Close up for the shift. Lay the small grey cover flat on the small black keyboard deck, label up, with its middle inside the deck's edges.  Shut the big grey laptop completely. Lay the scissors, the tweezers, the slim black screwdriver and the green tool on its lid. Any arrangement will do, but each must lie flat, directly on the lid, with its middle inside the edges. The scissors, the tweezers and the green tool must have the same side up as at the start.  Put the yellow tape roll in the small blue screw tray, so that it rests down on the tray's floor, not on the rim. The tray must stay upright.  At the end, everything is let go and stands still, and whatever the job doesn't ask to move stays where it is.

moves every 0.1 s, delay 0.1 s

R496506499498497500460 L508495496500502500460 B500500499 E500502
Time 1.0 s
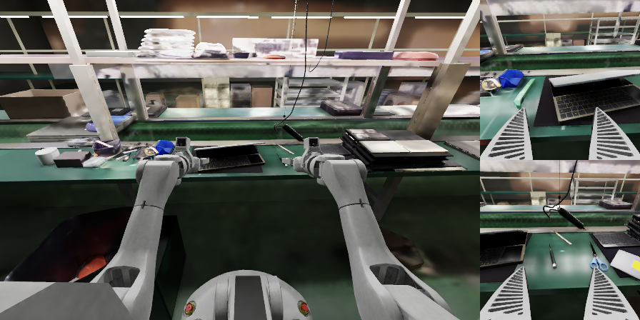C531 R563611444503544590600502496119e554590287 L449612443500543590600502500119e438590286 E500530

R492513497496493500460 L516491493501504499460
R486522495493488499460 L529485487501508499460
R484528494491485499461 L538481482501511498460
R489523495493488499471 L531483484502509499460
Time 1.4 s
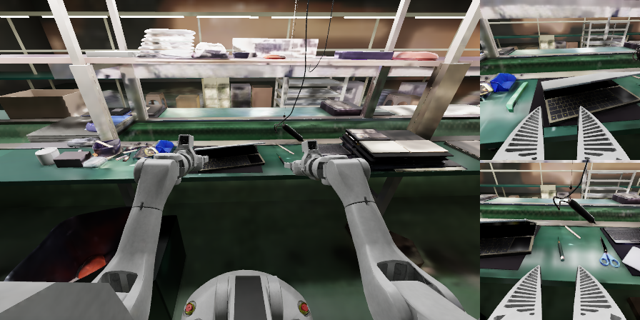C531 R557618443492550586600503508053e558590288 L457606439507542591600500492053e438591284 E500530

R495515497495492499495 L522489488501506499460
R496508498497495499500 L512496493500503499474
L505499497
L503502499
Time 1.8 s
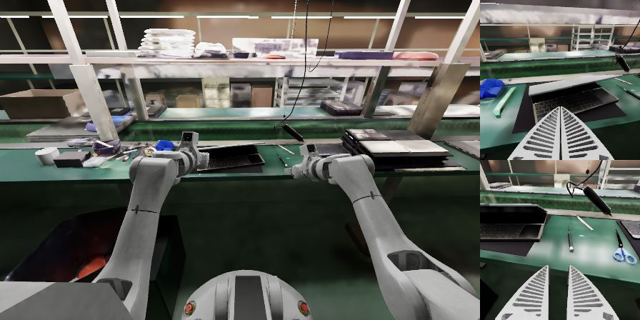C531 R555624441484556582598502518034e565588291 L464602435514540591599499485000e437592283 E500530

R498501500 L502501499
R498501500 L502501499
L502501499
hold
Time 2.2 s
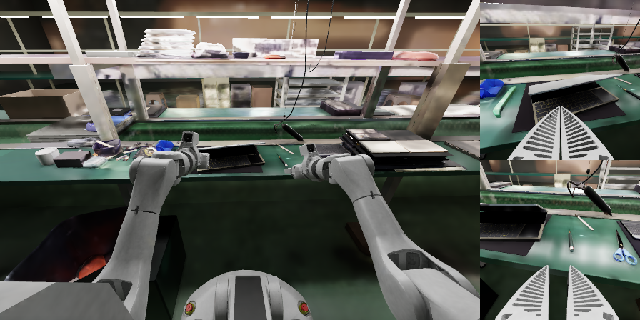C531 R555624441484556581598502519034e565588291 L464602435514540590599499485000e437592283 E500530

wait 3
B505500500
B510500500
B515500500
B519500500
B521500500
B522500500
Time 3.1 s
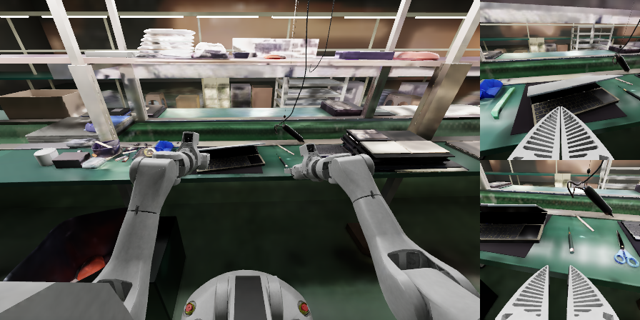C530 R553626439483556581598502519034e564590289 L463604433514540590599499485000e436593280 E500530

B522499500
B522499500
B522499500
B522499500
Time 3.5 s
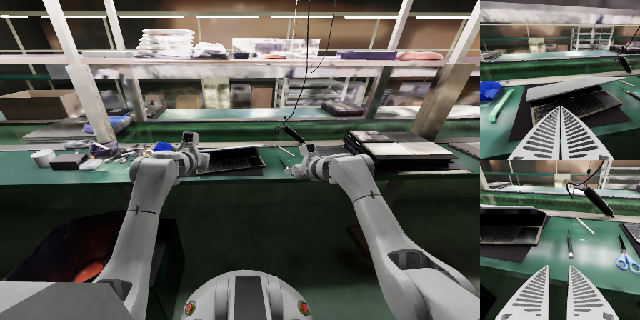C530 R553624440483556581598502519034e564588290 L463602434514540590599499485000e436592281 E500530

B522499500
B522499500
B522499500
B522499500
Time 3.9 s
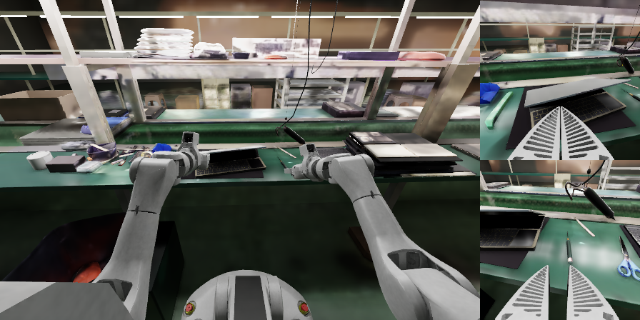C531 R552627443483556581598502519034e563591293 L462605436514540590599499485000e435595284 E500530

B522499500
B522499500
B523499500
B523499500
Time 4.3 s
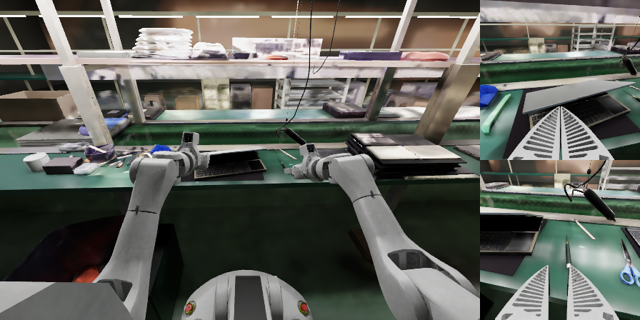C531 R554629442483556581598502520034e566594292 L464607435514540591599499486000e438597282 E500530

B523499500
B522499500
B522498500
B522498500
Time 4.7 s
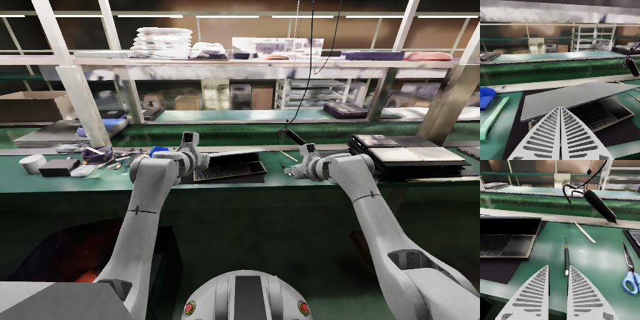C530 R553623441483556581598502519034e564587291 L463601435514540590599499485000e436590282 E500530

B522498500
B522498500
B522498500
B522498500
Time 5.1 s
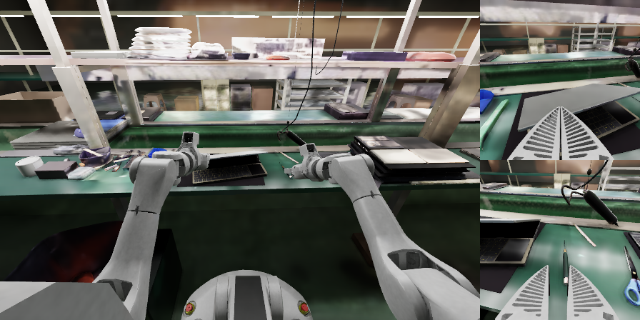C530 R555623441483556581598502519034e566588291 L465602435514540590599499485000e438591282 E500530

B522498500
B522498500
B522498500
B522498500
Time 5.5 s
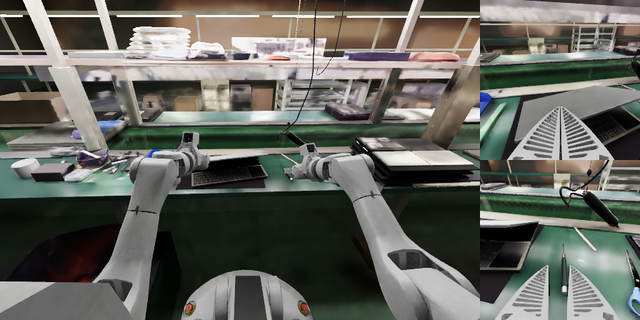C531 R554628438483556581598502519034e565593288 L464607431514540590599499485000e437596279 E500530

B522498500
B522498500
B522498500
B518498500
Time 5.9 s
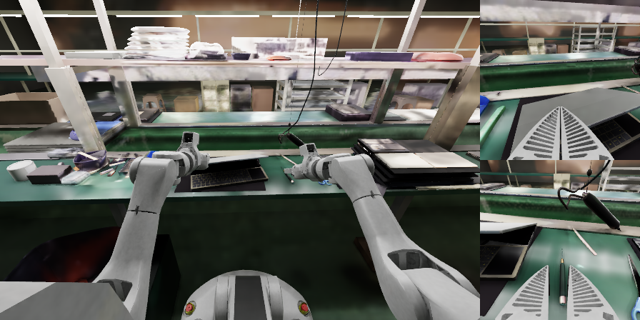C531 R552626438483556581598502519034e563590288 L462604432514540590599499485000e434593279 E500530

B513499500
B508499500
hold
hold
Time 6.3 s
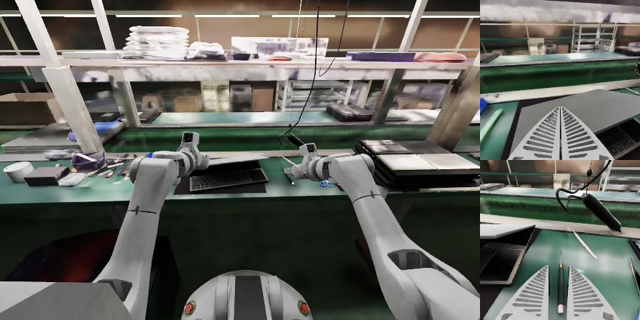C531 R558626440484556581598502518034e568590290 L468604434515540590599499484000e440593282 E500530

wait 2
L501510496497500501500
L502520492495500501500
L502528490494499501500
L501533488493499502500
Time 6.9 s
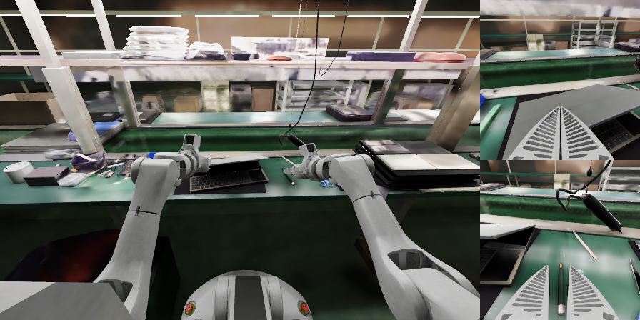C531 R558626440484556581598502518034e568590290 L469608432515544588599499484000e440593281 E500530

L501535489493499502500
L499535492493499501500
L498533494493499501500
L498529495494499501500
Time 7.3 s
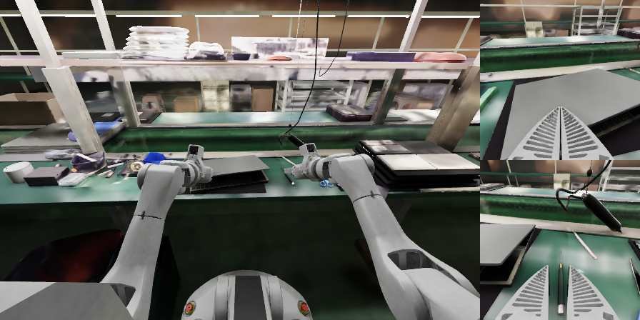C531 R558626440484556581598502518034e568590290 L470622428514553584599499484000e441594280 E500530

L498515498497500501500
L498505500
L498501501
L498501501
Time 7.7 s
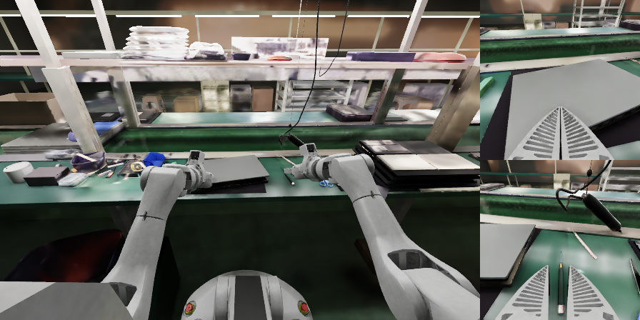C531 R558626440484556581598502518034e568590290 L470627427514556582599499484000e441594281 E500530

L498500501
L498500501
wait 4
L500502500
L500505500
L500506500
L500507500
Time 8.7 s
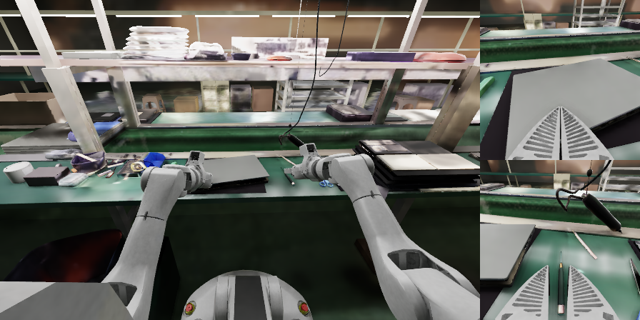C531 R558626440484556581598502518034e568590290 L470628427514556582599499484000e441594281 E500530

L500508500
L500507499
L500507499
L500508499
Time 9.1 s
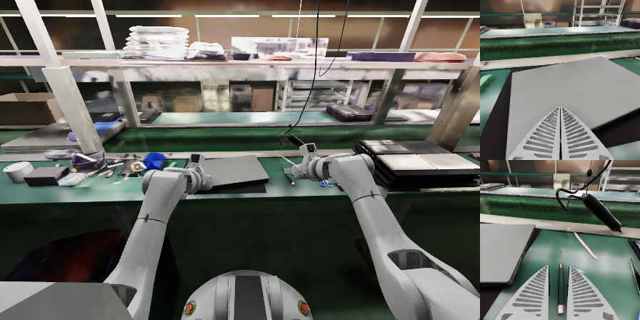C531 R558626440484556581598502518034e568590290 L470630427514556582599499484000e441594280 E500530

L500507499
L500507499
L500508499
L500500500
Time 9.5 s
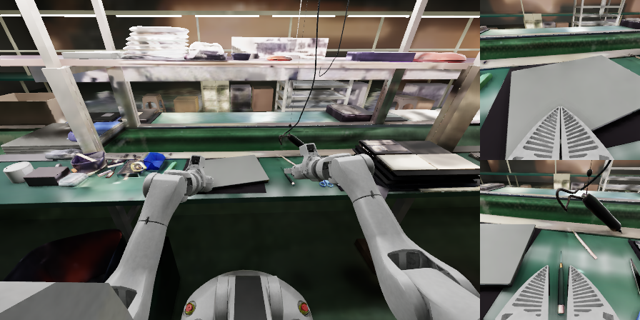C531 R558626440484556581598502518034e568590290 L470632428514555582599499484000e441594279 E500530

L500500500500500500500
hold
hold
hold
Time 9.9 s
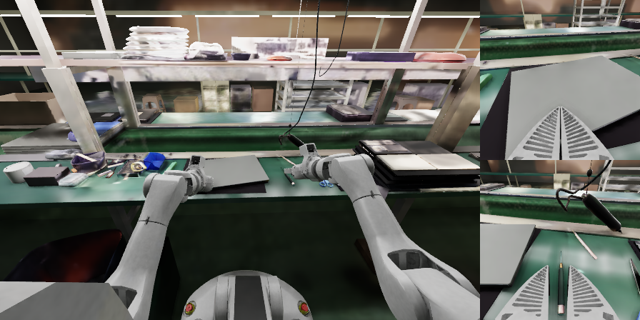C531 R558626440484556581598502518034e568590290 L470632428514555582599499484000e441594279 E500530

hold
R500502501
R500505501
R500505502
R500505503
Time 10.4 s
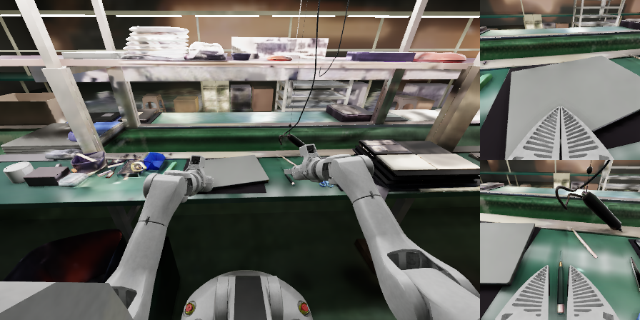C531 R558627440484556581598502518034e568590290 L470632428514555582599499484000e441595279 E500530

R500505503
R500504503501501500500
R500505503
R501506502
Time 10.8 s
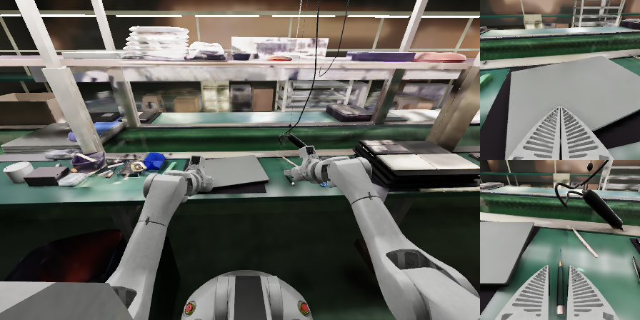C531 R558629441484556581598502518034e567590290 L470632428514555582599499484000e441595279 E500530

R502508501
R502508502
R502508502
R502506502
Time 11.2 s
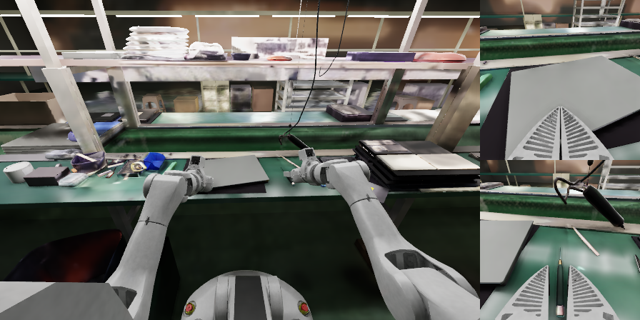C531 R558632442484556581598503518034e567590290 L470632428514555582599499484000e441595279 E500530

R502506502
R501506503
R501505503500501500500
R501504502
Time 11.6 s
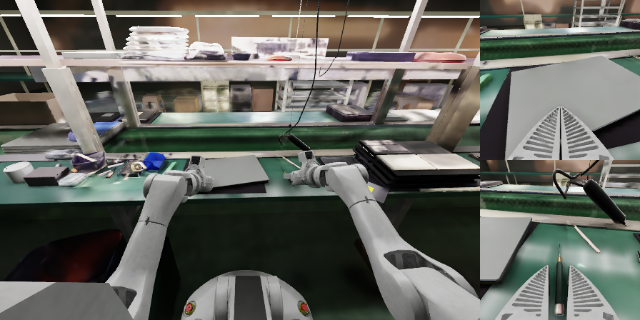C531 R558635442484556581598503518034e567590290 L470632428514555582599499484000e441595279 E500530

R501504502
R502505501
R502506501
R502507500
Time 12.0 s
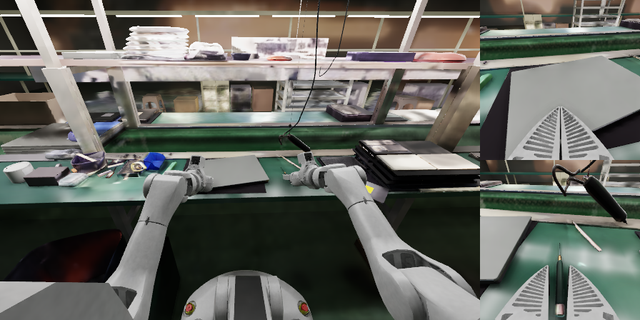C531 R558636443484556581598503517034e566590290 L470632428514555582599499484000e441595279 E500530

R502508500
R502510499
R500500500500500500500
R500500500
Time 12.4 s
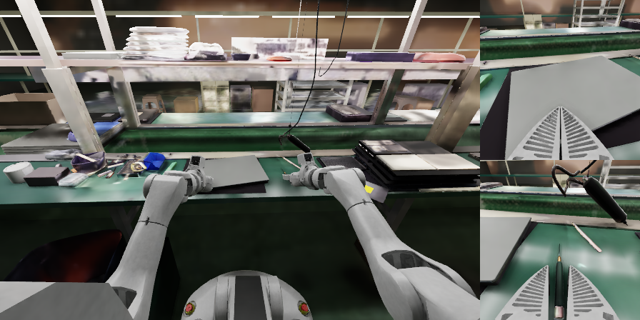C530 R558636444484555582598503518034e566590290 L470632428514555582599499484000e441595279 E500530

hold
hold
R500501500
R500500500
R500500500500500500465
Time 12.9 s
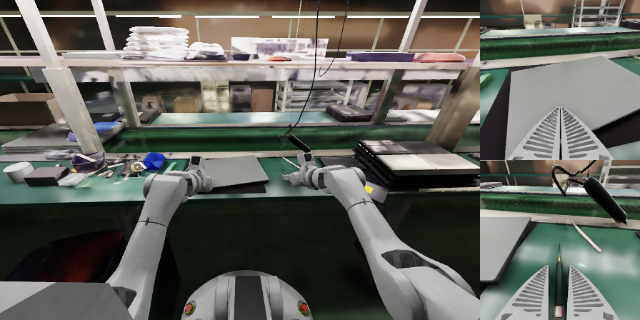C530 R558636444484555582598503517034e566589290 L470632428514555582599499484000e441595279 E500530

R500500500500500500465
R500500500500500500486
R500500500500500500488
R500500500500500500488
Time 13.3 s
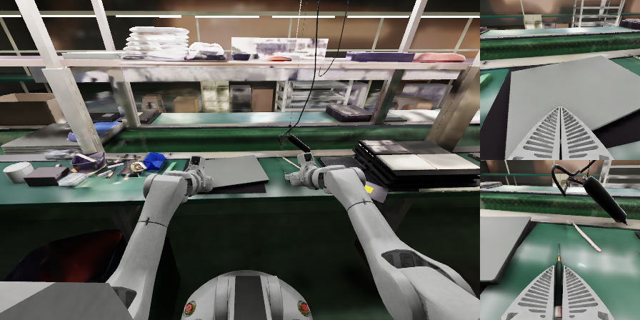C530 R558636444484555582598503517012e566589291 L470632428514555582599499484000e441594280 E500530

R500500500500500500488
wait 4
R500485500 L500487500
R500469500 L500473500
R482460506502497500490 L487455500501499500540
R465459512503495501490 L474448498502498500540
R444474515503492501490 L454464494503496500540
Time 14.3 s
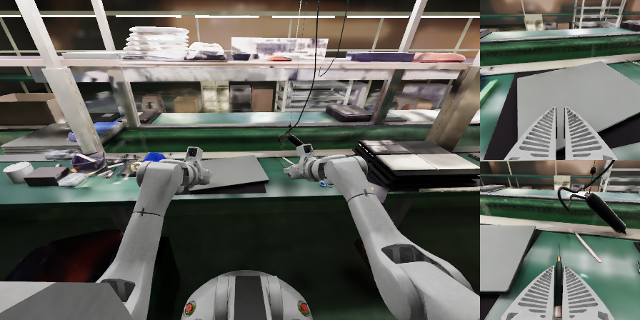C530 R554626444482554582598503520010e565588293 L466621427513556582599500485024e439593281 E500530

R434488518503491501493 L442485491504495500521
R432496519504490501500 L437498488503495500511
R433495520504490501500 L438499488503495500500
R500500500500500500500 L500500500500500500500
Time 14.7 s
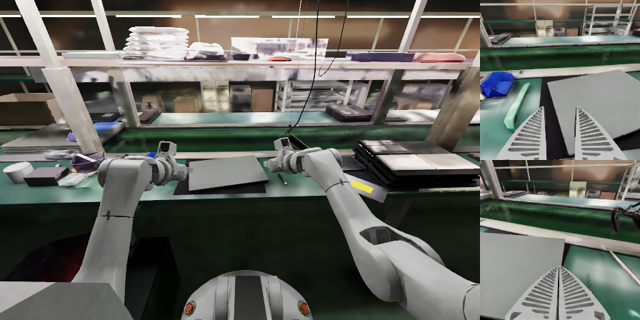C530 R527622450471551581594503533000e559584298 L442615423507552585600500492055e431593277 E500530

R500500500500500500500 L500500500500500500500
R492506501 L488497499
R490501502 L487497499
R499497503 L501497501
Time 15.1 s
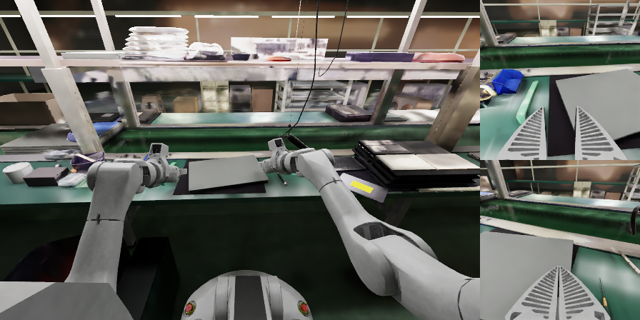C530 R524623450469551580594503534000e558583299 L439616422505553585600500494055e429593275 E500530

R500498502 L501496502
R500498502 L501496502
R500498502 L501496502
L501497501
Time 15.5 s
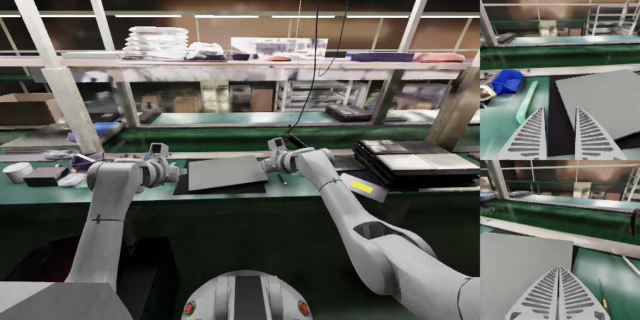C530 R524622451469551580594503534000e558582299 L439615422505552585600500494055e429593275 E500530

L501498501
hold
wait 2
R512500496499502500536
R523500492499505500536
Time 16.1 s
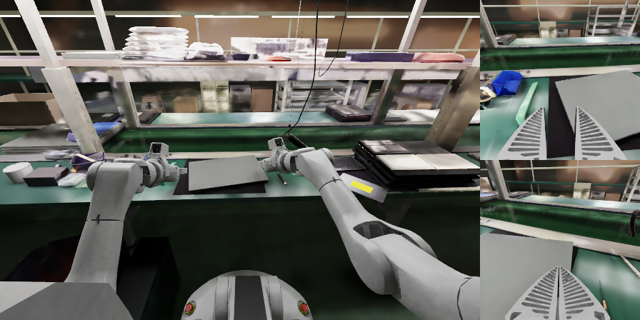C530 R524622451469550581594503534006e558583299 L439615423506552585600500494055e429593275 E500530

R543504485497509499524
R555507480496511499500
R553511481496510499500
R544515483496509499500
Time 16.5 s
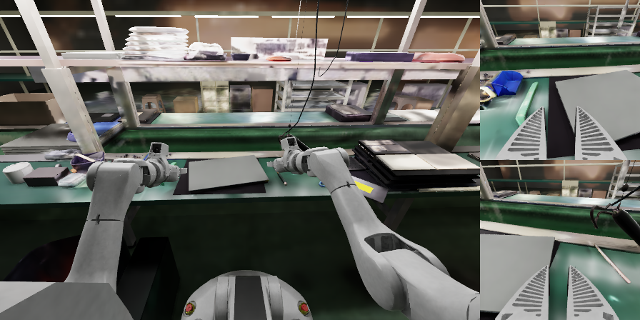C530 R541621447479553582597503523034e560586295 L439615423506552585600500494055e429593275 E500530

R526521489498506499500
R511525495
R505518497
R504508498
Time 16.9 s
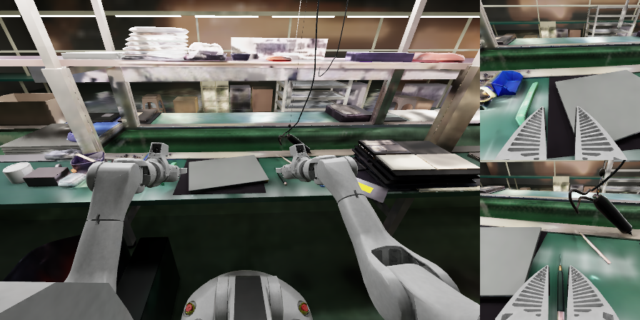C530 R549627443484554582598503517034e562589291 L439615423506552585600500494055e429593275 E500530

R503504499
R503503499
R503503499
R502502499
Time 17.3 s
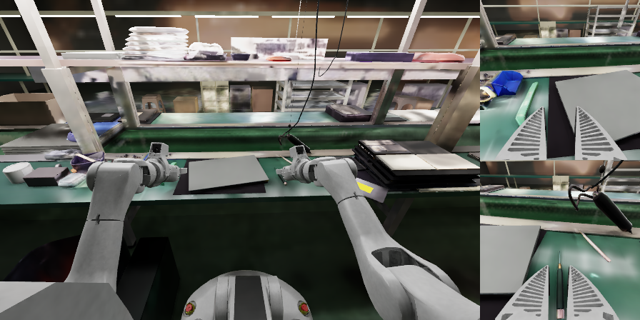C530 R550628443485555582599502517034e562589291 L439615423506552585600500494055e429593275 E500530

R502502500
hold
hold
hold
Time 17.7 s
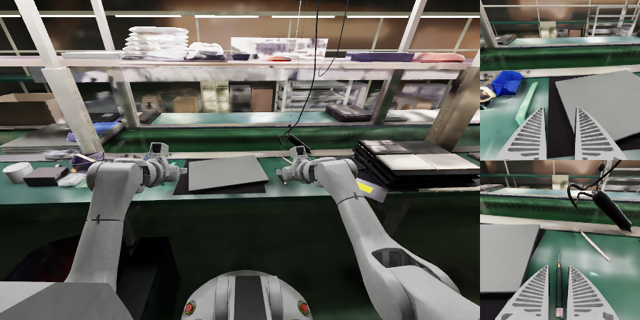C530 R550629443485555582599502516034e561589290 L439615423506552585600500494055e429593275 E500530

hold
R500508502
R500517503
R500517502
R499513502
R499508501
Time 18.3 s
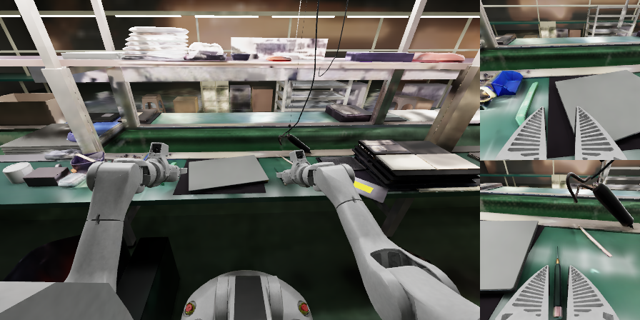C530 R551634444485555582599502516034e561589290 L439615423506552585600500494055e429593275 E500530

R498504501
R498501501499500500465
R498501501499500500465
R498499501500500500486
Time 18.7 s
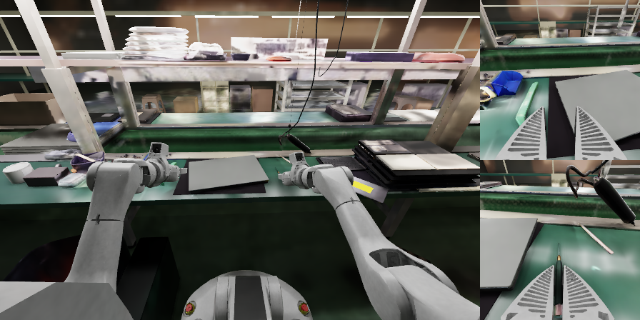C530 R551636444485555582599503516013e561589291 L439615423506552585600500494055e429593275 E500530

R498499500500500500488
R499499500500499500488
R499500500500499500488
hold
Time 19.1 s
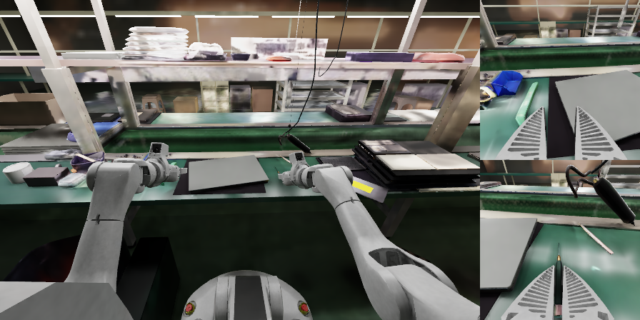C530 R551636444486555582599503516012e561589291 L439615423506552585600500494055e429593275 E500530

R498499500
R498500500
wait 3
R500486500 L487500498501499500500
R500473500 L475500496501498500500
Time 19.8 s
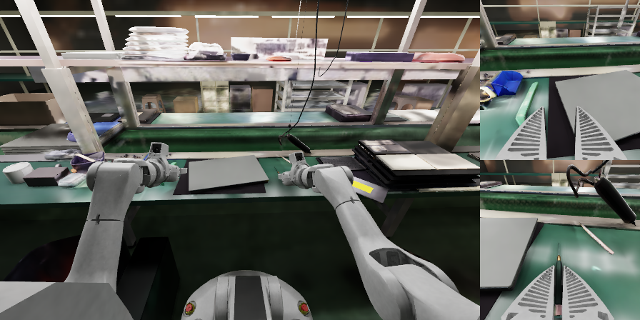C530 R550635444485555582599503516012e561589291 L438614423506552586600499494055e429593274 E500530

R485461506501498500490 L457501493501496500500
R471457510502495500490 L447500491502496500500
R452471515503491501490 L441501489502495501500
R442488518504489502490 L441502489502495501500
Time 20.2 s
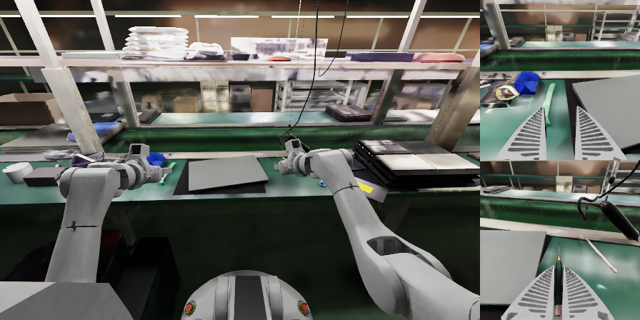C530 R542622446481554582598502521012e560586295 L420613420501549587600499499055e423593269 E500530

R438497519504489502490 L441502490502495501500
R440497519504489502490 L440502490502495501500
R456506514500492500490 L442502490502495500500
R472515510496496498490 L443502490502495500500
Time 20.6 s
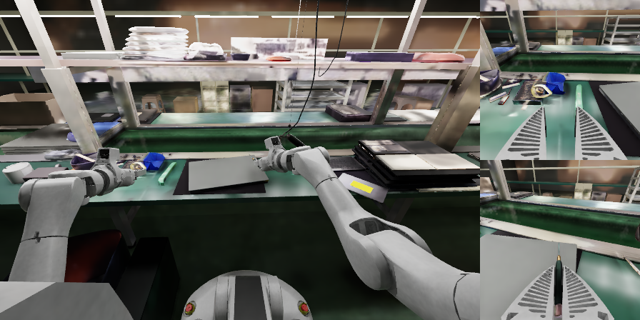C530 R519622453468551580593502536012e556580301 L395612417494545589600499507055e417591263 E500530

R486515506496498498490 L455502492502497500500
R495512504497499499490 L467502494501498500500
R500509502 L483502496
R499504501 L495502498
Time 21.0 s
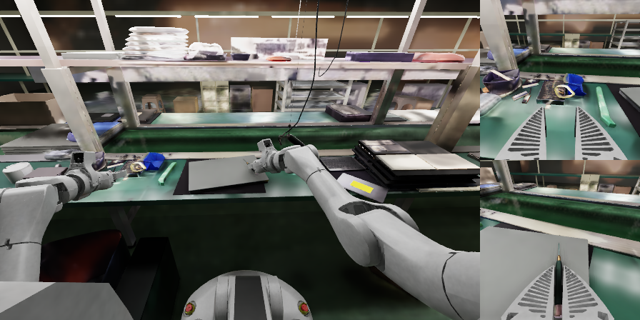C530 R514629454466556576592502539012e553575306 L379612414490543590599499511055e413589260 E500530

R498501501
R498500500
hold
hold
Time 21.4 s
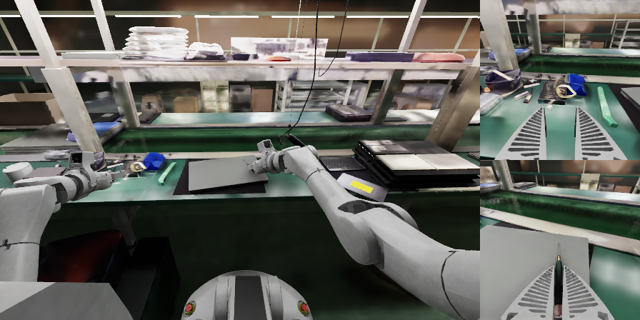C530 R514629454466556576592503539012e553574306 L378612414490543590599499511055e413589260 E500530

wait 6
R500502500
R500503500
R500502500500500500524
R500501500500500500524
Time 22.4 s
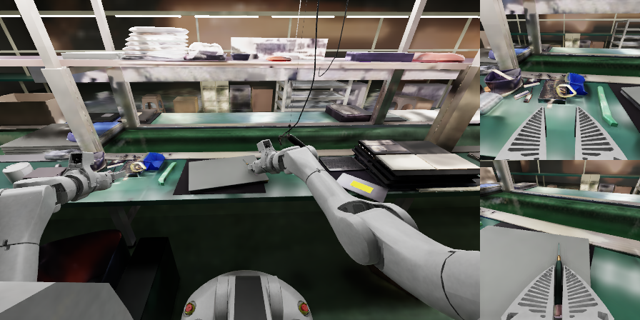C530 R513629455466555576592502539014e553574306 L378613414490543590599499511055e413589260 E500530

R501501500500500500519
hold
hold
hold
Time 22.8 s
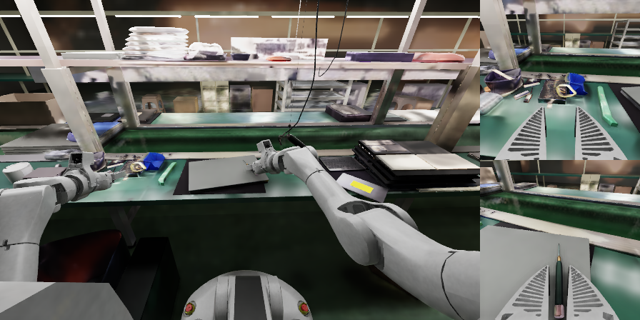C530 R513629454466555576592502539034e553575306 L378613414490543590599499511055e413589260 E500530

hold
R501488499
R502475496
R519470488500503500500
R536473480499506500500
R552489474499509500500
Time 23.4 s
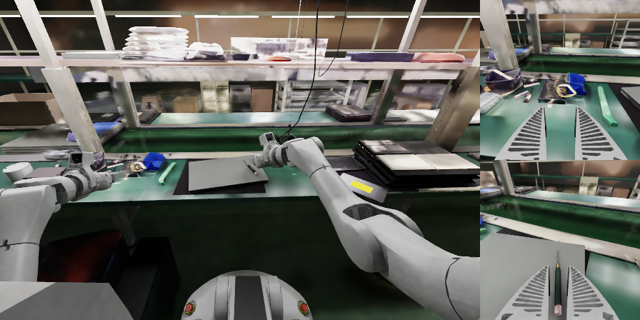C530 R517619451467555577593502537034e555578303 L378613414490543590599499511055e413589260 E500530

R559502472499510499500
R561510470499511499500
R560508470499511500500
R560508470498510500500
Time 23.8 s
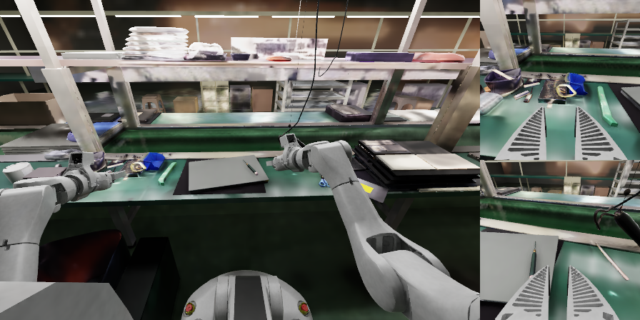C530 R540617441478555581597502524034e561587293 L378613414490543590599499511055e413589260 E500530

R560508470498510499500
R559506470499511499500
R558507470499511500500
R559507470499510500500
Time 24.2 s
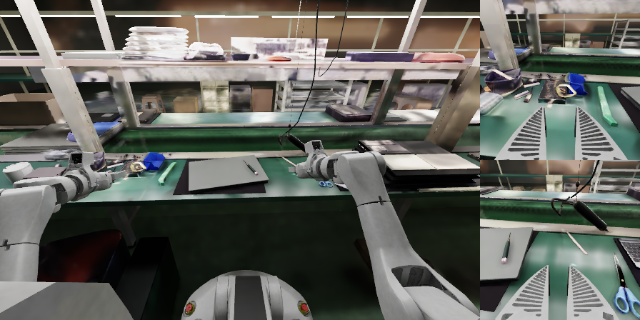C530 R564618430490556582599502510034e566593284 L378613414490543590599499511055e413589260 E500530

R559506470499510500500
R558506470499510500500
R556507470499510500500
R546514475499508500500
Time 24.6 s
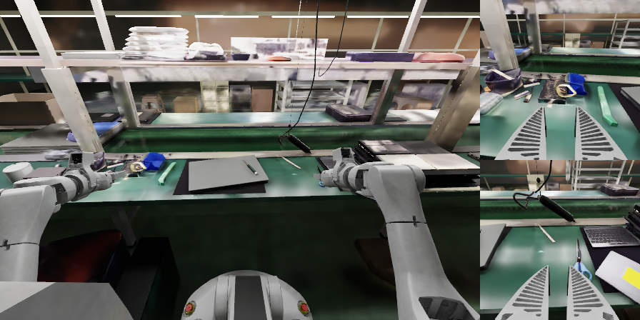C530 R588620419503556583600503495034e569597275 L378613414490543590599499511055e413589260 E500530

R535520480499506500500
R519524490499503500500
R506527496
R501517499
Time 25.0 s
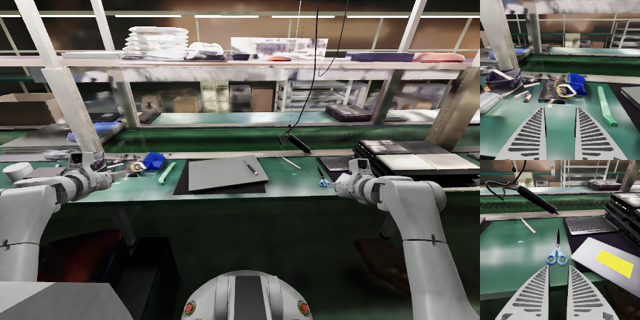C530 R600627413508557582599502489034e571599269 L378613414490543590599499511055e413589260 E500530

R501506499
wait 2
B507499500
B512499500
B517499500
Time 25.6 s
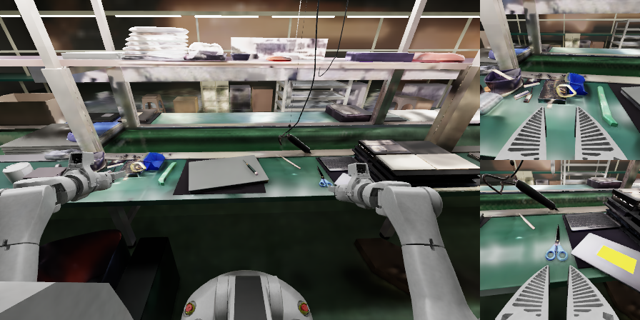C530 R600630413508557582599502489034e570599268 L378613414490543590599499511055e413589261 E500530

B520499500
B522499500
B522498500
B522498500
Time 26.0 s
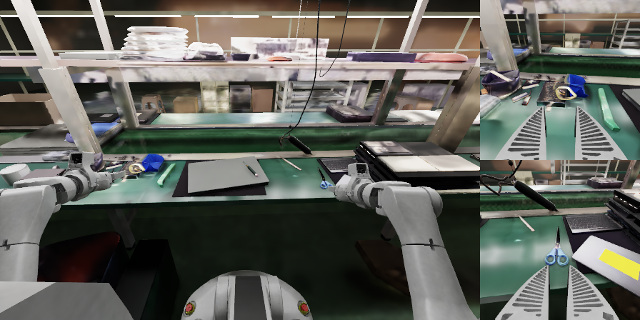C530 R598628412508557582599502488034e568597267 L376610413490543590599499511055e410587260 E500530

B522498500
B522498500
B522498500
B523498500
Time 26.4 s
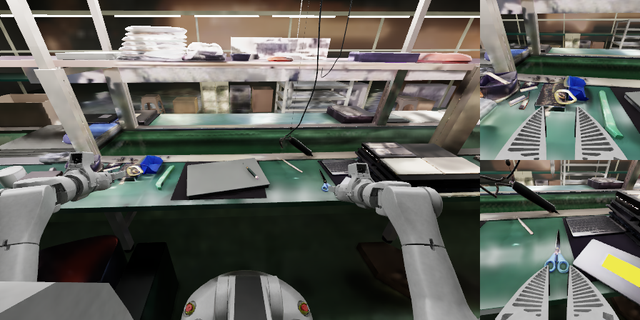C530 R596630414507557582599502489034e568599269 L374613413489543590599499512055e410589259 E500530

B523498500
B523498500
B522498500
B522498500
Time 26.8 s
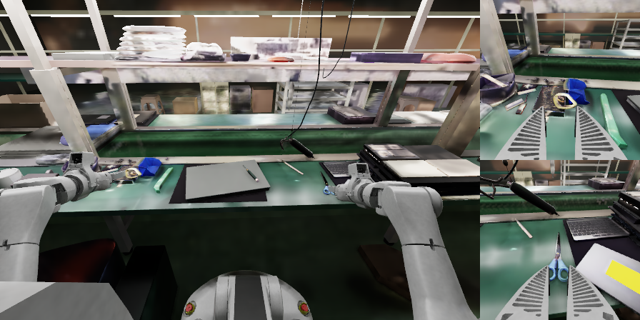C531 R596635412507557582599502490034e569604267 L374618410489543590599499513055e411594256 E500530

B522498500
B522498500
B522498500
B522498500
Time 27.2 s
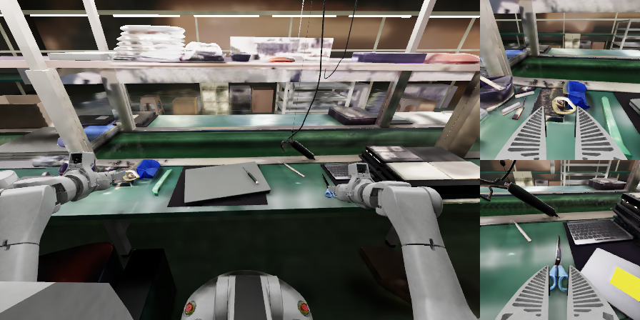C530 R597629412507557582599502490034e569598267 L375612411489543590599499512055e412588257 E500530

B522498500
B522498500
B522498500
B522498500
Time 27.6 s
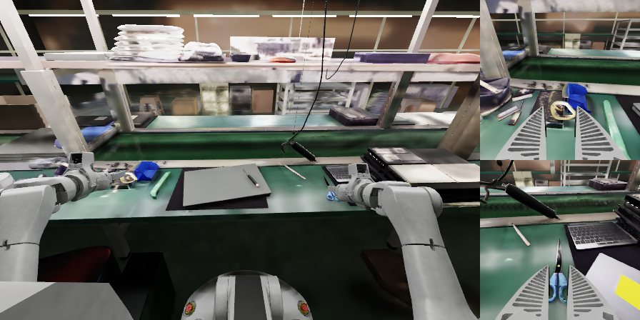C530 R595628414508557582599502489034e567597268 L373610412489543590599499512055e409587259 E500530

B522498500
B522498500
B522498500
B523498500
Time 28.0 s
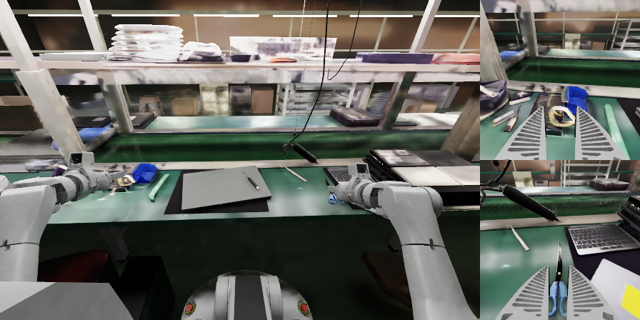C530 R598627413508557582599502489034e569596268 L376610413490543590599499512055e411586259 E500530

B523498500
B518498500
B513498500
B508498500
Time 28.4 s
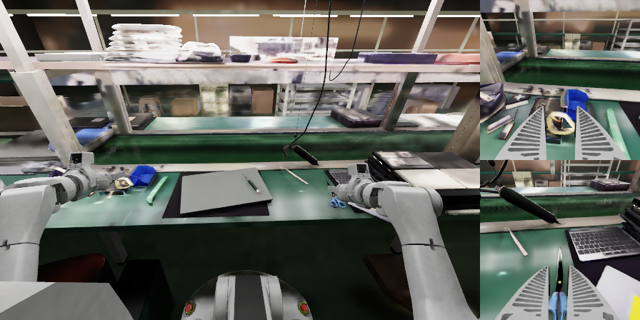C531 R596631412508557582599502489034e567600267 L374613412490543590599499512055e410590258 E500530

hold
hold
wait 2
R501508503500502500500
R503516506500504500500
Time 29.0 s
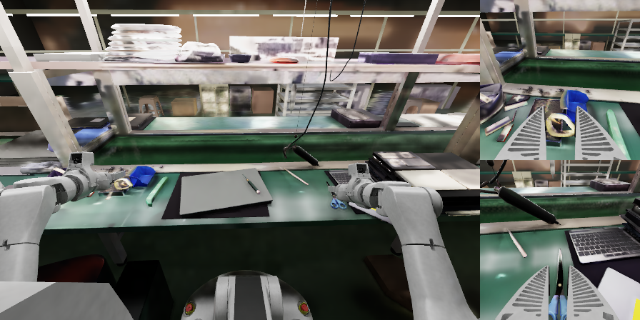C531 R597632412508557582599502488034e567600267 L374613412490543590599499512055e410590258 E500530

R501515506
R499510505
R500505504
R500503503
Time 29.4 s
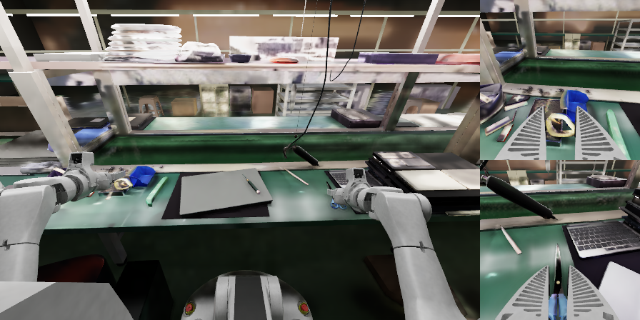C531 R598637414510557581599503485034e565600267 L374613412490543590599499512055e410590258 E500530

R499501502500500499466
R499501501500500499466
R497500501500500500486
R498500501500500500491
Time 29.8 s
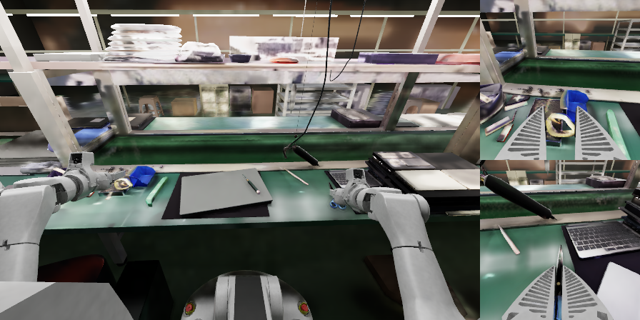C531 R598637414511557581599502485010e565600267 L374613412490543590599499512055e410590258 E500530

R498500501500500500491
R498500501500500500491
R498500501
hold
hold
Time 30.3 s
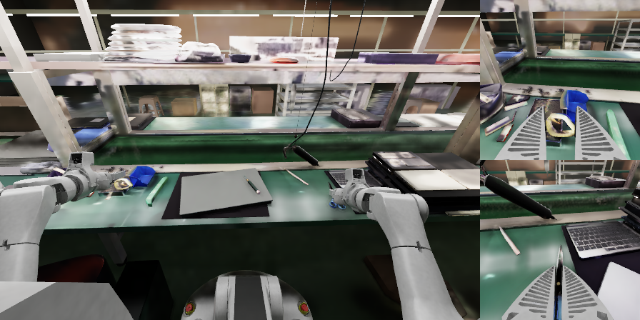C531 R598637414511557581599502484010e564600268 L374613412490543590599499512055e410590258 E500530

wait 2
R500486500
R500473500
R485461502501497500491
R470457503501495500491
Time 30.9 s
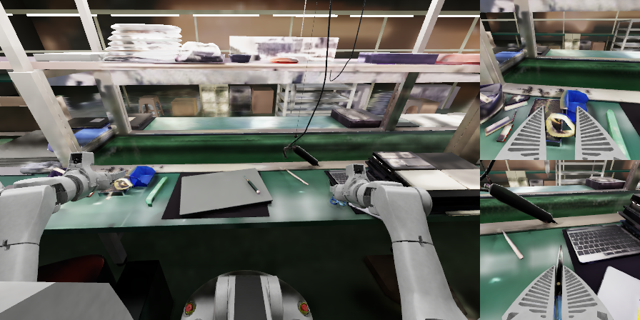C531 R596631414511557581599503485010e564599269 L374613412490543590599499512055e410590258 E500530

R451472504502492500491
R440489505502491500491
R437499504502491501491
R438500503502491500491
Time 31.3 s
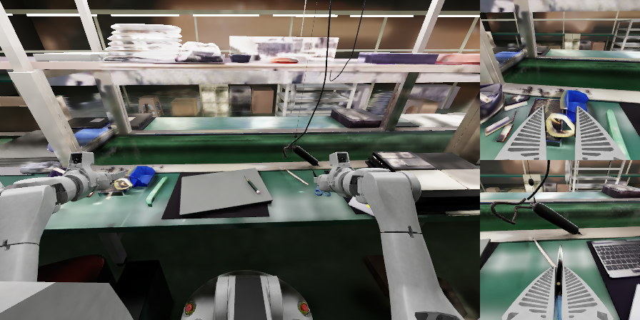C531 R575622416501556583600503497010e561599270 L374613412490543590599499512055e410590258 E500530

R439501503502491500491
R439500504501491500491
R440501504501491500491
R440499505502491501491
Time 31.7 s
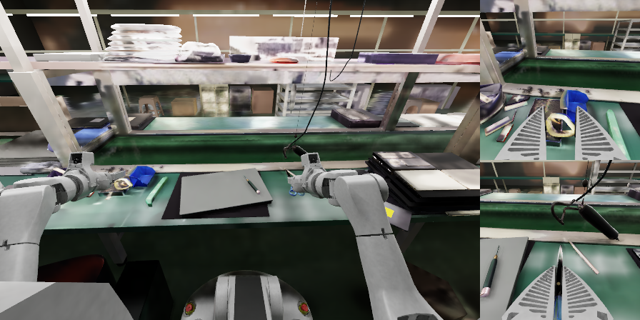C531 R547622416489554583599503511010e556599269 L374613412490543590599499512055e410590258 E500530

R440498506502491500491
R439498506502491500491
R440497507502491501491
R439498507502491500491
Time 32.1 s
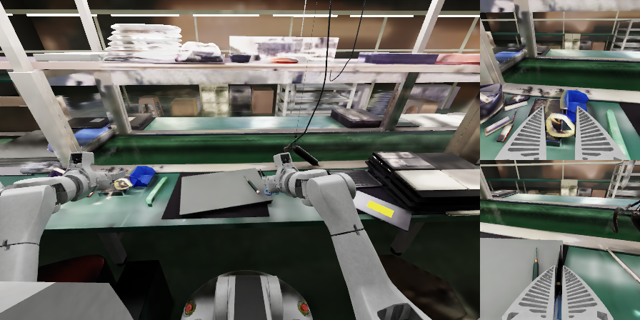C531 R521623417477552582597503525010e551598270 L374613412490543590599499512055e410590258 E500530

R439497507502491500491
R440497507502492501491
R457507506499494499491
R472516504496496497491
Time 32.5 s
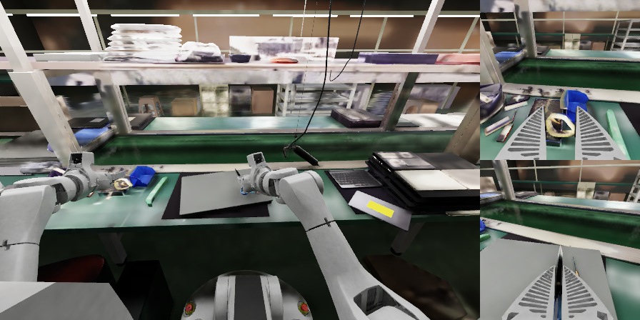C531 R496624419467551579593503537010e546596274 L374613412490543590599499512055e410590258 E500530

R489517504495498497491
R498516502496500498491
R501511501
R501506501
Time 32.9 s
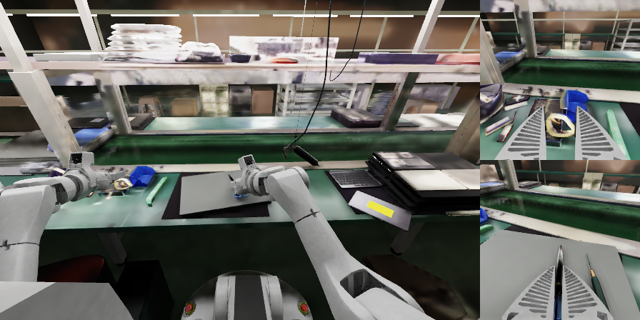C531 R490631419466557575592502540010e544593278 L374613412490543590599499512055e410590258 E500530

R501502501
hold
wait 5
R501501500500500500525
R501501500500500500525
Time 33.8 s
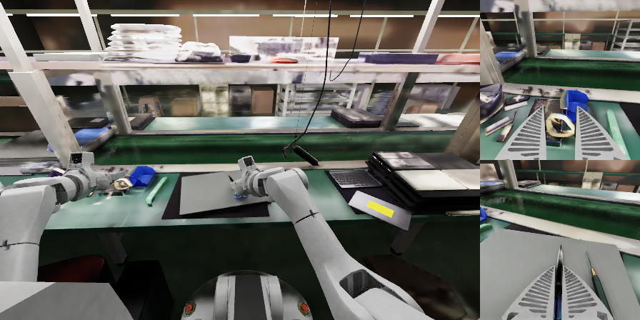C531 R490631419467557575592502539012e543593278 L374613412490543590599499512055e410590258 E500530

R500501500500500500519
hold
hold
hold
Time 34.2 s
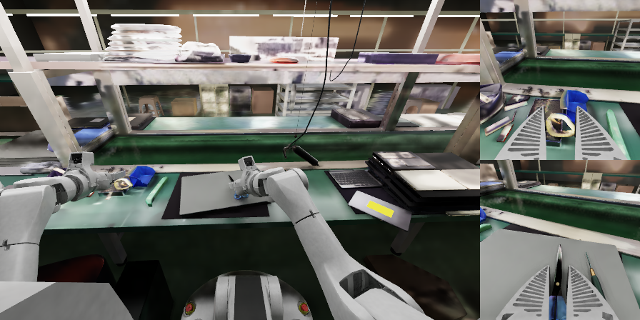C531 R491631420467557575592501539032e544593278 L374613412490543590599499512055e410590258 E500530

hold
R501488497
R502475495
R519469501500499501500
R536468508500497501500
R553479515501497500500
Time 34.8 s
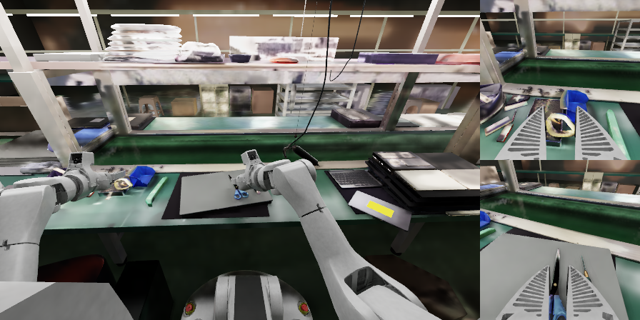C531 R495623418465557574591503541032e547593280 L374613412490543590599499512055e410590258 E500530

R559490519501497499500
R563496520501497499500
R564495521501496499500
R564495521501496499500
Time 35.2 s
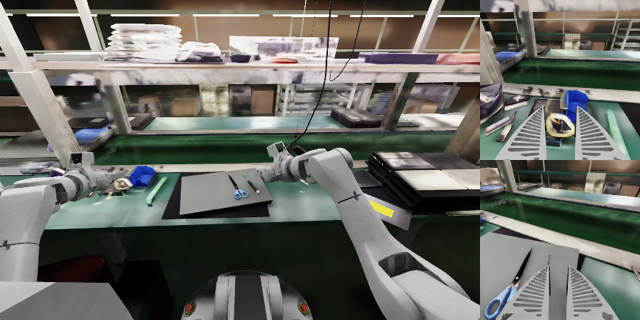C531 R518621424461557572589503545032e564592286 L374613412490543590599499512055e410590258 E500530

R565495521501497499500
R564495520501497500500
R563494520501496500500
R563494521501496500500
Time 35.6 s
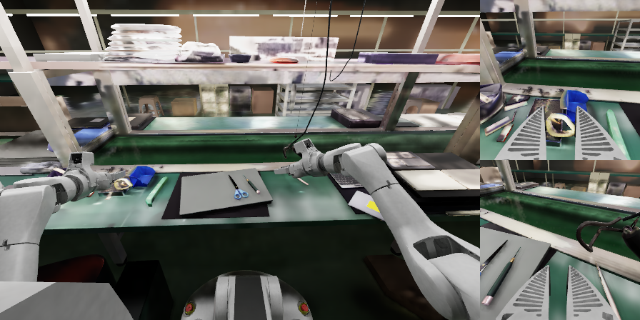C531 R543621431457558570586503550032e580586292 L374613412490543590599499512055e410590258 E500530

R563494521501497500500
R546504516
R530514512501499499500
R512521506
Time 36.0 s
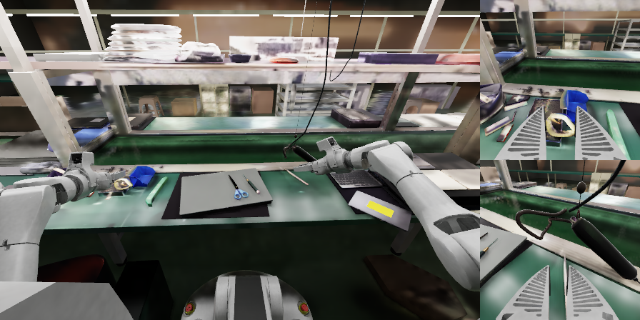C531 R564624437455557568585503553032e588579298 L374613412490543590599499512055e410590258 E500530

R504520504
R498511502
R498501502
R499497502
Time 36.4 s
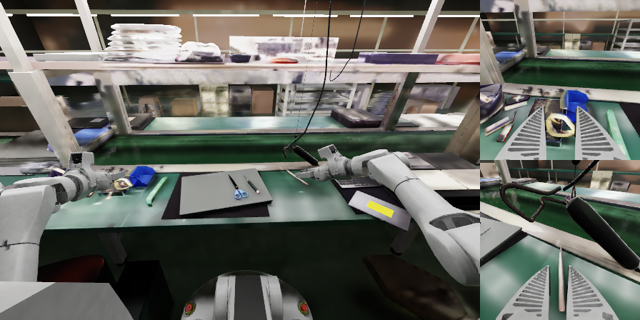C531 R566631438455558568584502554032e587578299 L374613412490543590599499512055e410590258 E500530

R499497502
R499497502
R499497502
R499497502
R500498502
R500498501
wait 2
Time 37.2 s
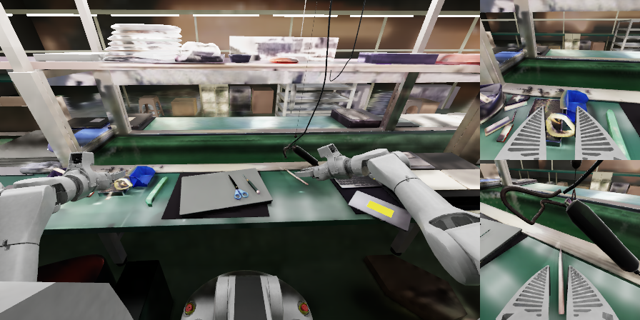C531 R566630438455557568584502554032e587578299 L374613412490543590599499512055e410590258 E500530

hold
hold
R500509504
R500517508
R498514508
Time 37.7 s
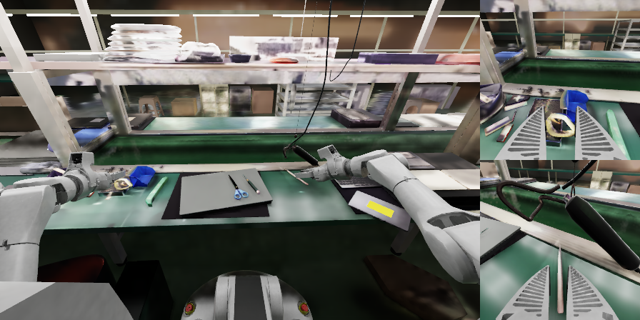C531 R566633439455558568584502554032e586578300 L374613412490543590599499512055e410590258 E500530

R498509507
R498505504
R498502503
R498501502500500501467
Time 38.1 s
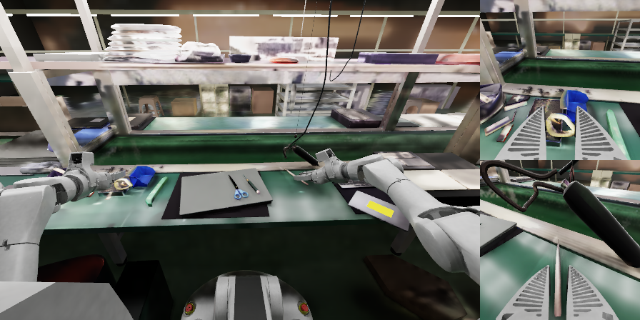C531 R566637441455557568584502554032e584576303 L374613412490543590599499512055e410590258 E500530

R498500501500500500467
R499498499500500500488
R500500498500500500492
R501501499500500500492
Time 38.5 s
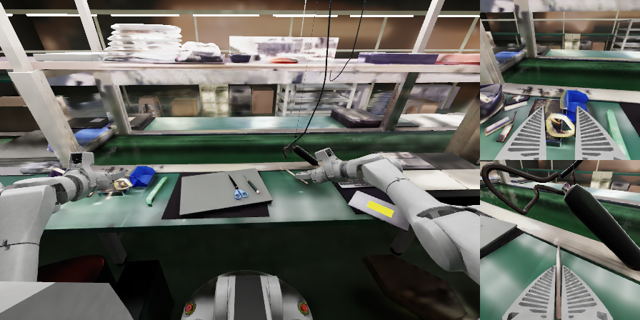C531 R565636441455557569584502554008e583576303 L374613412490543590599499512055e410590258 E500530

R502501499500500501492
hold
hold
hold
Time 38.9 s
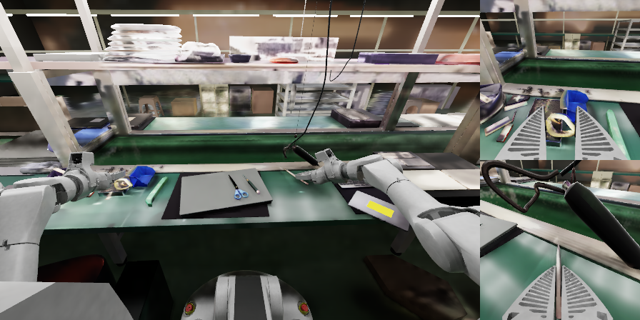C531 R565637441455557569584502554008e584576303 L374613412490543590599499512055e410590258 E500530

hold
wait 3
R500486496
R500473492
R487467483
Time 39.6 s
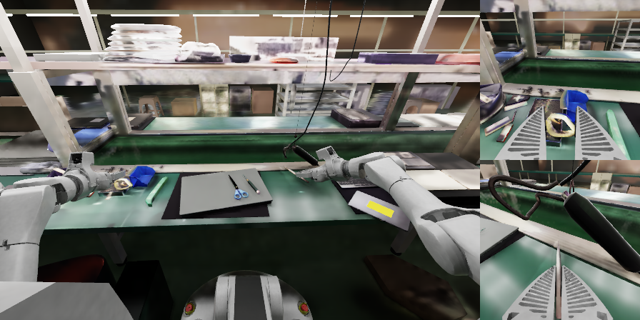C531 R565632441454556569584502554008e585577301 L374613412490543590599499512055e410590258 E500530

R473465476499501500492
R455481476500503500492
R443499478501504500492
R433507477
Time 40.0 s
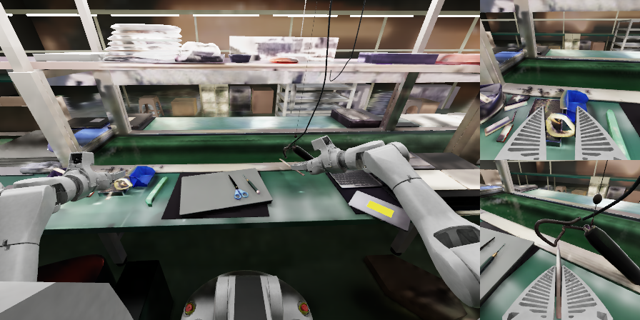C531 R553619433456555571586501552008e585584293 L374613412490543590599499512055e410590258 E500530

R434505478500503501492
R434504480501503501492
R432504479501503501492
R434504479501503501492
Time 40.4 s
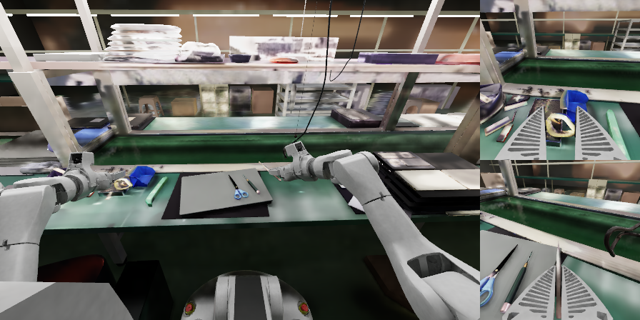C531 R527620426459553574588501548008e572592285 L374613412490543590599499512055e410590258 E500530

R434502479501503502492
R435502480500503502492
R434502480500503501492
R435501480501503501492
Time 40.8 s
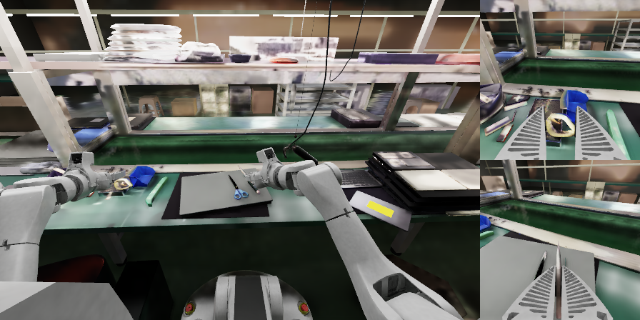C531 R501621419461552577590502544008e554596277 L374613412490543590599499512055e410590258 E500530

R436501480501503502492
R452510485498503500492
R467519490495502498492
R485520495495501497492
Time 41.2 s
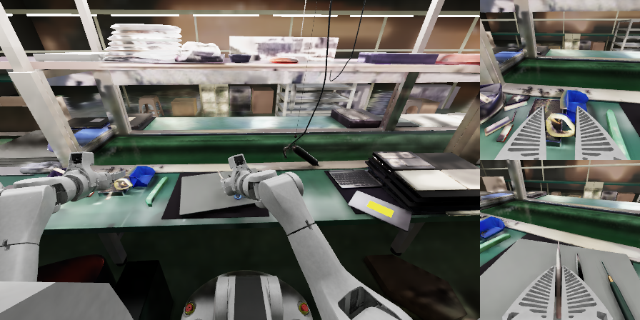C531 R479624412464552577591503540008e540594271 L374613412490543590599499512055e410590258 E500530

R495517499496500498492
R500511501
R501505501
Re506501504
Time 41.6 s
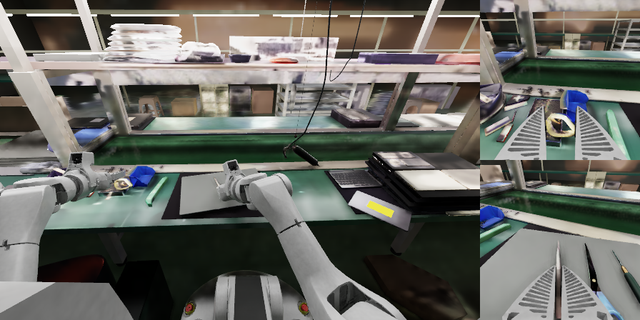C531 R477630411465557575591503540008e537593272 L374613412490543590599499512055e410590258 E500530

Re506501504
R502499502
R500498501
R499498501
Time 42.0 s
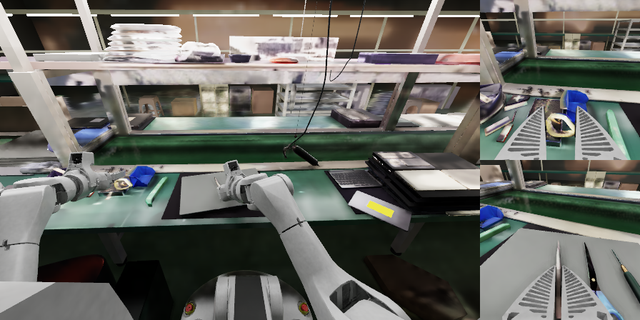C531 R477631411465557575592503540008e538593273 L374613412490543590599499512055e410590258 E500530

hold
hold
hold
hold
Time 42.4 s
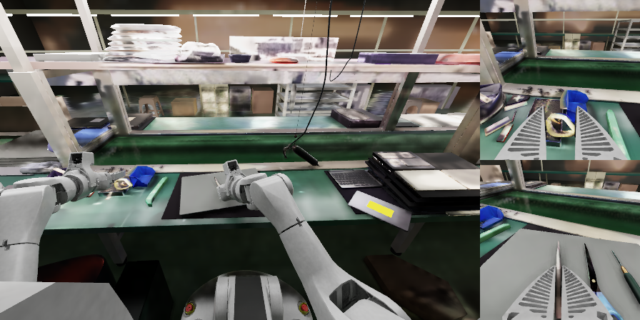C531 R477630411466557575592503540008e538593273 L374613412490543590599499512055e410590258 E500530

R500501500
R500502500
R500502500500500500522
R500502500500500500522
R500501500500500500517
hold
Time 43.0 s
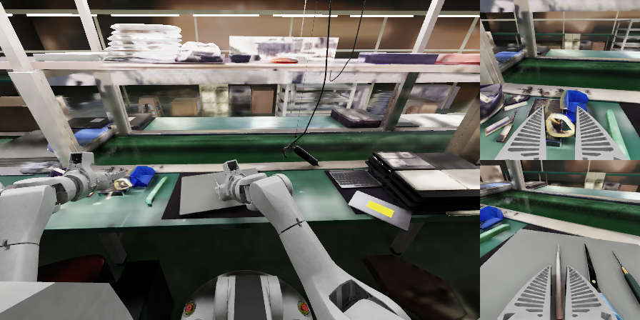C531 R477630411466557575592503540027e538593273 L374613412490543590599499512055e410590258 E500530

hold
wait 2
R501486497
R503470495
R523468488503500494512
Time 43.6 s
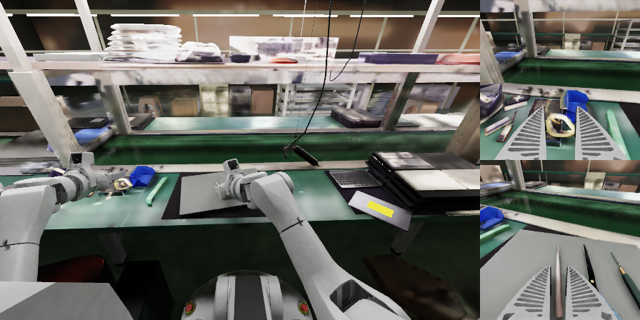C531 R477627410466557575592502540028e540594272 L374613412490543590599499512055e410590258 E500530

R544473482506499489512
R561490477508499485506e552520484
R567501475509498483500
R570507474509498482500
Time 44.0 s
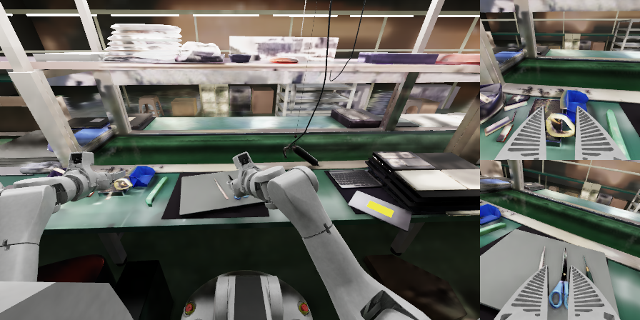C531 R494617404473554580590484541038e552598269 L374613412490543590599499512055e410590258 E500530

R570508474509498482500
R567507473509498483500
R566506473509498483500
R567506473509498482500
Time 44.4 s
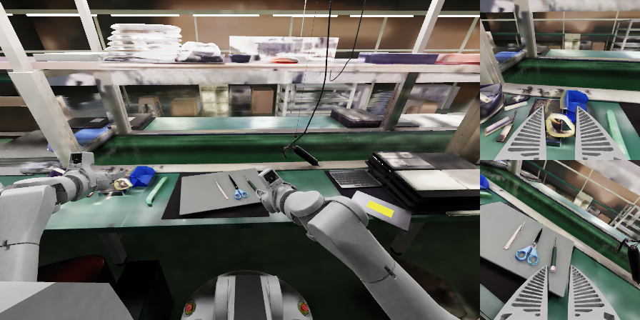C531 R522619394484547587582457538038e579600255 L374613412490543590599499512055e410590258 E500530

R567506473509497482500
R566507472509497482500
R564509470509497482500e547463443
R562510469508497483500e540458445
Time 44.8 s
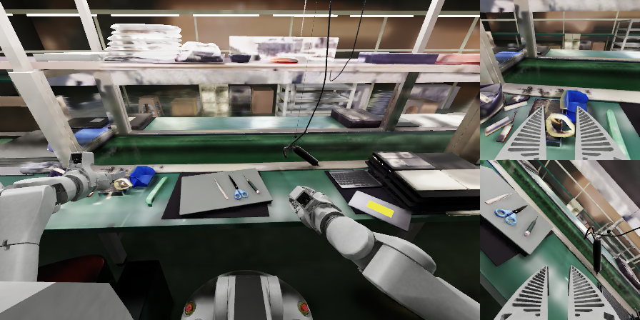C531 R551619386492535593567433531038e602591236 L374613412490543590599499512055e410590258 E500530

R561514467507497483500
R561514467507497483500
R561515467507497483500
R561514467507498483500
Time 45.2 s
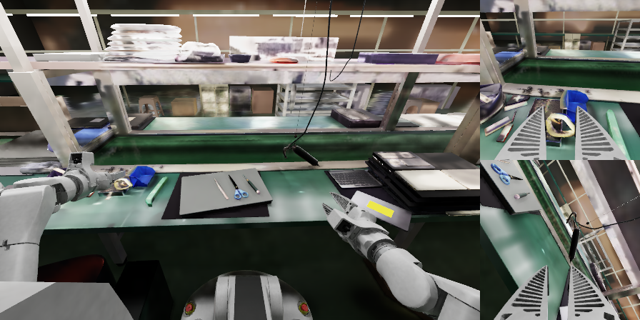C531 R578619376497522598548415521038e616574218 L374613412490543590599499512055e410590258 E500530

R561514467507498483500
R562512469507498483500
R564511471507498483500
R565510473508498484500
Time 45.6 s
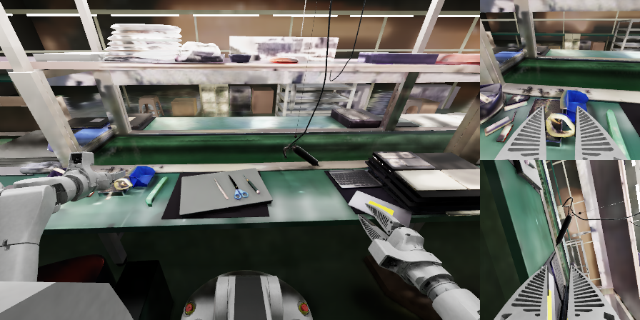C531 R604621365498509600525404509038e620563209 L374613412490543590599499512055e410590258 E500530

R565510475508498484500
R555526486506499488500
R544542498504499493500e485542524
R531531512504500496500e480545527
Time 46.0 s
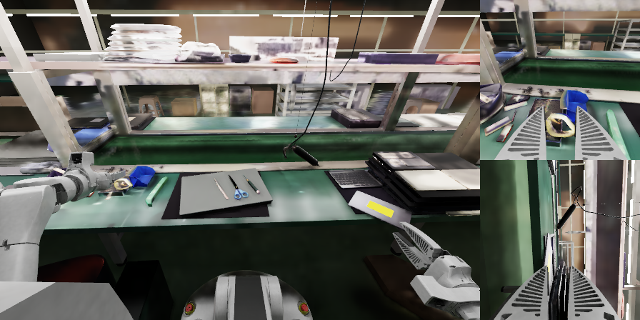C531 R628632356496501600506400502038e619565211 L374613412490543590599499512055e410590258 E500530

R521524515503502499500
R509511511
R505499508
R501497503
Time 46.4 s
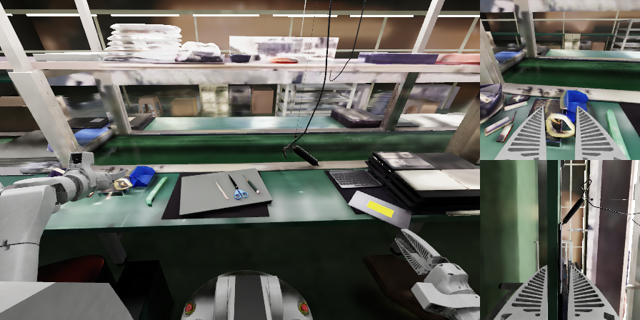C531 R635641359497499600503400499038e614577219 L374613412490543590599499512055e410590258 E500530

hold
hold
R499500510
R499500520
R499500526
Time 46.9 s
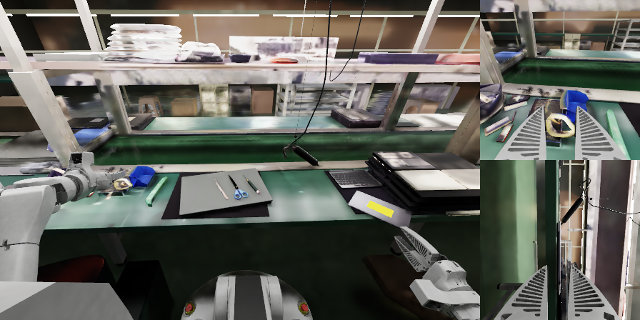C531 R635641362497498600503400498038e614578221 L374613412490543590599499512055e410590258 E500530

R499499529
R499499528
R499499526e492513517
R499500515500500501461e493509510
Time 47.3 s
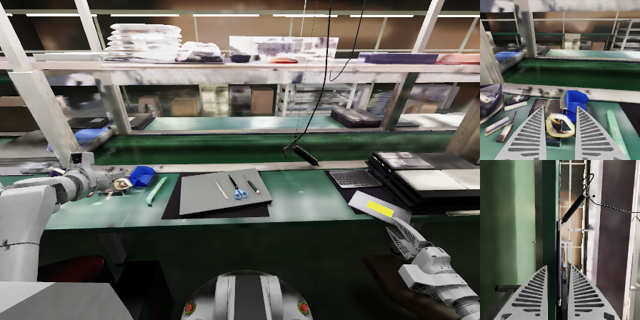C531 R634641372496499600503400499038e613582227 L374613412490543590599499512055e410590258 E500530

R501499506500500501461
R502500501499500500483
R502500501499500500494
R502501500500500500494
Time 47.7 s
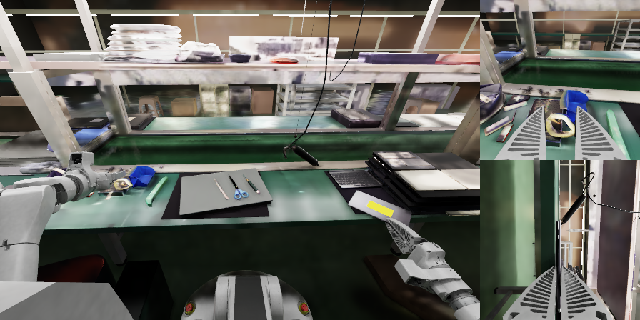C531 R634641375496498600504400499006e611583230 L374613412490543590599499512055e410590258 E500530

R502501500500500500494
hold
hold
hold
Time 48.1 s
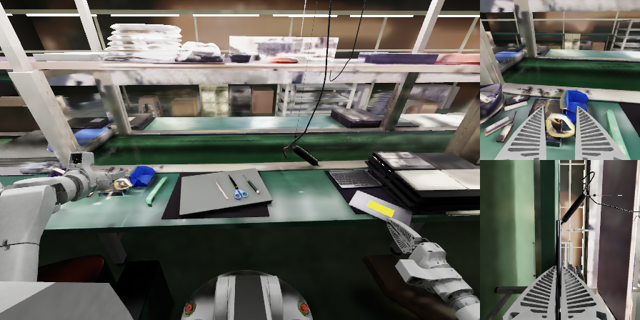C531 R635641375496499600504400499006e612583229 L374613412490543590599499512055e410590258 E500530

hold
R493486500
R487471499
R484466507496508500494
R481470516491516501494
R484481525489522503494
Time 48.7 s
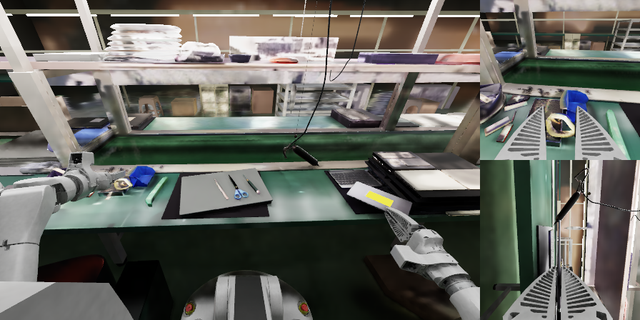C531 R630629379503502600504400502006e613579223 L374613412490543590599499512055e410590258 E500530

R492493532488525503494
R497490547492521502494
R502480558497516501494
R505480567500509500494
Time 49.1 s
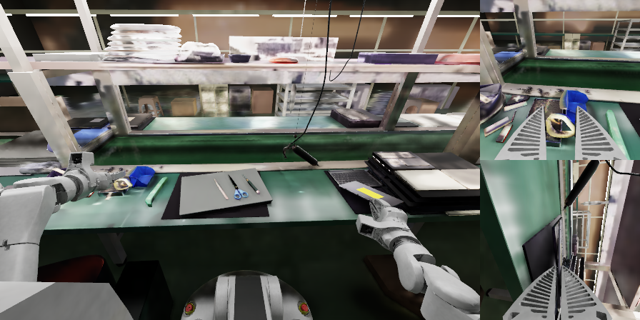C531 R625630392531520593509402518006e607586230 L374613412490543590599499512055e410590258 E500530

R506482572503504500494
R506490555503502500494
R502497536
R501507516
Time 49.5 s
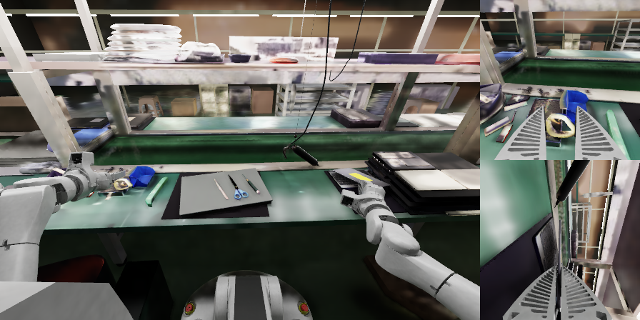C531 R626628414537520591511402517006e601593252 L374613412490543590599499512055e410590258 E500530

R500510506
R500507502
hold
hold
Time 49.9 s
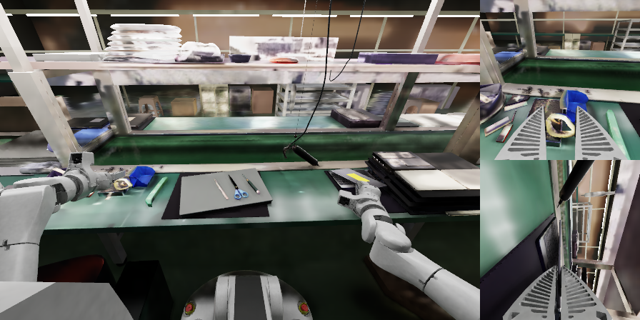C531 R627631417537519591511402516006e599594255 L374613412490543590599499512055e410590258 E500530

hold
R499499501500500500540
R499499500500500500540
R500500500500500500540
R500500500500500500532
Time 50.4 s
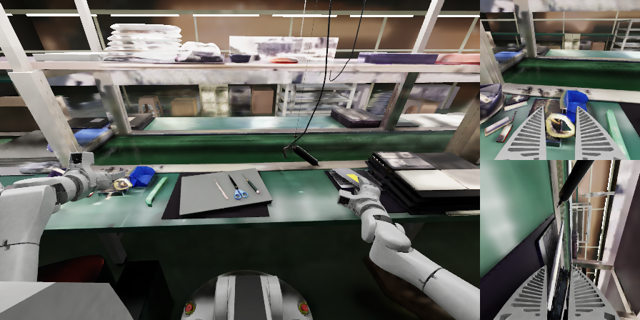C531 R626631417537519591511402516045e598594255 L374613412490543590599499512055e410590258 E500530

R501500500500500500522
R500500500500500500509
hold
hold
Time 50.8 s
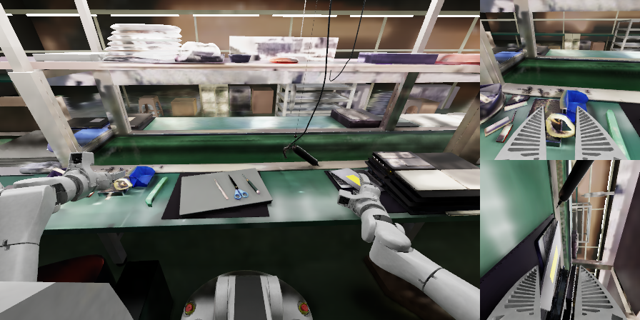C531 R626631417537519591511402516070e599594255 L374613412490543590599499512055e409590258 E500530

hold
R497500490 L503506499496505502488
R493500480 L505512497491511503488
R492501472 L505519494485517505494
R492500470 L506520494481520506500
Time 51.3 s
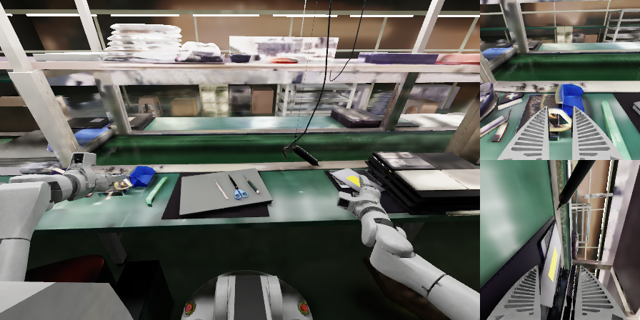C531 R624631412536519591511402516071e600593251 L377618411499551586600502500043e403584260 E500530

R496487464 L500514494484517505500
R500473460 L494506496489512504500
R501474464 L495501500495506503500
R501481470 L495495502
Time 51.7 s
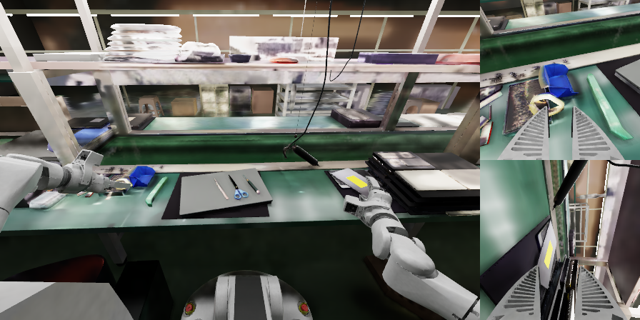C531 R622622399537518591511402515071e604591239 L380625408513568572597505477043e391568266 E500530

R501491482 L500498501
R500501492
R501502498
hold
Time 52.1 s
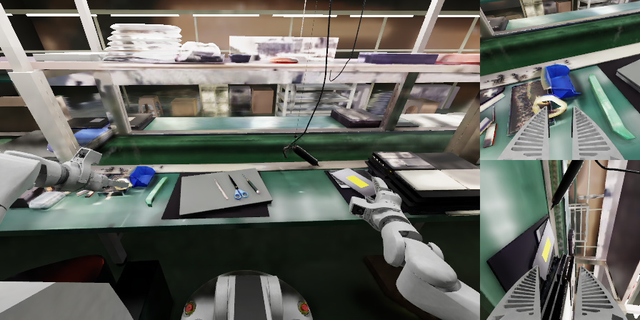C531 R622619393536519591511402516071e607587234 L379624408513568572597506477043e390567267 E500530

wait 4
L501504506
L502509511
L500511513
L499511513
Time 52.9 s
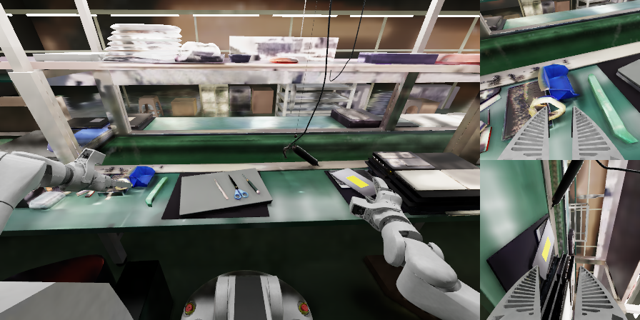C531 R622619393537519591511402516071e607587234 L380627411514568572597506476043e391567270 E500530

L499510510
L499511508
L498513507
L497513506
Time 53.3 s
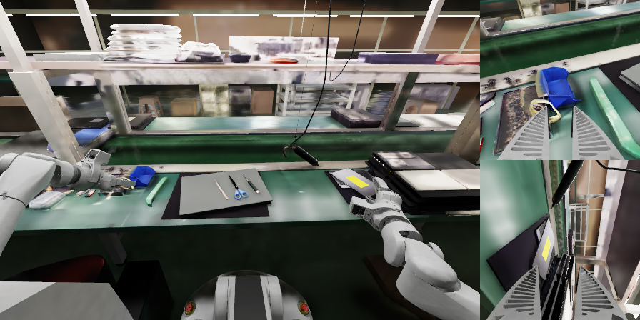C531 R622619393537519591511402516071e607587234 L381630415514568572597506476043e392567273 E500530

L499505505500500500495
L498502502500500500495
L498501500500500500492
L499501500500500500492
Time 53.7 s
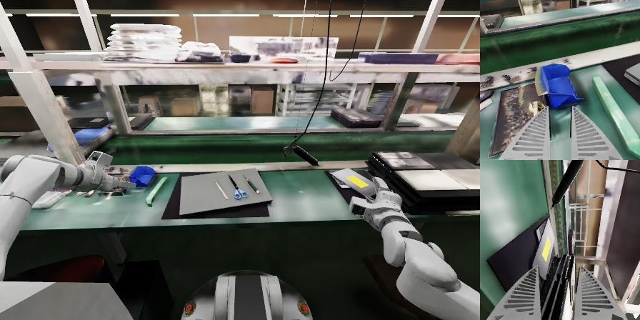C531 R622619393537519591511402516071e607587234 L381632417514568572597506476036e393567275 E500530

L498501500500500500492
L498501500500500500492
L499501500500500500492
L500501500500500500492
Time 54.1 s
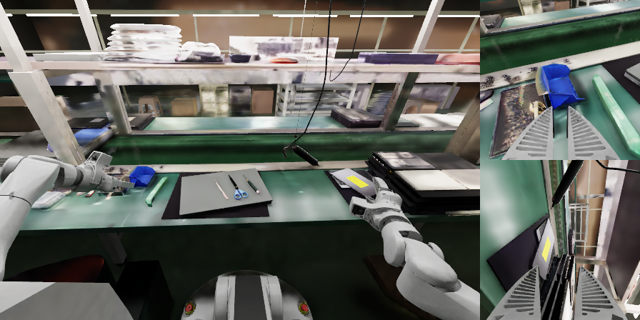C531 R622619393537519591511402516071e607587234 L381632417514568572597506476023e393566275 E500530

L500501500500500500492
L500500500500500500492
L500500500500500500494
L500501500499500500495
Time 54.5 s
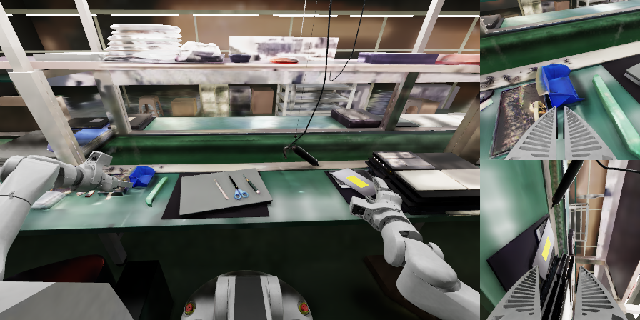C531 R622619393537519591511402516071e607587234 L380632417514568572597506476010e393566275 E500530

L500500500500500500495
hold
hold
hold
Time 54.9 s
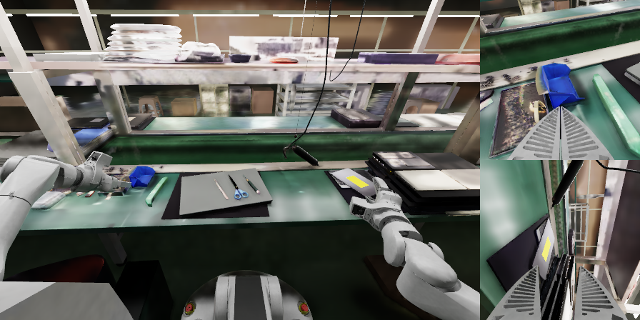C531 R622619393537519591511402516071e607587234 L380632416514568572597506475000e393566275 E500530

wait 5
L499495494
L498490489
L498490485
L499490484
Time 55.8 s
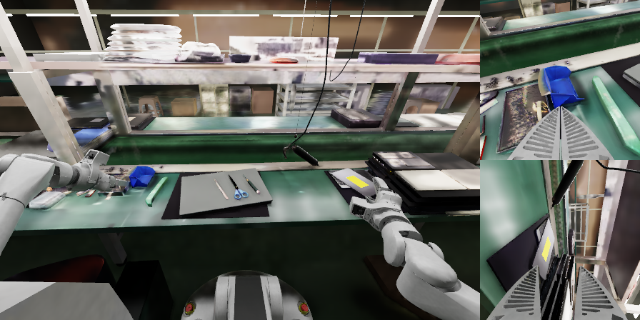C531 R622619393537519591511402516071e607587234 L380628414514567573597506476000e392566273 E500530

L499485484
L499480485
L499478487
L500478489
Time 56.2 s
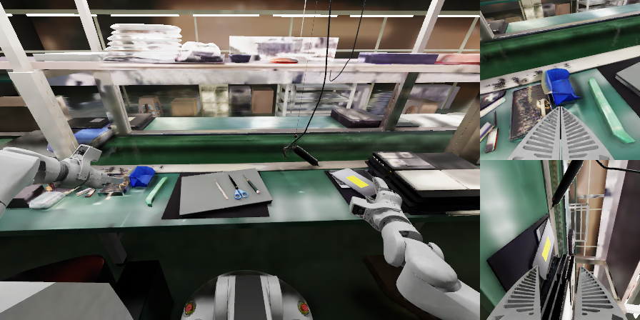C531 R622619393537519591511402516071e607587234 L379621409514567573597506476000e390565268 E500530

L500488493
L501498497
L502502498
L502501499
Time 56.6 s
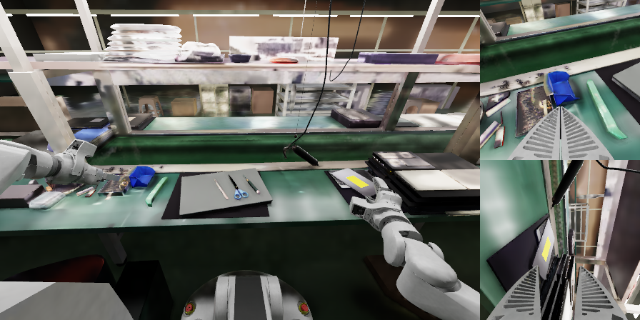C531 R622619393537519591511402516071e607587234 L378616407514568572597506476000e389564266 E500530

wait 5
L496502504501495499540
L491504507503491498540
L487506512506486496540
L483510515507482495536
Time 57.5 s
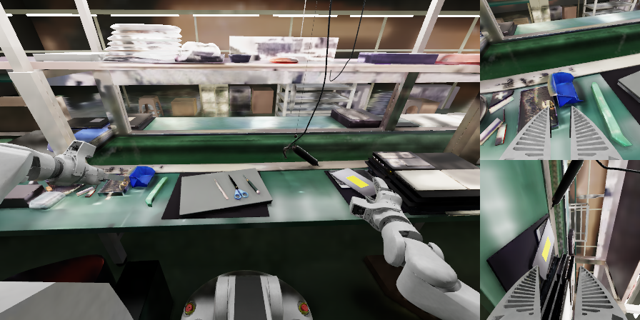C531 R622619393537519591511402516071e607587234 L376617409509565576599505485041e391568267 E500530

L490511513505486495525
L494507511504490496510
L494503506503494498500
L499502502
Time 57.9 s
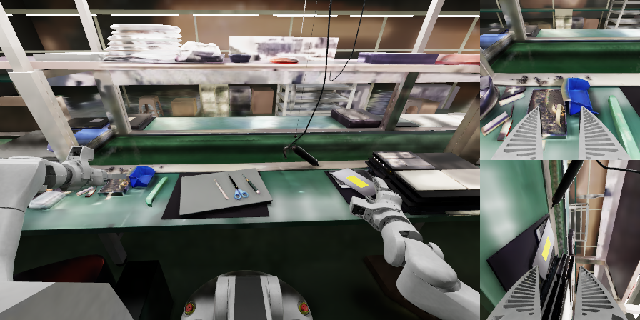C531 R622619393537519591511402516071e607587234 L371620413498559581600499503071e398577268 E500530

L498500501
L497500500
L497499500
L497499500
L497499500
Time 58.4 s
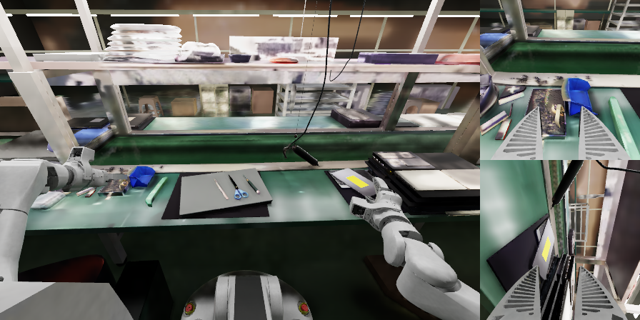C531 R622619393537519591511402516071e607587234 L371620414498559581600498504071e399578268 E500530

hold
hold
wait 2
L499506503500502498495
L499511506500505496495
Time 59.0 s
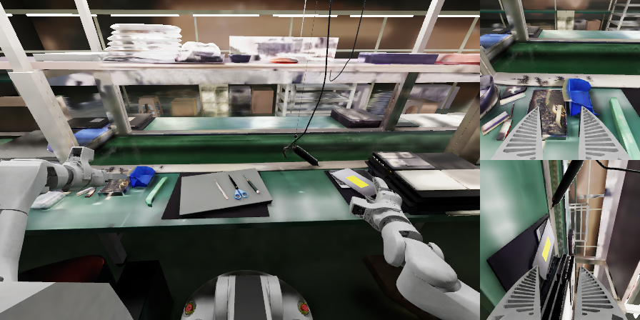C531 R622619393537519591511402516071e607587234 L370620414498559581600498504070e399578268 E500530

L500513508500506495490
L500512510500506495490
L500512511500504496490
L500511512500502497490
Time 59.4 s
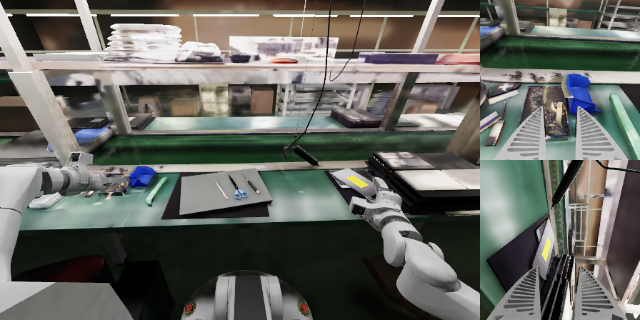C531 R622619393537519591511402516071e607587234 L370627416507559581600493497056e397574271 E500530

L503511512500501498490
L502511512501500499490
L502510510500500500491
L502509507500500500495
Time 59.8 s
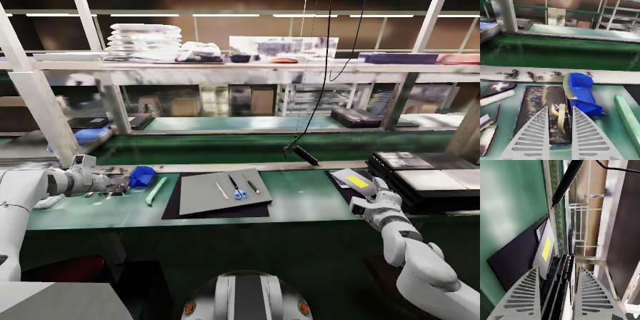C531 R622619393537519591511402516071e607587234 L370631421509558581599491496039e397572276 E500530

L502503505500500500490
L502502502500501500495
L502502500500501500490
L502502500499500500495
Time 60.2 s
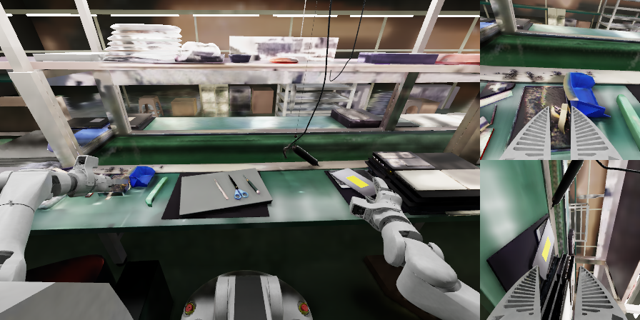C531 R622619393537519591511402516071e607587234 L370632422509558581600491496035e397571277 E500530

L502502500499500500495
L502502499499500500495
L502502499500500500505
L501501500
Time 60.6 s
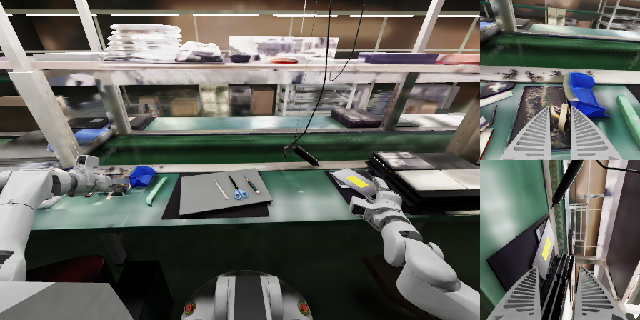C531 R622619393537519591511402516071e607587234 L370632422509558581600491496035e397571277 E500530

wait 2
L500498499
L500496498
L500494498
L499494499
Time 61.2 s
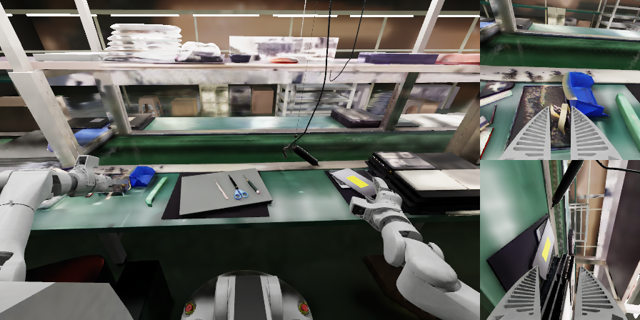C531 R622619393537519591511402516071e607587234 L370632422508559581600491496035e397572277 E500530

L499492499
L499490499
L499489499
L500492500
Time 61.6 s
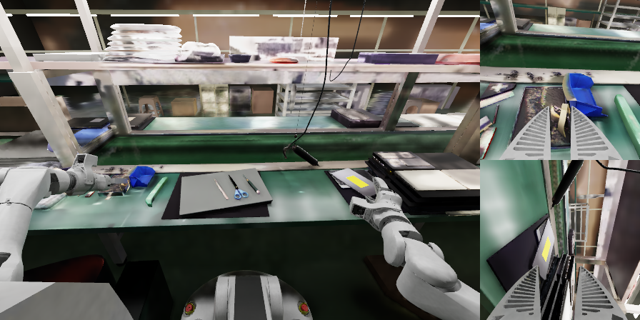C531 R622619393537519591511402516071e607587234 L370630421508559580600492496035e397571276 E500530

L500492500
L500491499
L499489499
L500492499
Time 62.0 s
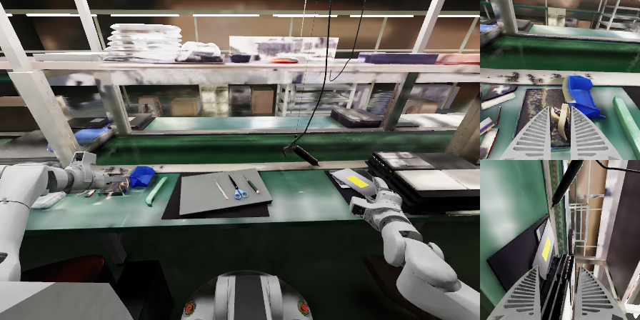C531 R622619393537519591511402516071e607587234 L370628421508559580600492496035e397571276 E500530

L500492499
L500491499
L499489499
L500491500
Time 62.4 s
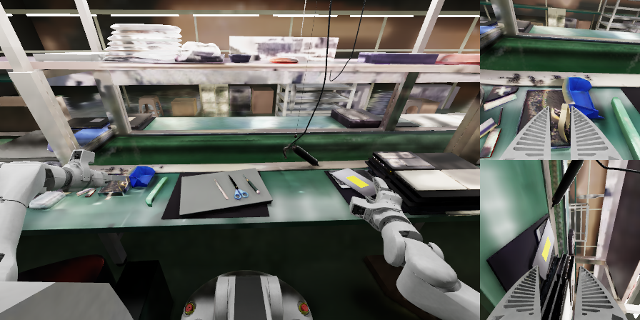C531 R622619393537519591511402516071e607587234 L370626420508559580600492496035e396571275 E500530

L500492500
L500491499
L499489499
L500492499
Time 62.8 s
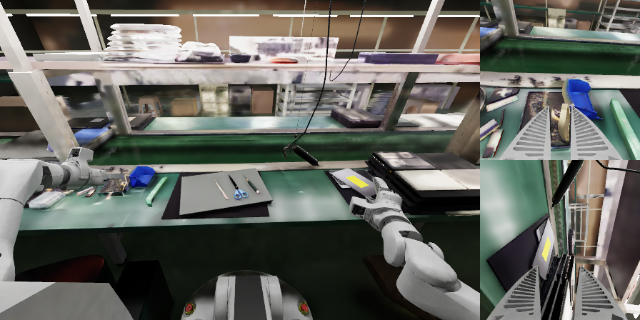C531 R622619393537519591511402516071e607587234 L369623420508559580600492496035e396571275 E500530

L500492499
L500491499
L500489499
L500491500
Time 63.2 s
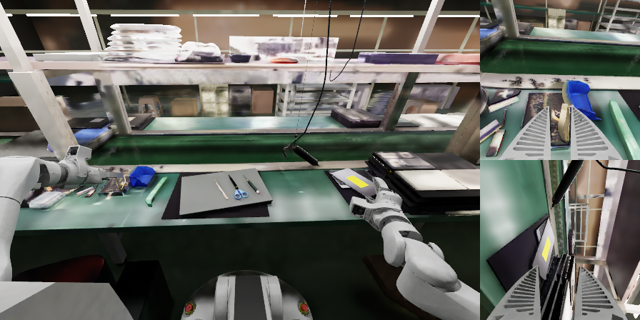C531 R622619393537519591511402516071e607587234 L369621419508559580600492496035e395570274 E500530

L500492499
L500490499
L500489499
L500492500
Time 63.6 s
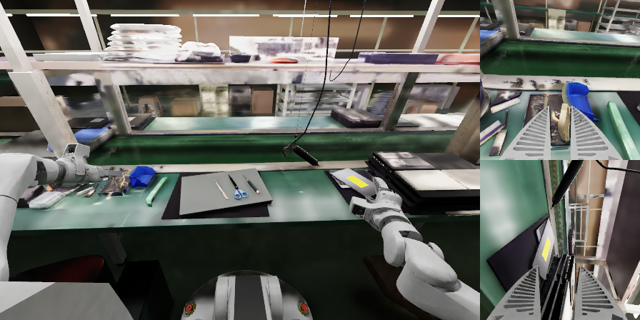C531 R622619393537519591511402516071e607587234 L369619418508559580600492496035e395570274 E500530

L500495500
L500496501
L501496501
L501496501
L501497500
L500497500
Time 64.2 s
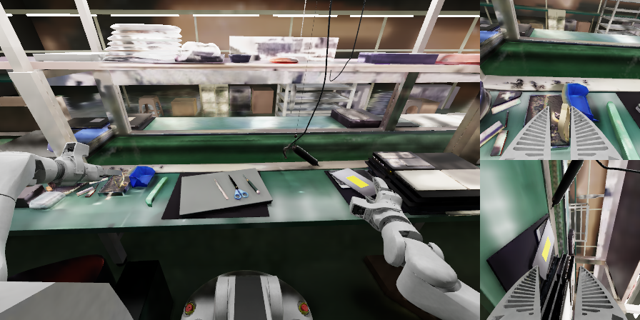C531 R622619393537519591511402516071e607587234 L369618418508559581600491496035e394570274 E500530

hold
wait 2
L507503489500505499500
L513506477500509498500
L516510464499512499500
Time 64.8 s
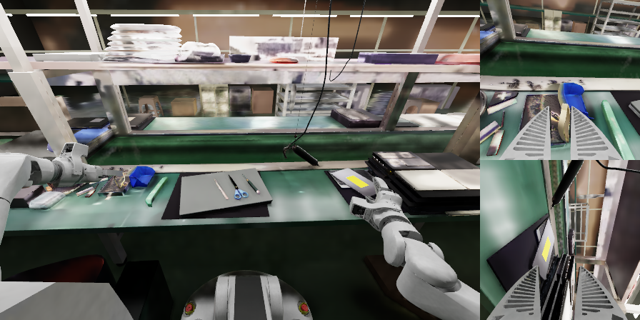C531 R622619393537519591511402516071e607587234 L372618415513558580599489491035e393569271 E500530

L521514457499514499500
L519519458499513500500
L518523461499512500500
L512527474499508500500
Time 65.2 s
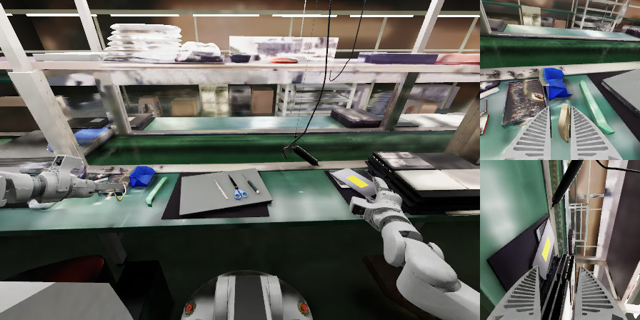C531 R622619393537519591511402516071e607587234 L380622400529558576595487473035e390570259 E500530

L506531486499504500500
L503529494
L502527496
L501520498
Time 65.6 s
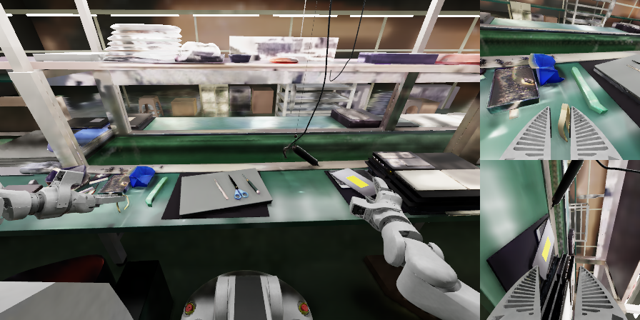C531 R622619393537519591511402516071e607587234 L382632394534558574594486468035e391571255 E500530

L500515499
L499508500500499501535
L499504500500499501535
L499503500500500501520
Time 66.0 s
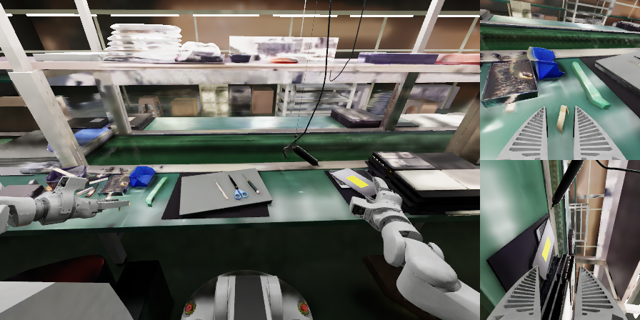C531 R622619393537519591511402516071e607587234 L383636394534558574594486468058e392573255 E500530

L498503500
L498502500
L498502500
hold
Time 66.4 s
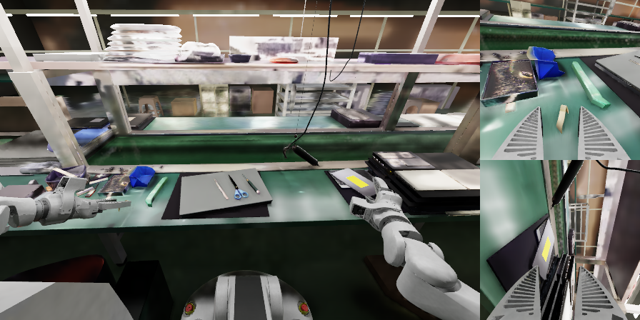C531 R622619393537519591511402516071e607587234 L383637394534558574594487468068e392573255 E500530

L493496501
L488490502
L487487503
L488488503
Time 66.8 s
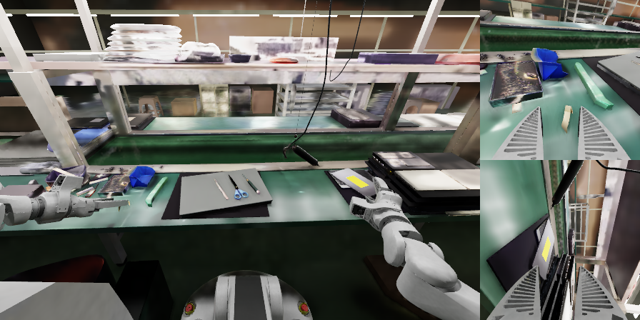C531 R622619393537519591511402516071e607587234 L380635394533558574594487469068e391571256 E500530

L489490503
L489491503
L489492503
L488493503
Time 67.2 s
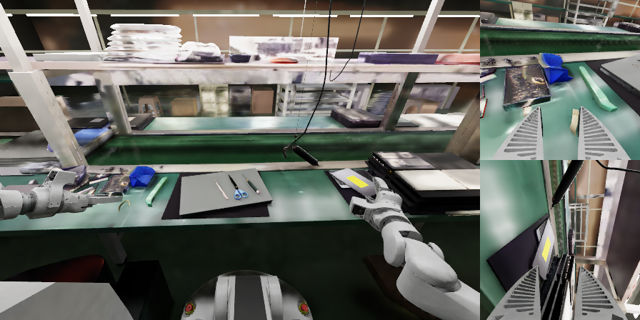C531 R622619393537519591511402516071e607587234 L375631395533558574594487468068e389568259 E500530

L487494503
L486494503e493484509
L486492502500498501500e494488501
L484489502501495502500
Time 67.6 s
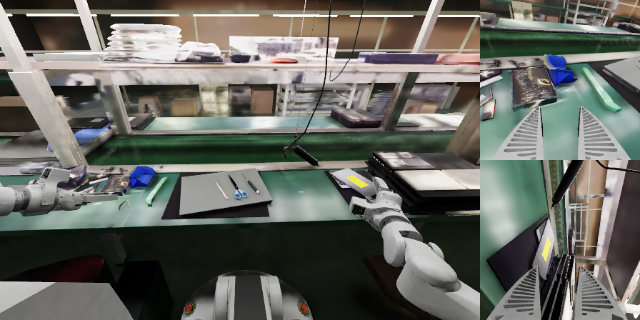C531 R622619393537519591511402516071e607587234 L370629396533558574594487469068e387564261 E500530

L496484499501489504500
L503487495500490503500
L513489488499487504500
L507485490500483506500
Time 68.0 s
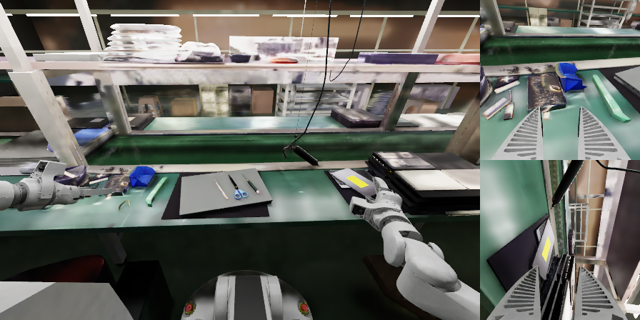C531 R622619393537519591511402516071e607587234 L366622396517558579598494483068e388568254 E500530

L514488490500486504500
L510495494500493501500
L505499498
hold
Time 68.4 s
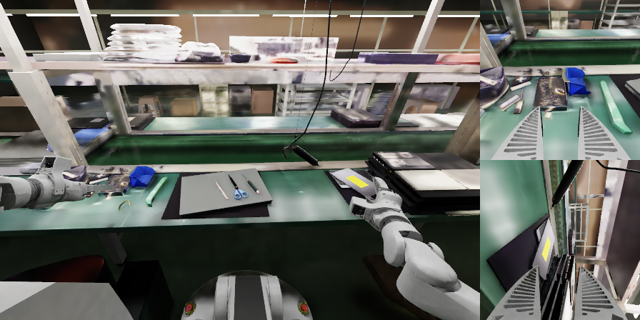C531 R622619393537519591511402516071e607587234 L369617394502558581600499498068e395577249 E500530

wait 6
L510506500500497500495
L520513501499494500495
L533521502498492499495
L536522503498491499500
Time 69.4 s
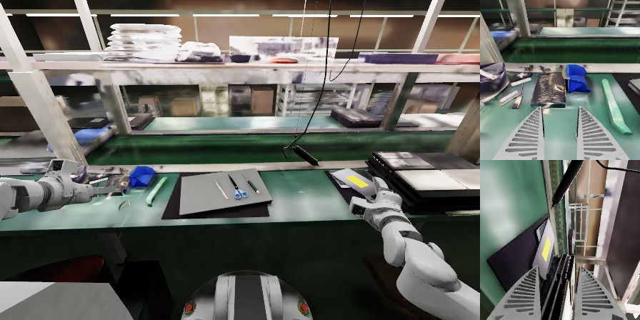C531 R622619393537519591511402516071e607587234 L373621393496560580600500505063e399582249 E500530

L528523504497495498500
L517523504495498498500
L505521503495499499500
L503519503495500499500
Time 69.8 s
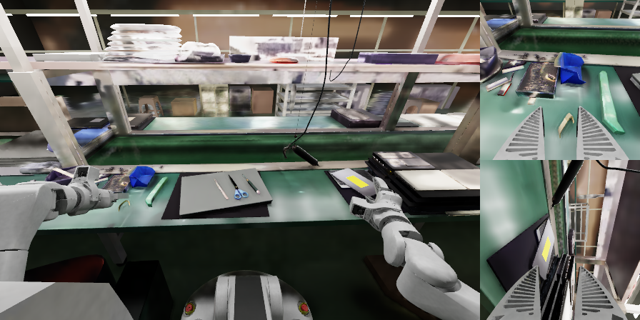C531 R622619393537519591511402516071e607587234 L381630394491564576599499513062e407588253 E500530

L501515502497500499500
L500510502
L501505502500500500495e496497498
L502502501500500500495e496497498
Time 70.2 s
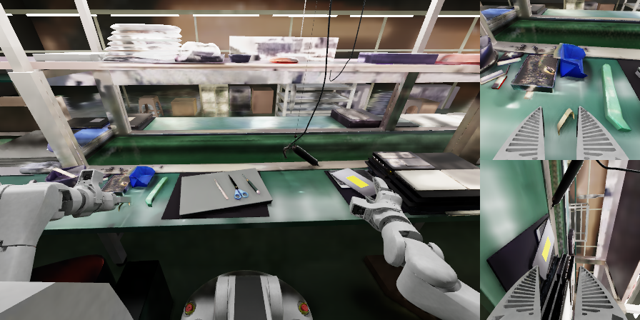C531 R622619393537519591511402516071e607587234 L381635395491567574599499513061e407588256 E500530

L501501500500501501494
L502501501500501500494
L503500502500501500494
L504500502500501499494
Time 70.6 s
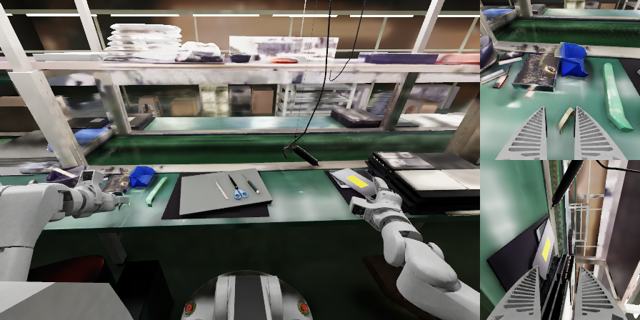C531 R622619393537519591511402516071e607587234 L381636394490567574599500513052e405587255 E500530

L503500501500501499494
L502500501500500500494
L501500501500500500494
L501500500500500500494
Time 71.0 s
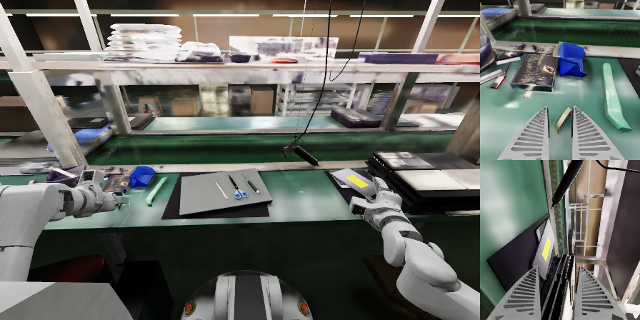C531 R622619393537519591511402516071e607587234 L382636395491567574599499513042e405587255 E500530

L500500500500500500494
L500500500500500500494
L500500500500500500494
L500500500500500500494
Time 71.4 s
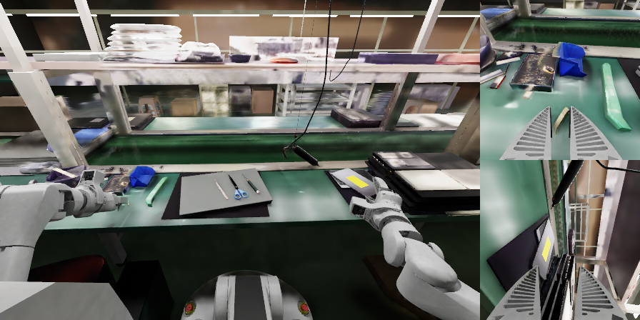C531 R622619393537519591511402516071e607587234 L382636395491567574599499513033e405587255 E500530

L500500500500500500494
L500500500500500500495
L500500500500500500507
hold
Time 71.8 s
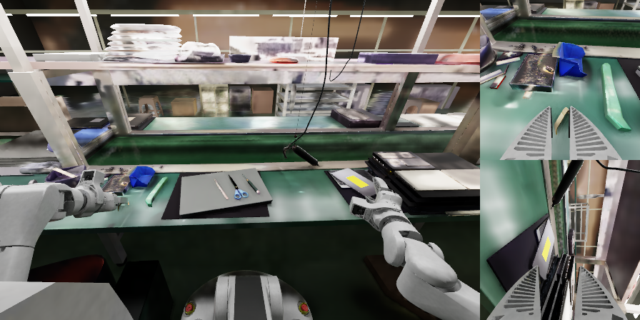C531 R622619393537519591511402516071e607587234 L382636395491567574599499513032e405587255 E500530

hold
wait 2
L499500500501500497500
L498499500501500494500
L497499499501500490500
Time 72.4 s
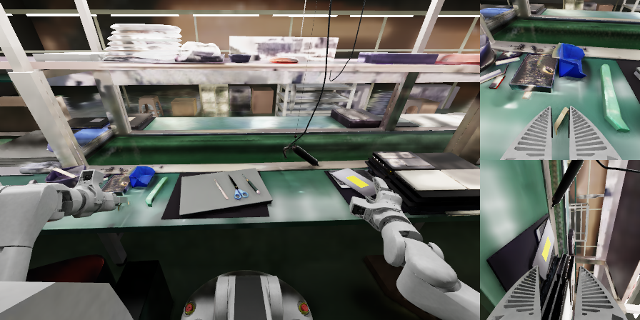C531 R622619393537519591511402516071e607587234 L382636395493567574599496513030e405587255 E500530

L497498499502500487500
L495497499502499483500
L494497500503500479500
L493497500503500478500e482483503
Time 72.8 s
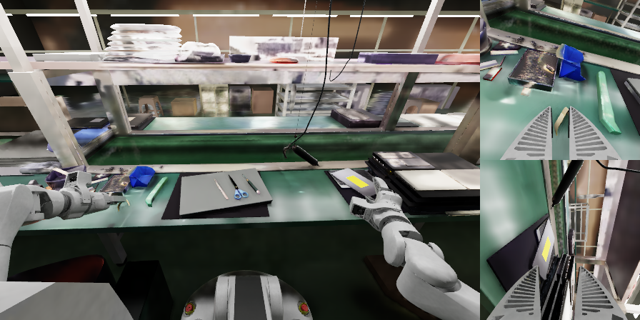C531 R622619393537519591511402516071e607587234 L381635394508564576596474512030e402585255 E500530

L491497500503499479500
L488498500503499480507
L490498501503499479500
L490499500503499479500
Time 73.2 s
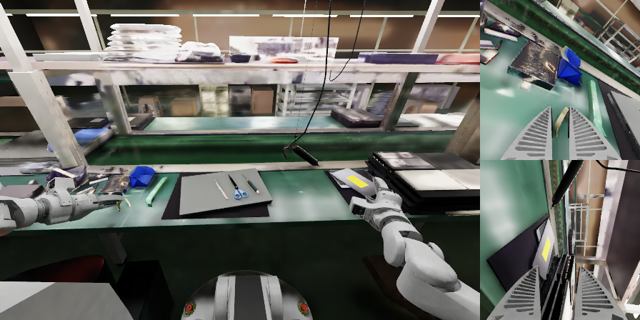C531 R622619393537519591511402516071e608587234 L380634394527555579583445510030e396578258 E500530

L490499500503499479500
L490499500500499495514
L490499500498499511508e499501491
L494498499497500520511e504510482
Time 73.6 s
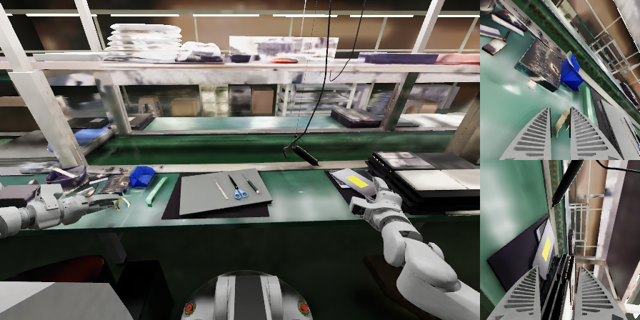C531 R622619393537519591511402516071e608587234 L377633395535548580573432509037e392572261 E500530

L494501496496501524507
L494497496496501525513
L492497496496500526510
L493497497496500525511
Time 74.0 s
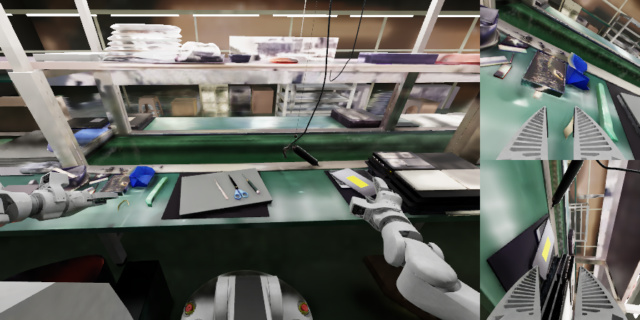C531 R622619393537519591511402516071e608587234 L373632394515561578592462512050e394576256 E500530

L493497497496500524507
L492497497496500520507
L492498497497501517505e496495494
L494489497502498511500e500502487
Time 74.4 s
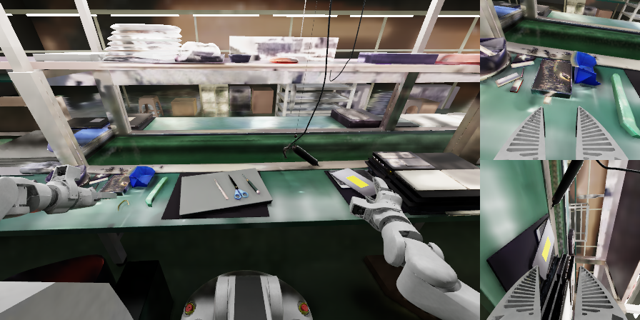C531 R622619393537519591511402516071e607587234 L369630394495567574599493513060e396578253 E500530

L498478498507496505500
L511480494507488502500
L521485490505481501500
L527491490503482498500
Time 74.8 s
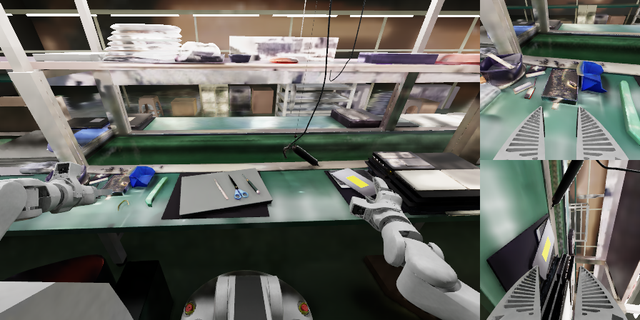C531 R622619393537519591511402516071e607587234 L369623391479560577597501526061e402584250 E500530

L522493493502486498500
L514497498501493499500e522512507
L506499501e504502500
L500500500
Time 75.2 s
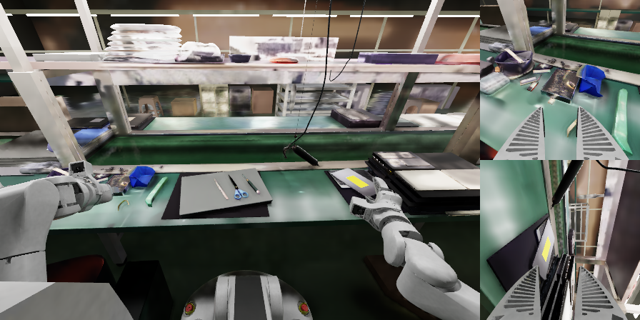C531 R622619393537519591511402516071e607587234 L375620389467559574591499541061e417595254 E500530

hold
hold
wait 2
L501502501501494501513
L502503503502488502513
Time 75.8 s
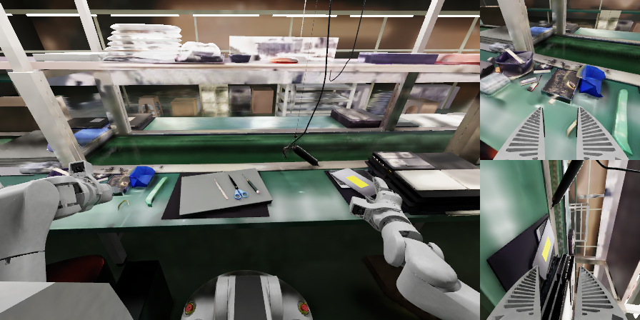C531 R622619393537519591511402516071e607587234 L375621389465559573590500543064e419595255 E500530

L506504506504481502507
L507504506505476503500
L510508507505474503500
L509508507505473503500
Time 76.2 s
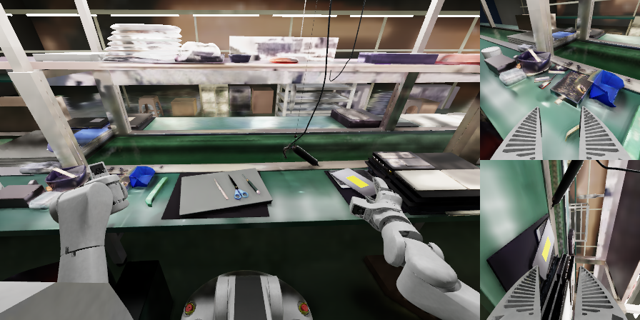C531 R622619393537519591511402516071e608587234 L376623390442553562574503567073e436600262 E500530

L511509508505474502500
L511509509505474503500
L510511510505479503500
L510512511504484502500
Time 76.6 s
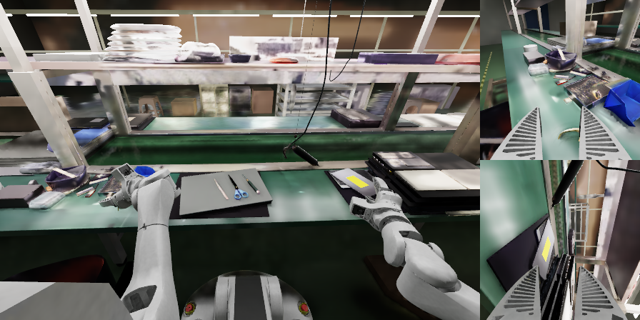C531 R622619393537519591511402516071e608587234 L378627391420546538544501590073e453597276 E500530

L504514507502491501500e515488522
L507517509
L501515504
L499513502
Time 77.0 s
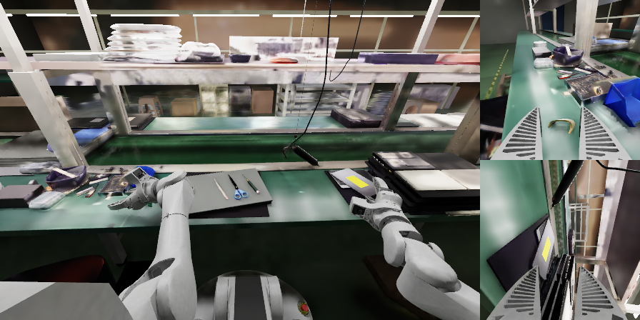C531 R622619393537519591511402516071e608587234 L380634394416544530533499594073e458593284 E500530

L498509501
L498508500
L498504500500500500495
L498501501500500500495
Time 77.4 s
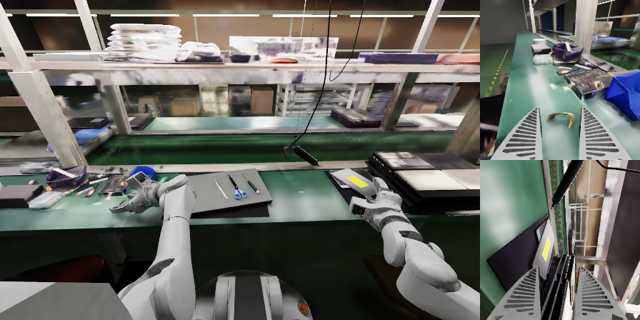C531 R622619393537519591511402516071e607587234 L380638394415544530533499594072e457593284 E500530

L498500501500500500492
L498500501500500500492
L499500500500500500492
L499500500500500500492
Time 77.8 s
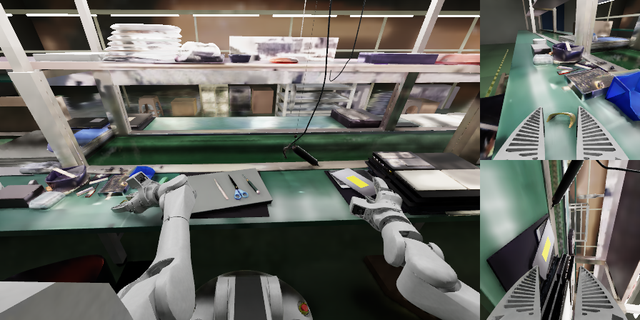C531 R622619393537519591511402516071e608587234 L380638394415544530533500594060e457593284 E500530

L499500500500500500492
L499500500500500500492
L500500500500500500495
L500500500500500500495
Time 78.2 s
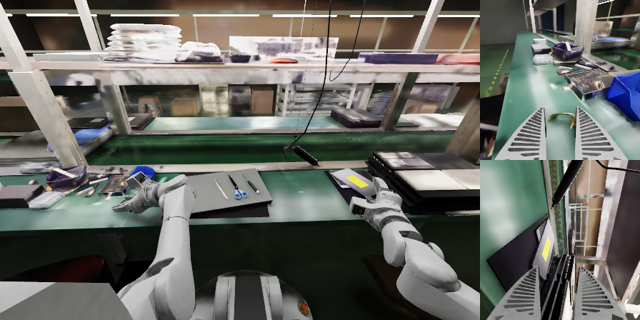C531 R622619393537519591511402516071e608587234 L380638394415544530533499594055e457593284 E500530

L500500500500500500506
hold
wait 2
L500491501501503496500
L500482501502506491500
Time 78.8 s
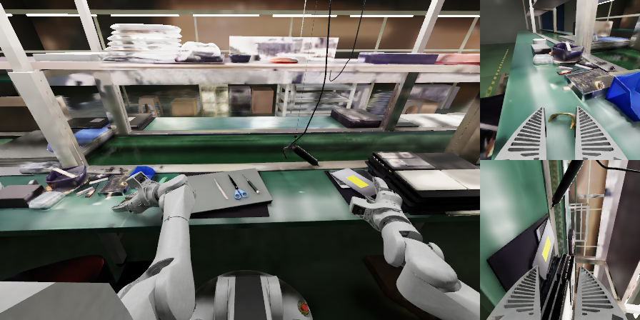C531 R622619393537519591511402516071e608587234 L380637395416545531534499594053e457593284 E500530

L500484499502506483492
L499489498503504476495
L500489502503502473492
L501488506503501473492
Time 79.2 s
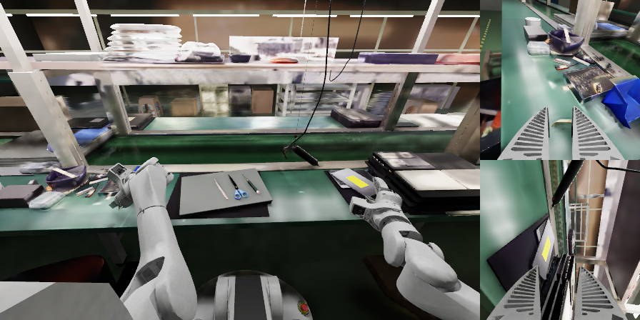C531 R622619393537519591511402516071e608587234 L379634393433565537537485592042e458593284 E500530

L501487509504500473492
L501486510504500473492
L500485511505498474492e493453553
L501484513505496474492e489446552
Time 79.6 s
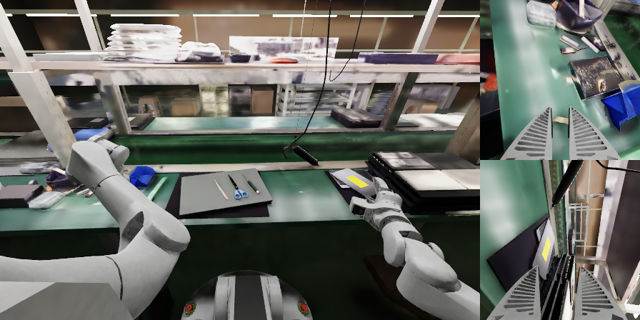C531 R622619393537519591511402516071e608587234 L378634392463585538525469592029e455582300 E500530

L503483516506494475492
L499484513506491476492
L496486510505489476492
L496486510505488476493
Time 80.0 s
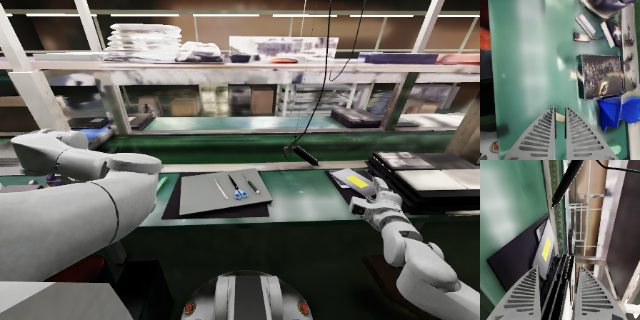C531 R622619393537519591511402516071e608587234 L379633394493591541500459591016e448562316 E500530

L493486510506488476494
L490488508505487476495
L489491505504487478495
L488492505504488480500
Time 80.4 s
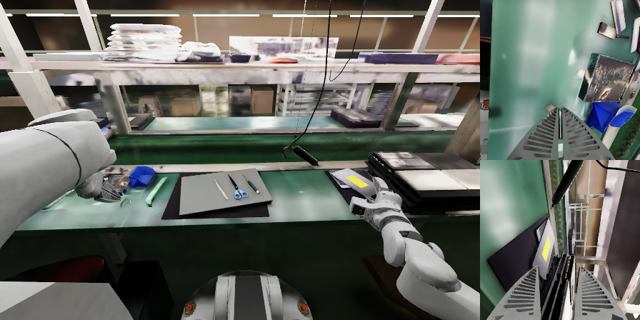C531 R622619393537519591511402516071e608587234 L380632396518587547469460586002e433546321 E500530

L489498502503492487500
L488501500502496494500
L495508497
L497511496e493497498
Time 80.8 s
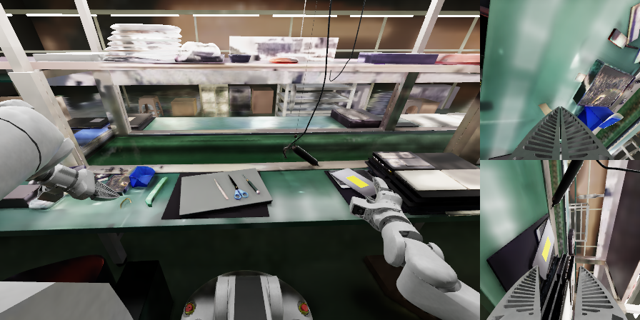C531 R622619393537519591511402516071e608587234 L378632398527581553455462581000e421542318 E500530

L499508497499500500540e497495500
L500500500500500500540 B500500500
L500500500500500500540
L500502497499500500532
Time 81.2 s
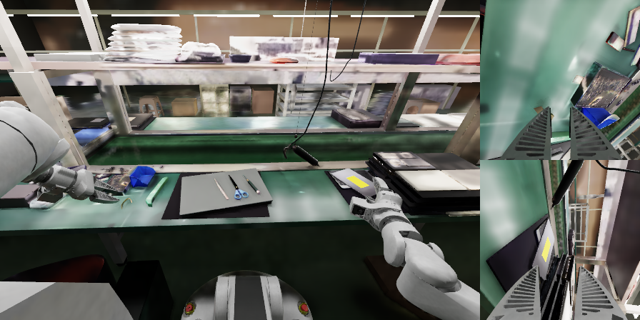C531 R622619393537519591511402516071e608587234 L377631400527579555453461579039e420542317 E500530

L501503494498501500522
L501505492497501500510
L501505492497501500505
L501504492497501500500
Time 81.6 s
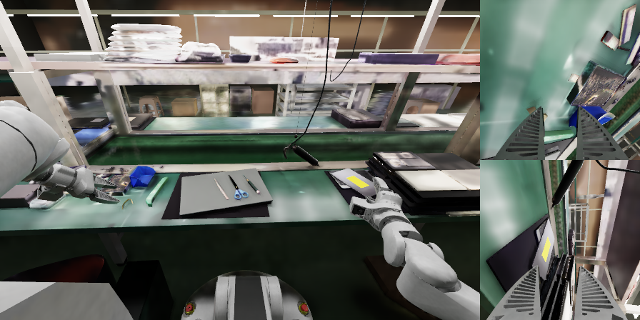C531 R622619393537519591511402516071e608587234 L376630401527578556453459578062e420542317 E500530

L500504493497501500500
L500504494
L500504494
L500504494
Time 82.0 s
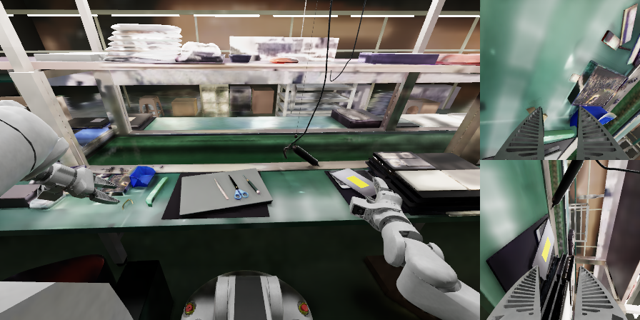C531 R622619393537519591511402516071e608587234 L377630401527579555454460579064e420542317 E500530

L500504494
L500498495499505505500
L500493495499509510500
L502487501502514515500
L504484503503518519500
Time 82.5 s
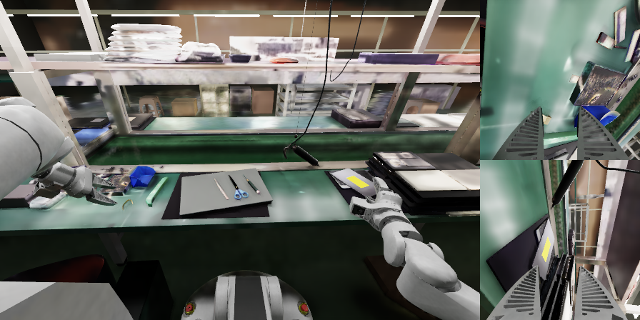C531 R622619393537519591511402516071e608587234 L375628399523582552465457583065e422541319 E500530

L509491501503519521495e519473514
L512498500502519521495e522464516
L508491503505522525495e531469516
L510487502506527529500e543485515
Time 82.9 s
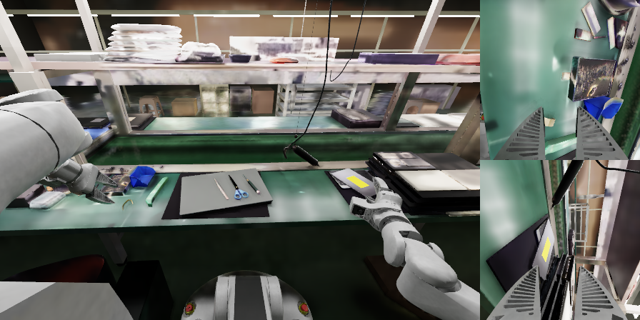C531 R622619393537519591511402516071e608587234 L376628398514586550489451587060e428539321 E500530

L512486499506531533500e555507511
L516486498506534535500e565525506
L520488497506536537500e574535500
L524488498506538538500e581541494
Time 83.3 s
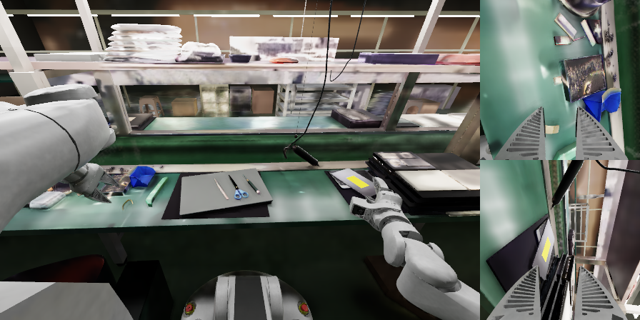C531 R622619393537519591511402516071e608587234 L374628398502586551518449584059e438539324 E500530

L529488500505539538500e583545487
L535490501504540537500e580548479
L537496501503537533500e555579458
L531505498502529527500e519597441
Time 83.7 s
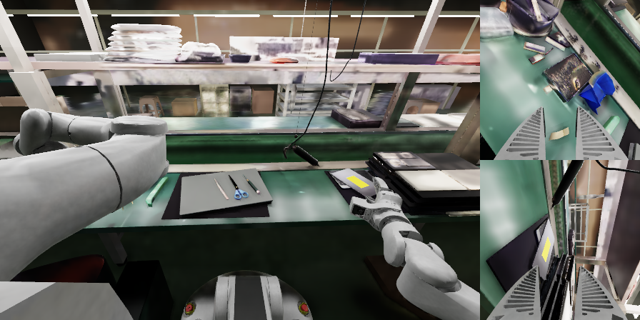C531 R622619393537519591511402516071e608587234 L376622398486579559566463565059e457554319 E500530

L521522488500522523500e503587437
L514528482498519522500e500569438
L508524484498516519500
L504519488499514516500
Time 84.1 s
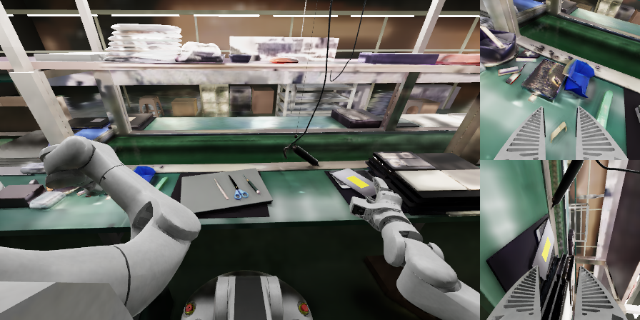C531 R622619393537519591511402516071e608587234 L383623398480571567591489539059e461582299 E500530

L503519495499509509500e491523470
L501523497497503503500e484516480
L498525495496500500500
L500522497497500499500
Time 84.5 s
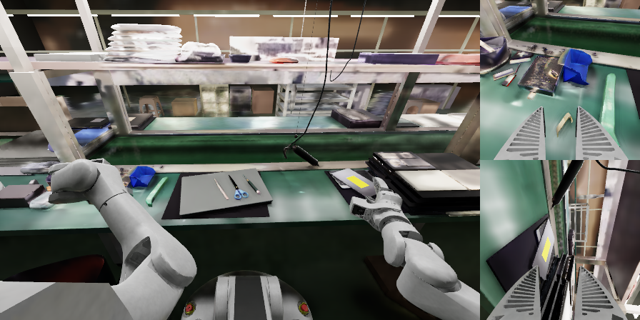C531 R622619393537519591511402516071e608587234 L384631396479570568596500529059e459591288 E500530

L501515500e486507491
L501510501e483509488
L498509496499500500495
L500505498499500500495
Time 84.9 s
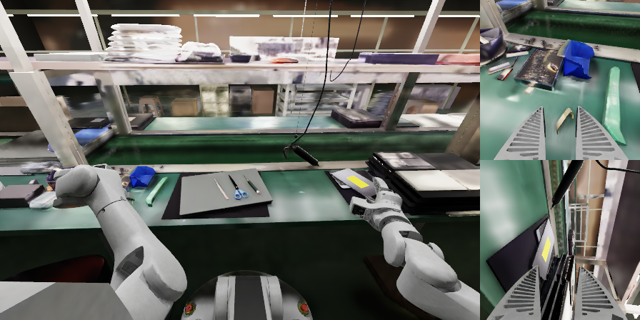C531 R622619393537519591511402516071e608587234 L384636396479572567596500529057e455593285 E500530

L502501501500500500494
L502500501500500499494
L503500502500501499494
L503500502500501500494
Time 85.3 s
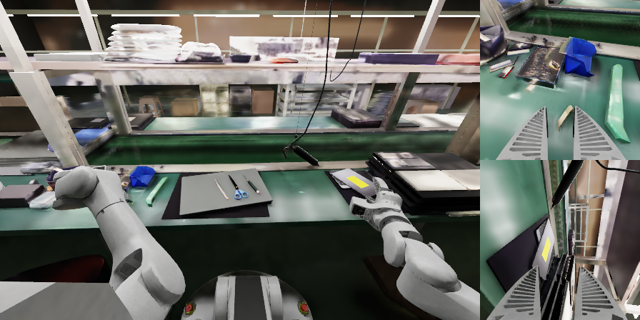C531 R622619393537519591511402516071e608587234 L383637395479572566596500530048e454593284 E500530

L502500501500500500494
L501500501500500500494
L500500500500500500494
L500500500500500500494
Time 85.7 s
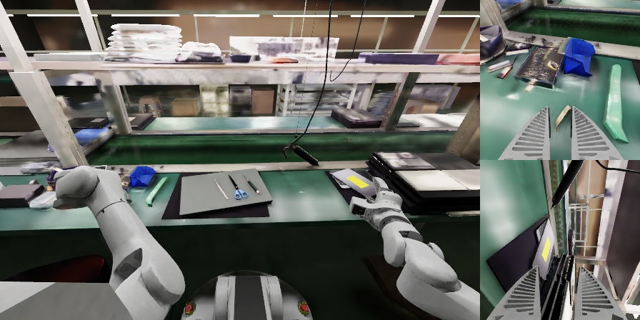C531 R622619393537519591511402516071e608587234 L384637395480572566596500529038e454593284 E500530

L500500500500500500494
L500500500500500500494
L500500500500500500494
L500500500500500500494
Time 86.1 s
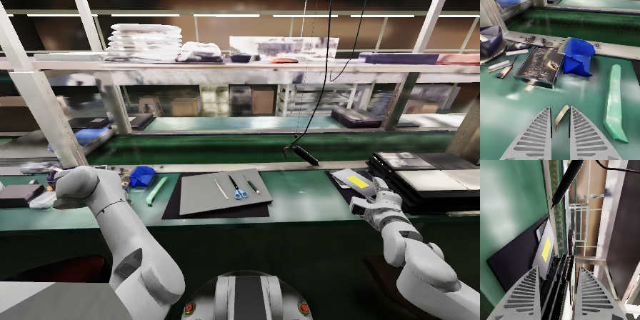C531 R622619393537519591511402516071e608587234 L384637395480572566596500529033e454593284 E500530

L500500500500500500495
L500501500500500500494
L500501500500500500495
L500501500500500500495
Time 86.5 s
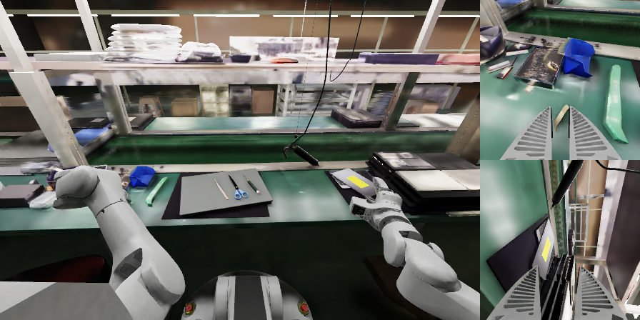C531 R622619393537519591511402516071e608587234 L384636396480572567596500529031e454593284 E500530

L500501499500500500507
hold
hold
hold
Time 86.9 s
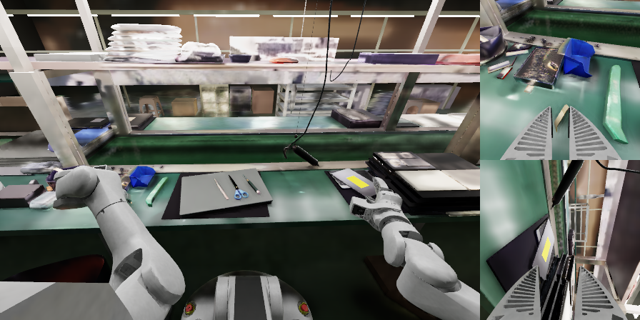C531 R622619393537519591511402516071e608587234 L384636396480572567596500529030e453593285 E500530

L499498499502500493500
L498495499504499487500
L494493499507498480500
L493490500509498475500e455497500
L489489499510497473500e448496495
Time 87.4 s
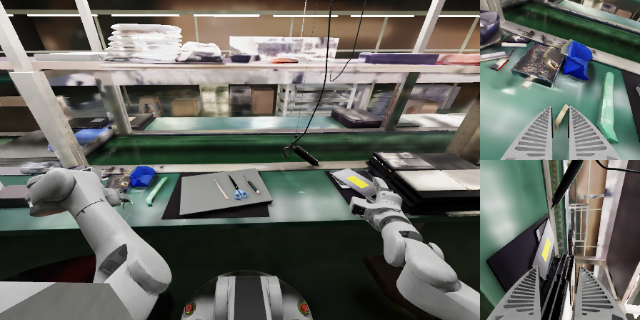C531 R622619393537519591511402516071e608587234 L385635395496569572593476529029e445592285 E500530

L484494495509497473500
L487497496509497474500
L485501492508497474500
L489501494509498474500e462491485
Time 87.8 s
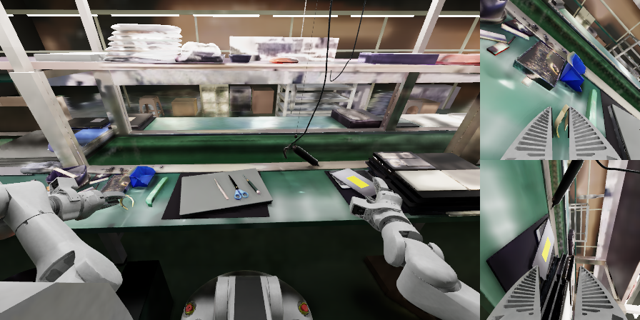C531 R622619393537519591511402516071e608587234 L382632395519555582574437525029e426590281 E500530

L488502494509498474500
L490503495507498479500
L493499499506499485500
L496497500504499493500
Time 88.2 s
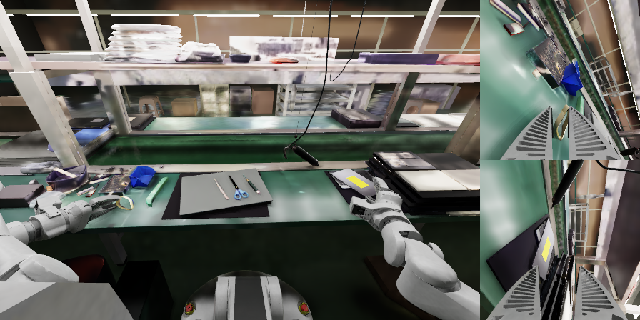C531 R622619393537519591511402516071e608587234 L380633394532536588548414518029e414587276 E500530

L496497500
L498497501e496499497
L499497501e496499497
L499501499
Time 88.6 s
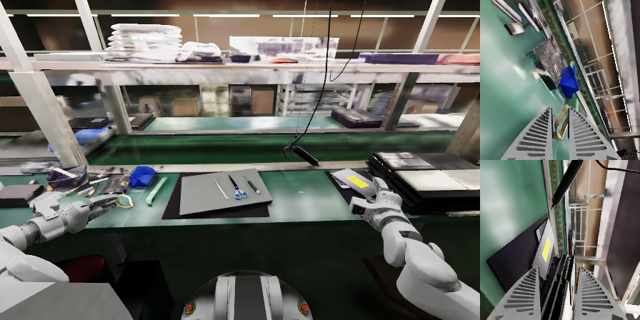C531 R622619393537519591511402516071e608587234 L379632394533532589544412515029e411585275 E500530

hold
hold
hold
hold
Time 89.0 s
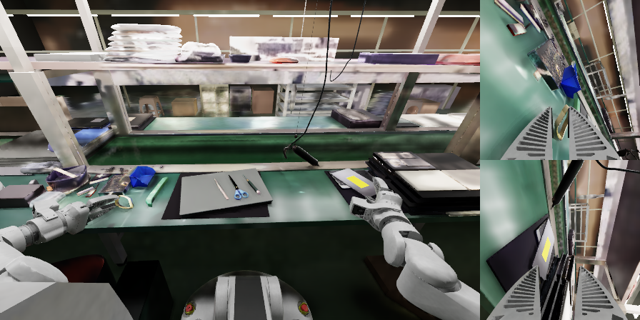C531 R622619393537519591511402516071e608587234 L379633394533532589544412516029e411586275 E500530

L500502500
L500504500
L500506500
L499506500e492498492
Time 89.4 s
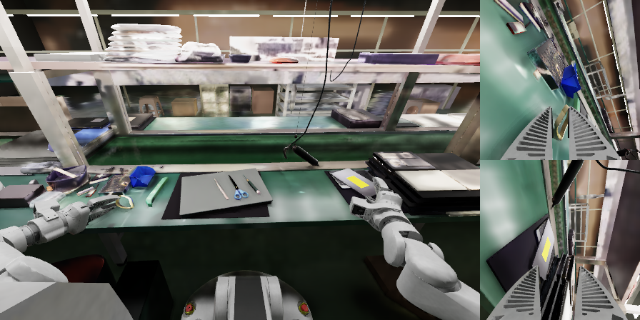C531 R622619393537519591511402516071e608587234 L379633394533532589544412516029e411586275 E500530

L498506500e491498489
L497512495
L498509497
L499508499
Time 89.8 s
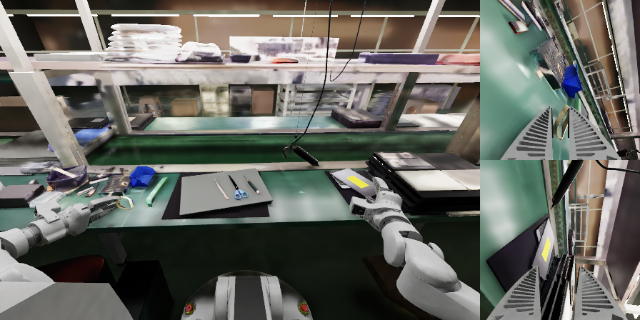C531 R622619393537519591511402516071e608587234 L379634394533531589544411515029e409585272 E500530

L500500500500500500500
L500500500500500500507
hold
L500502500
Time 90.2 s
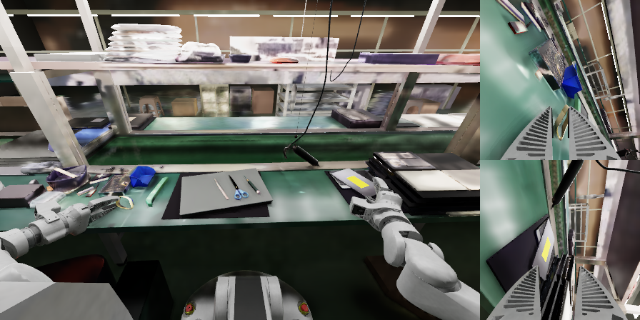C531 R622619393537519591511402516071e608587234 L379634394533531589544411514029e409585272 E500530

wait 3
L500501499
L500500499
L500500500500500500514
hold
hold
L499503499499500500495
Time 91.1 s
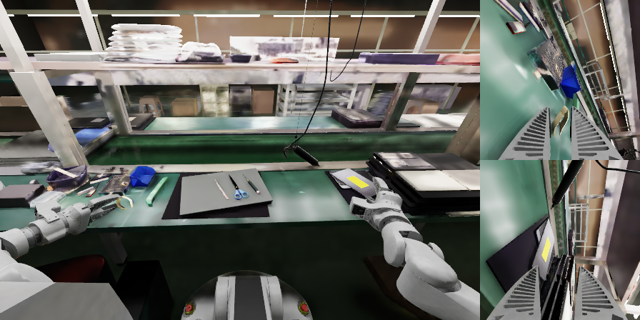C531 R622619393537519591511402516071e608587234 L379634395534530589544411513038e409585272 E500530

L499503499499500500495
L499503499
hold
hold
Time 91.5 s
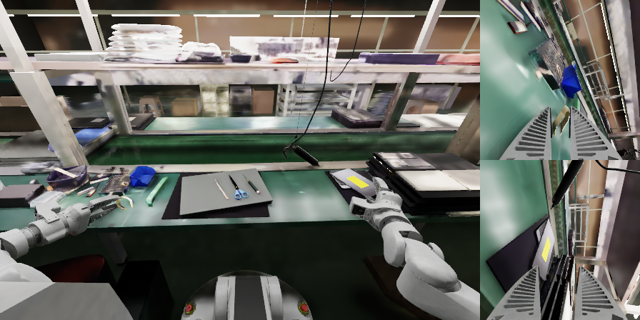C531 R622619393537519591511402516071e608587234 L379634394534530589543411514034e409585272 E500530

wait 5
L498501499
L496501498
L494501497
L493501497499500502500
L493501498499500503500e493499490
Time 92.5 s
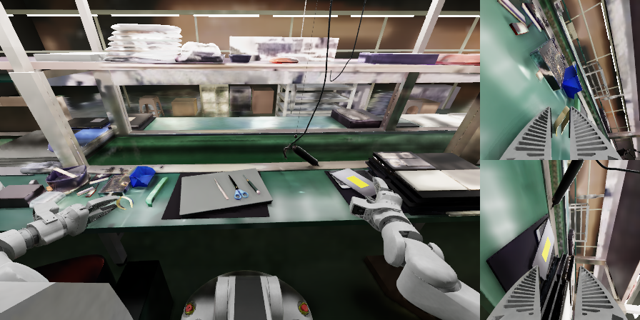C531 R622619393537519591511402516071e608587234 L378634394534530589543411514033e408584272 E500530

L494501497498500504500e493499488
L492502494497500505500
L494501496498500505500
L495500497498500505500
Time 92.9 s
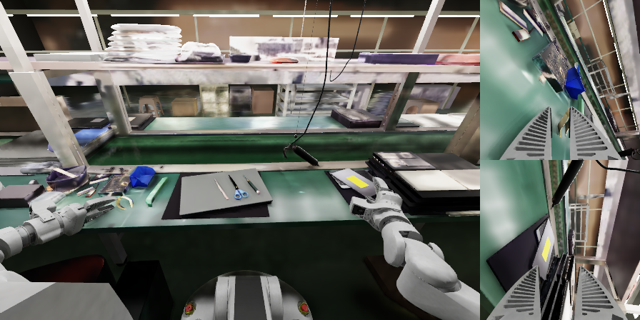C531 R622619393537519591511402516071e608587234 L375634393532534588549414516033e406584269 E500530

L496501497497500505500
L495500497498500504500
L494500497499500503500e494498492
L492500496e490495491
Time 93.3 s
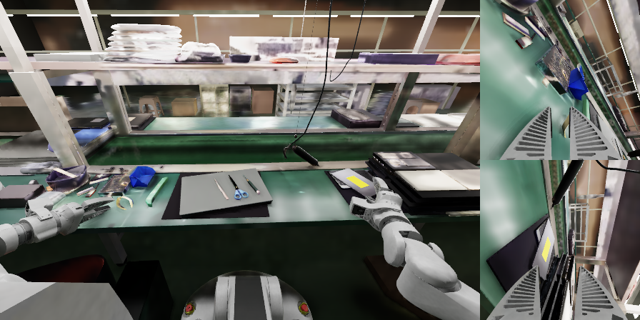C531 R622619393537519591511402516071e608587234 L373635392529539587554418518033e406585268 E500530

L488501494
L489497495499500504500
L489493495497500507500
L493485497497496512524
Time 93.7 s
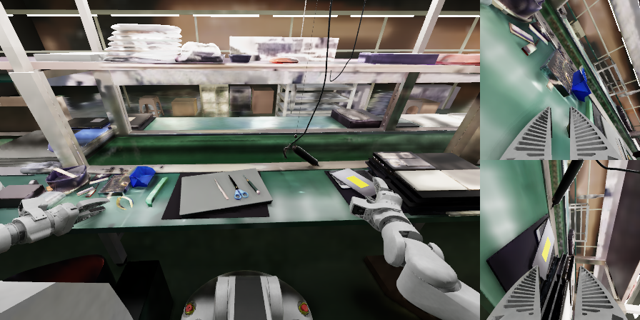C531 R622619393537519591511402516071e608587234 L369634390527542587558421520033e405584266 E500530

L497480499497492516524
L504480501499489519512
L507488501500494511500
L509496501
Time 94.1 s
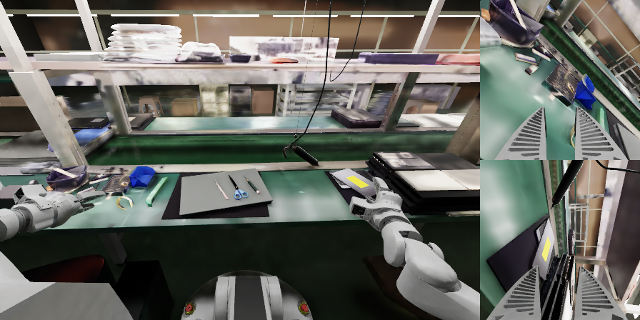C531 R622619393537519591511402516071e608587234 L366627390506549587572437530055e417592266 E500530

L503501499
L502499500
L502497501
L502497501
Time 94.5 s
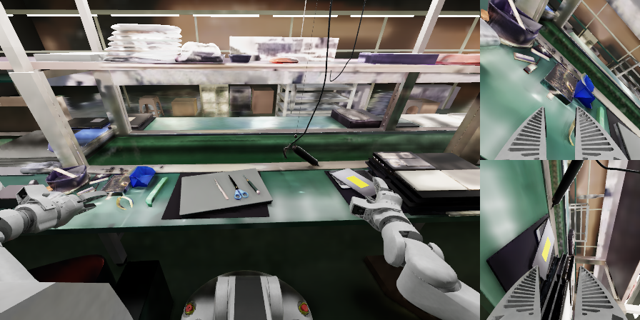C531 R622619393537519591511402516071e608587234 L367628390506549587572438530055e420594266 E500530

L501499501e499501495
Le498501494
L499502497
hold
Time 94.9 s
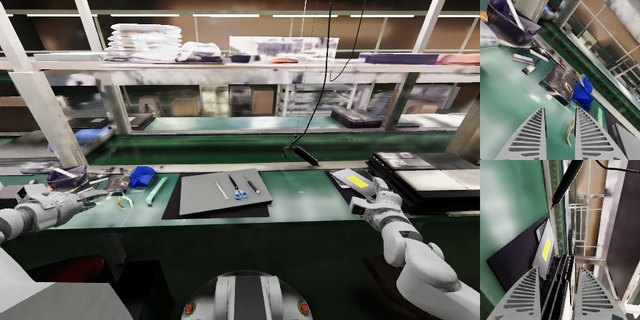C531 R622619393537519591511402516071e608587234 L367627390506548587572437530055e419594266 E500530

L502499501
hold
hold
L504498502499498506500
L508496504497496512500
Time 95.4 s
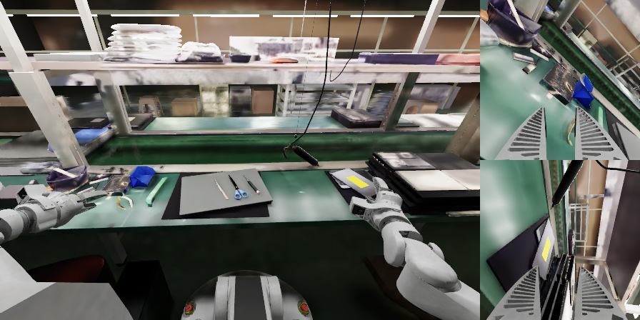C531 R622619393537519591511402516071e608587234 L367627390505549587573439531055e421594266 E500530

L515494505495494519500
L517492506494492525500
L520492506493492526500
L520495505492493525500
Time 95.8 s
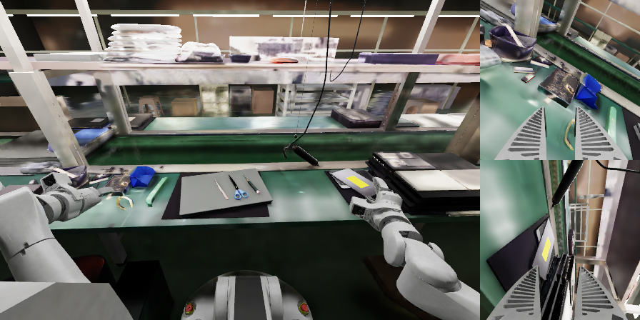C531 R622619393537519591511402516071e608587234 L372624392481554582584466542055e437599267 E500530

L518500504489494524500
L516504503486493523500
L515505504485493522500
L516507505484494521500
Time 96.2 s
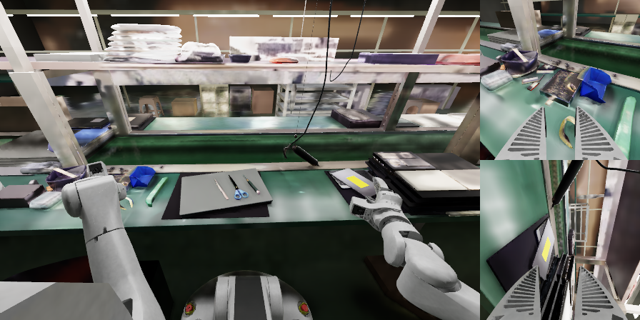C531 R622619393537519591511402516071e608587234 L379624394453556568584506553055e451599270 E500530

L513505505487496517500
L510503505491497512500e504495513
L504501503495498506500e499497507
hold
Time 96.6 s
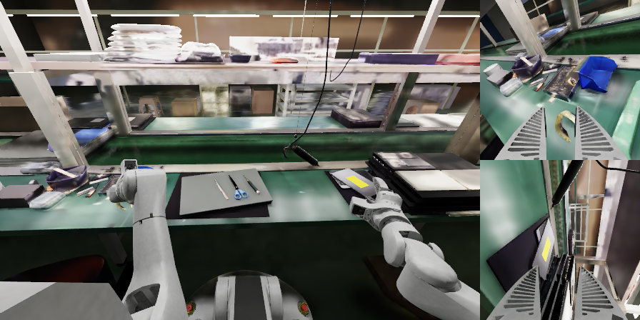C531 R622619393537519591511402516071e608587234 L383625395437554556577532555055e456597275 E500530

hold
hold
hold
L496508501498499499495
L493515502496498498495
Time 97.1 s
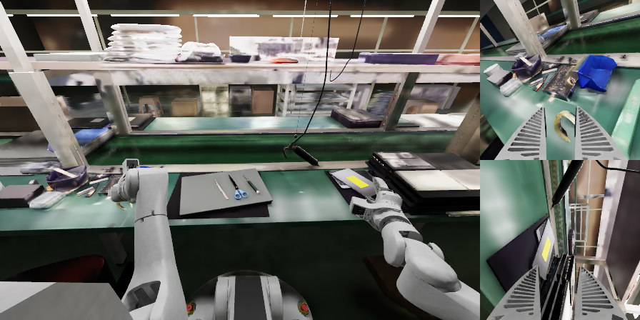C531 R622619393537519591511402516071e608587234 L383626396437555555577533555054e455597276 E500530

L491518503496498497500
L492517505496499496500
L494513504498499498500
L496509504
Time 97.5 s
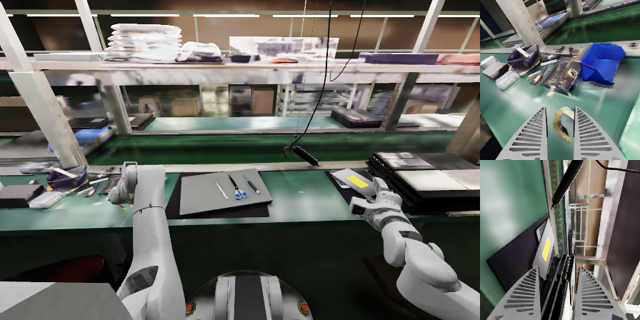C531 R622619393537519591511402516071e608587234 L380633396438560550576534555050e453595281 E500530

L498507503e493501499
L499504502e491501499
L497502499499500500495
L499502499499500500495
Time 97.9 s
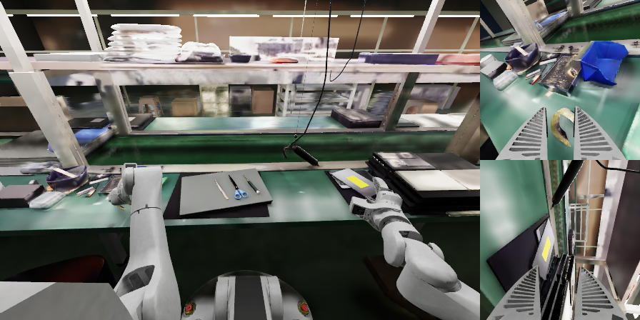C531 R622619393537519591511402516071e608587234 L379635397438560550576533555049e451595281 E500530

L501501501500501500490
L502500501500501500490
L501501501500500499490
L501500501500500499490
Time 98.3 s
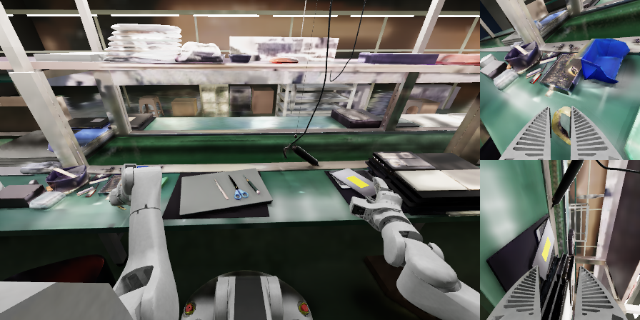C531 R622619393537519591511402516071e608587234 L378635397438560550576534555034e451595281 E500530

L501501500500500500490
L501502500500500500490
L501501500500500500490
L501501500500500500495
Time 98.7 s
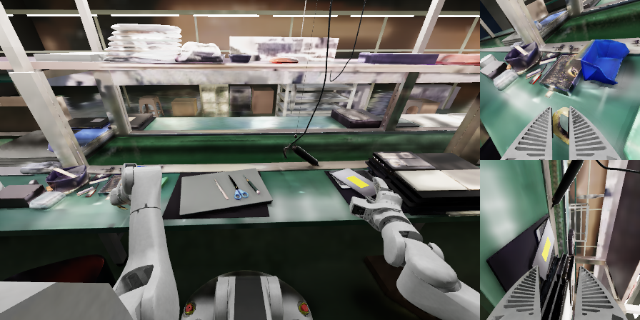C531 R622619393537519591511402516071e608587234 L379635397438560550576534555029e451595281 E500530

L500501500500500500495
L500501500500500500495
L500501499500500500505
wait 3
L501486502502501501500
L501471503504502502500
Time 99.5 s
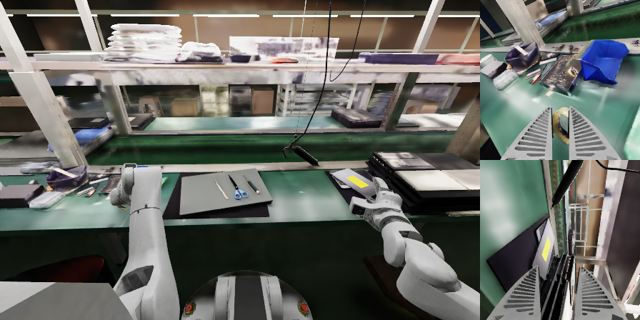C531 R622619393537519591511402516071e608587234 L379634397438560550577533555029e450595281 E500530

L502455516505508504500
L503448527505513505500
L502464540502520503500
L503483552498525501500
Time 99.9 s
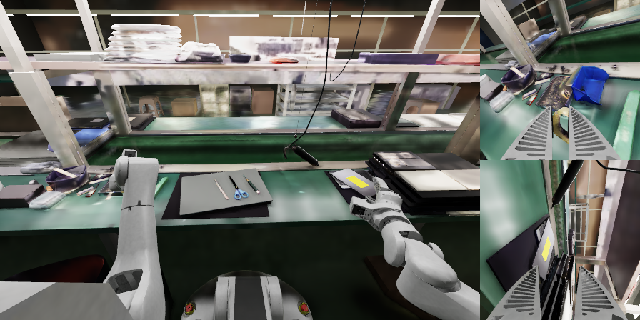C531 R622619393537519591511402516071e608587234 L383620407446555563584532544029e442594281 E500530

L501490555497526501500
L500488557498527501500
L498493552498523501500
L493497546498519502500
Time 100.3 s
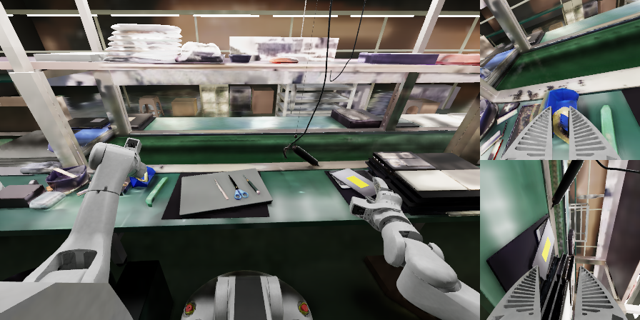C531 R622619393537519591511402516071e607587234 L389619429475559577595531507029e419584287 E500530

L493510531498511501500
L488518517498503501500
L494524510497500501500
L494522509
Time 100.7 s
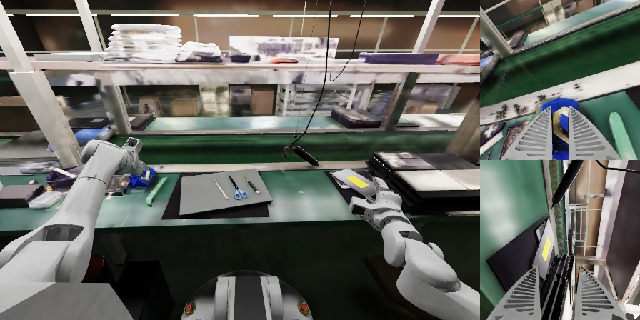C531 R622619393537519591511402516071e607587234 L386626439485563576595531493028e412574293 E500530

L497515507
L498510505
L498503504
L498498503
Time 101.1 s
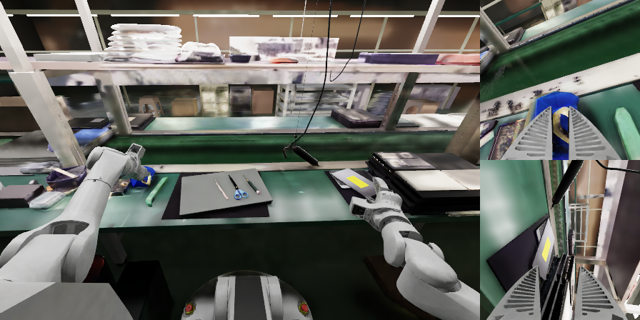C531 R622619393537519591511402516071e607587234 L386633441485564576595532492028e413573295 E500530

L499496502
L499496502
L498496502
L499497502
L499498501
hold
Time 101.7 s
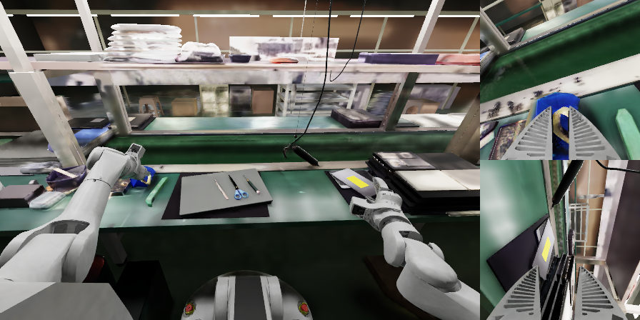C531 R622619393537519591511402516071e607587234 L385633441485563576594532493028e413573295 E500530

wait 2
L500501501498502501500
L500503501496504501500
L499505501496505502500
L497504501497505502500
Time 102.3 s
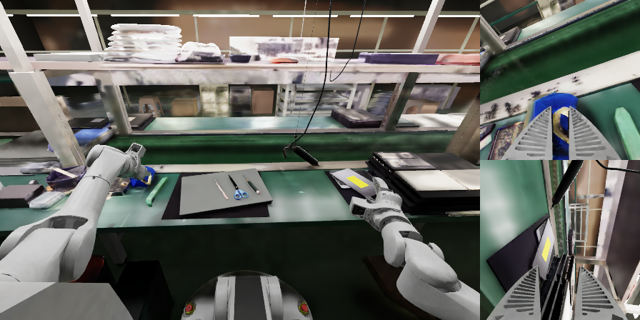C531 R622619393537519591511402516071e607587234 L386633442487565575594532488028e412571296 E500530

L497505500498503502500
L497505500
L499507499
L500500500500500500500
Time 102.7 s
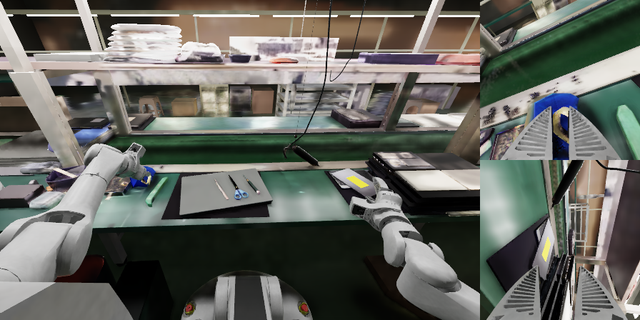C531 R622619393537519591511402516071e607587234 L385634442489566574593533484028e411569297 E500530

L500500500
hold
L500502499
L500502499
L500502499
L500502499
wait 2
L499502499
L499504500
L499505500
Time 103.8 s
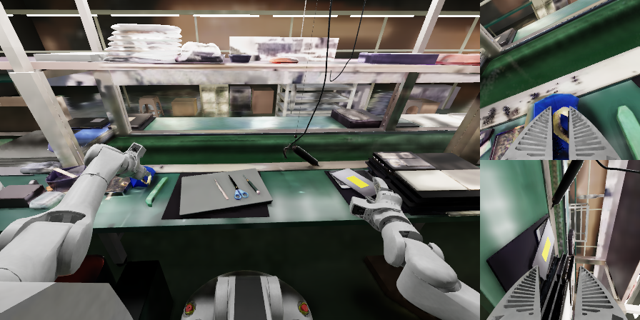C531 R622619393537519591511402516071e607587234 L385634443489566574593533484028e411569298 E500530

L500500500
L500500500
hold
hold
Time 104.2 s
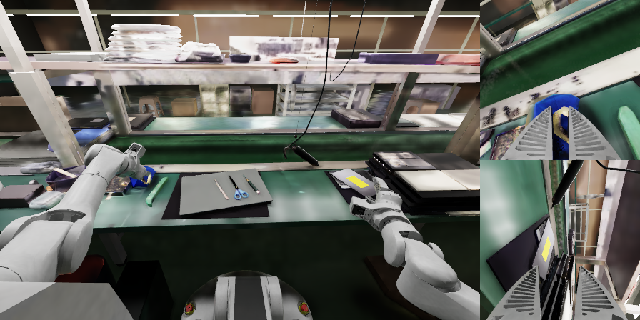C531 R622619393537519591511402516071e607587234 L385634443489566574593533485028e411568298 E500530

hold
L500501500500500500514
L500501500500500500510
hold
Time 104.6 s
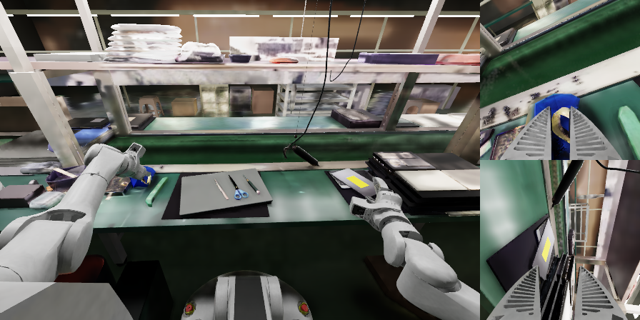C531 R622619393537519591511402516071e607587234 L385634443489566574593533485035e411568298 E500530

hold
hold
hold
L504489497
L508478493
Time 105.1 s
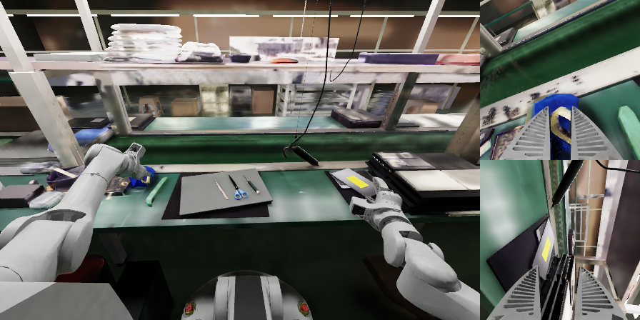C531 R622619393537519591511402516071e607587234 L385634443489566574593533485037e411568298 E500530

L513463486
L517454481500500499500
L524470468502499491505
L529490456503498484505
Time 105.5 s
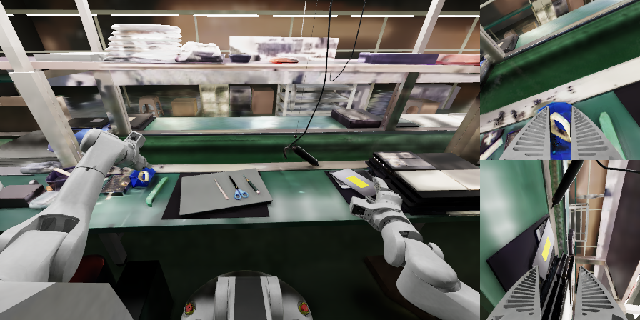C531 R622619393537519591511402516071e607587234 L392618437491565575594530485038e410572293 E500530

L536510449502499480500
L538515449502499479500
L529524462501500485500
L521531475501500490500
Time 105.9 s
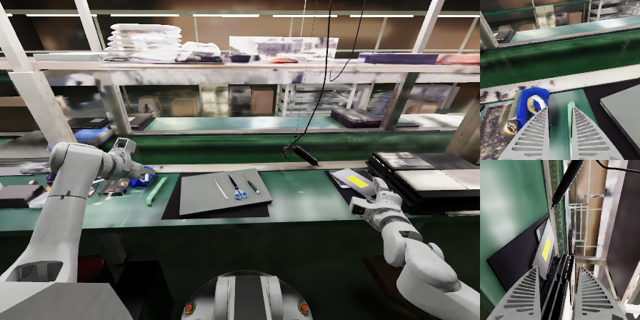C531 R622619393537519591511402516071e608587234 L404619419505562578599506489041e412584278 E500530

L511529488501500495500
L506527496
L502515499
L501505499
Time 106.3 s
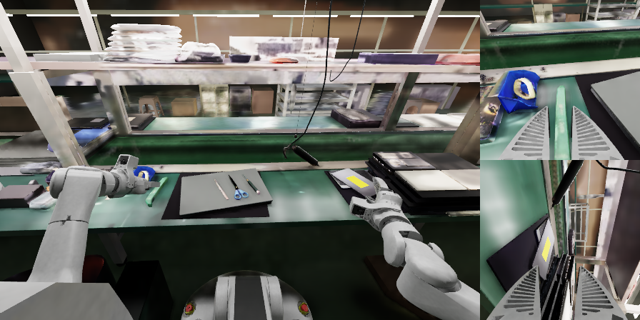C531 R622619393537519591511402516071e608587234 L408630414509561578599500488041e416590270 E500530

hold
hold
L499499501
hold
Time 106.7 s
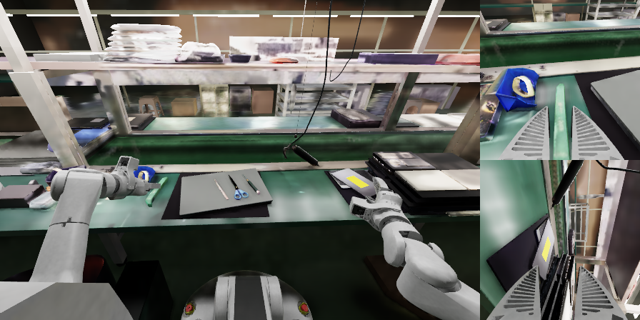C531 R622619393537519591511402516071e608587234 L408631414509561578599500488041e416591270 E500530

hold
hold
L500508504
L500517507
L501516507
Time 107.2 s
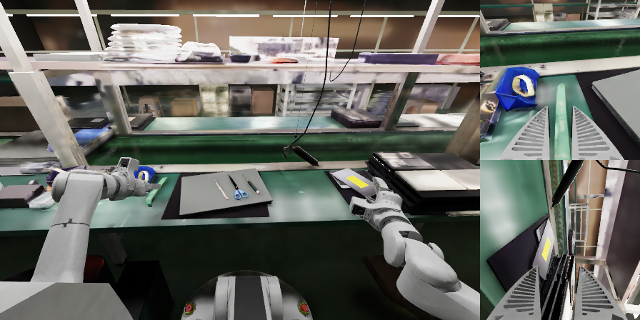C531 R622619393537519591511402516071e608587234 L408633415509561578599500489041e417591270 E500530

L502511505
L502505503
L502503502
L502501502500500500460
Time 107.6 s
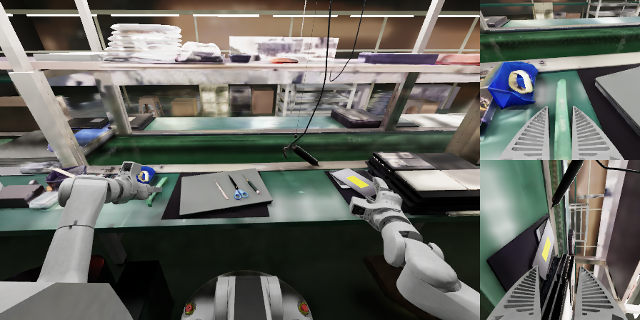C531 R622619393537519591511402516071e608587234 L408637416509561578599500489041e418591270 E500530

L502500502500500500460
L501500501500500500478
L501500501500500500478
L501500501500500500478
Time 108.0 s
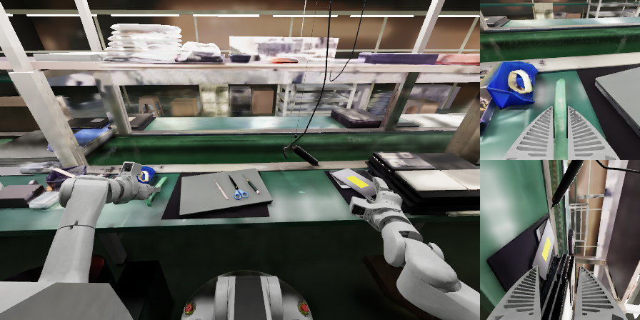C531 R622619393537519591511402516071e608587234 L408637417509561579599499489023e418591271 E500530

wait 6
L500484500
L500468500
L506449500
L513439499
L537457497503501500490
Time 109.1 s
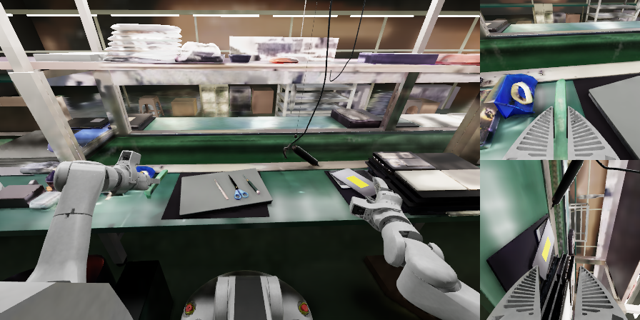C531 R622619393537519591511402516071e608587234 L411624416509562578599499489023e417590274 E500530

L556480496504502500490
L570498492503502499490
L569501492504501498490
L563508492502502498490
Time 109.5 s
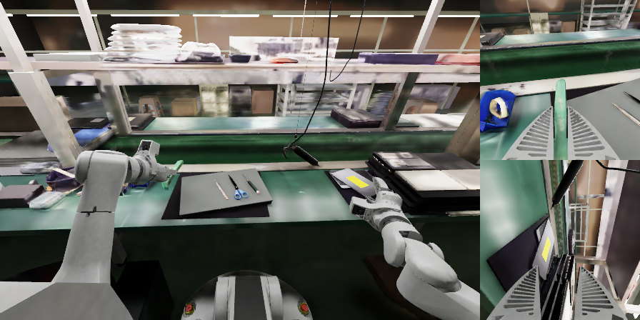C531 R622619393537519591511402516071e608587234 L433615415511557581599500487023e426593275 E500530

L556513494
L531523496498501500490e526508494
L513532498496500500490
L505532498495500500490
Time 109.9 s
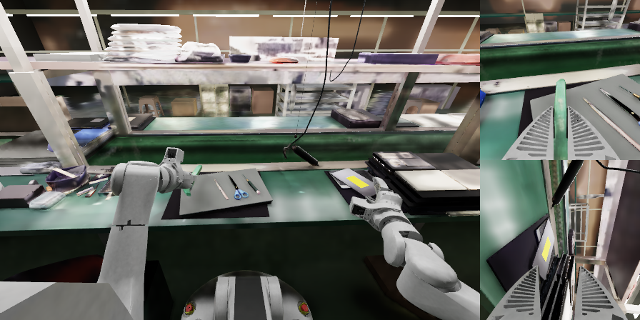C531 R622619393537519591511402516071e608587234 L451622413513558581599500485023e438597272 E500530

L501526499496500500490
L499516500
L499508500
L498504500
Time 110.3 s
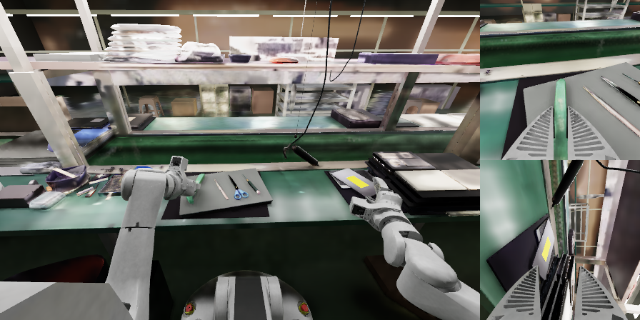C531 R622619393537519591511402516071e608587234 L453631413513561578599499485023e440598272 E500530

L498502499
L498501499
L498501499
L498501500
L498501500
hold
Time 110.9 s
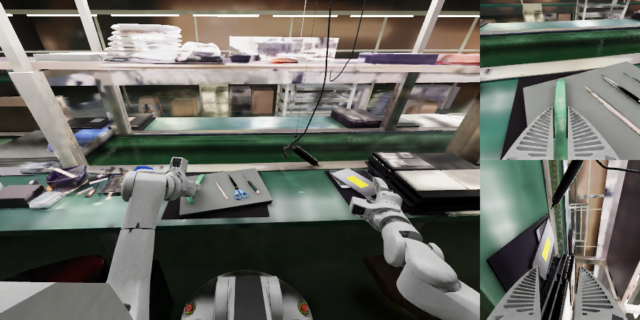C531 R622619393537519591511402516071e608587234 L452631413513561578599499485023e440598272 E500530

hold
hold
L499500500500500500520
L500500500500500500520
L500500500500500500518
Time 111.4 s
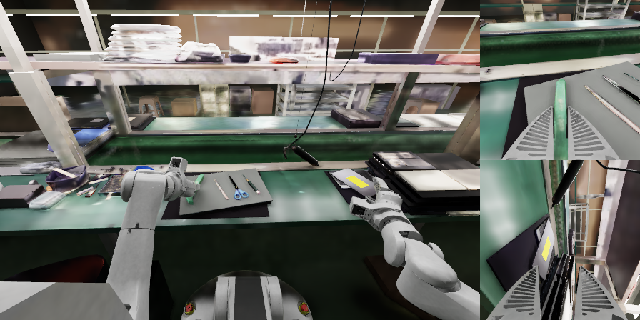C531 R622619393537519591511402516071e608587234 L452631413512561578599499485031e440598272 E500530

hold
hold
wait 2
L500487497
L500473495
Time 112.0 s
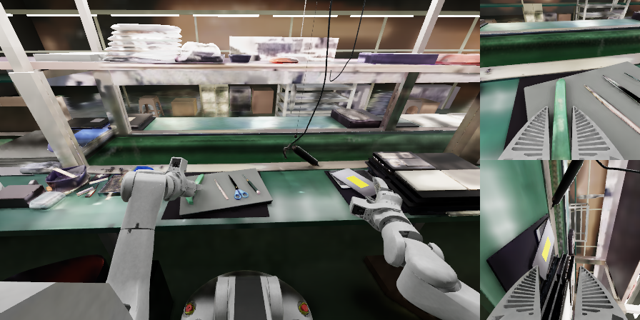C531 R622619393537519591511402516071e607587234 L452631413512561578599499485041e439598271 E500530

L488459490505502500500
L473452485509502499500
L471466483509502499500
L477480485508503499500
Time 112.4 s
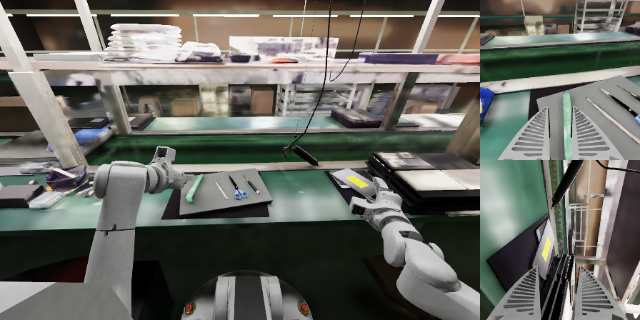C531 R622619393537519591511402516071e608587234 L445615409515555583599499483041e434598268 E500530

L489492492505502500500
L499499497e505502495
L503500499e506501501
L503499500
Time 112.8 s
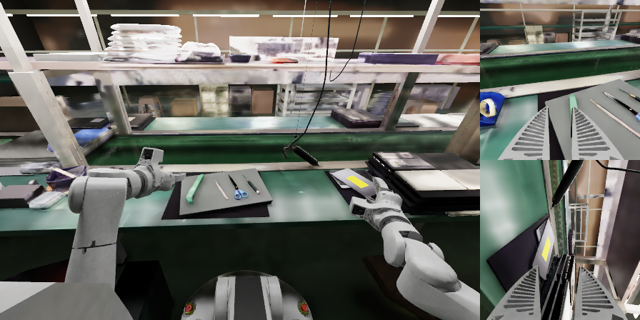C531 R622619393537519591511402516071e608587234 L440611406516550585598500482041e432599262 E500530

hold
hold
hold
hold
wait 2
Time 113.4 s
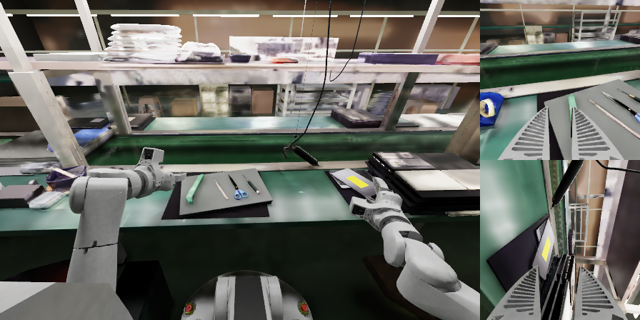C531 R622619393537519591511402516071e608587234 L441611406516550585598500481041e432599262 E500530

hold
hold
hold
hold
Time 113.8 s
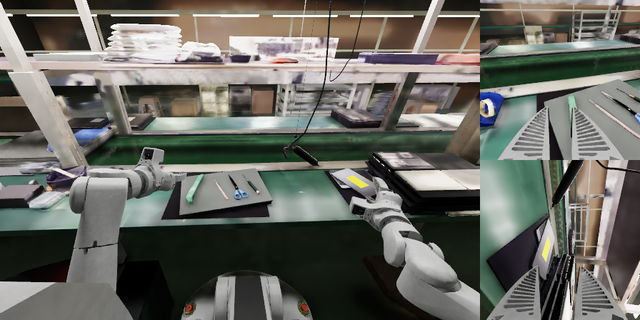C531 R622619393537519591511402516071e608587234 L441611406516550585598500481041e432599262 E500530

hold
hold
hold
hold
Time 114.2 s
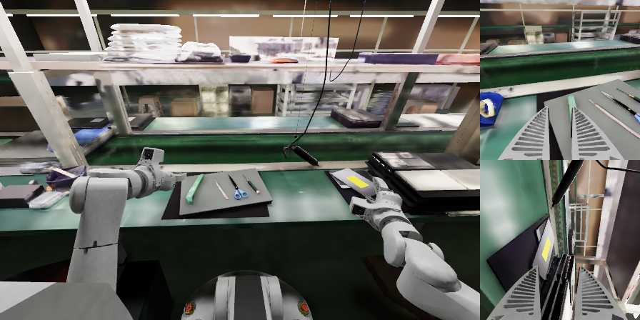C531 R622619393537519591511402516071e608587234 L441611406516550585598500481041e432599262 E500530

done
